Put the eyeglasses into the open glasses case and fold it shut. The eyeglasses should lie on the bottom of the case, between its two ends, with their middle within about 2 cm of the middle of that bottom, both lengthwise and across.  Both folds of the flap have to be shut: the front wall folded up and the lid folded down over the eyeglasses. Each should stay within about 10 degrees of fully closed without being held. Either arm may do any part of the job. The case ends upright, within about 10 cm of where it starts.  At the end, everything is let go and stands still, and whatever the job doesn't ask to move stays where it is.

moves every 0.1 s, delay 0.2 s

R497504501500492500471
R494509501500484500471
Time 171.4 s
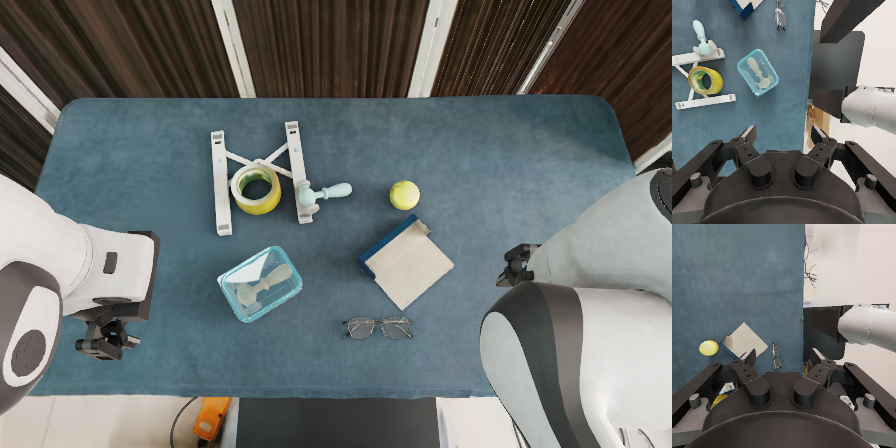C567 R559644279498600497496497400085e557558162 L434643283501600500502500400085e432558164

R491513502501477500474
R490518503501473501484
R491521503501472501493
R492522503501472501500
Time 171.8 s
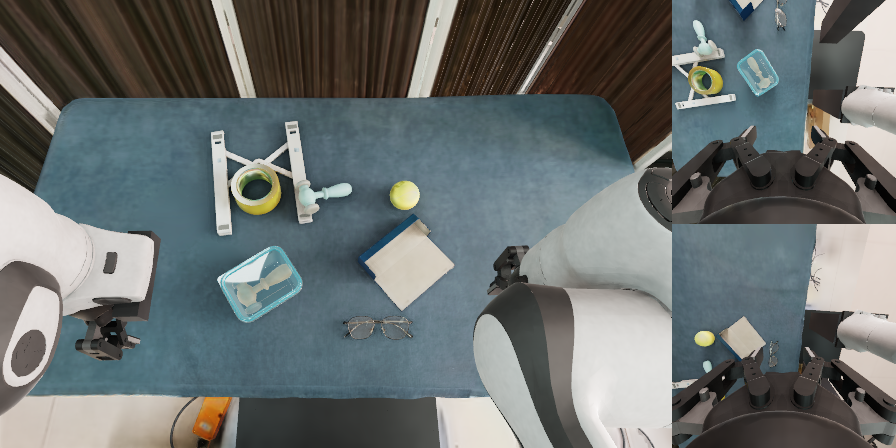C567 R557645279498600497510497401059e558557163 L434643283501600500502500400085e432558164

R492522503501472500500
R492522503501471500500
R491521503502471500500
R491521503502471500500
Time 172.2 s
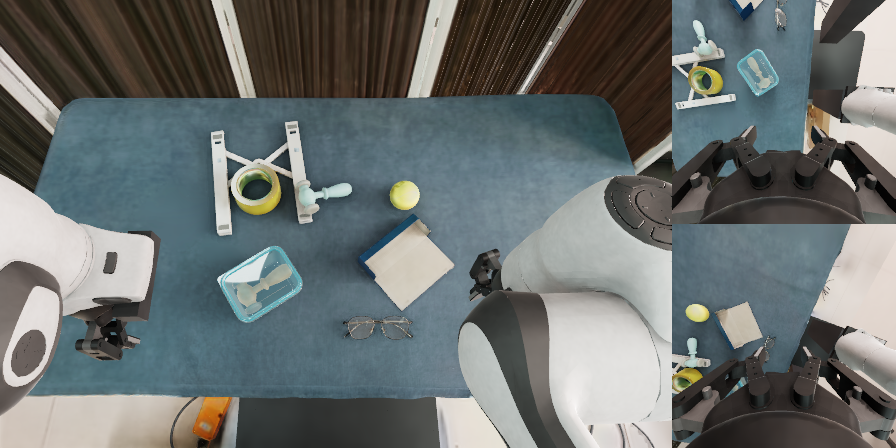C567 R554650280498600497537498407056e561556165 L434643283501600500502500400085e432558164

R491521503502471500500
R492521502501471500500
R492522502501471501500
R492522503501471501500
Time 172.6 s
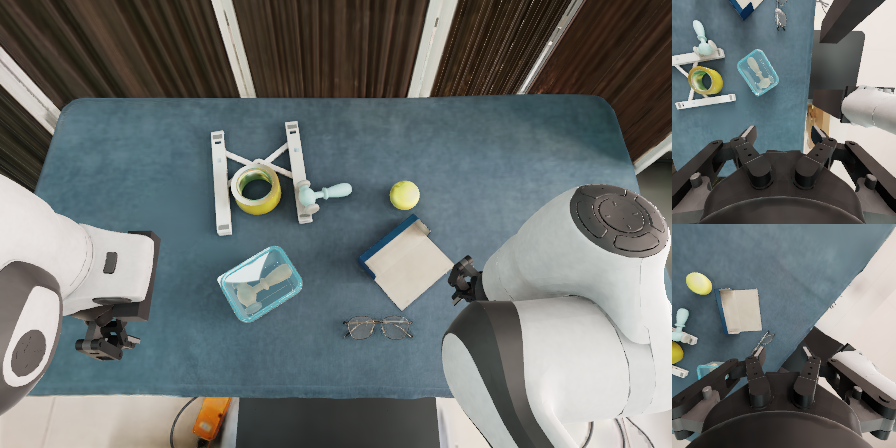C567 R551654280499600498562499422056e564556168 L434643283501600500502500400085e432558164

R491522503501472501500
R491521503501472500500
R491521503502471500500
R491521503502471500500
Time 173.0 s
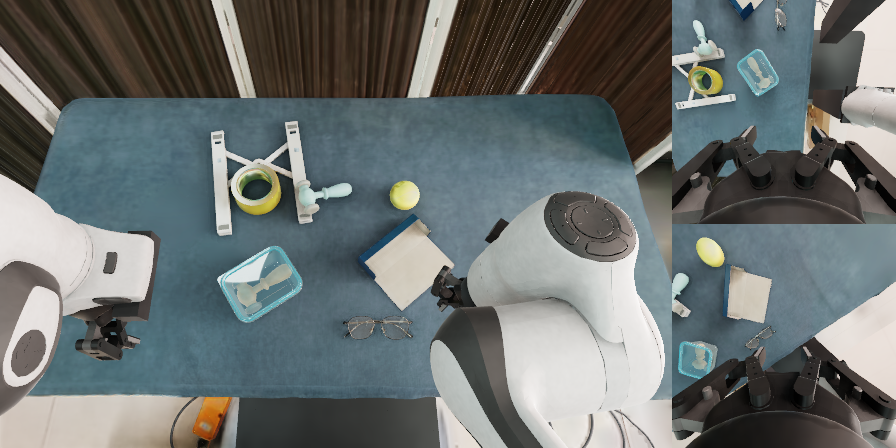C567 R548659281498600497582500442056e567554171 L434643283501600500502500400085e432558164

R491522502501471500500
R491522502501471500500
R491522502501471501500
R491521503501471501500
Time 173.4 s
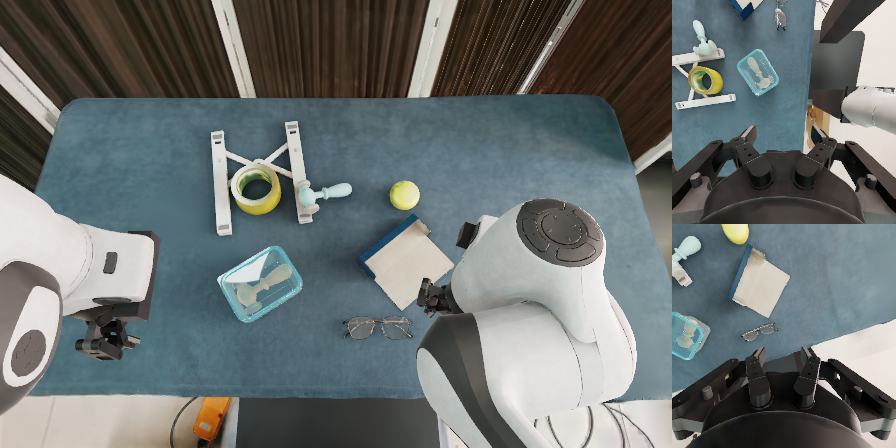C567 R545663282499600498595500468056e568553175 L434643283501600500502500400085e432558164

R491521503501471500500
R491521503501472500500
R491521502501472500500
R491522502501471500500
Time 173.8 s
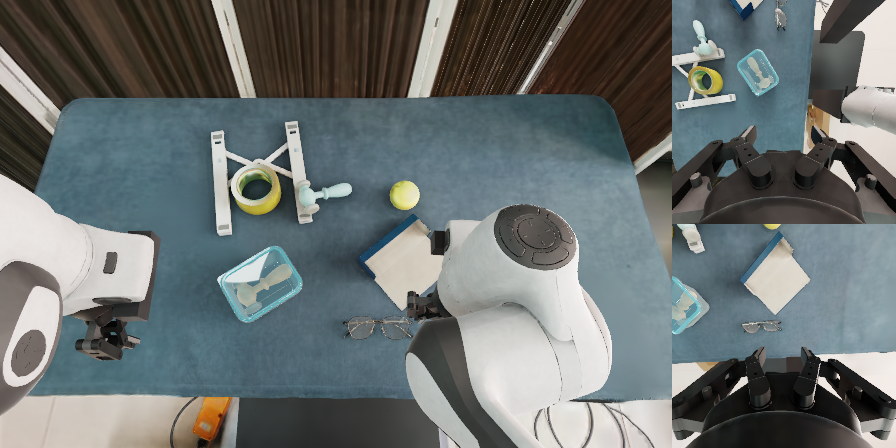C567 R542668283499600498600501496056e569552180 L434643283501600500502500400085e432558164

R491522502501471500500
R491521502501471501500
R491521502501471501500
R492521502501471500500
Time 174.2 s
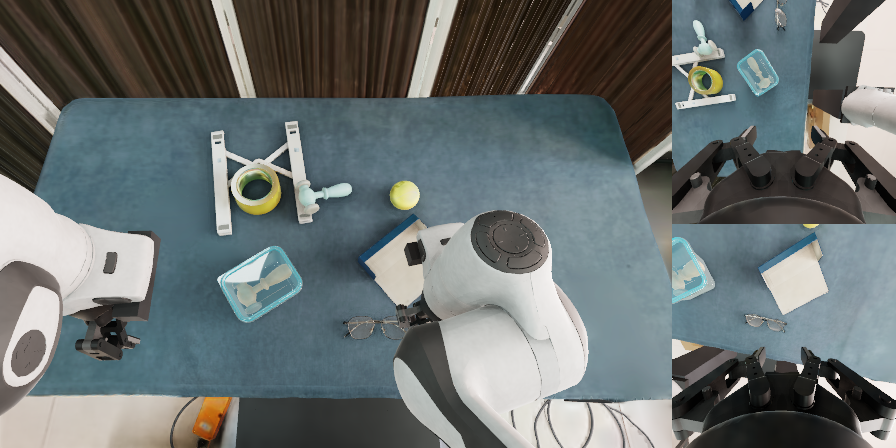C567 R539672283499600498597501524056e569552185 L434643283501600500502500400085e432558164

R492521502502471500500
R491521502502472500500
R491522502501472500500
R491521502501471500500
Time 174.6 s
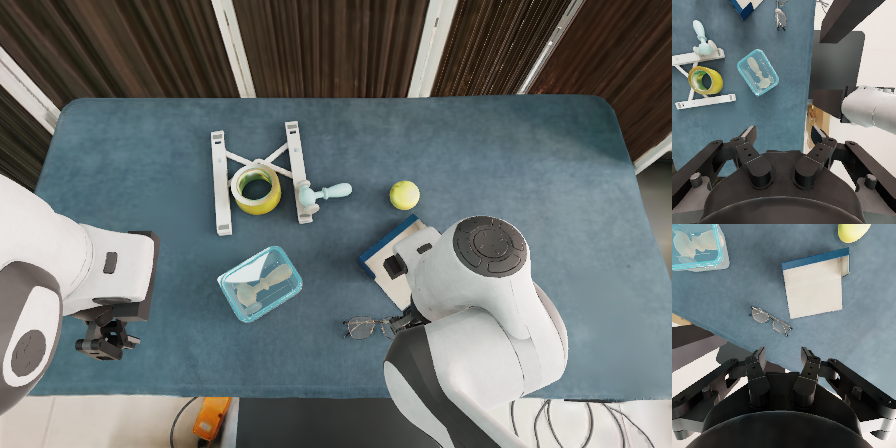C567 R536676284499600499586501551056e569551190 L434643283501600500502500400085e432558164

R492521502501471500500
R492521503501471500500
R492521503501471500500
R491521503501471500500
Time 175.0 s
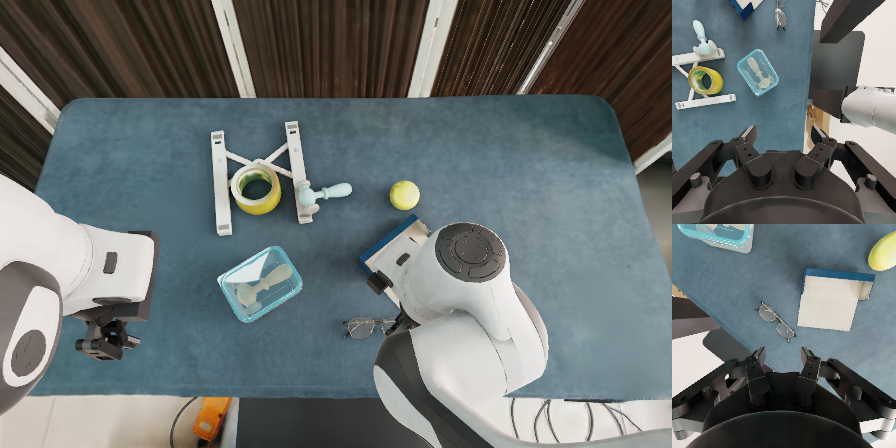C567 R533681285499600499568501573056e567550196 L434643283501600500502500400085e432558164

R491522503501472500500
R491522504501472500500
R491523504501472500500
R490524504501472500500
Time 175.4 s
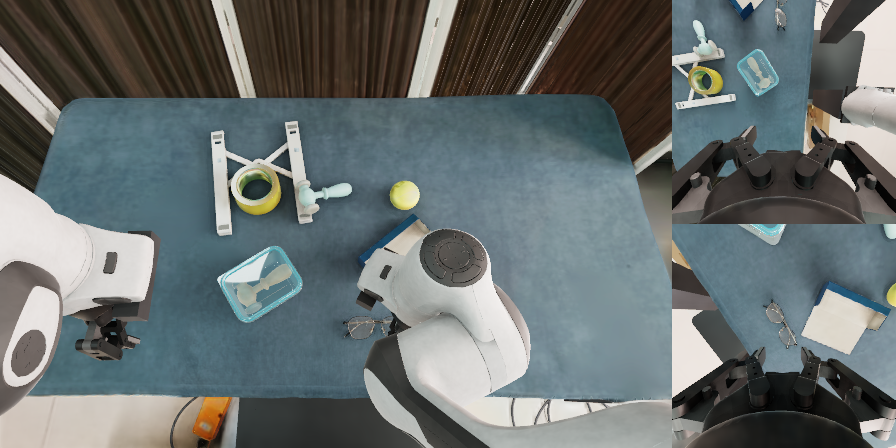C567 R530686285499600499545501589056e565550201 L434643283501600500502500400085e432558164

R489527505500472500500
R488530505500472500500
R490532506500479500500
R493531507500486499500
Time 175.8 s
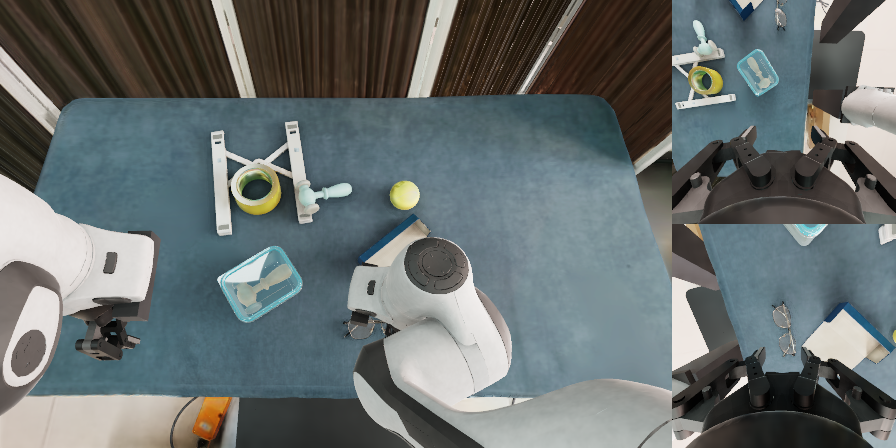C567 R526692285499600500517500598056e560550207 L434643283501600500502500400085e432558164

R495529507501492499500
R497525507501494499500
R498521506501496499500
R498517505501497499500
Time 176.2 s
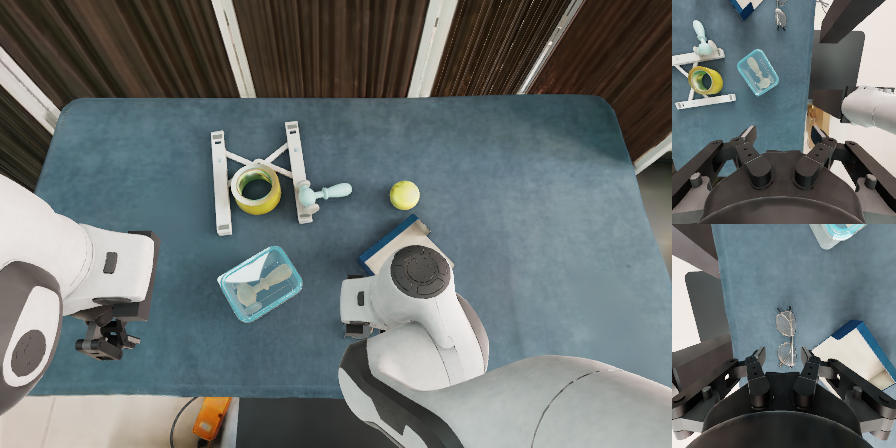C567 R524699286499600499503501600056e553552214 L434643283501600500502500400085e432558164

R497515505
R496514504501497500500
R496514504
R497513504
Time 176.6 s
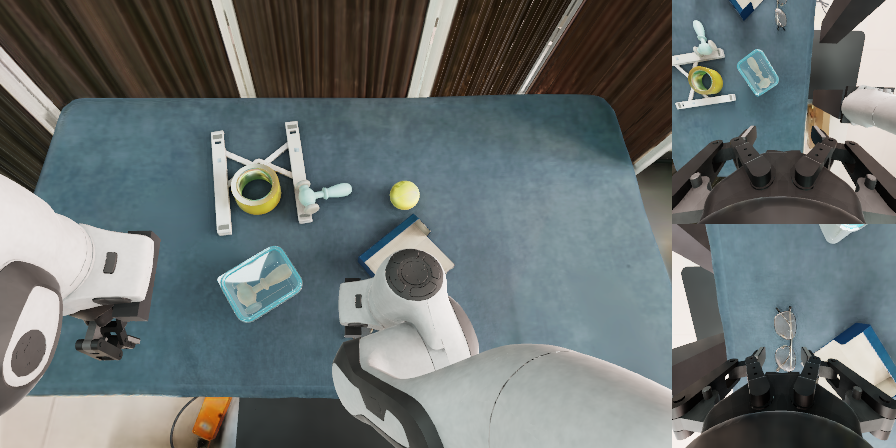C567 R524703287500600500501500600056e548553218 L434643283501600500502500400085e432558164

R498510503
R499507503
R499505503
R499504503
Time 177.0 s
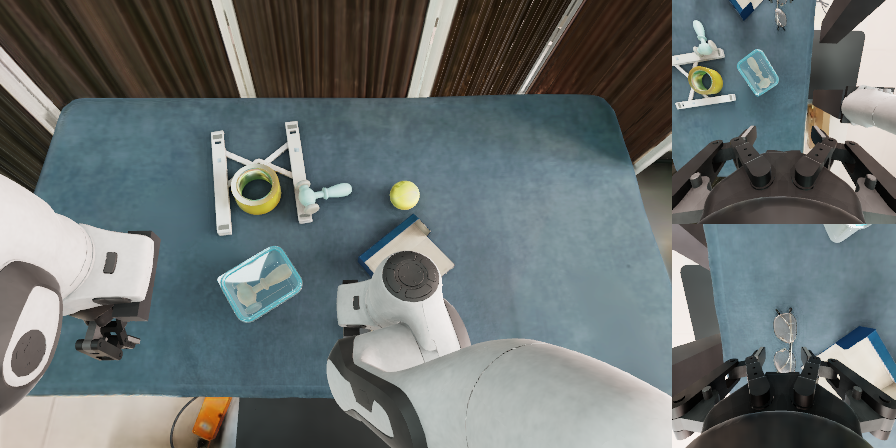C567 R523706287500600499499501600056e546554220 L434643283501600500502500400085e432558164

R499504503
R499504502
R500503501
hold
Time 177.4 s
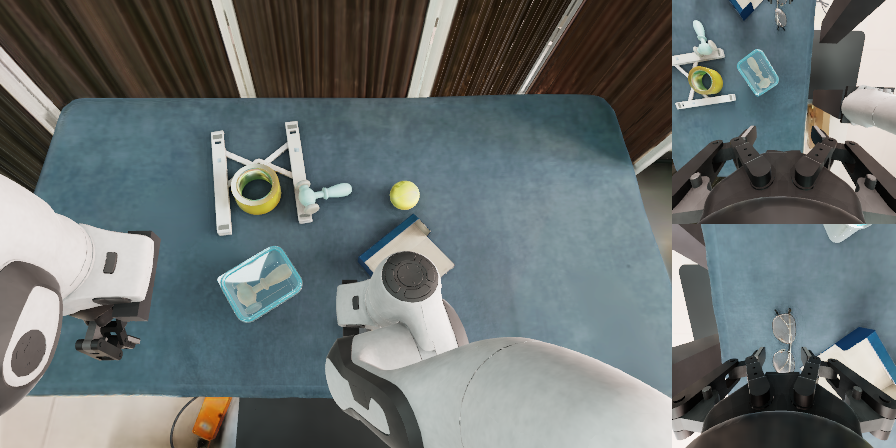C567 R523706287500600500499500600056e545554221 L434643283501600500502500400085e432558164

hold
hold
hold
hold
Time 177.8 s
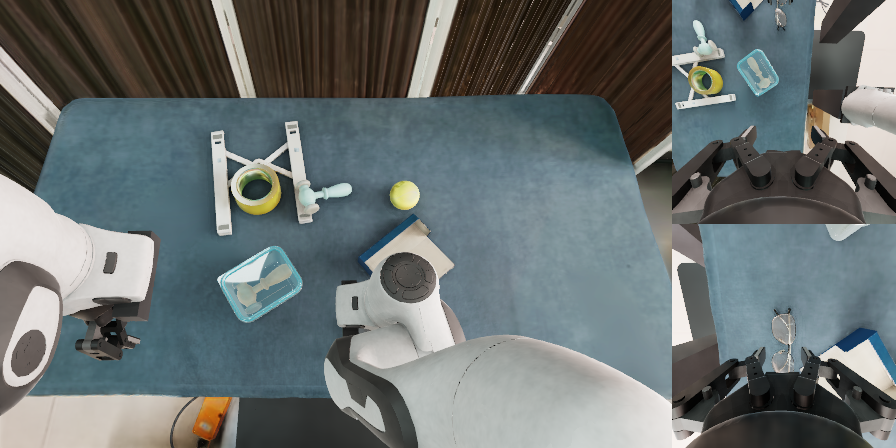C567 R523707287500600500498500600056e544555222 L434643283501600500502500400085e432558164

R500502500
R500505499
R500508499
R500510499
R501510500
R502510500
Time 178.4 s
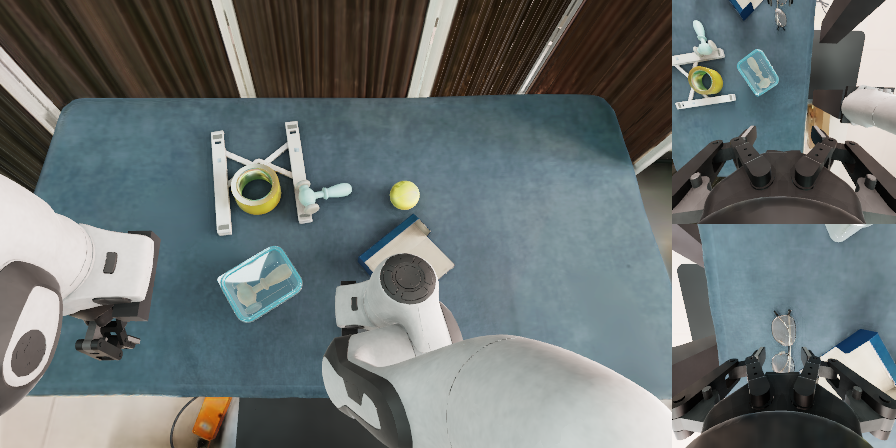C567 R522708287499600500498500600056e543555222 L434643283501600500502500400085e432558164

R502511501
R502511502
R501511502
R501510502
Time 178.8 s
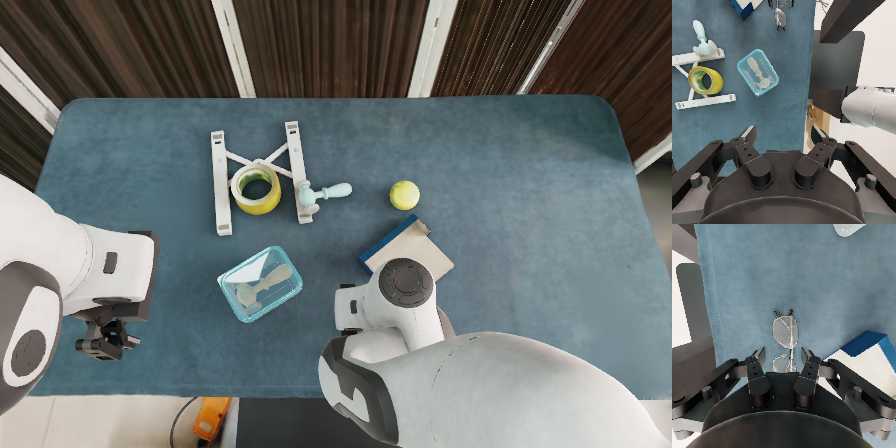C567 R522711287500600500498500600056e540556225 L434643283501600500502500400085e432558164

R501509502
R501508502
R501508502
R501508502
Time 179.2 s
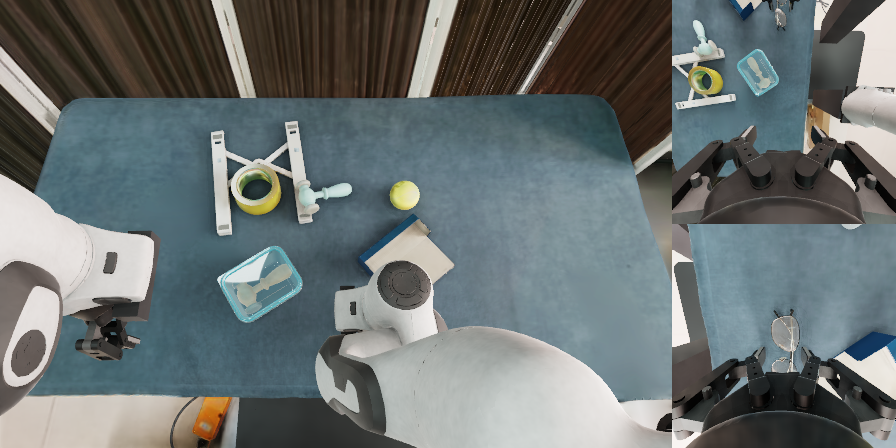C567 R522714287500600500498500600056e538558227 L434643283501600500502500400085e432558164

R501508502
R501507501
R500500500
hold
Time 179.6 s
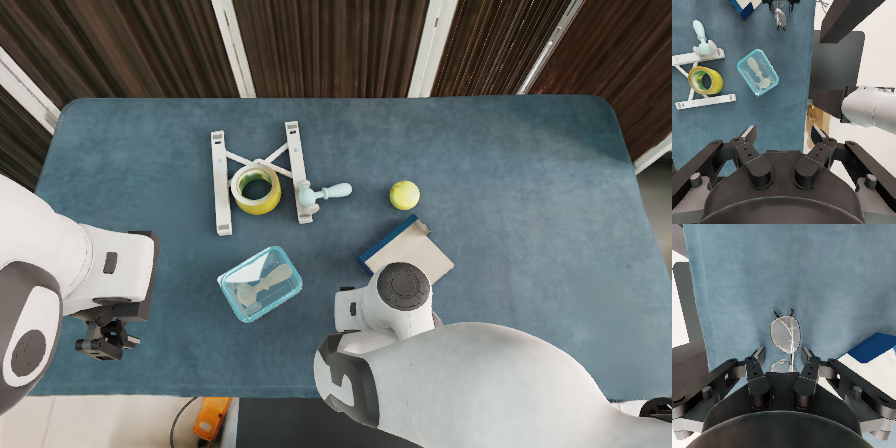C567 R522715287499600500498500600056e537559229 L434643283501600500502500400085e432558164

R500499500
R501498499
R501497499
R501497498
R501497498
R501497498500500500460
R501497498500500500460
R500500500
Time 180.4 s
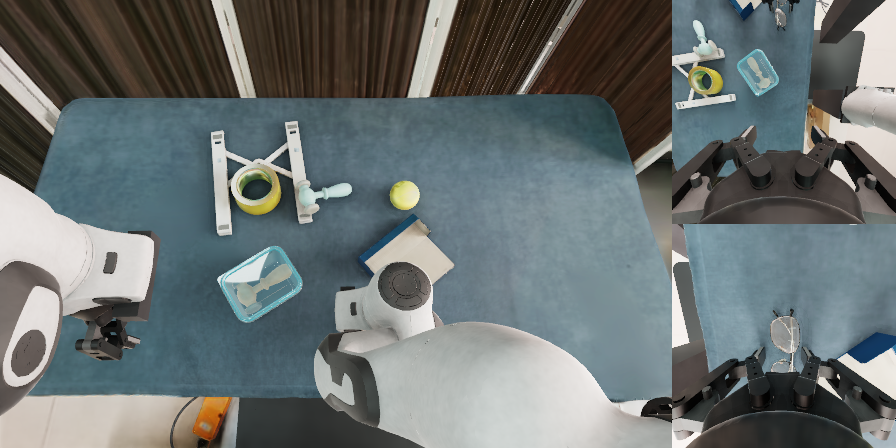C567 R522715287499600500498500600054e538558228 L434643283501600500502500400085e432558164

R500500500500500500509
R501501500500500500518
R501499500500500500525
R501499500500500500517
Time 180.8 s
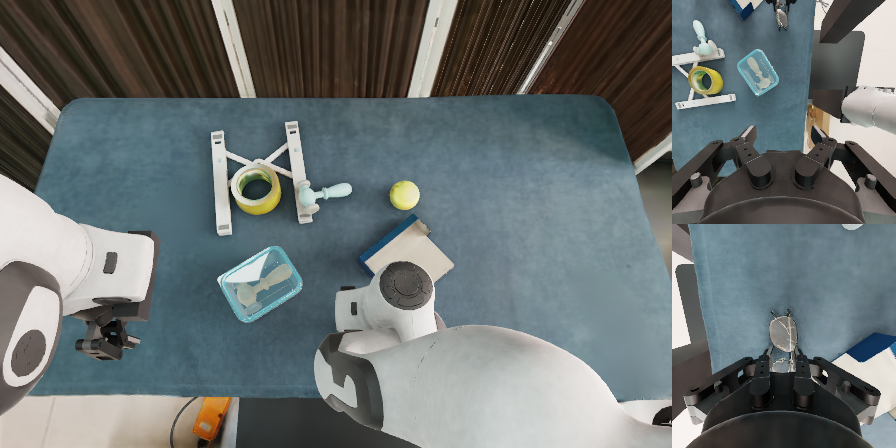C567 R522714287498600500499500600032e538558228 L434643283501600500502500400085e432558164

R501499500500500500508
hold
hold
R501499500500500500460
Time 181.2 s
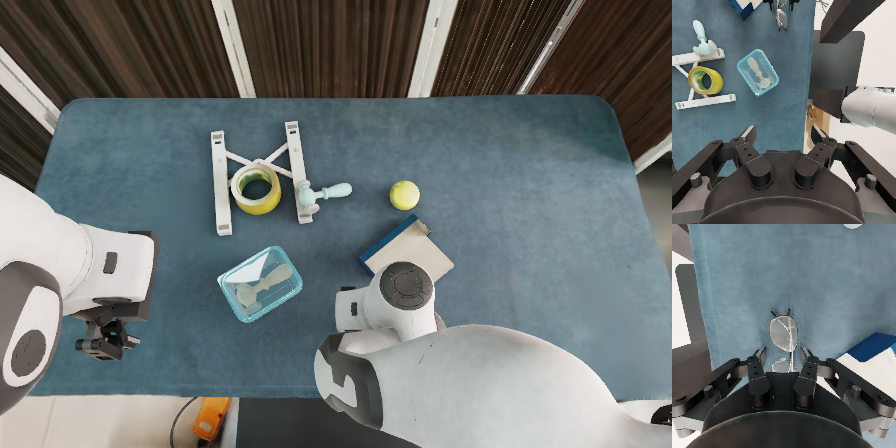C567 R522714286499600500499500600053e538558228 L434643283501600500502500400085e432558164

R501499500500500500460
R501499500500500500460
R501499500500500500460
R501499500500500500469
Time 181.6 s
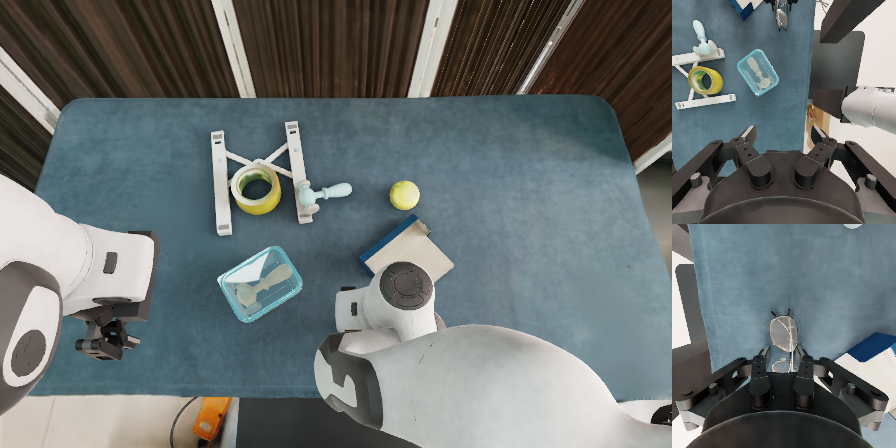C567 R522714286499600500499500600035e538558228 L434643283501600500502500400085e432558164

R502498499500500499473
R502498499500500499473
R502498499500500499473
R501498499
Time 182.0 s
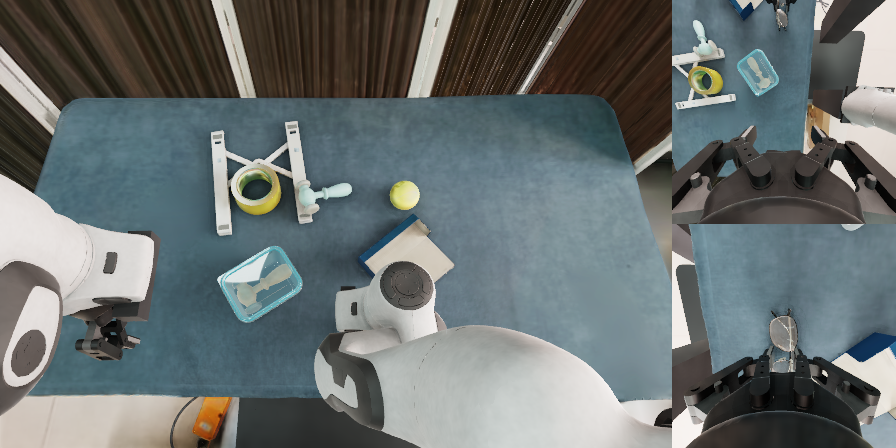C567 R522714286498600500499500600027e539558227 L434643283501600500502500400085e432558164

R500499499
R499499498
R499499498
R499499498
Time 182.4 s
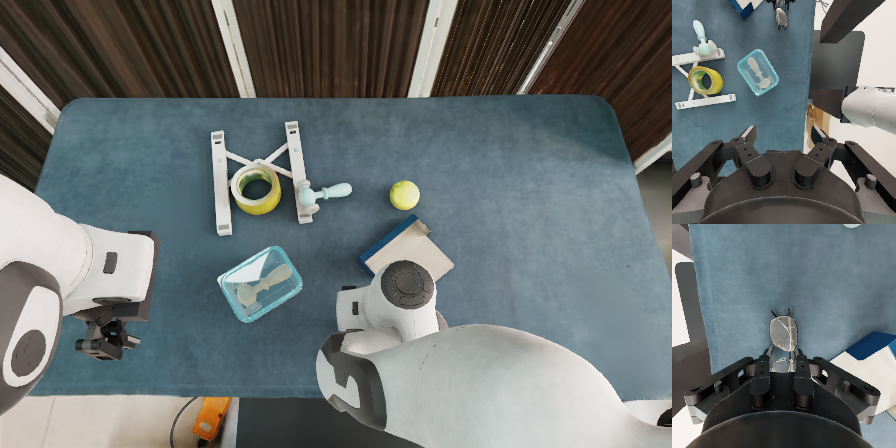C567 R522714287499600500498500600027e539558227 L434643283501600500502500400085e432558164

R499499498
R500499498
R500499498
R501499498
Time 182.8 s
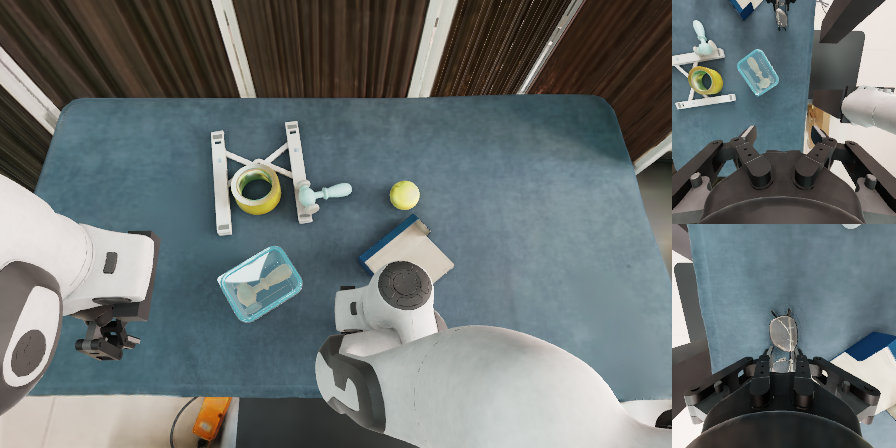C567 R522714287499600500499500600027e539558227 L434643283501600500502500400085e432558164

R501499498
R500499498
R500499498
hold
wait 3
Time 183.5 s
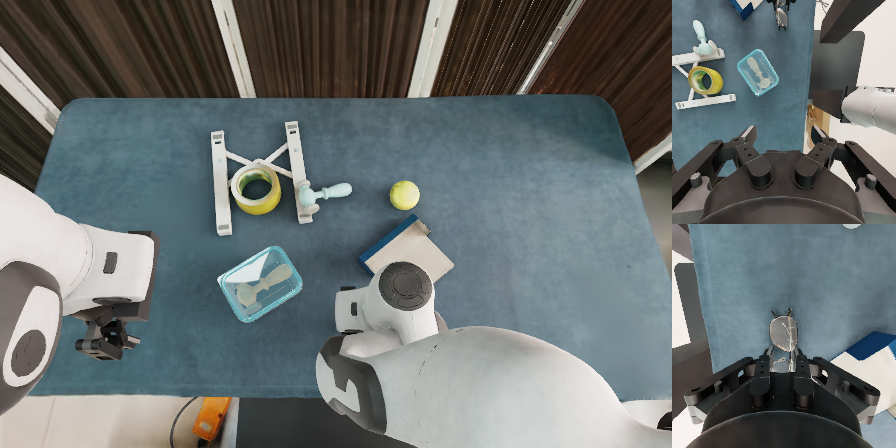C567 R522714286499600500499500600027e539558227 L434643283501600500502500400085e432558164

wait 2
R500478500
R500457500
R500440503501505501490
R499431503502509503490
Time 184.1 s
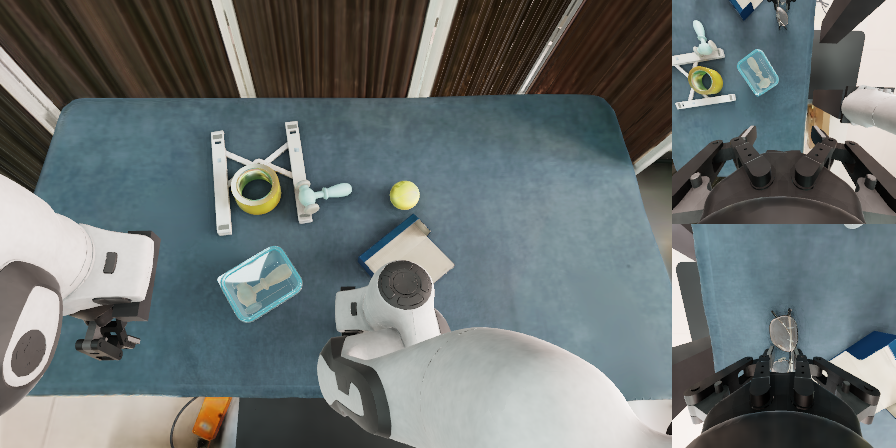C567 R523712286501600499498501600027e541556225 L434643283501600500502500400085e432558164

R500444505502517504490
R502460507502522504490
R505478510502526504490
R508489513501527502490
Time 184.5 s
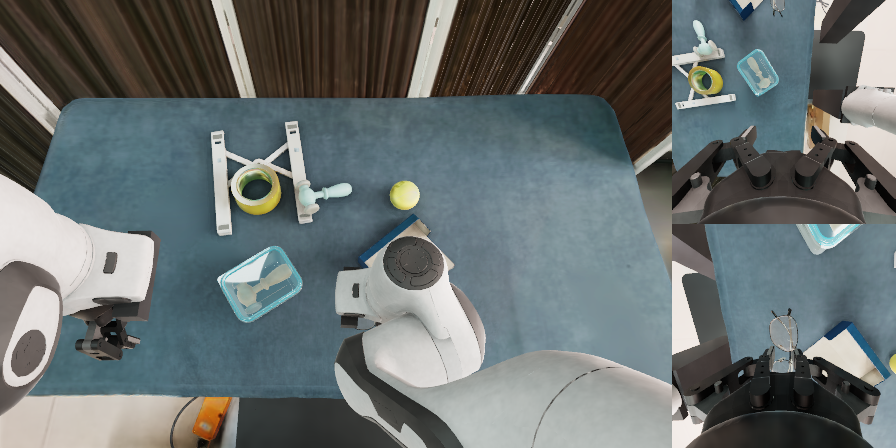C567 R522695289500600501508499600027e554551213 L434643283501600500502500400085e432558164

R509496515501528502490
R508499517501528502490
R506499520501529502490
R505499523501529503490
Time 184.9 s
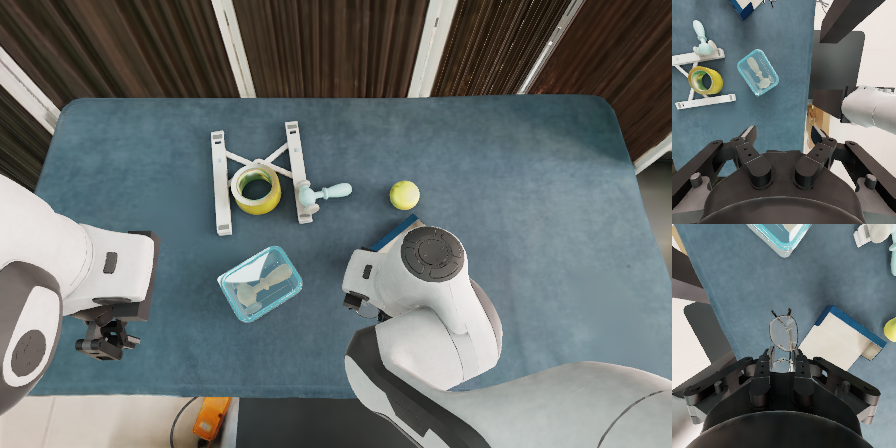C567 R524690291497600502535499594027e559551209 L434643283501600500502500400085e432558164

R504500525502529503490
R504502527502529503490
R504504528502529502490
R504505529502530502490
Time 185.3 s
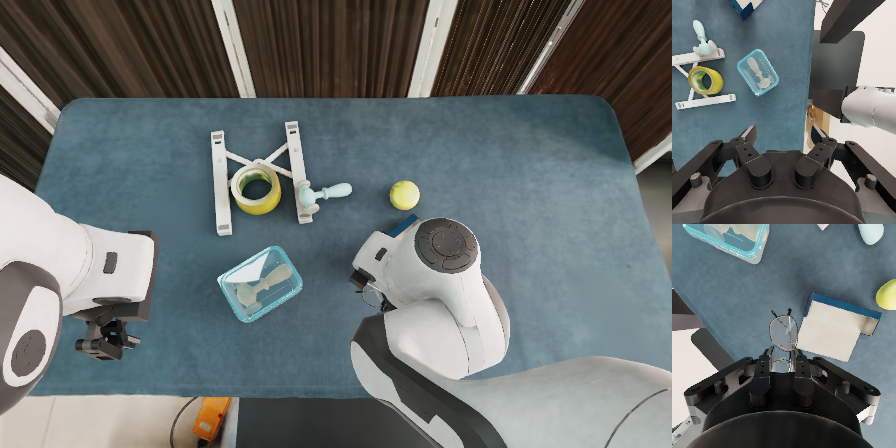C567 R526689294495600503560500580027e559551209 L434643283501600500502500400085e432558164

R505506529502530502490
R505506529502529503490
R505506529502529503490
R505506530502529503490
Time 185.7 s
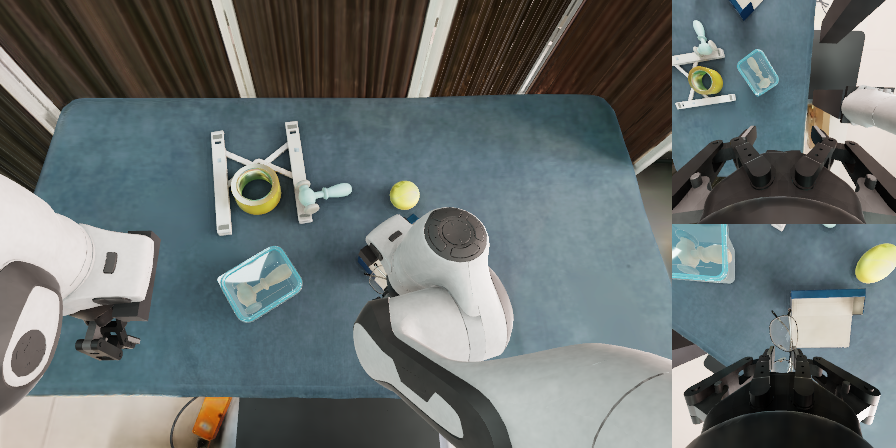C567 R528689298494600505581502559027e558551211 L434643283501600500502500400085e432558164

R505506530502529503490
R505506530502529503490
R505506530502529503490
R505506530501529503490
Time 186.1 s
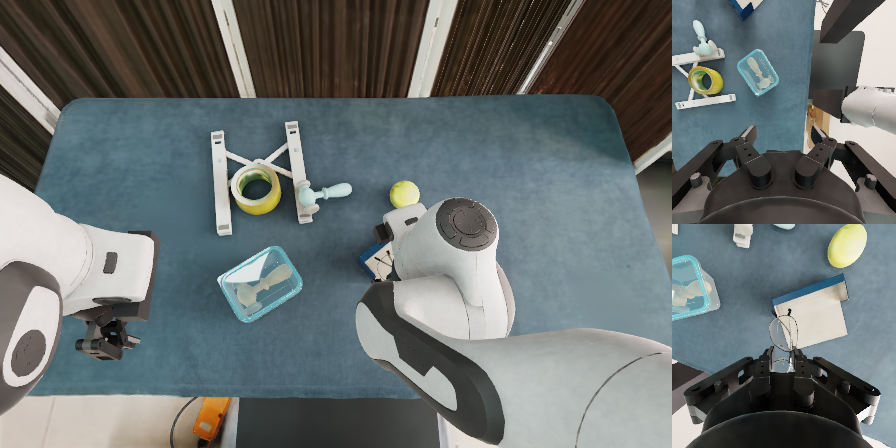C567 R530689303492599507594506533027e556551214 L434643283501600500502500400085e432558164

R505506530501529503490
R506506530501529503490
R506506530501529503490
R506506530502529503490
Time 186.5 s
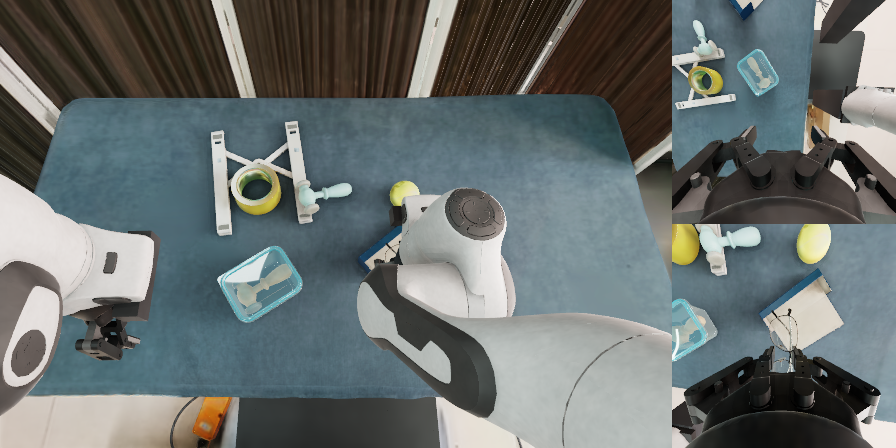C567 R531688308490599508599510505027e554552216 L434643283501600500502500400085e432558164

R506506530502529503490
R507507530501529503490
R507507530501529503490
R508507530501529503490
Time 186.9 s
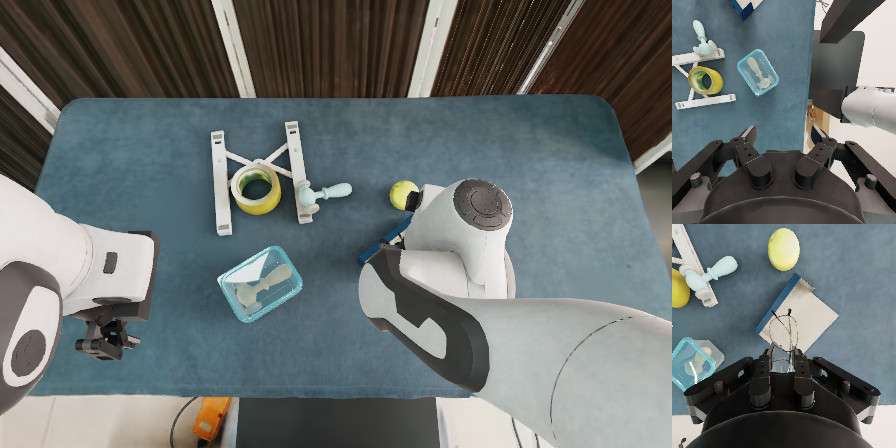C567 R533688312489599510596513476027e553553219 L434643283501600500502500400085e432558164

R508507530501529504490
R508507530501529504490
R508510530502529506490
R508512530504528507490
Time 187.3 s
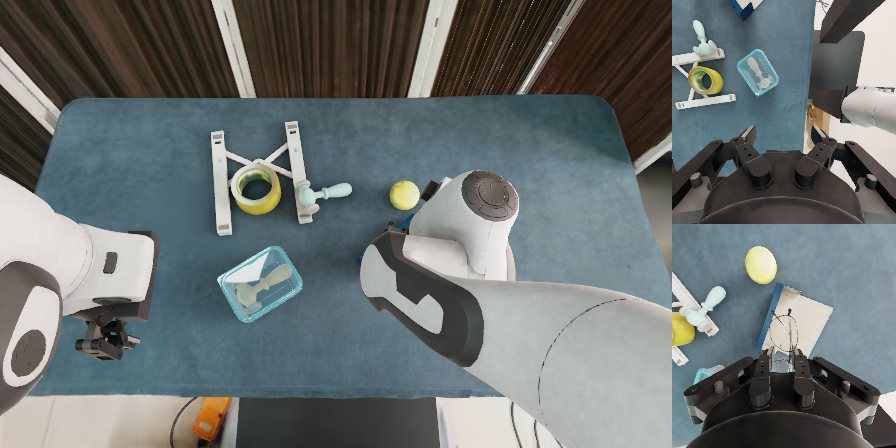C567 R534688317487598512585517450027e551553221 L434643283501600500502500400085e432558164

R506519527508523510490
R505524523511517510490
R504525519511510508490
R506525515510505506490
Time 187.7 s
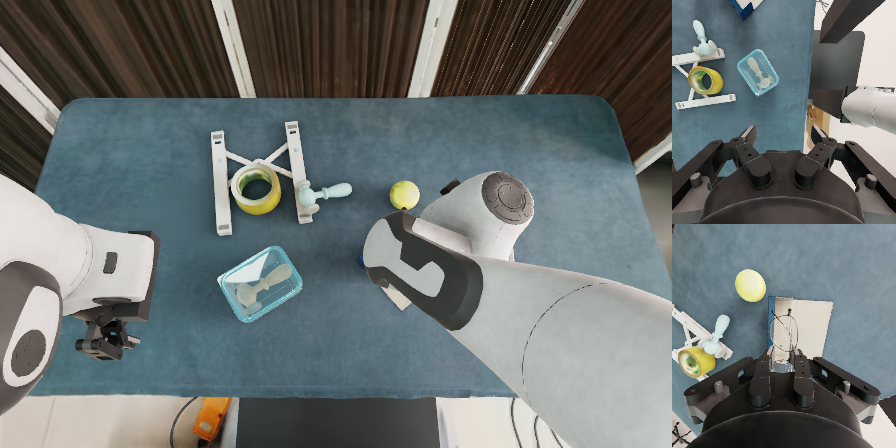C567 R535690322480596519565528430027e549555225 L434643283501600500502500400085e432558164

R505522513510502504490
R505519513509500503490
R504518513509500502490
R504518512508500502490
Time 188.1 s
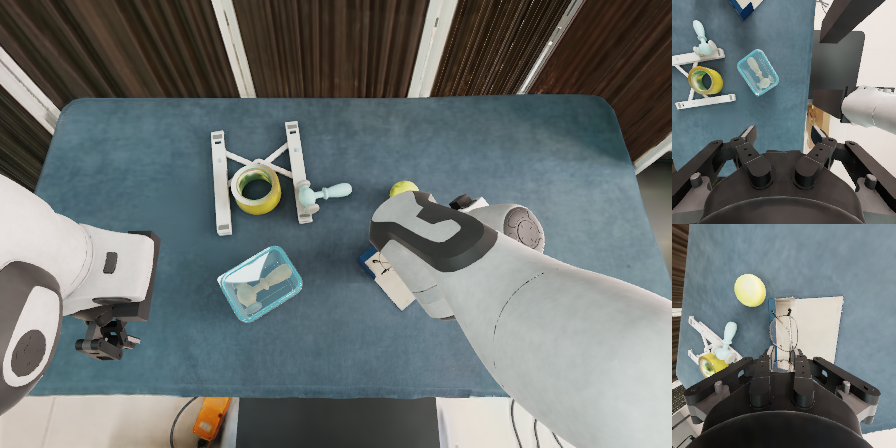C567 R535695323472591530557540428027e548557229 L434643283501600500502500400085e432558164

R503519511508500502490
R503517510506499501490
R502515509504499500490
R500512509
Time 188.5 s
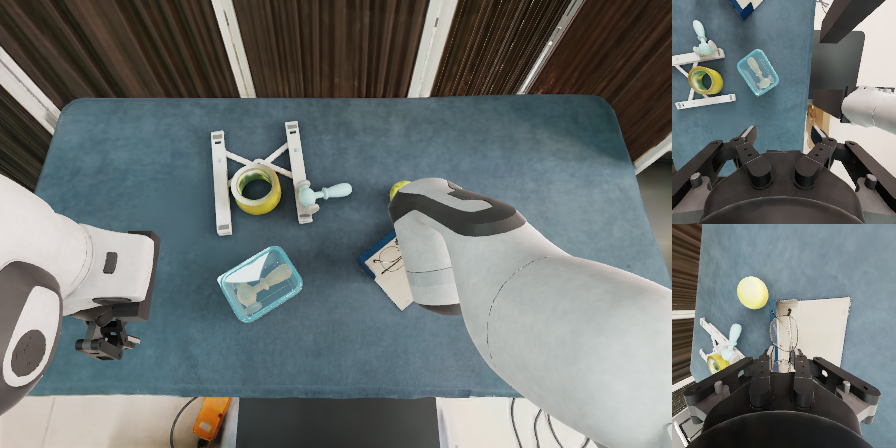C567 R536697324468587537554549431027e548558232 L434643283501600500502500400085e432558164

R499510508
R499509507
R499510506
R500509505
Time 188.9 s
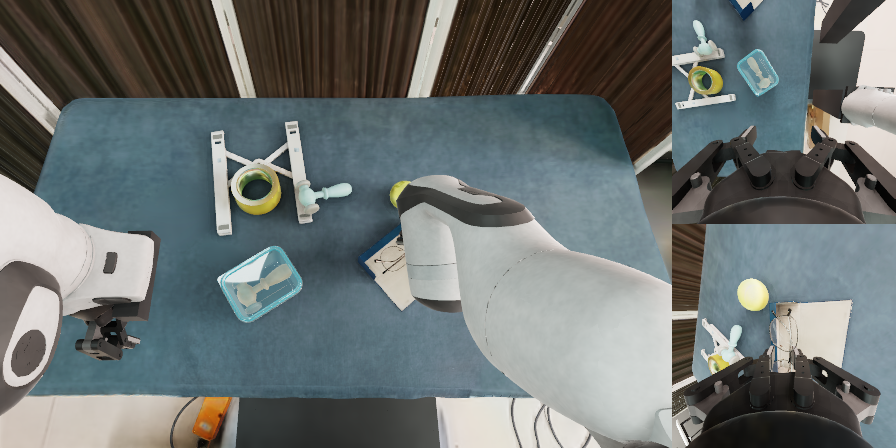C567 R536698325468586539554550433027e547559234 L434643283501600500502500400085e432558164

R501508504
R501504503
hold
hold
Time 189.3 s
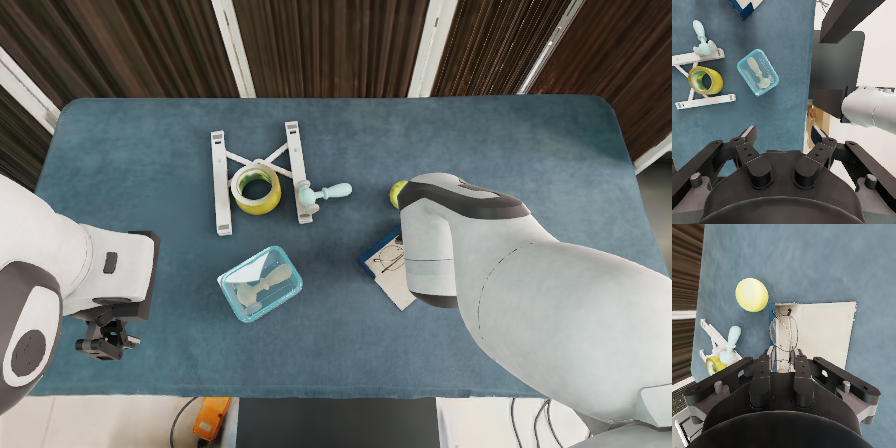C567 R536700326468586539555550433027e547560236 L434643283501600500502500400085e432558164

R499498499
R499498498
R499498498
R500498498
R500498498
R500498498
R500498498
R500498498
R500498498
R500498498
R500498498
R500499498
R500500497
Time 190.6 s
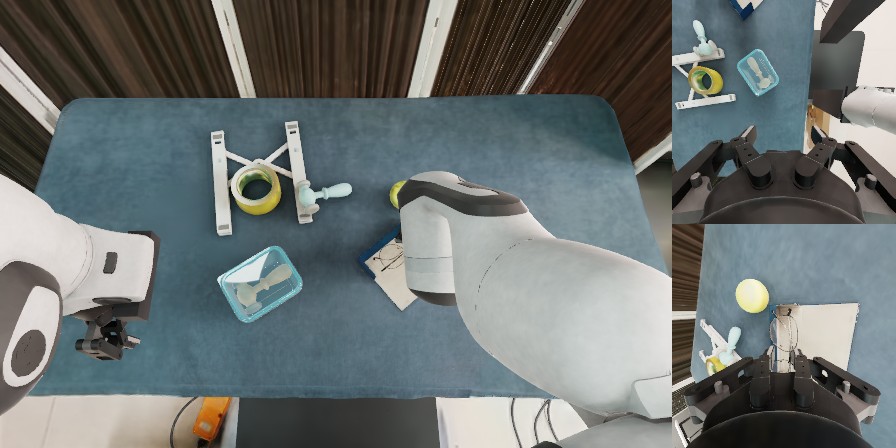C567 R536701327468586539555550433027e547560237 L434643283501600500502500400085e432558164

R500500497
hold
hold
hold
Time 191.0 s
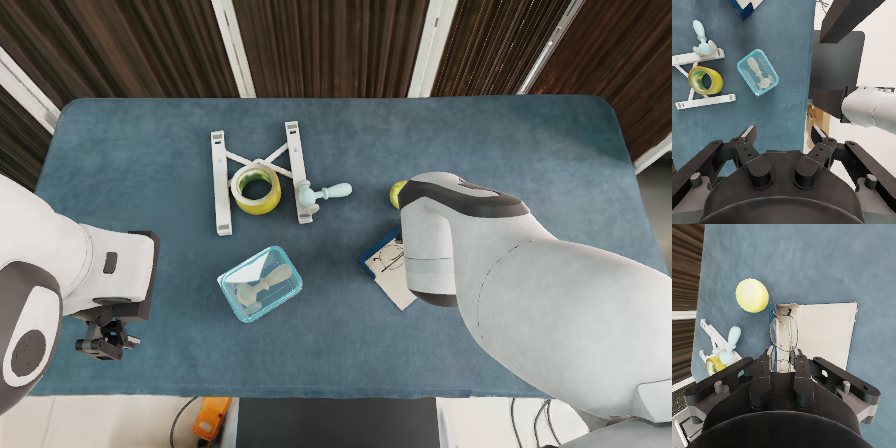C567 R536700327468586539555550433027e547560236 L434643283501600500502500400085e432558164

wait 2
R499508501
R499514500
R498518501
R499521501
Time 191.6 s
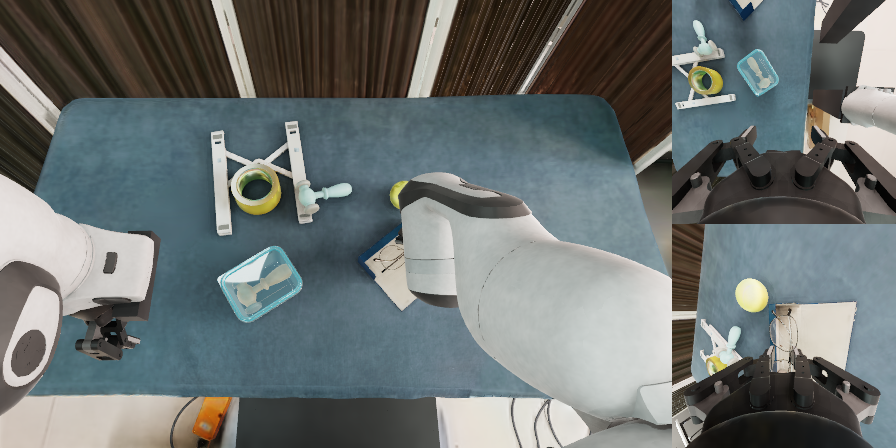C567 R536700326468586539554551433027e547560236 L434643283501600500502500400085e432558164

R499519503
R499517505
R499516508
R499516509
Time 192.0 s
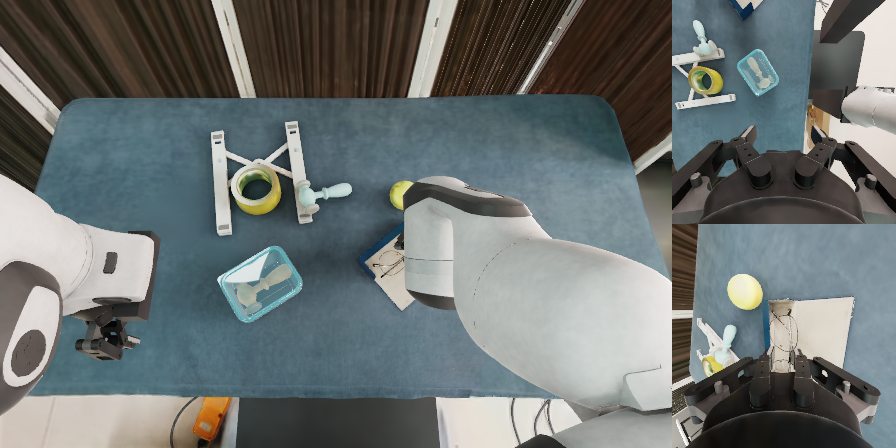C567 R536704324468586539554551433027e546561238 L434643283501600500502500400085e432558164

R499518510
R499519510
R500516509
R500513509
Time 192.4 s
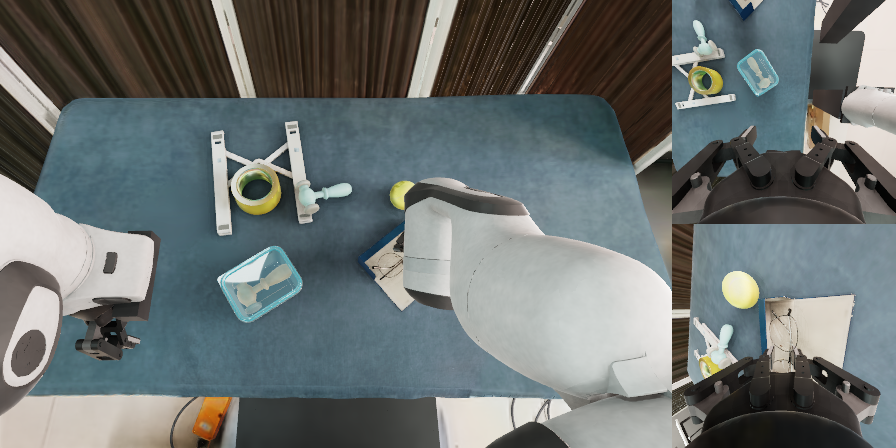C567 R536706324468586539554551433027e546562239 L434643283501600500502500400085e432558164

R500510509
R500508510
R500508509
R501508508
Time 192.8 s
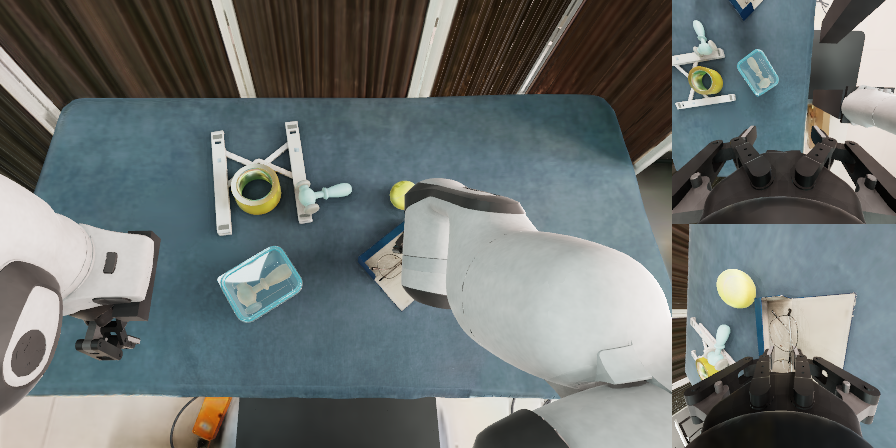C567 R536708324468586539554551433027e545563241 L434643283501600500502500400085e432558164

R501507505
R501504503
R501501501
hold
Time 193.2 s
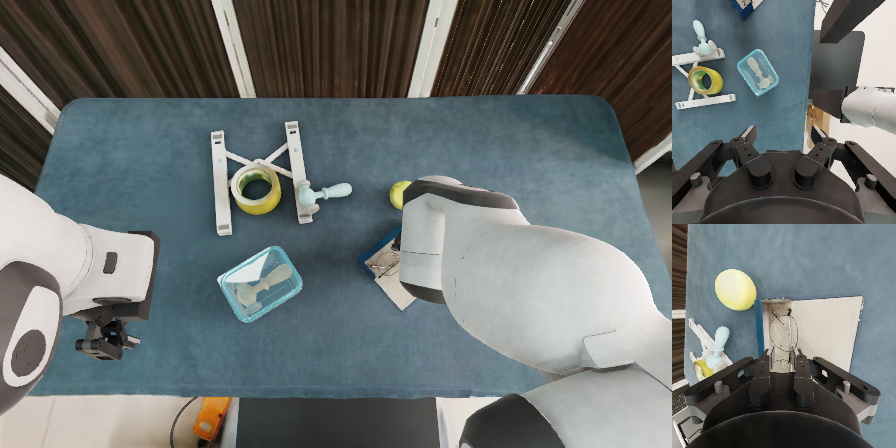C567 R536710326468586539555550433027e545565243 L434643283501600500502500400085e432558164

R501497500
R501497499
R501498499
R500498499
R500498499
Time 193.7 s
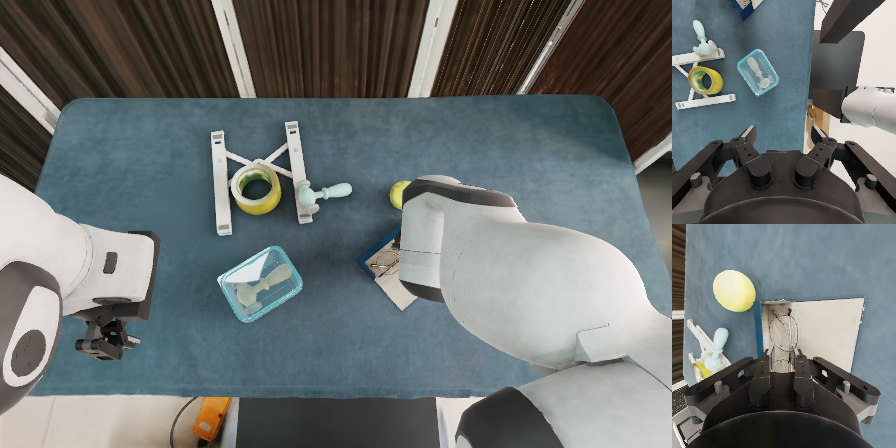C567 R536710327468587539555550433027e544565244 L434643283501600500502500400085e432558164

R499498498
R499498498
R499498498
R499498498
R499498498
R500498498
R500499498
R500499498
R500500498
R500500498
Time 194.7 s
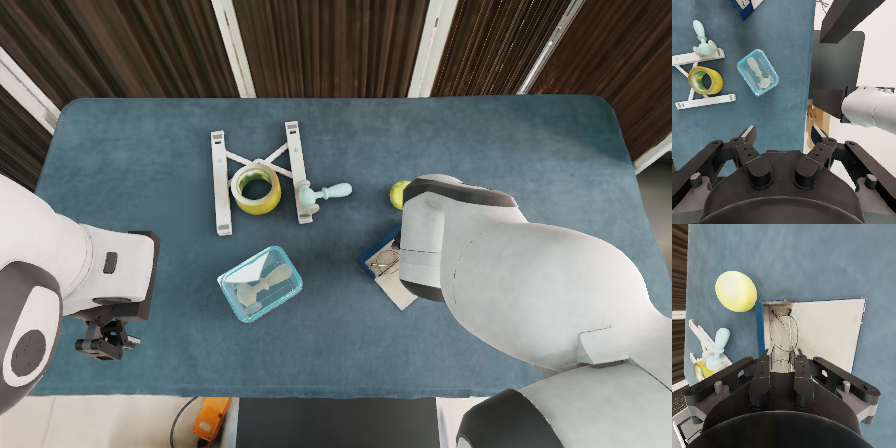C567 R536710327468586539555550433027e544565243 L434643283501600500502500400085e432558164

hold
hold
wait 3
R500500500500500500514
R500500500500500500510
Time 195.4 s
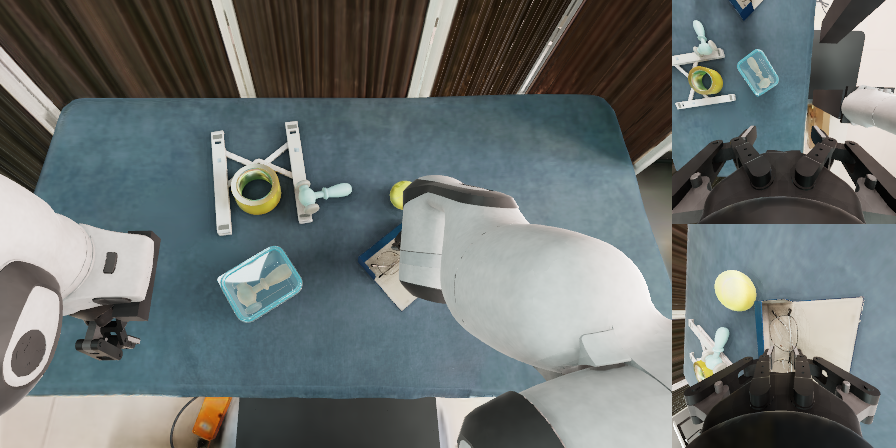C567 R536710326468586539555550433027e545565243 L434643283501600500502500400085e432558164

R500500500500500500510
hold
hold
hold
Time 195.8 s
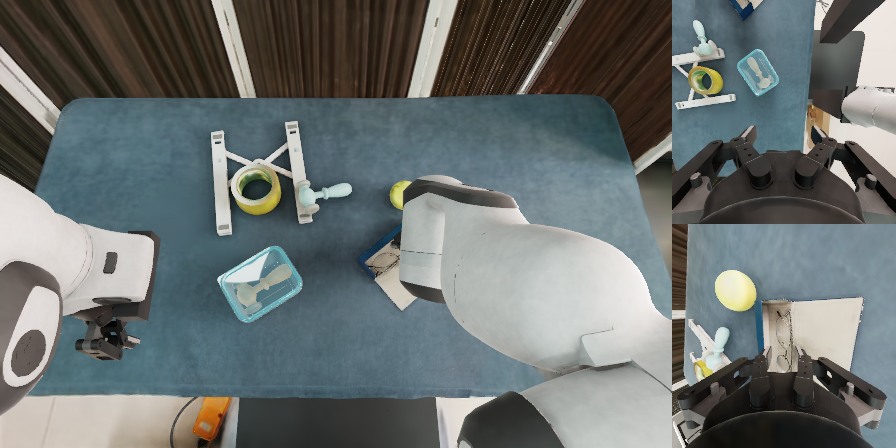C567 R536710326468586539555550433037e545565243 L434643283501600500502500400085e432558164

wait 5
R504490495
R508480491500499499500
R510477488500492495500
R510477487500487491500
R509483488500483488500
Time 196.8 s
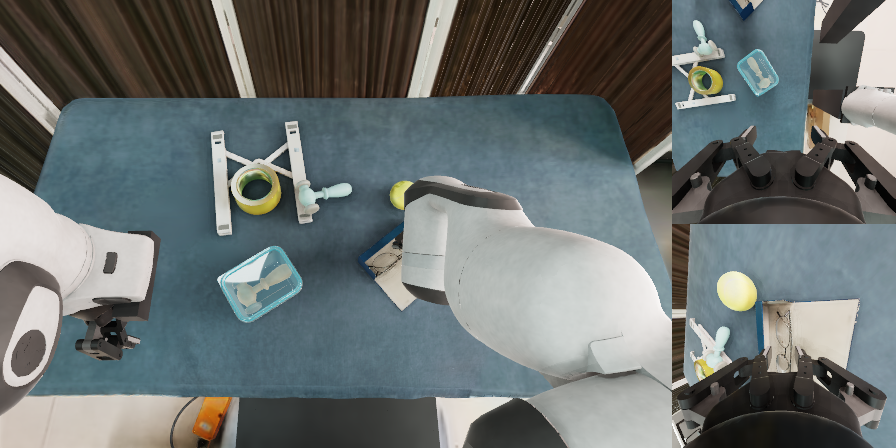C567 R537708325468587539557550435037e545564241 L434643283501600500502500400085e432558164

R508490490500481485500
R507495491500479484500
R507498493500479484500
R507499494500479484500
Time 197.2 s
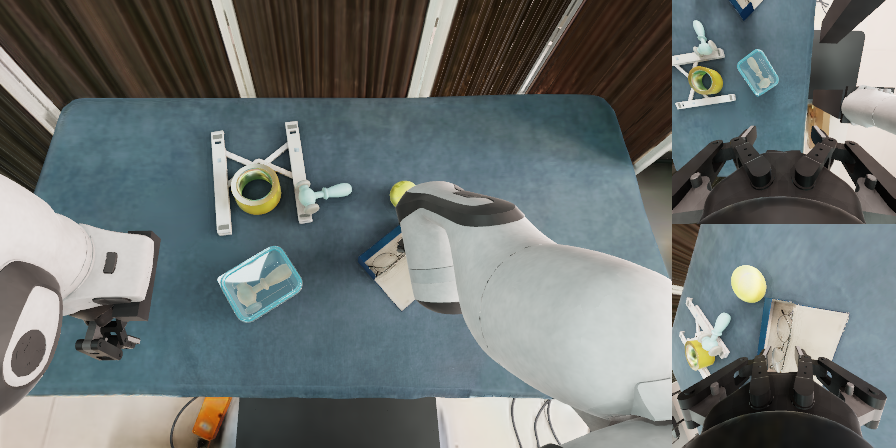C567 R539703322470589533573544448037e547560236 L434643283501600500502500400085e432558164

R508498496500479485500
R508498497500478485500
R508497497500478486500
R507496497500478486500
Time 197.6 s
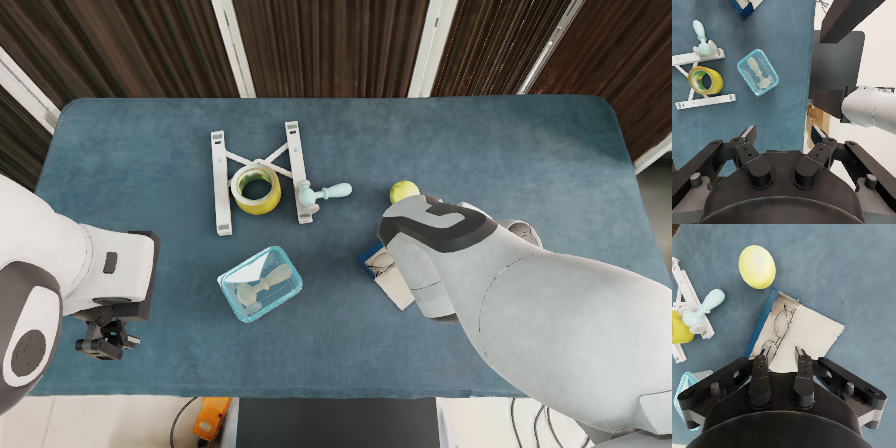C567 R540703320475593526589532468037e547559234 L434643283501600500502500400085e432558164

R506496497500478487500
R505496498500477488500
R504496498499477489500
R504497498498477490500
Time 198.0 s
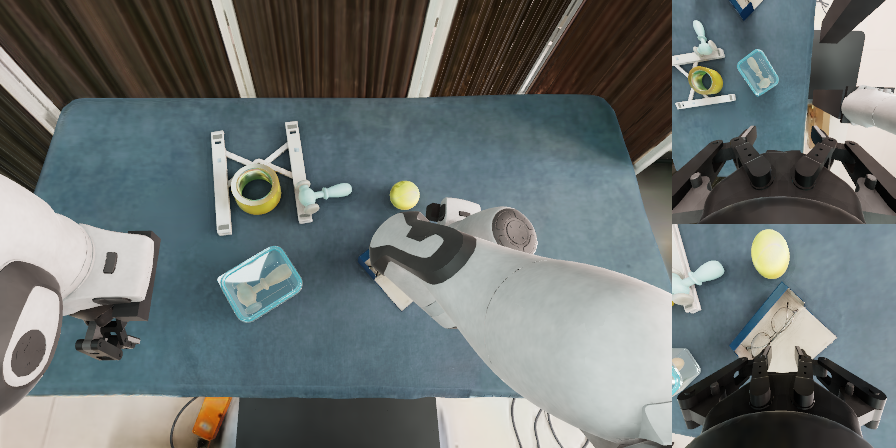C567 R542703318482597519598520492037e547559233 L434643283501600500502500400085e432558164

R503496498498477490500
R503496498497477491500
R503496498497476491500
R503496499497475492500
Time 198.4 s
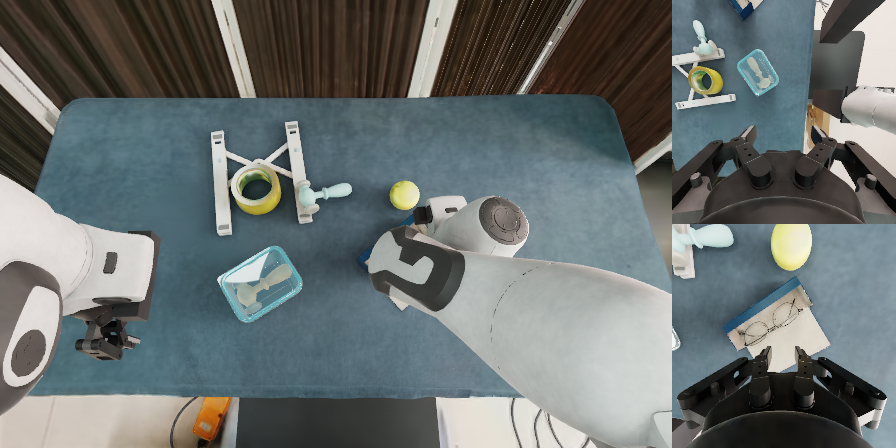C567 R544703316488599512598509517037e547558232 L434643283501600500502500400085e432558164

R504496501497475492500
R504498502497474493500
R504499504496473493500
R503507507497477494500
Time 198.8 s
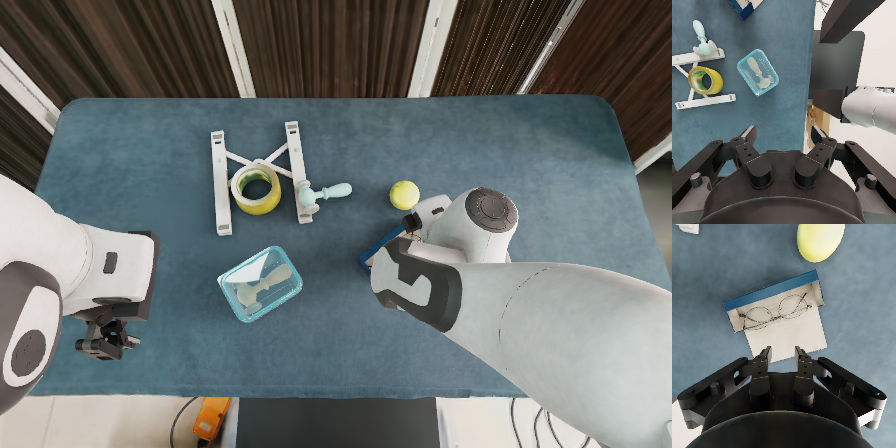C567 R545703313494600505591503541037e547558231 L434643283501600500502500400085e432558164

R503514509498483495500
R503519511499487496500
R502517512500491497500
R501517515501495498500
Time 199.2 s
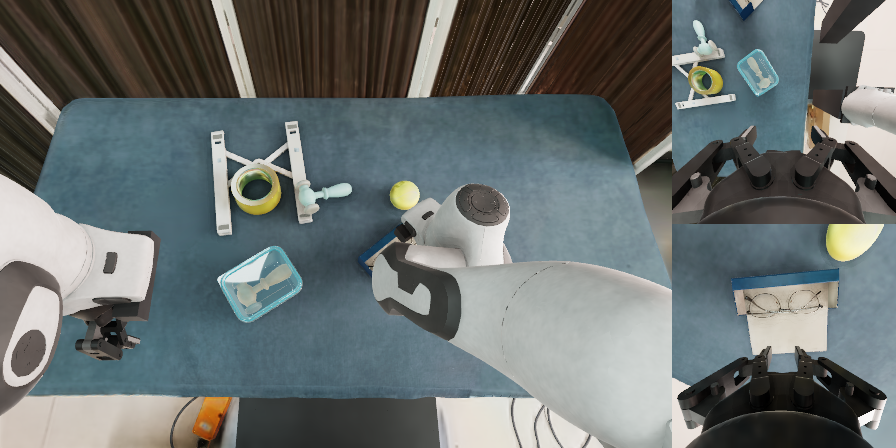C567 R546704311498600500581502559037e547558232 L434643283501600500502500400085e432558164

R500516516502497498500
R500514517502498499500
R500515518503499499500
R500515519503499499500
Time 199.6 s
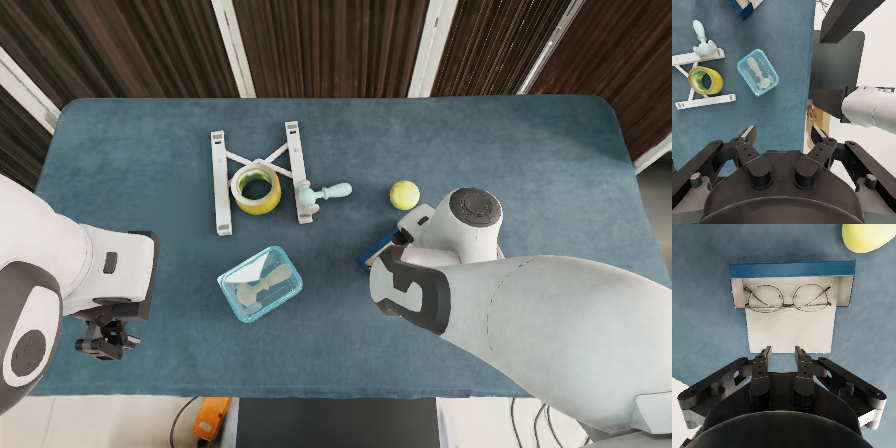C567 R546708309499600497578502563037e546560234 L434643283501600500502500400085e432558164

R499514519504499499500
R499514519504499499500
R499512518504499500500
R499511518504499500500
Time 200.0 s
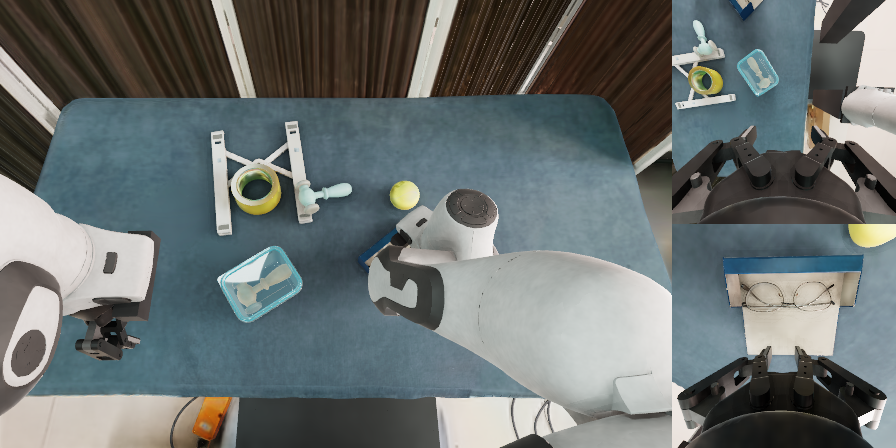C567 R546710310500600497578502563037e545561237 L434643283501600500502500400085e432558164

R499509518504500500500
R499508518504500500500
R499507518504500500500
R499506518504499500500
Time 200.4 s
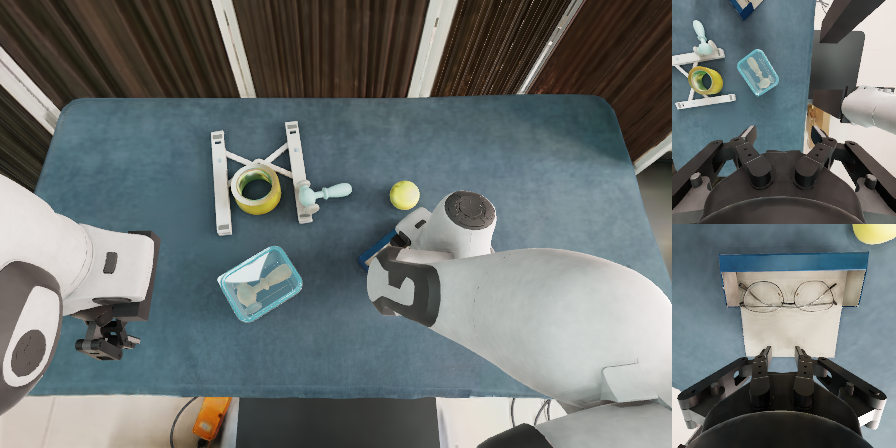C567 R546712310500600497578502563037e544562238 L434643283501600500502500400085e432558164

R499506517504499500500
R499506517504499500500
R500506514503500499500
R500505510
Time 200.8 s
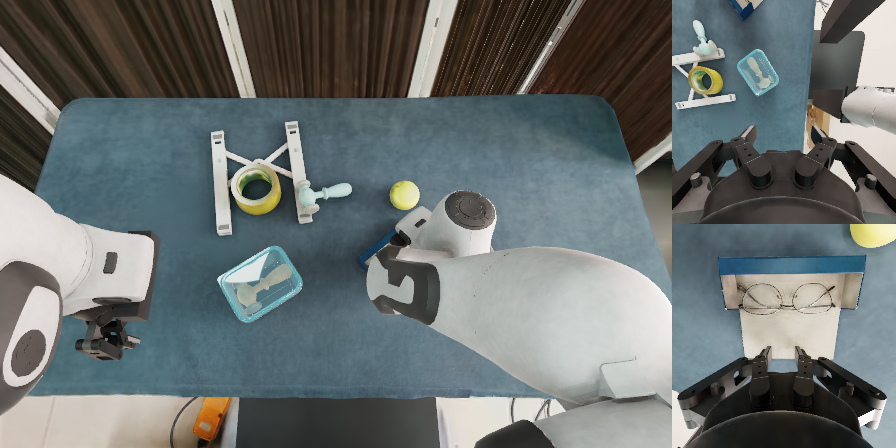C567 R546712311500600498577502563037e544562239 L434643283501600500502500400085e432558164

R500503505
R499501502
hold
hold
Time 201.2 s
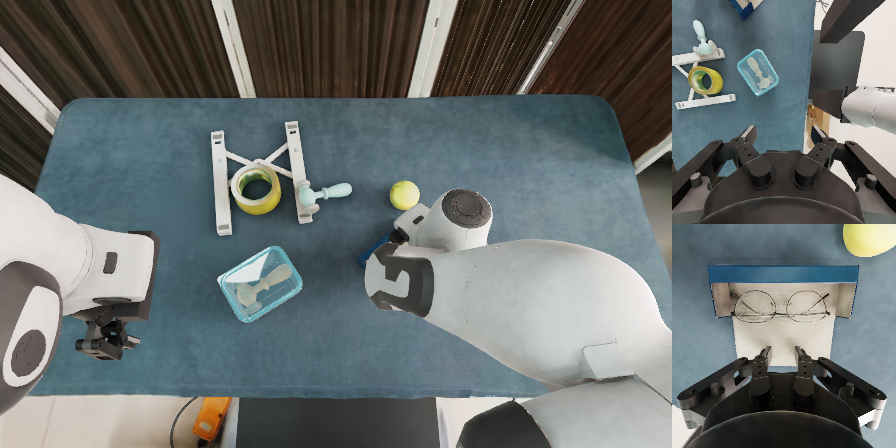C567 R546714314500600500577500564037e544564241 L434643283501600500502500400085e432558164

R502499496
R504499492
R506499488
R508499484
R511499479
R513499475
R514499472
R514499471
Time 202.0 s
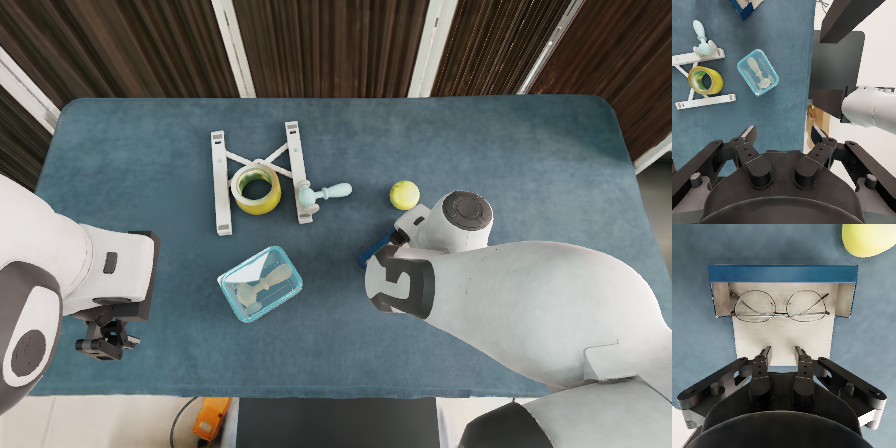C567 R547714314500600501577499563037e544563241 L434643283501600500502500400085e432558164

R512499471
R511499471
R510499472
R510499471
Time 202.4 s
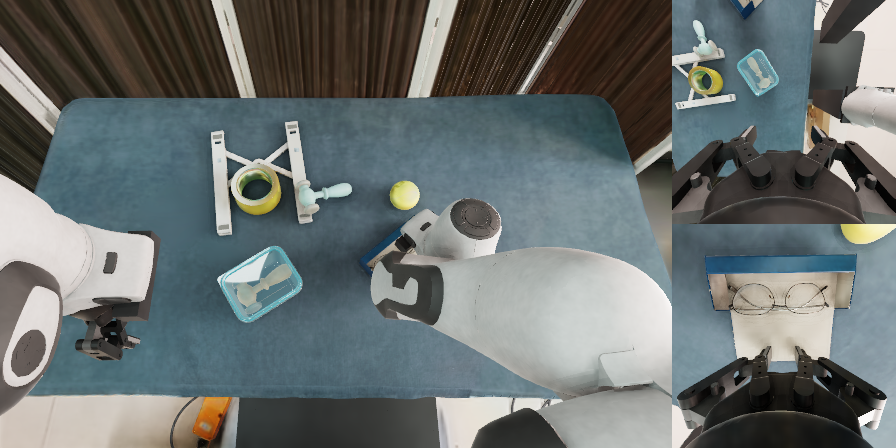C567 R549714311500600502578499563037e545562239 L434643283501600500502500400085e432558164

R509500472
R508500474
R507501476
R506501477
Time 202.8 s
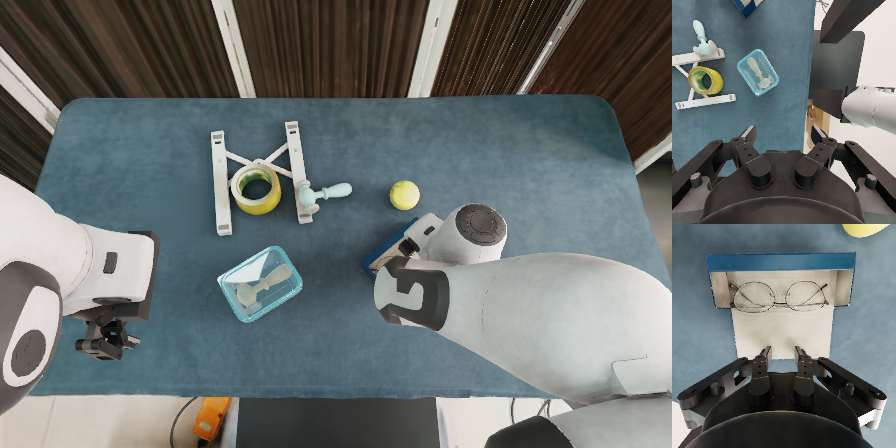C567 R550713309500600502578498563037e546562238 L434643283501600500502500400085e432558164

R505501478
R505501478
R505501478
R505501478
R505501478
R504492484497498500500
R502482491497497500500
R497465498497497500500
R491449506
R480450515
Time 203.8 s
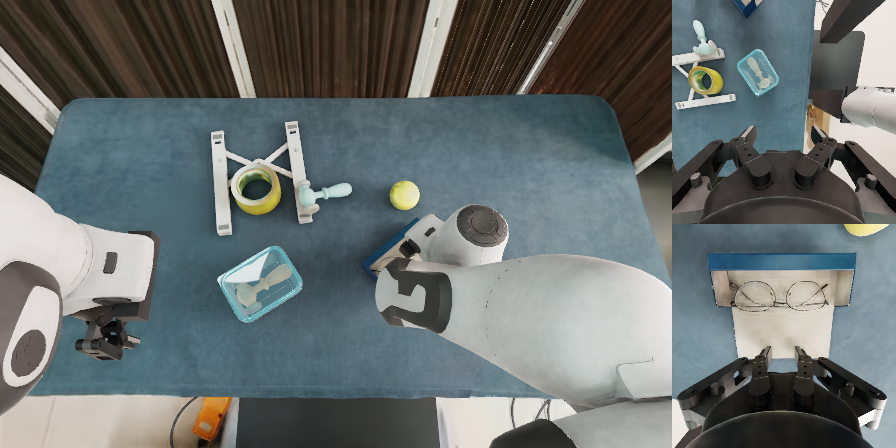C567 R551712309501600502576498564037e547561237 L434643283501600500502500400085e432558164

R472458521
R470471520
R469484522497502499500
R469492524497502498500
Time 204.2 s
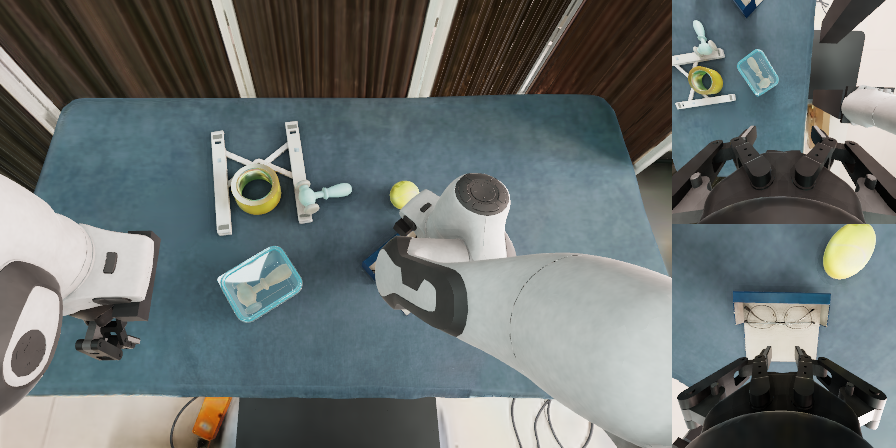C567 R545701316499600503575499566037e548558232 L434643283501600500502500400085e432558164

R469498528497502498500
R479501519497502498500
R478502521497502498500
R476501523496503498500
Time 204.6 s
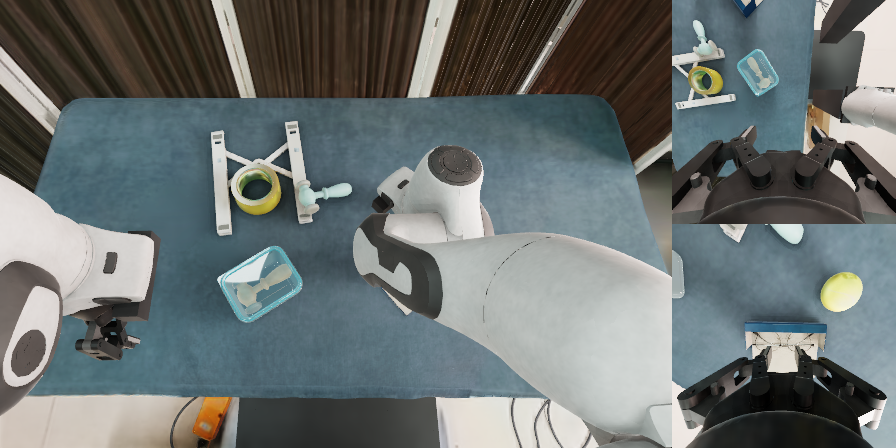C567 R536697325498600503575499566037e545560235 L434643283501600500502500400085e432558164

R473499526497503499500
R477498521497503499500
R483507514497503499500
R489514508497503499500
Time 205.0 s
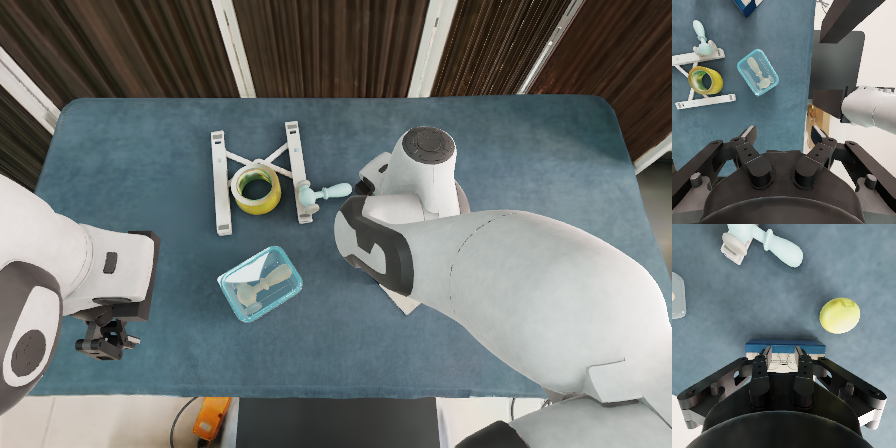C567 R529698333499600503575499566037e542564240 L434643283501600500502500400085e432558164

R492517505497503498500
R495514503497502498500
R497511502498502499500
R498508500499503499500
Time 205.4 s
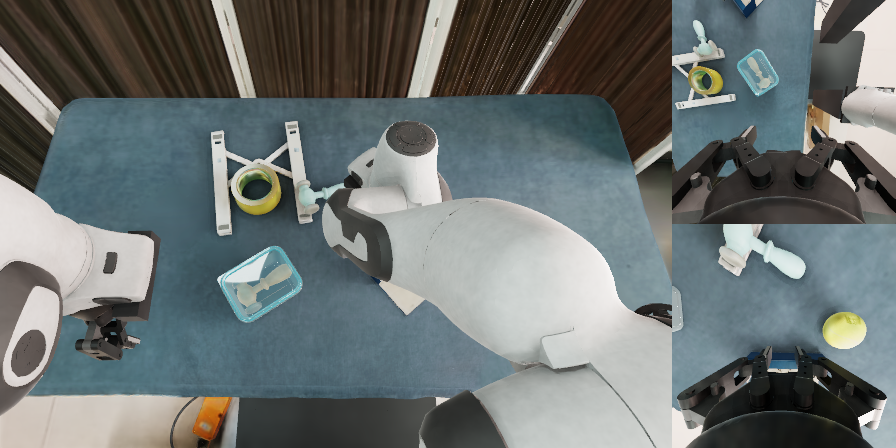C567 R525703337499600502575499566037e539567245 L434643283501600500502500400085e432558164

R499506499
R500505499
R500505500
R500505500
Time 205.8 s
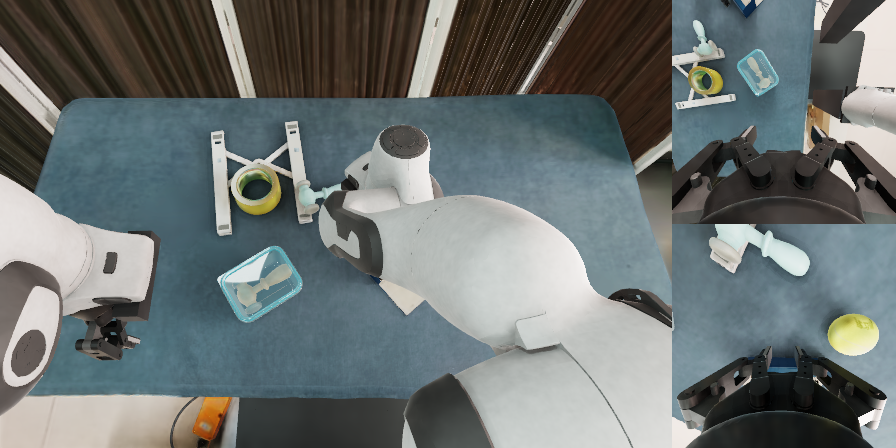C567 R524707337500600500575500566037e537570247 L434643283501600500502500400085e432558164

R500505500
R500502500
hold
R500497500
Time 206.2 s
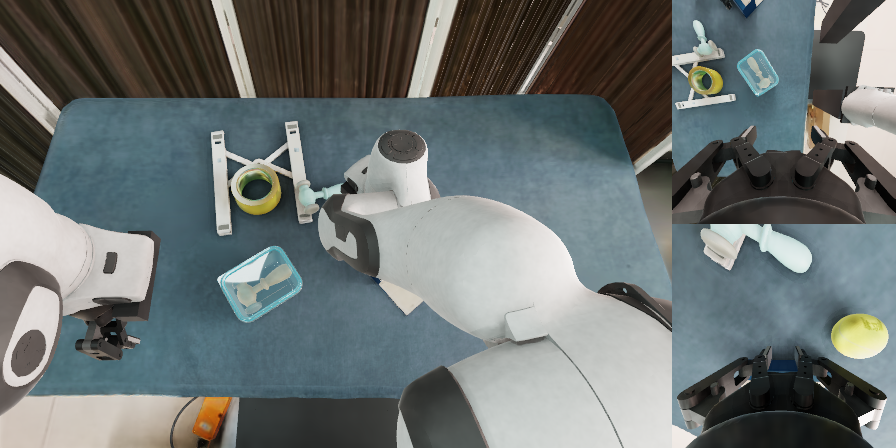C567 R524710337500600500575500566037e537571249 L434643283501600500502500400085e432558164

R500495500
R500495500
R501496499
R501497498
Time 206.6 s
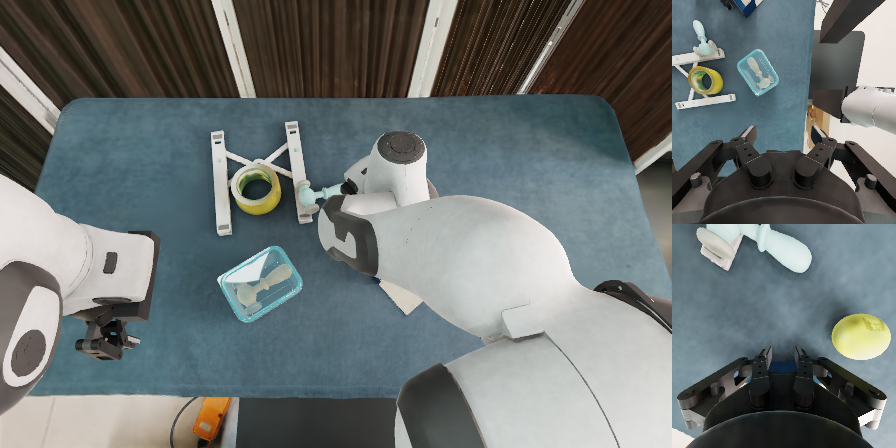C567 R524710337500600500576500565037e536572249 L434643283501600500502500400085e432558164

R501497498
R501497498
R501497498
R501497497
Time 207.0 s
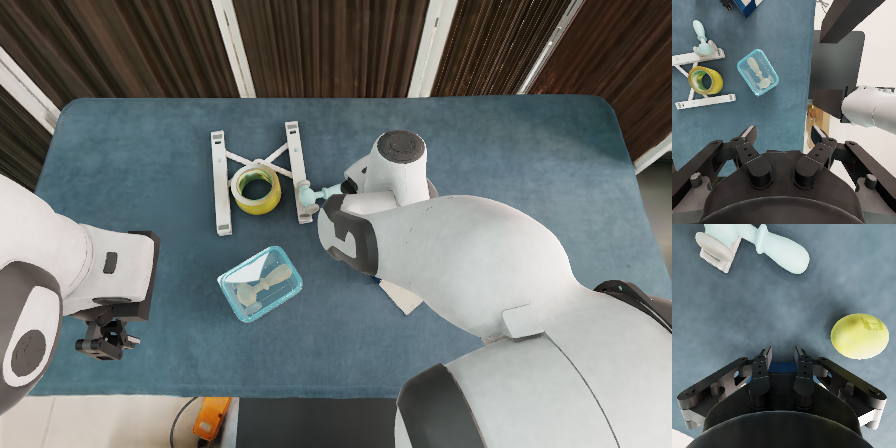C567 R524710337500600500577500564037e536572249 L434643283501600500502500400085e432558164

R502498497
R502499497
R502500496
R502500496
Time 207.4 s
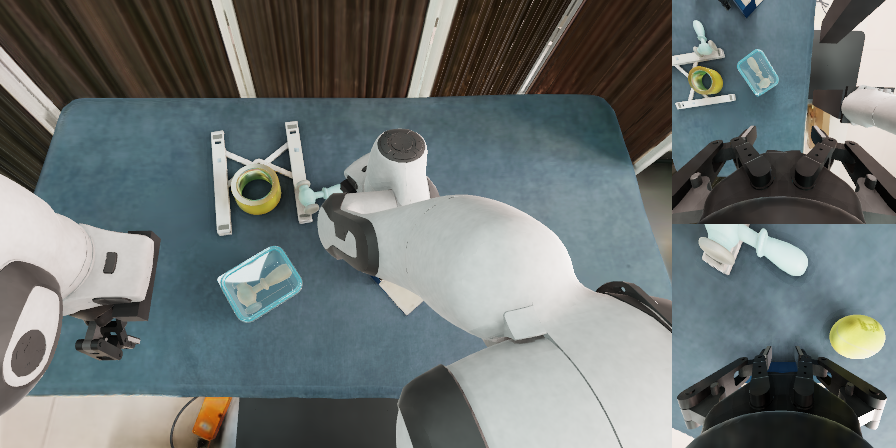C567 R524709338500600501577499564037e537571249 L434643283501600500502500400085e432558164

R502500497
R501500498
hold
hold
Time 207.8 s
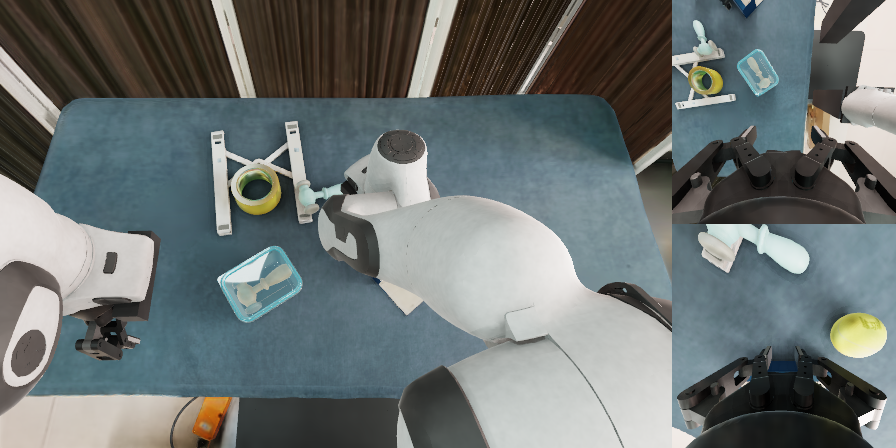C567 R524709337500600501576499565037e537571249 L434643283501600500502500400085e432558164

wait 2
R504501496
R508503491
R511503488
R512502486
R513501487
R513500487
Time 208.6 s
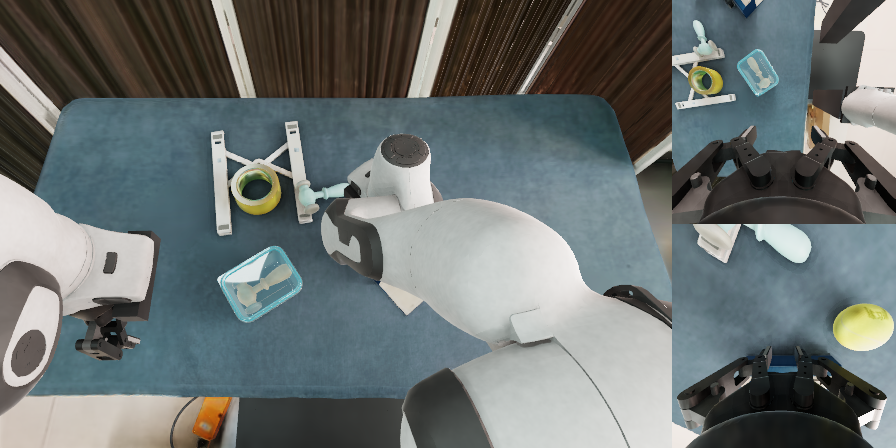C567 R526710334501600499577500564037e537570248 L434643283501600500502500400085e432558164

R513500487
R514500486
R511501490502497501500
R507501495502497501500
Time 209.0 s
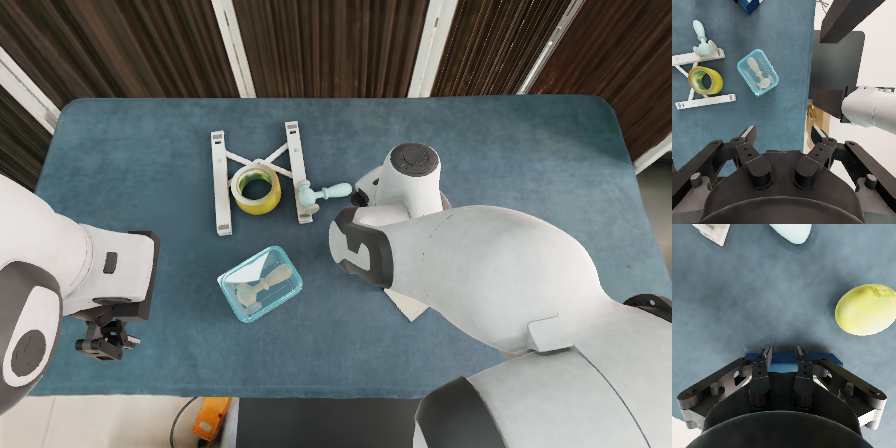C567 R530710330501600499578500563037e539568246 L434643283501600500502500400085e432558164

R502492502502497501500
R497484507502497501500
R500468504502497501500
R504455497
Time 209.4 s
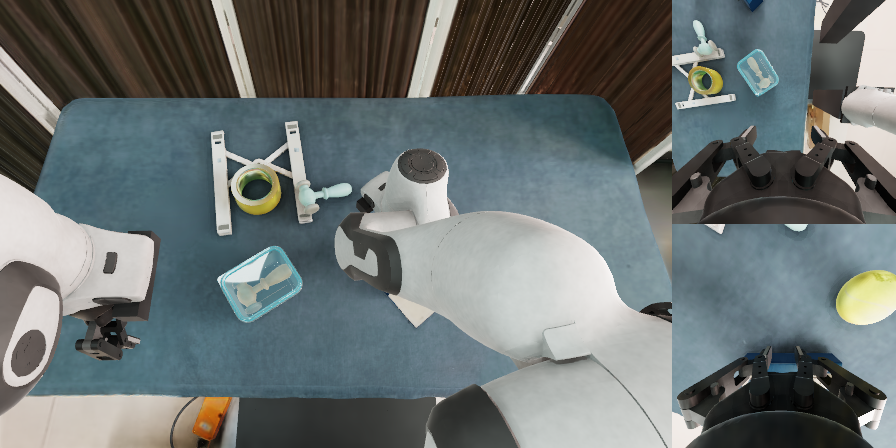C567 R531709328501600499577500563037e541567244 L434643283501600500502500400085e432558164

R515463484
R524475472
R529489464
R532497460
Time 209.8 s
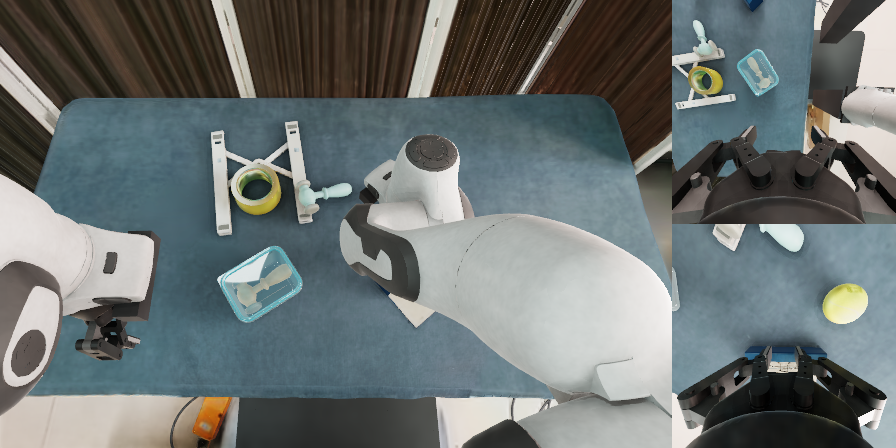C567 R533699328500600501576499565037e544562238 L434643283501600500502500400085e432558164

R532500461
R531500464
R531500466503498501500
R532499466503498501500
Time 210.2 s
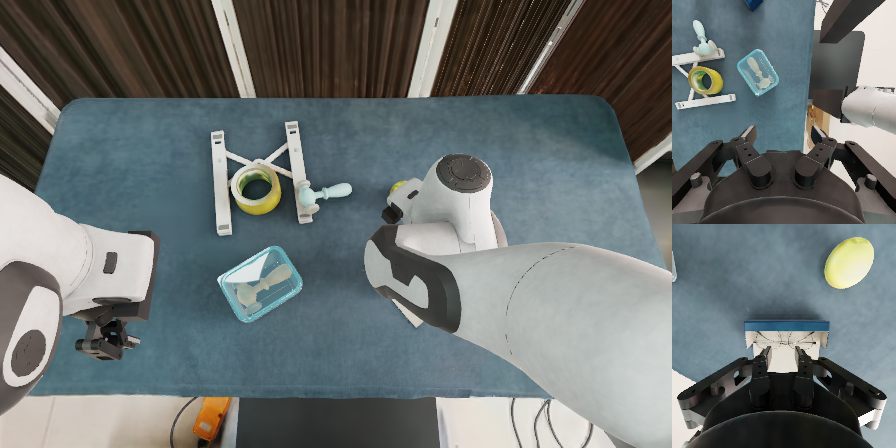C567 R543698316501600498577501563037e549557231 L434643283501600500502500400085e432558164

R531499468503498501500
R531504470503497501500
R530509471503497501500
R526510476503497501500
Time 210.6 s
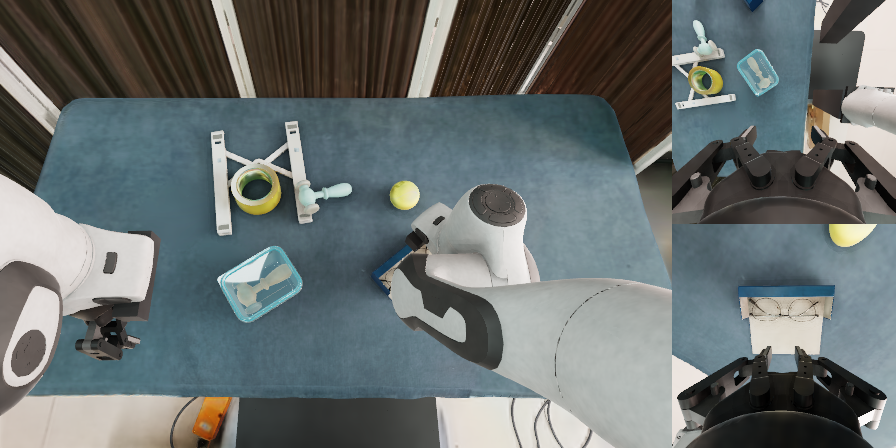C567 R552699304501600497578501563037e554555225 L434643283501600500502500400085e432558164

R520516484503498501500
R514519492504498500500
R510521498504498500500
R508520502503498500500
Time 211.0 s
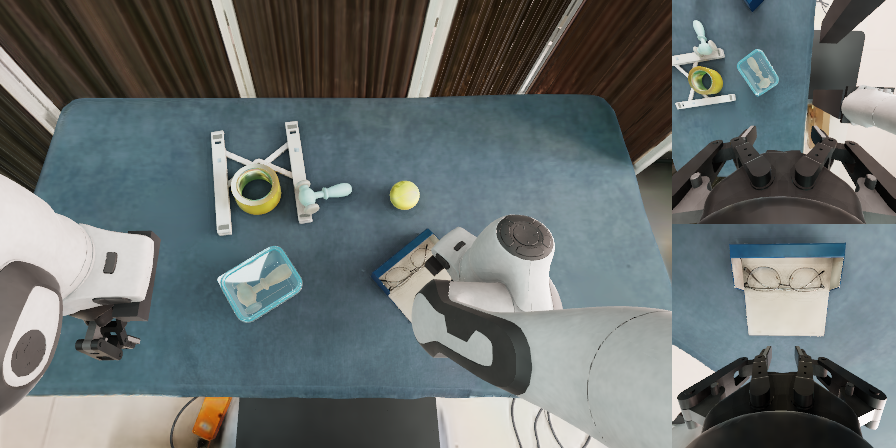C567 R560703295500600497577501563037e556554222 L434643283501600500502500400085e432558164

R507520505
R505519508
R504517510
R503516510
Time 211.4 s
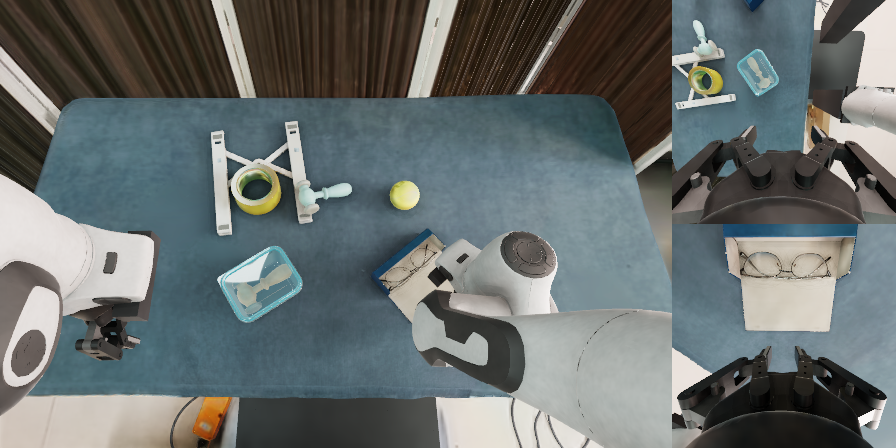C567 R561707293500600498577501564037e556554225 L434643283501600500502500400085e432558164

R503516511
R504514511
R504513512
R504512512
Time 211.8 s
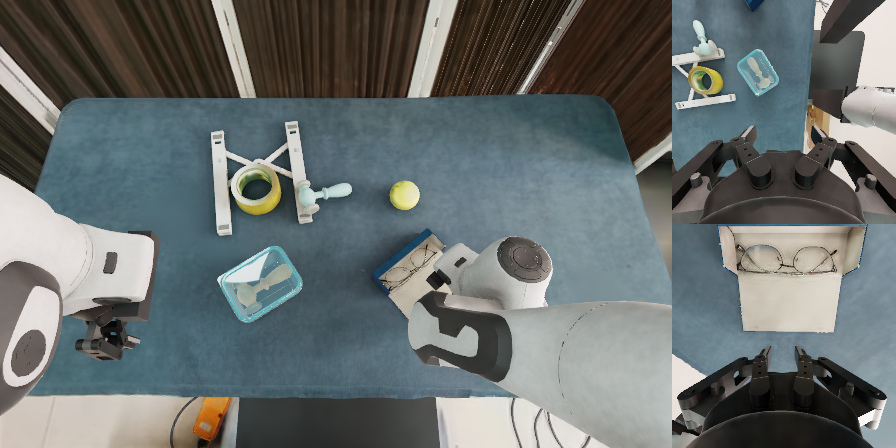C567 R561710292500600498577501564037e554556228 L434643283501600500502500400085e432558164

R504511513
R504509513
R504508513
R503507514
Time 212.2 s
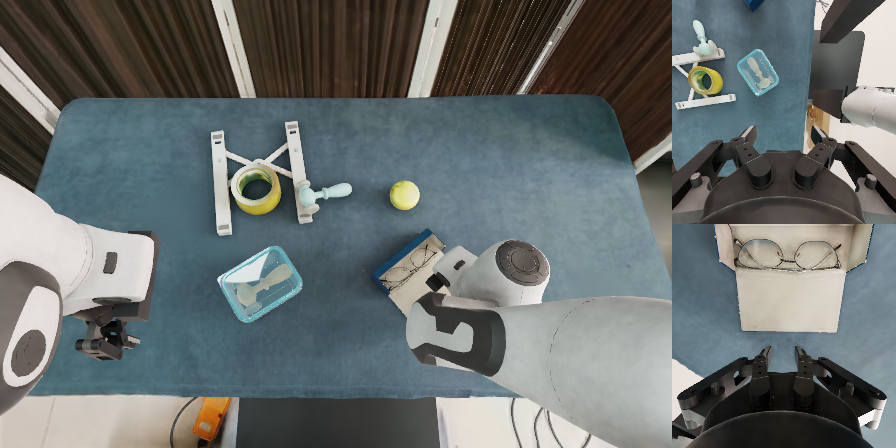C567 R561712292500600498577501564037e554557230 L434643283501600500502500400085e432558164

R503506514
R503506514
R503506512
R503505508
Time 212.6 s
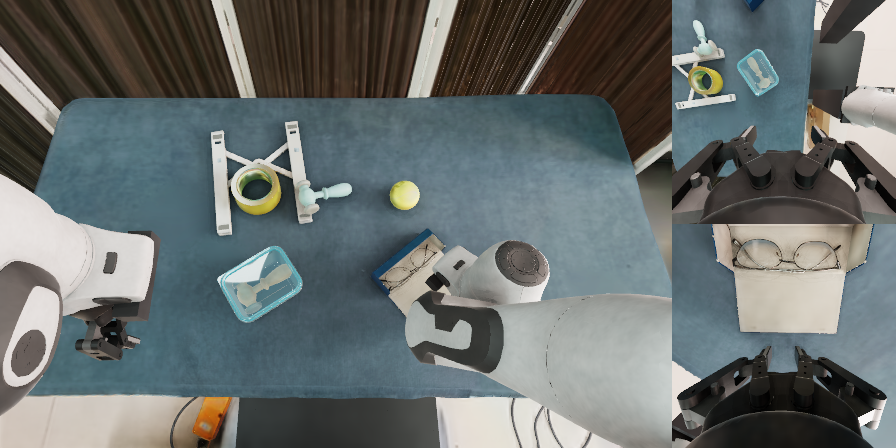C567 R561713293500600499577501564037e554557231 L434643283501600500502500400085e432558164

R501503504
hold
hold
hold
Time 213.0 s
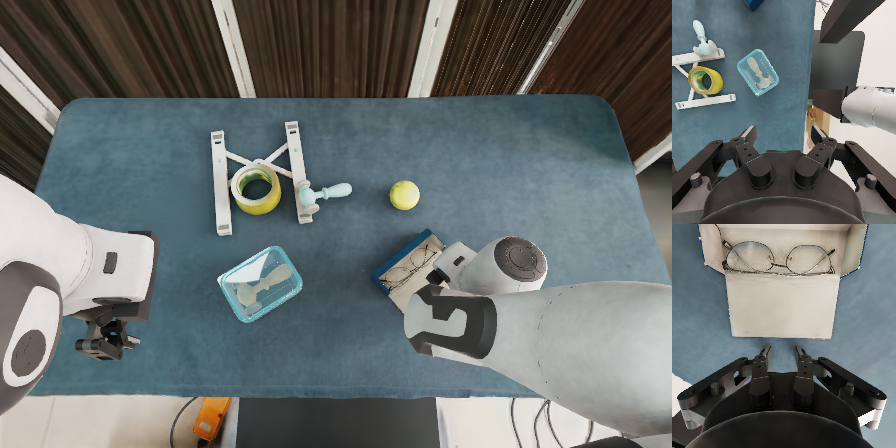C567 R562714296500600500576500565037e553558234 L434643283501600500502500400085e432558164

R497498503
R494497506
R491497509
R489498511
R490497508501501501500
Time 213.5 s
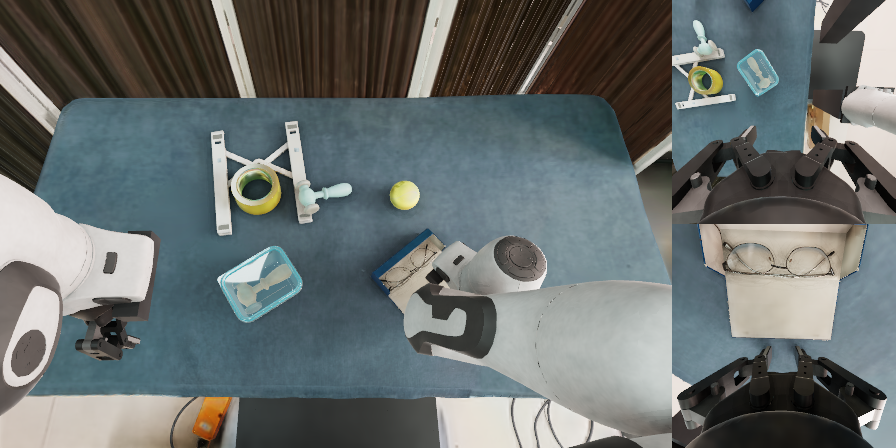C567 R562714296500600500576499565037e553559234 L434643283501600500502500400085e432558164

R492496504501502502500
R493494502502502503500
R495492501503501504500
R496490502504500504500
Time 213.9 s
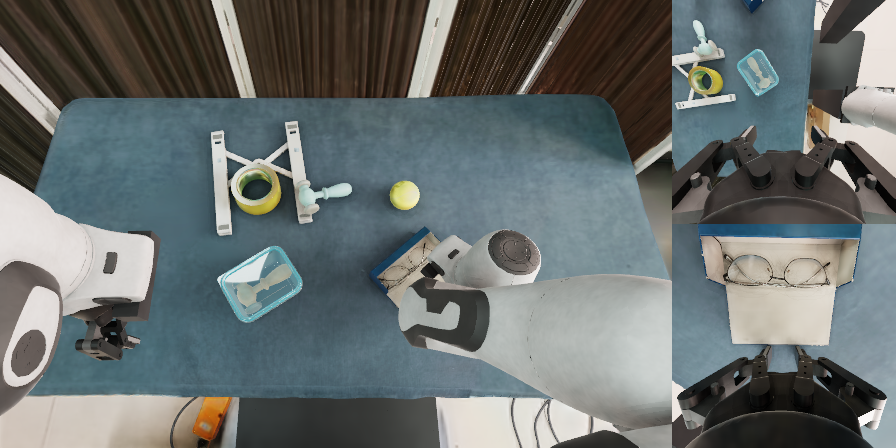C567 R559714299499600502576499565037e553559235 L434643283501600500502500400085e432558164

R496488501505500504500
R496486501505500504500
R495484501505500504500
R495483500505500504500
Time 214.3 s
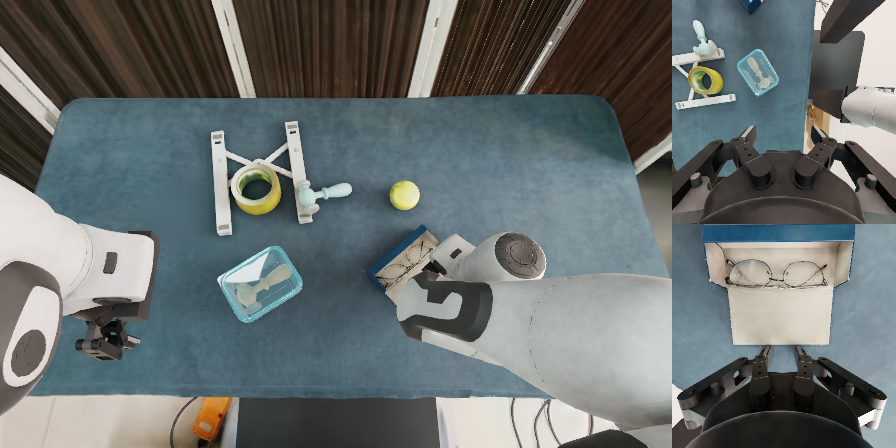C567 R559714301496600505576500565037e553559235 L434643283501600500502500400085e432558164

R495482500505500504500
R495482500506499504500
R495483499506499504500
R494483499505499504500
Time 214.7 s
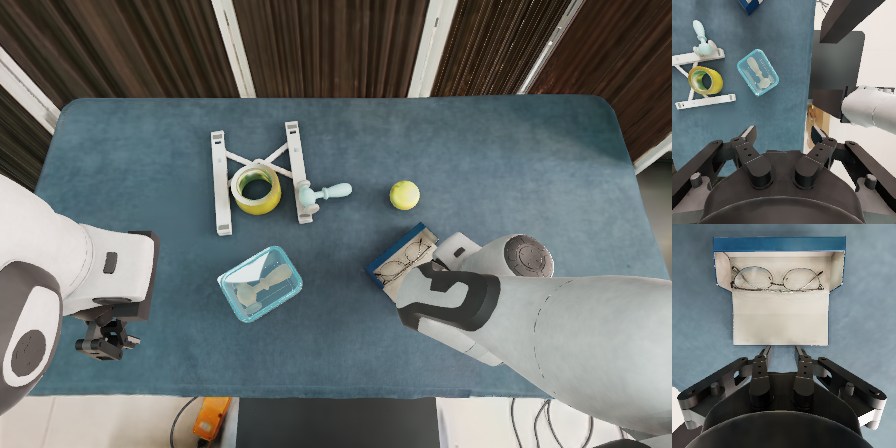C567 R557712303492599509577500564037e555558234 L434643283501600500502500400085e432558164

R494483499505499504500
R494483500505500504500
R493483501505500504500
R493483503505499504500
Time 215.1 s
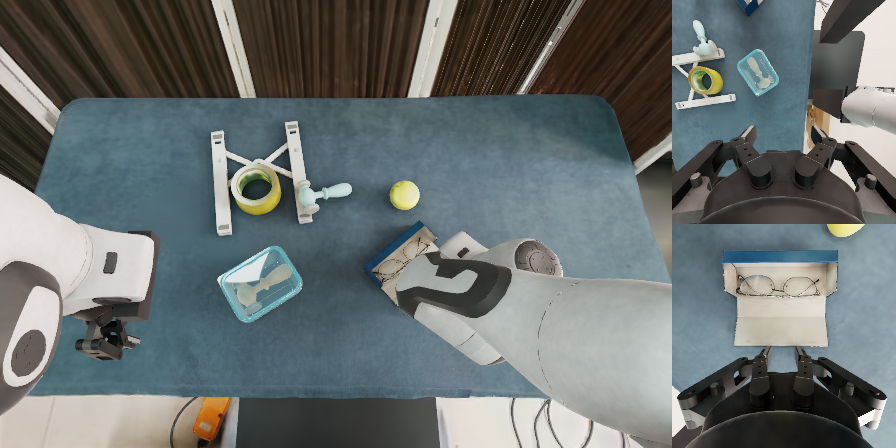C567 R556710304488598514577500564037e556558233 L434643283501600500502500400085e432558164

R492483505505499504500
R492485507505499504500
R491487508505499504500
R489489510505499504500
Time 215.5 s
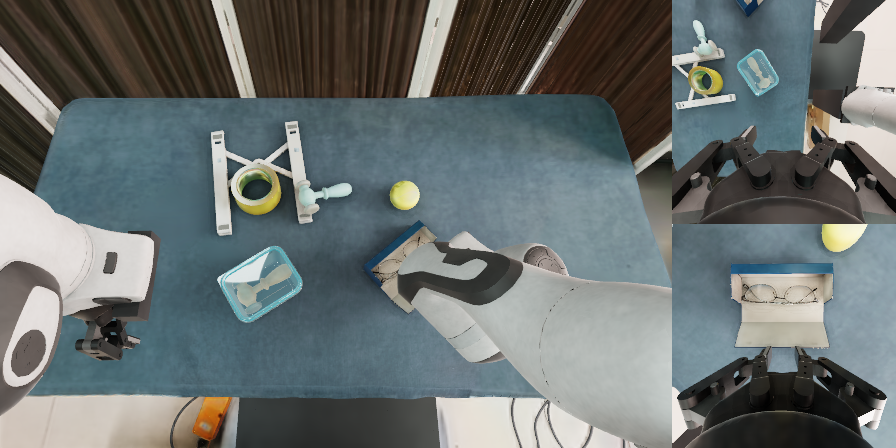C567 R554708305485597518577500564037e556557231 L434643283501600500502500400085e432558164

R487490513505499504500
R486492515504499503500
R485493516
R485495517501499500500
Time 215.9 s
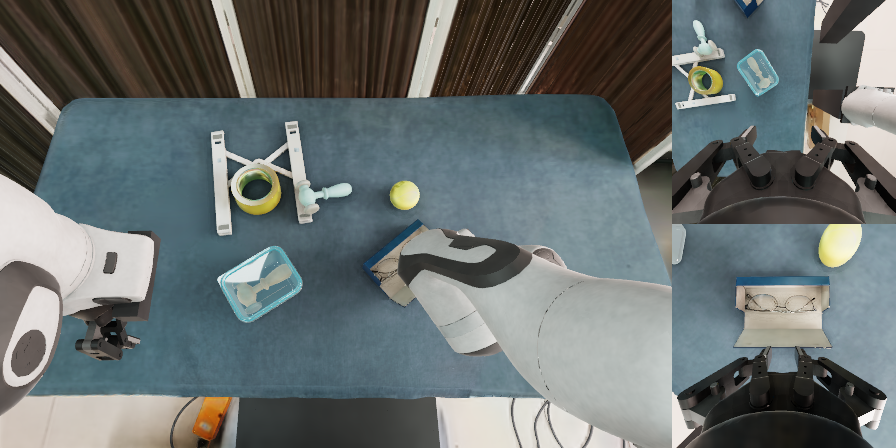C567 R552706308481596522577500564037e556557231 L434643283501600500502500400085e432558164

R485496517499500499500
R485494516498501498500
R485492515497501497500
R485490515495501496500
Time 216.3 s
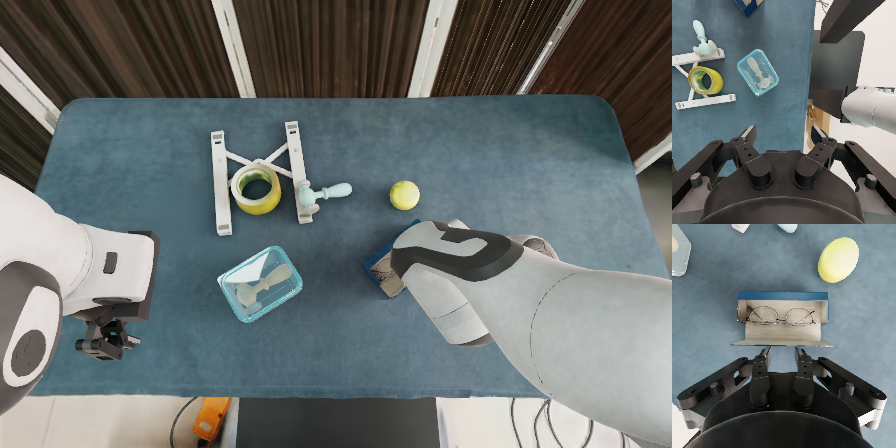C567 R548705312480595523576500566037e555558233 L434643283501600500502500400085e432558164

R484489515493501495500
R483489514492502495500
R482491514491502495500
R483494514490502494500
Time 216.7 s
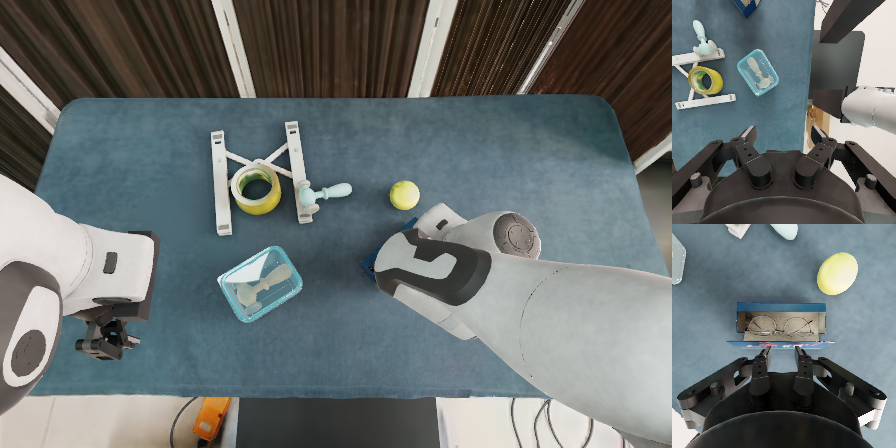C567 R544703318485597520575498566037e553558233 L434643283501600500502500400085e432558164

R484497515489502493500
R486501514489503493500
R489503513490503493500
R493504509492503494500
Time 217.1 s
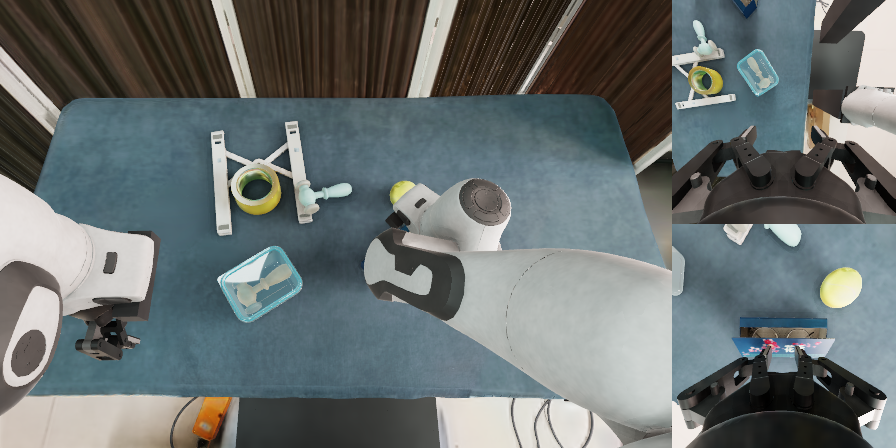C567 R539701323490599512575499567037e550559235 L434643283501600500502500400085e432558164

R496504507492502494500
R498503505493502494500
R499502504493502493500
R500500503494502494500
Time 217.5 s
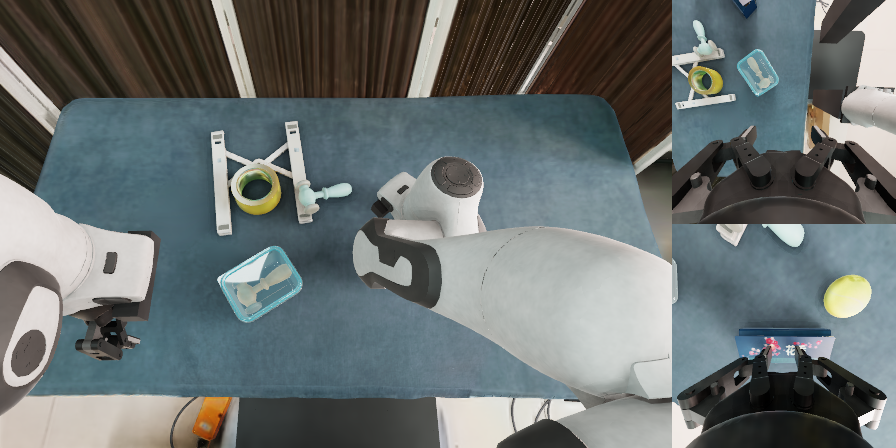C567 R535703326494600506575500566037e547562239 L434643283501600500502500400085e432558164

R500500502495502495500
R501500501497502496500
R502501500498502497500
R502502499498502497500
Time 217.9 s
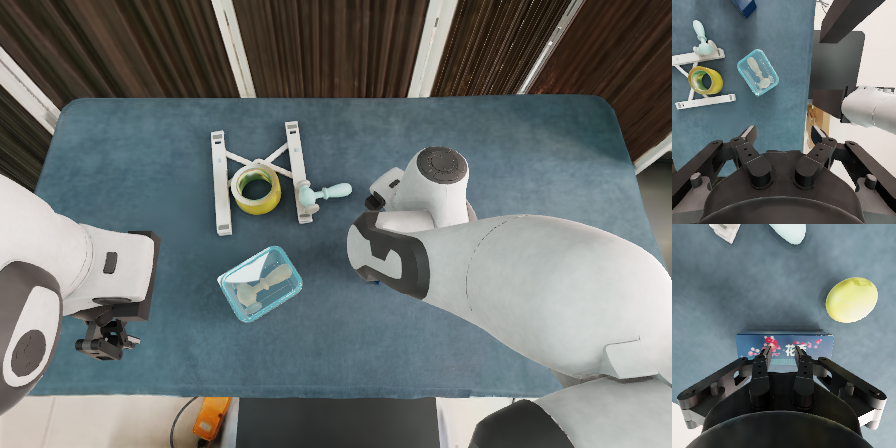C567 R534704328497600502575501566037e546564242 L434643283501600500502500400085e432558164

R502501498498502497500
R502501498498502497500
R502501498498502497500
R502501498498502497500
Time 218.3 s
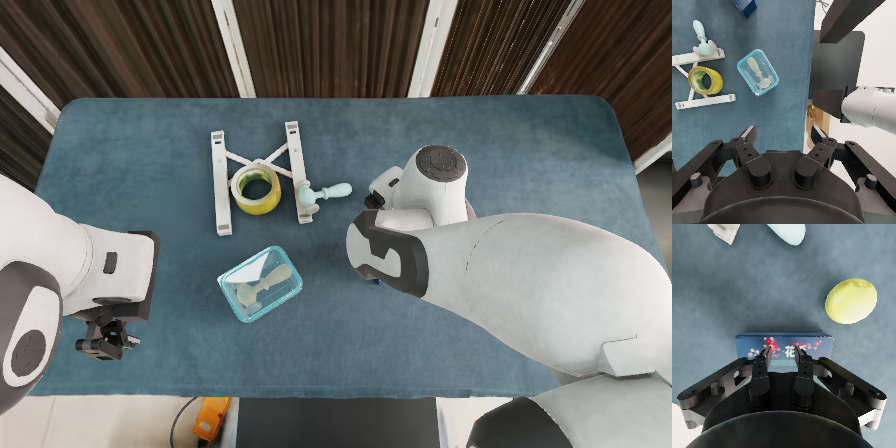C567 R534705328497600502575501566037e546564242 L434643283501600500502500400085e432558164

R502501498498502497500
R502501498498502497500
R502501498498502497500
R502501498498502497500
R502488498498502497500
R502476498498502497500
R503454498498502497540
R503433496498502497540
R504420493498502497540
R504415490499502497536
R505436487499502498527
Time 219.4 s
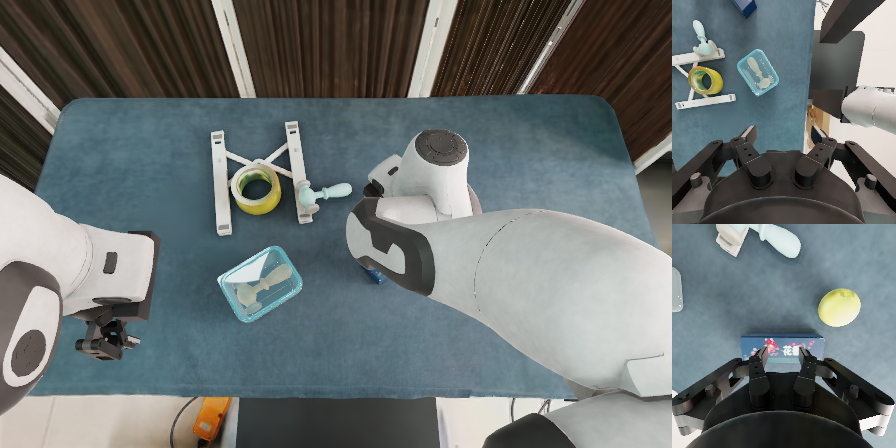C567 R533696331498600501575501566053e547562238 L434643283501600500502500400085e432558164

R506461486498503498519
R507482485498503497510
R507493486497503496500
R506496486498502496500
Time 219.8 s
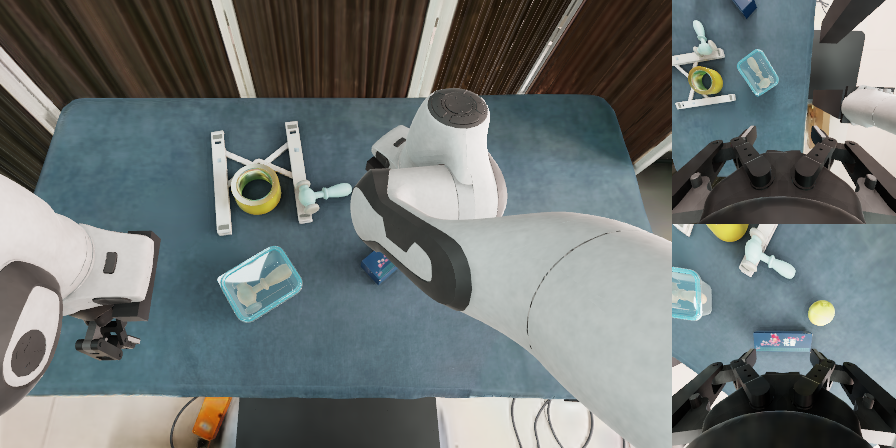C567 R533679331497600502575501566084e550556229 L434643283501600500502500400085e432558164

R506496487498502497500
R505495489499502498500
R503494491
R502494494
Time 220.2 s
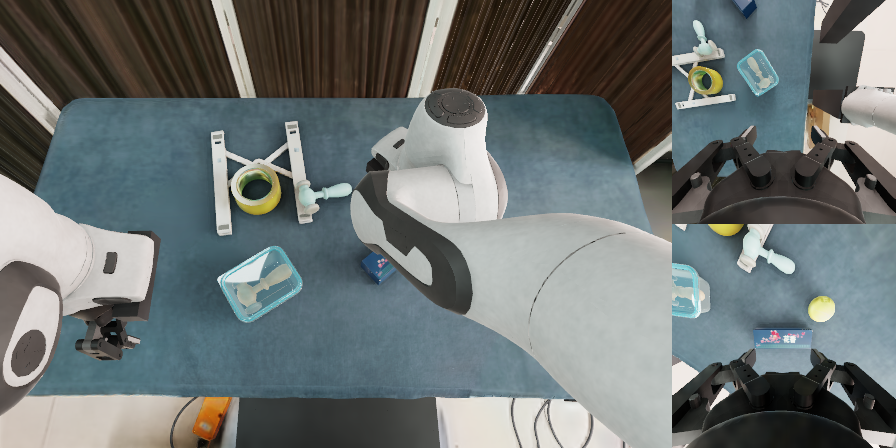C567 R534679330499600501575500566085e550556228 L434643283501600500502500400085e432558164

R501495496
R500497498
hold
hold
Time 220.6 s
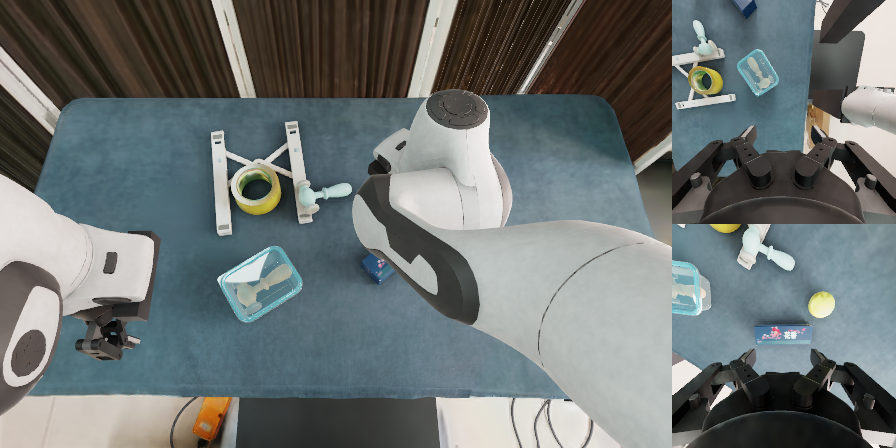C567 R534677328500600500576500565085e551555226 L434643283501600500502500400085e432558164

R500502501
R500502502
R500501502
R500501502
R500501502
R500501502
R500501502
R500501502
R500501502
R500501502
R500501502
R500501502
R500501502
R500501502
R500501502
R500500503
R499500503
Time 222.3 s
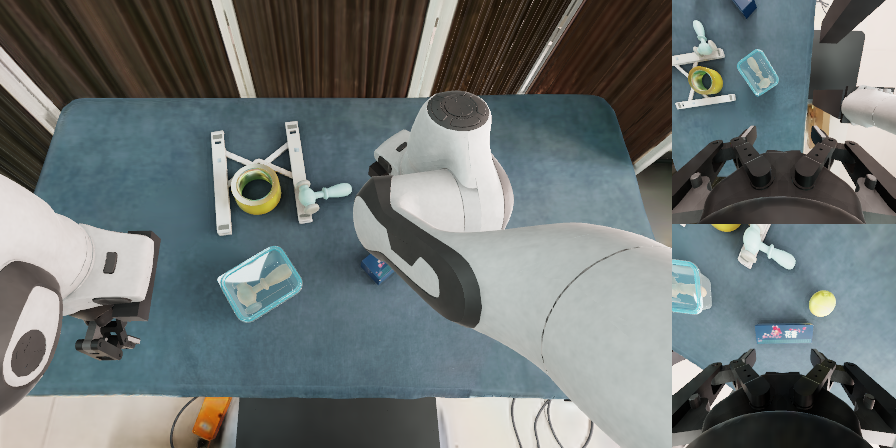C567 R534677327500600500576500565085e551555226 L434643283501600500502500400085e432558164

R499499503
R500500502
hold
hold
hold
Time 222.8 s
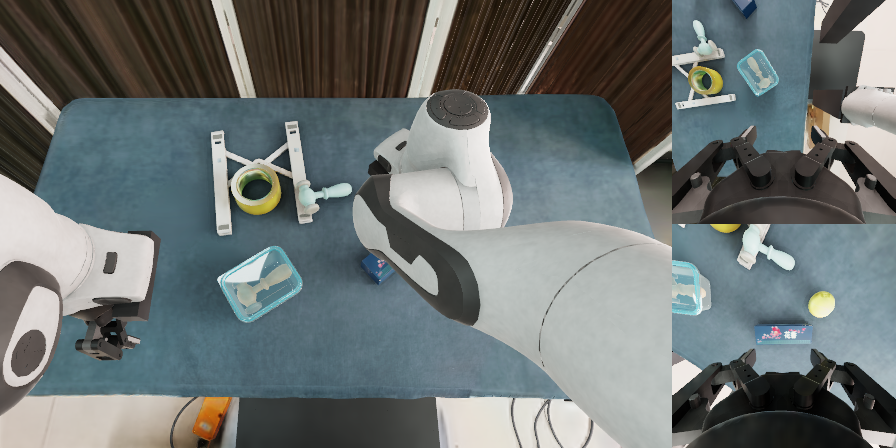C567 R534677328500600500576500565085e551555226 L434643283501600500502500400085e432558164

done
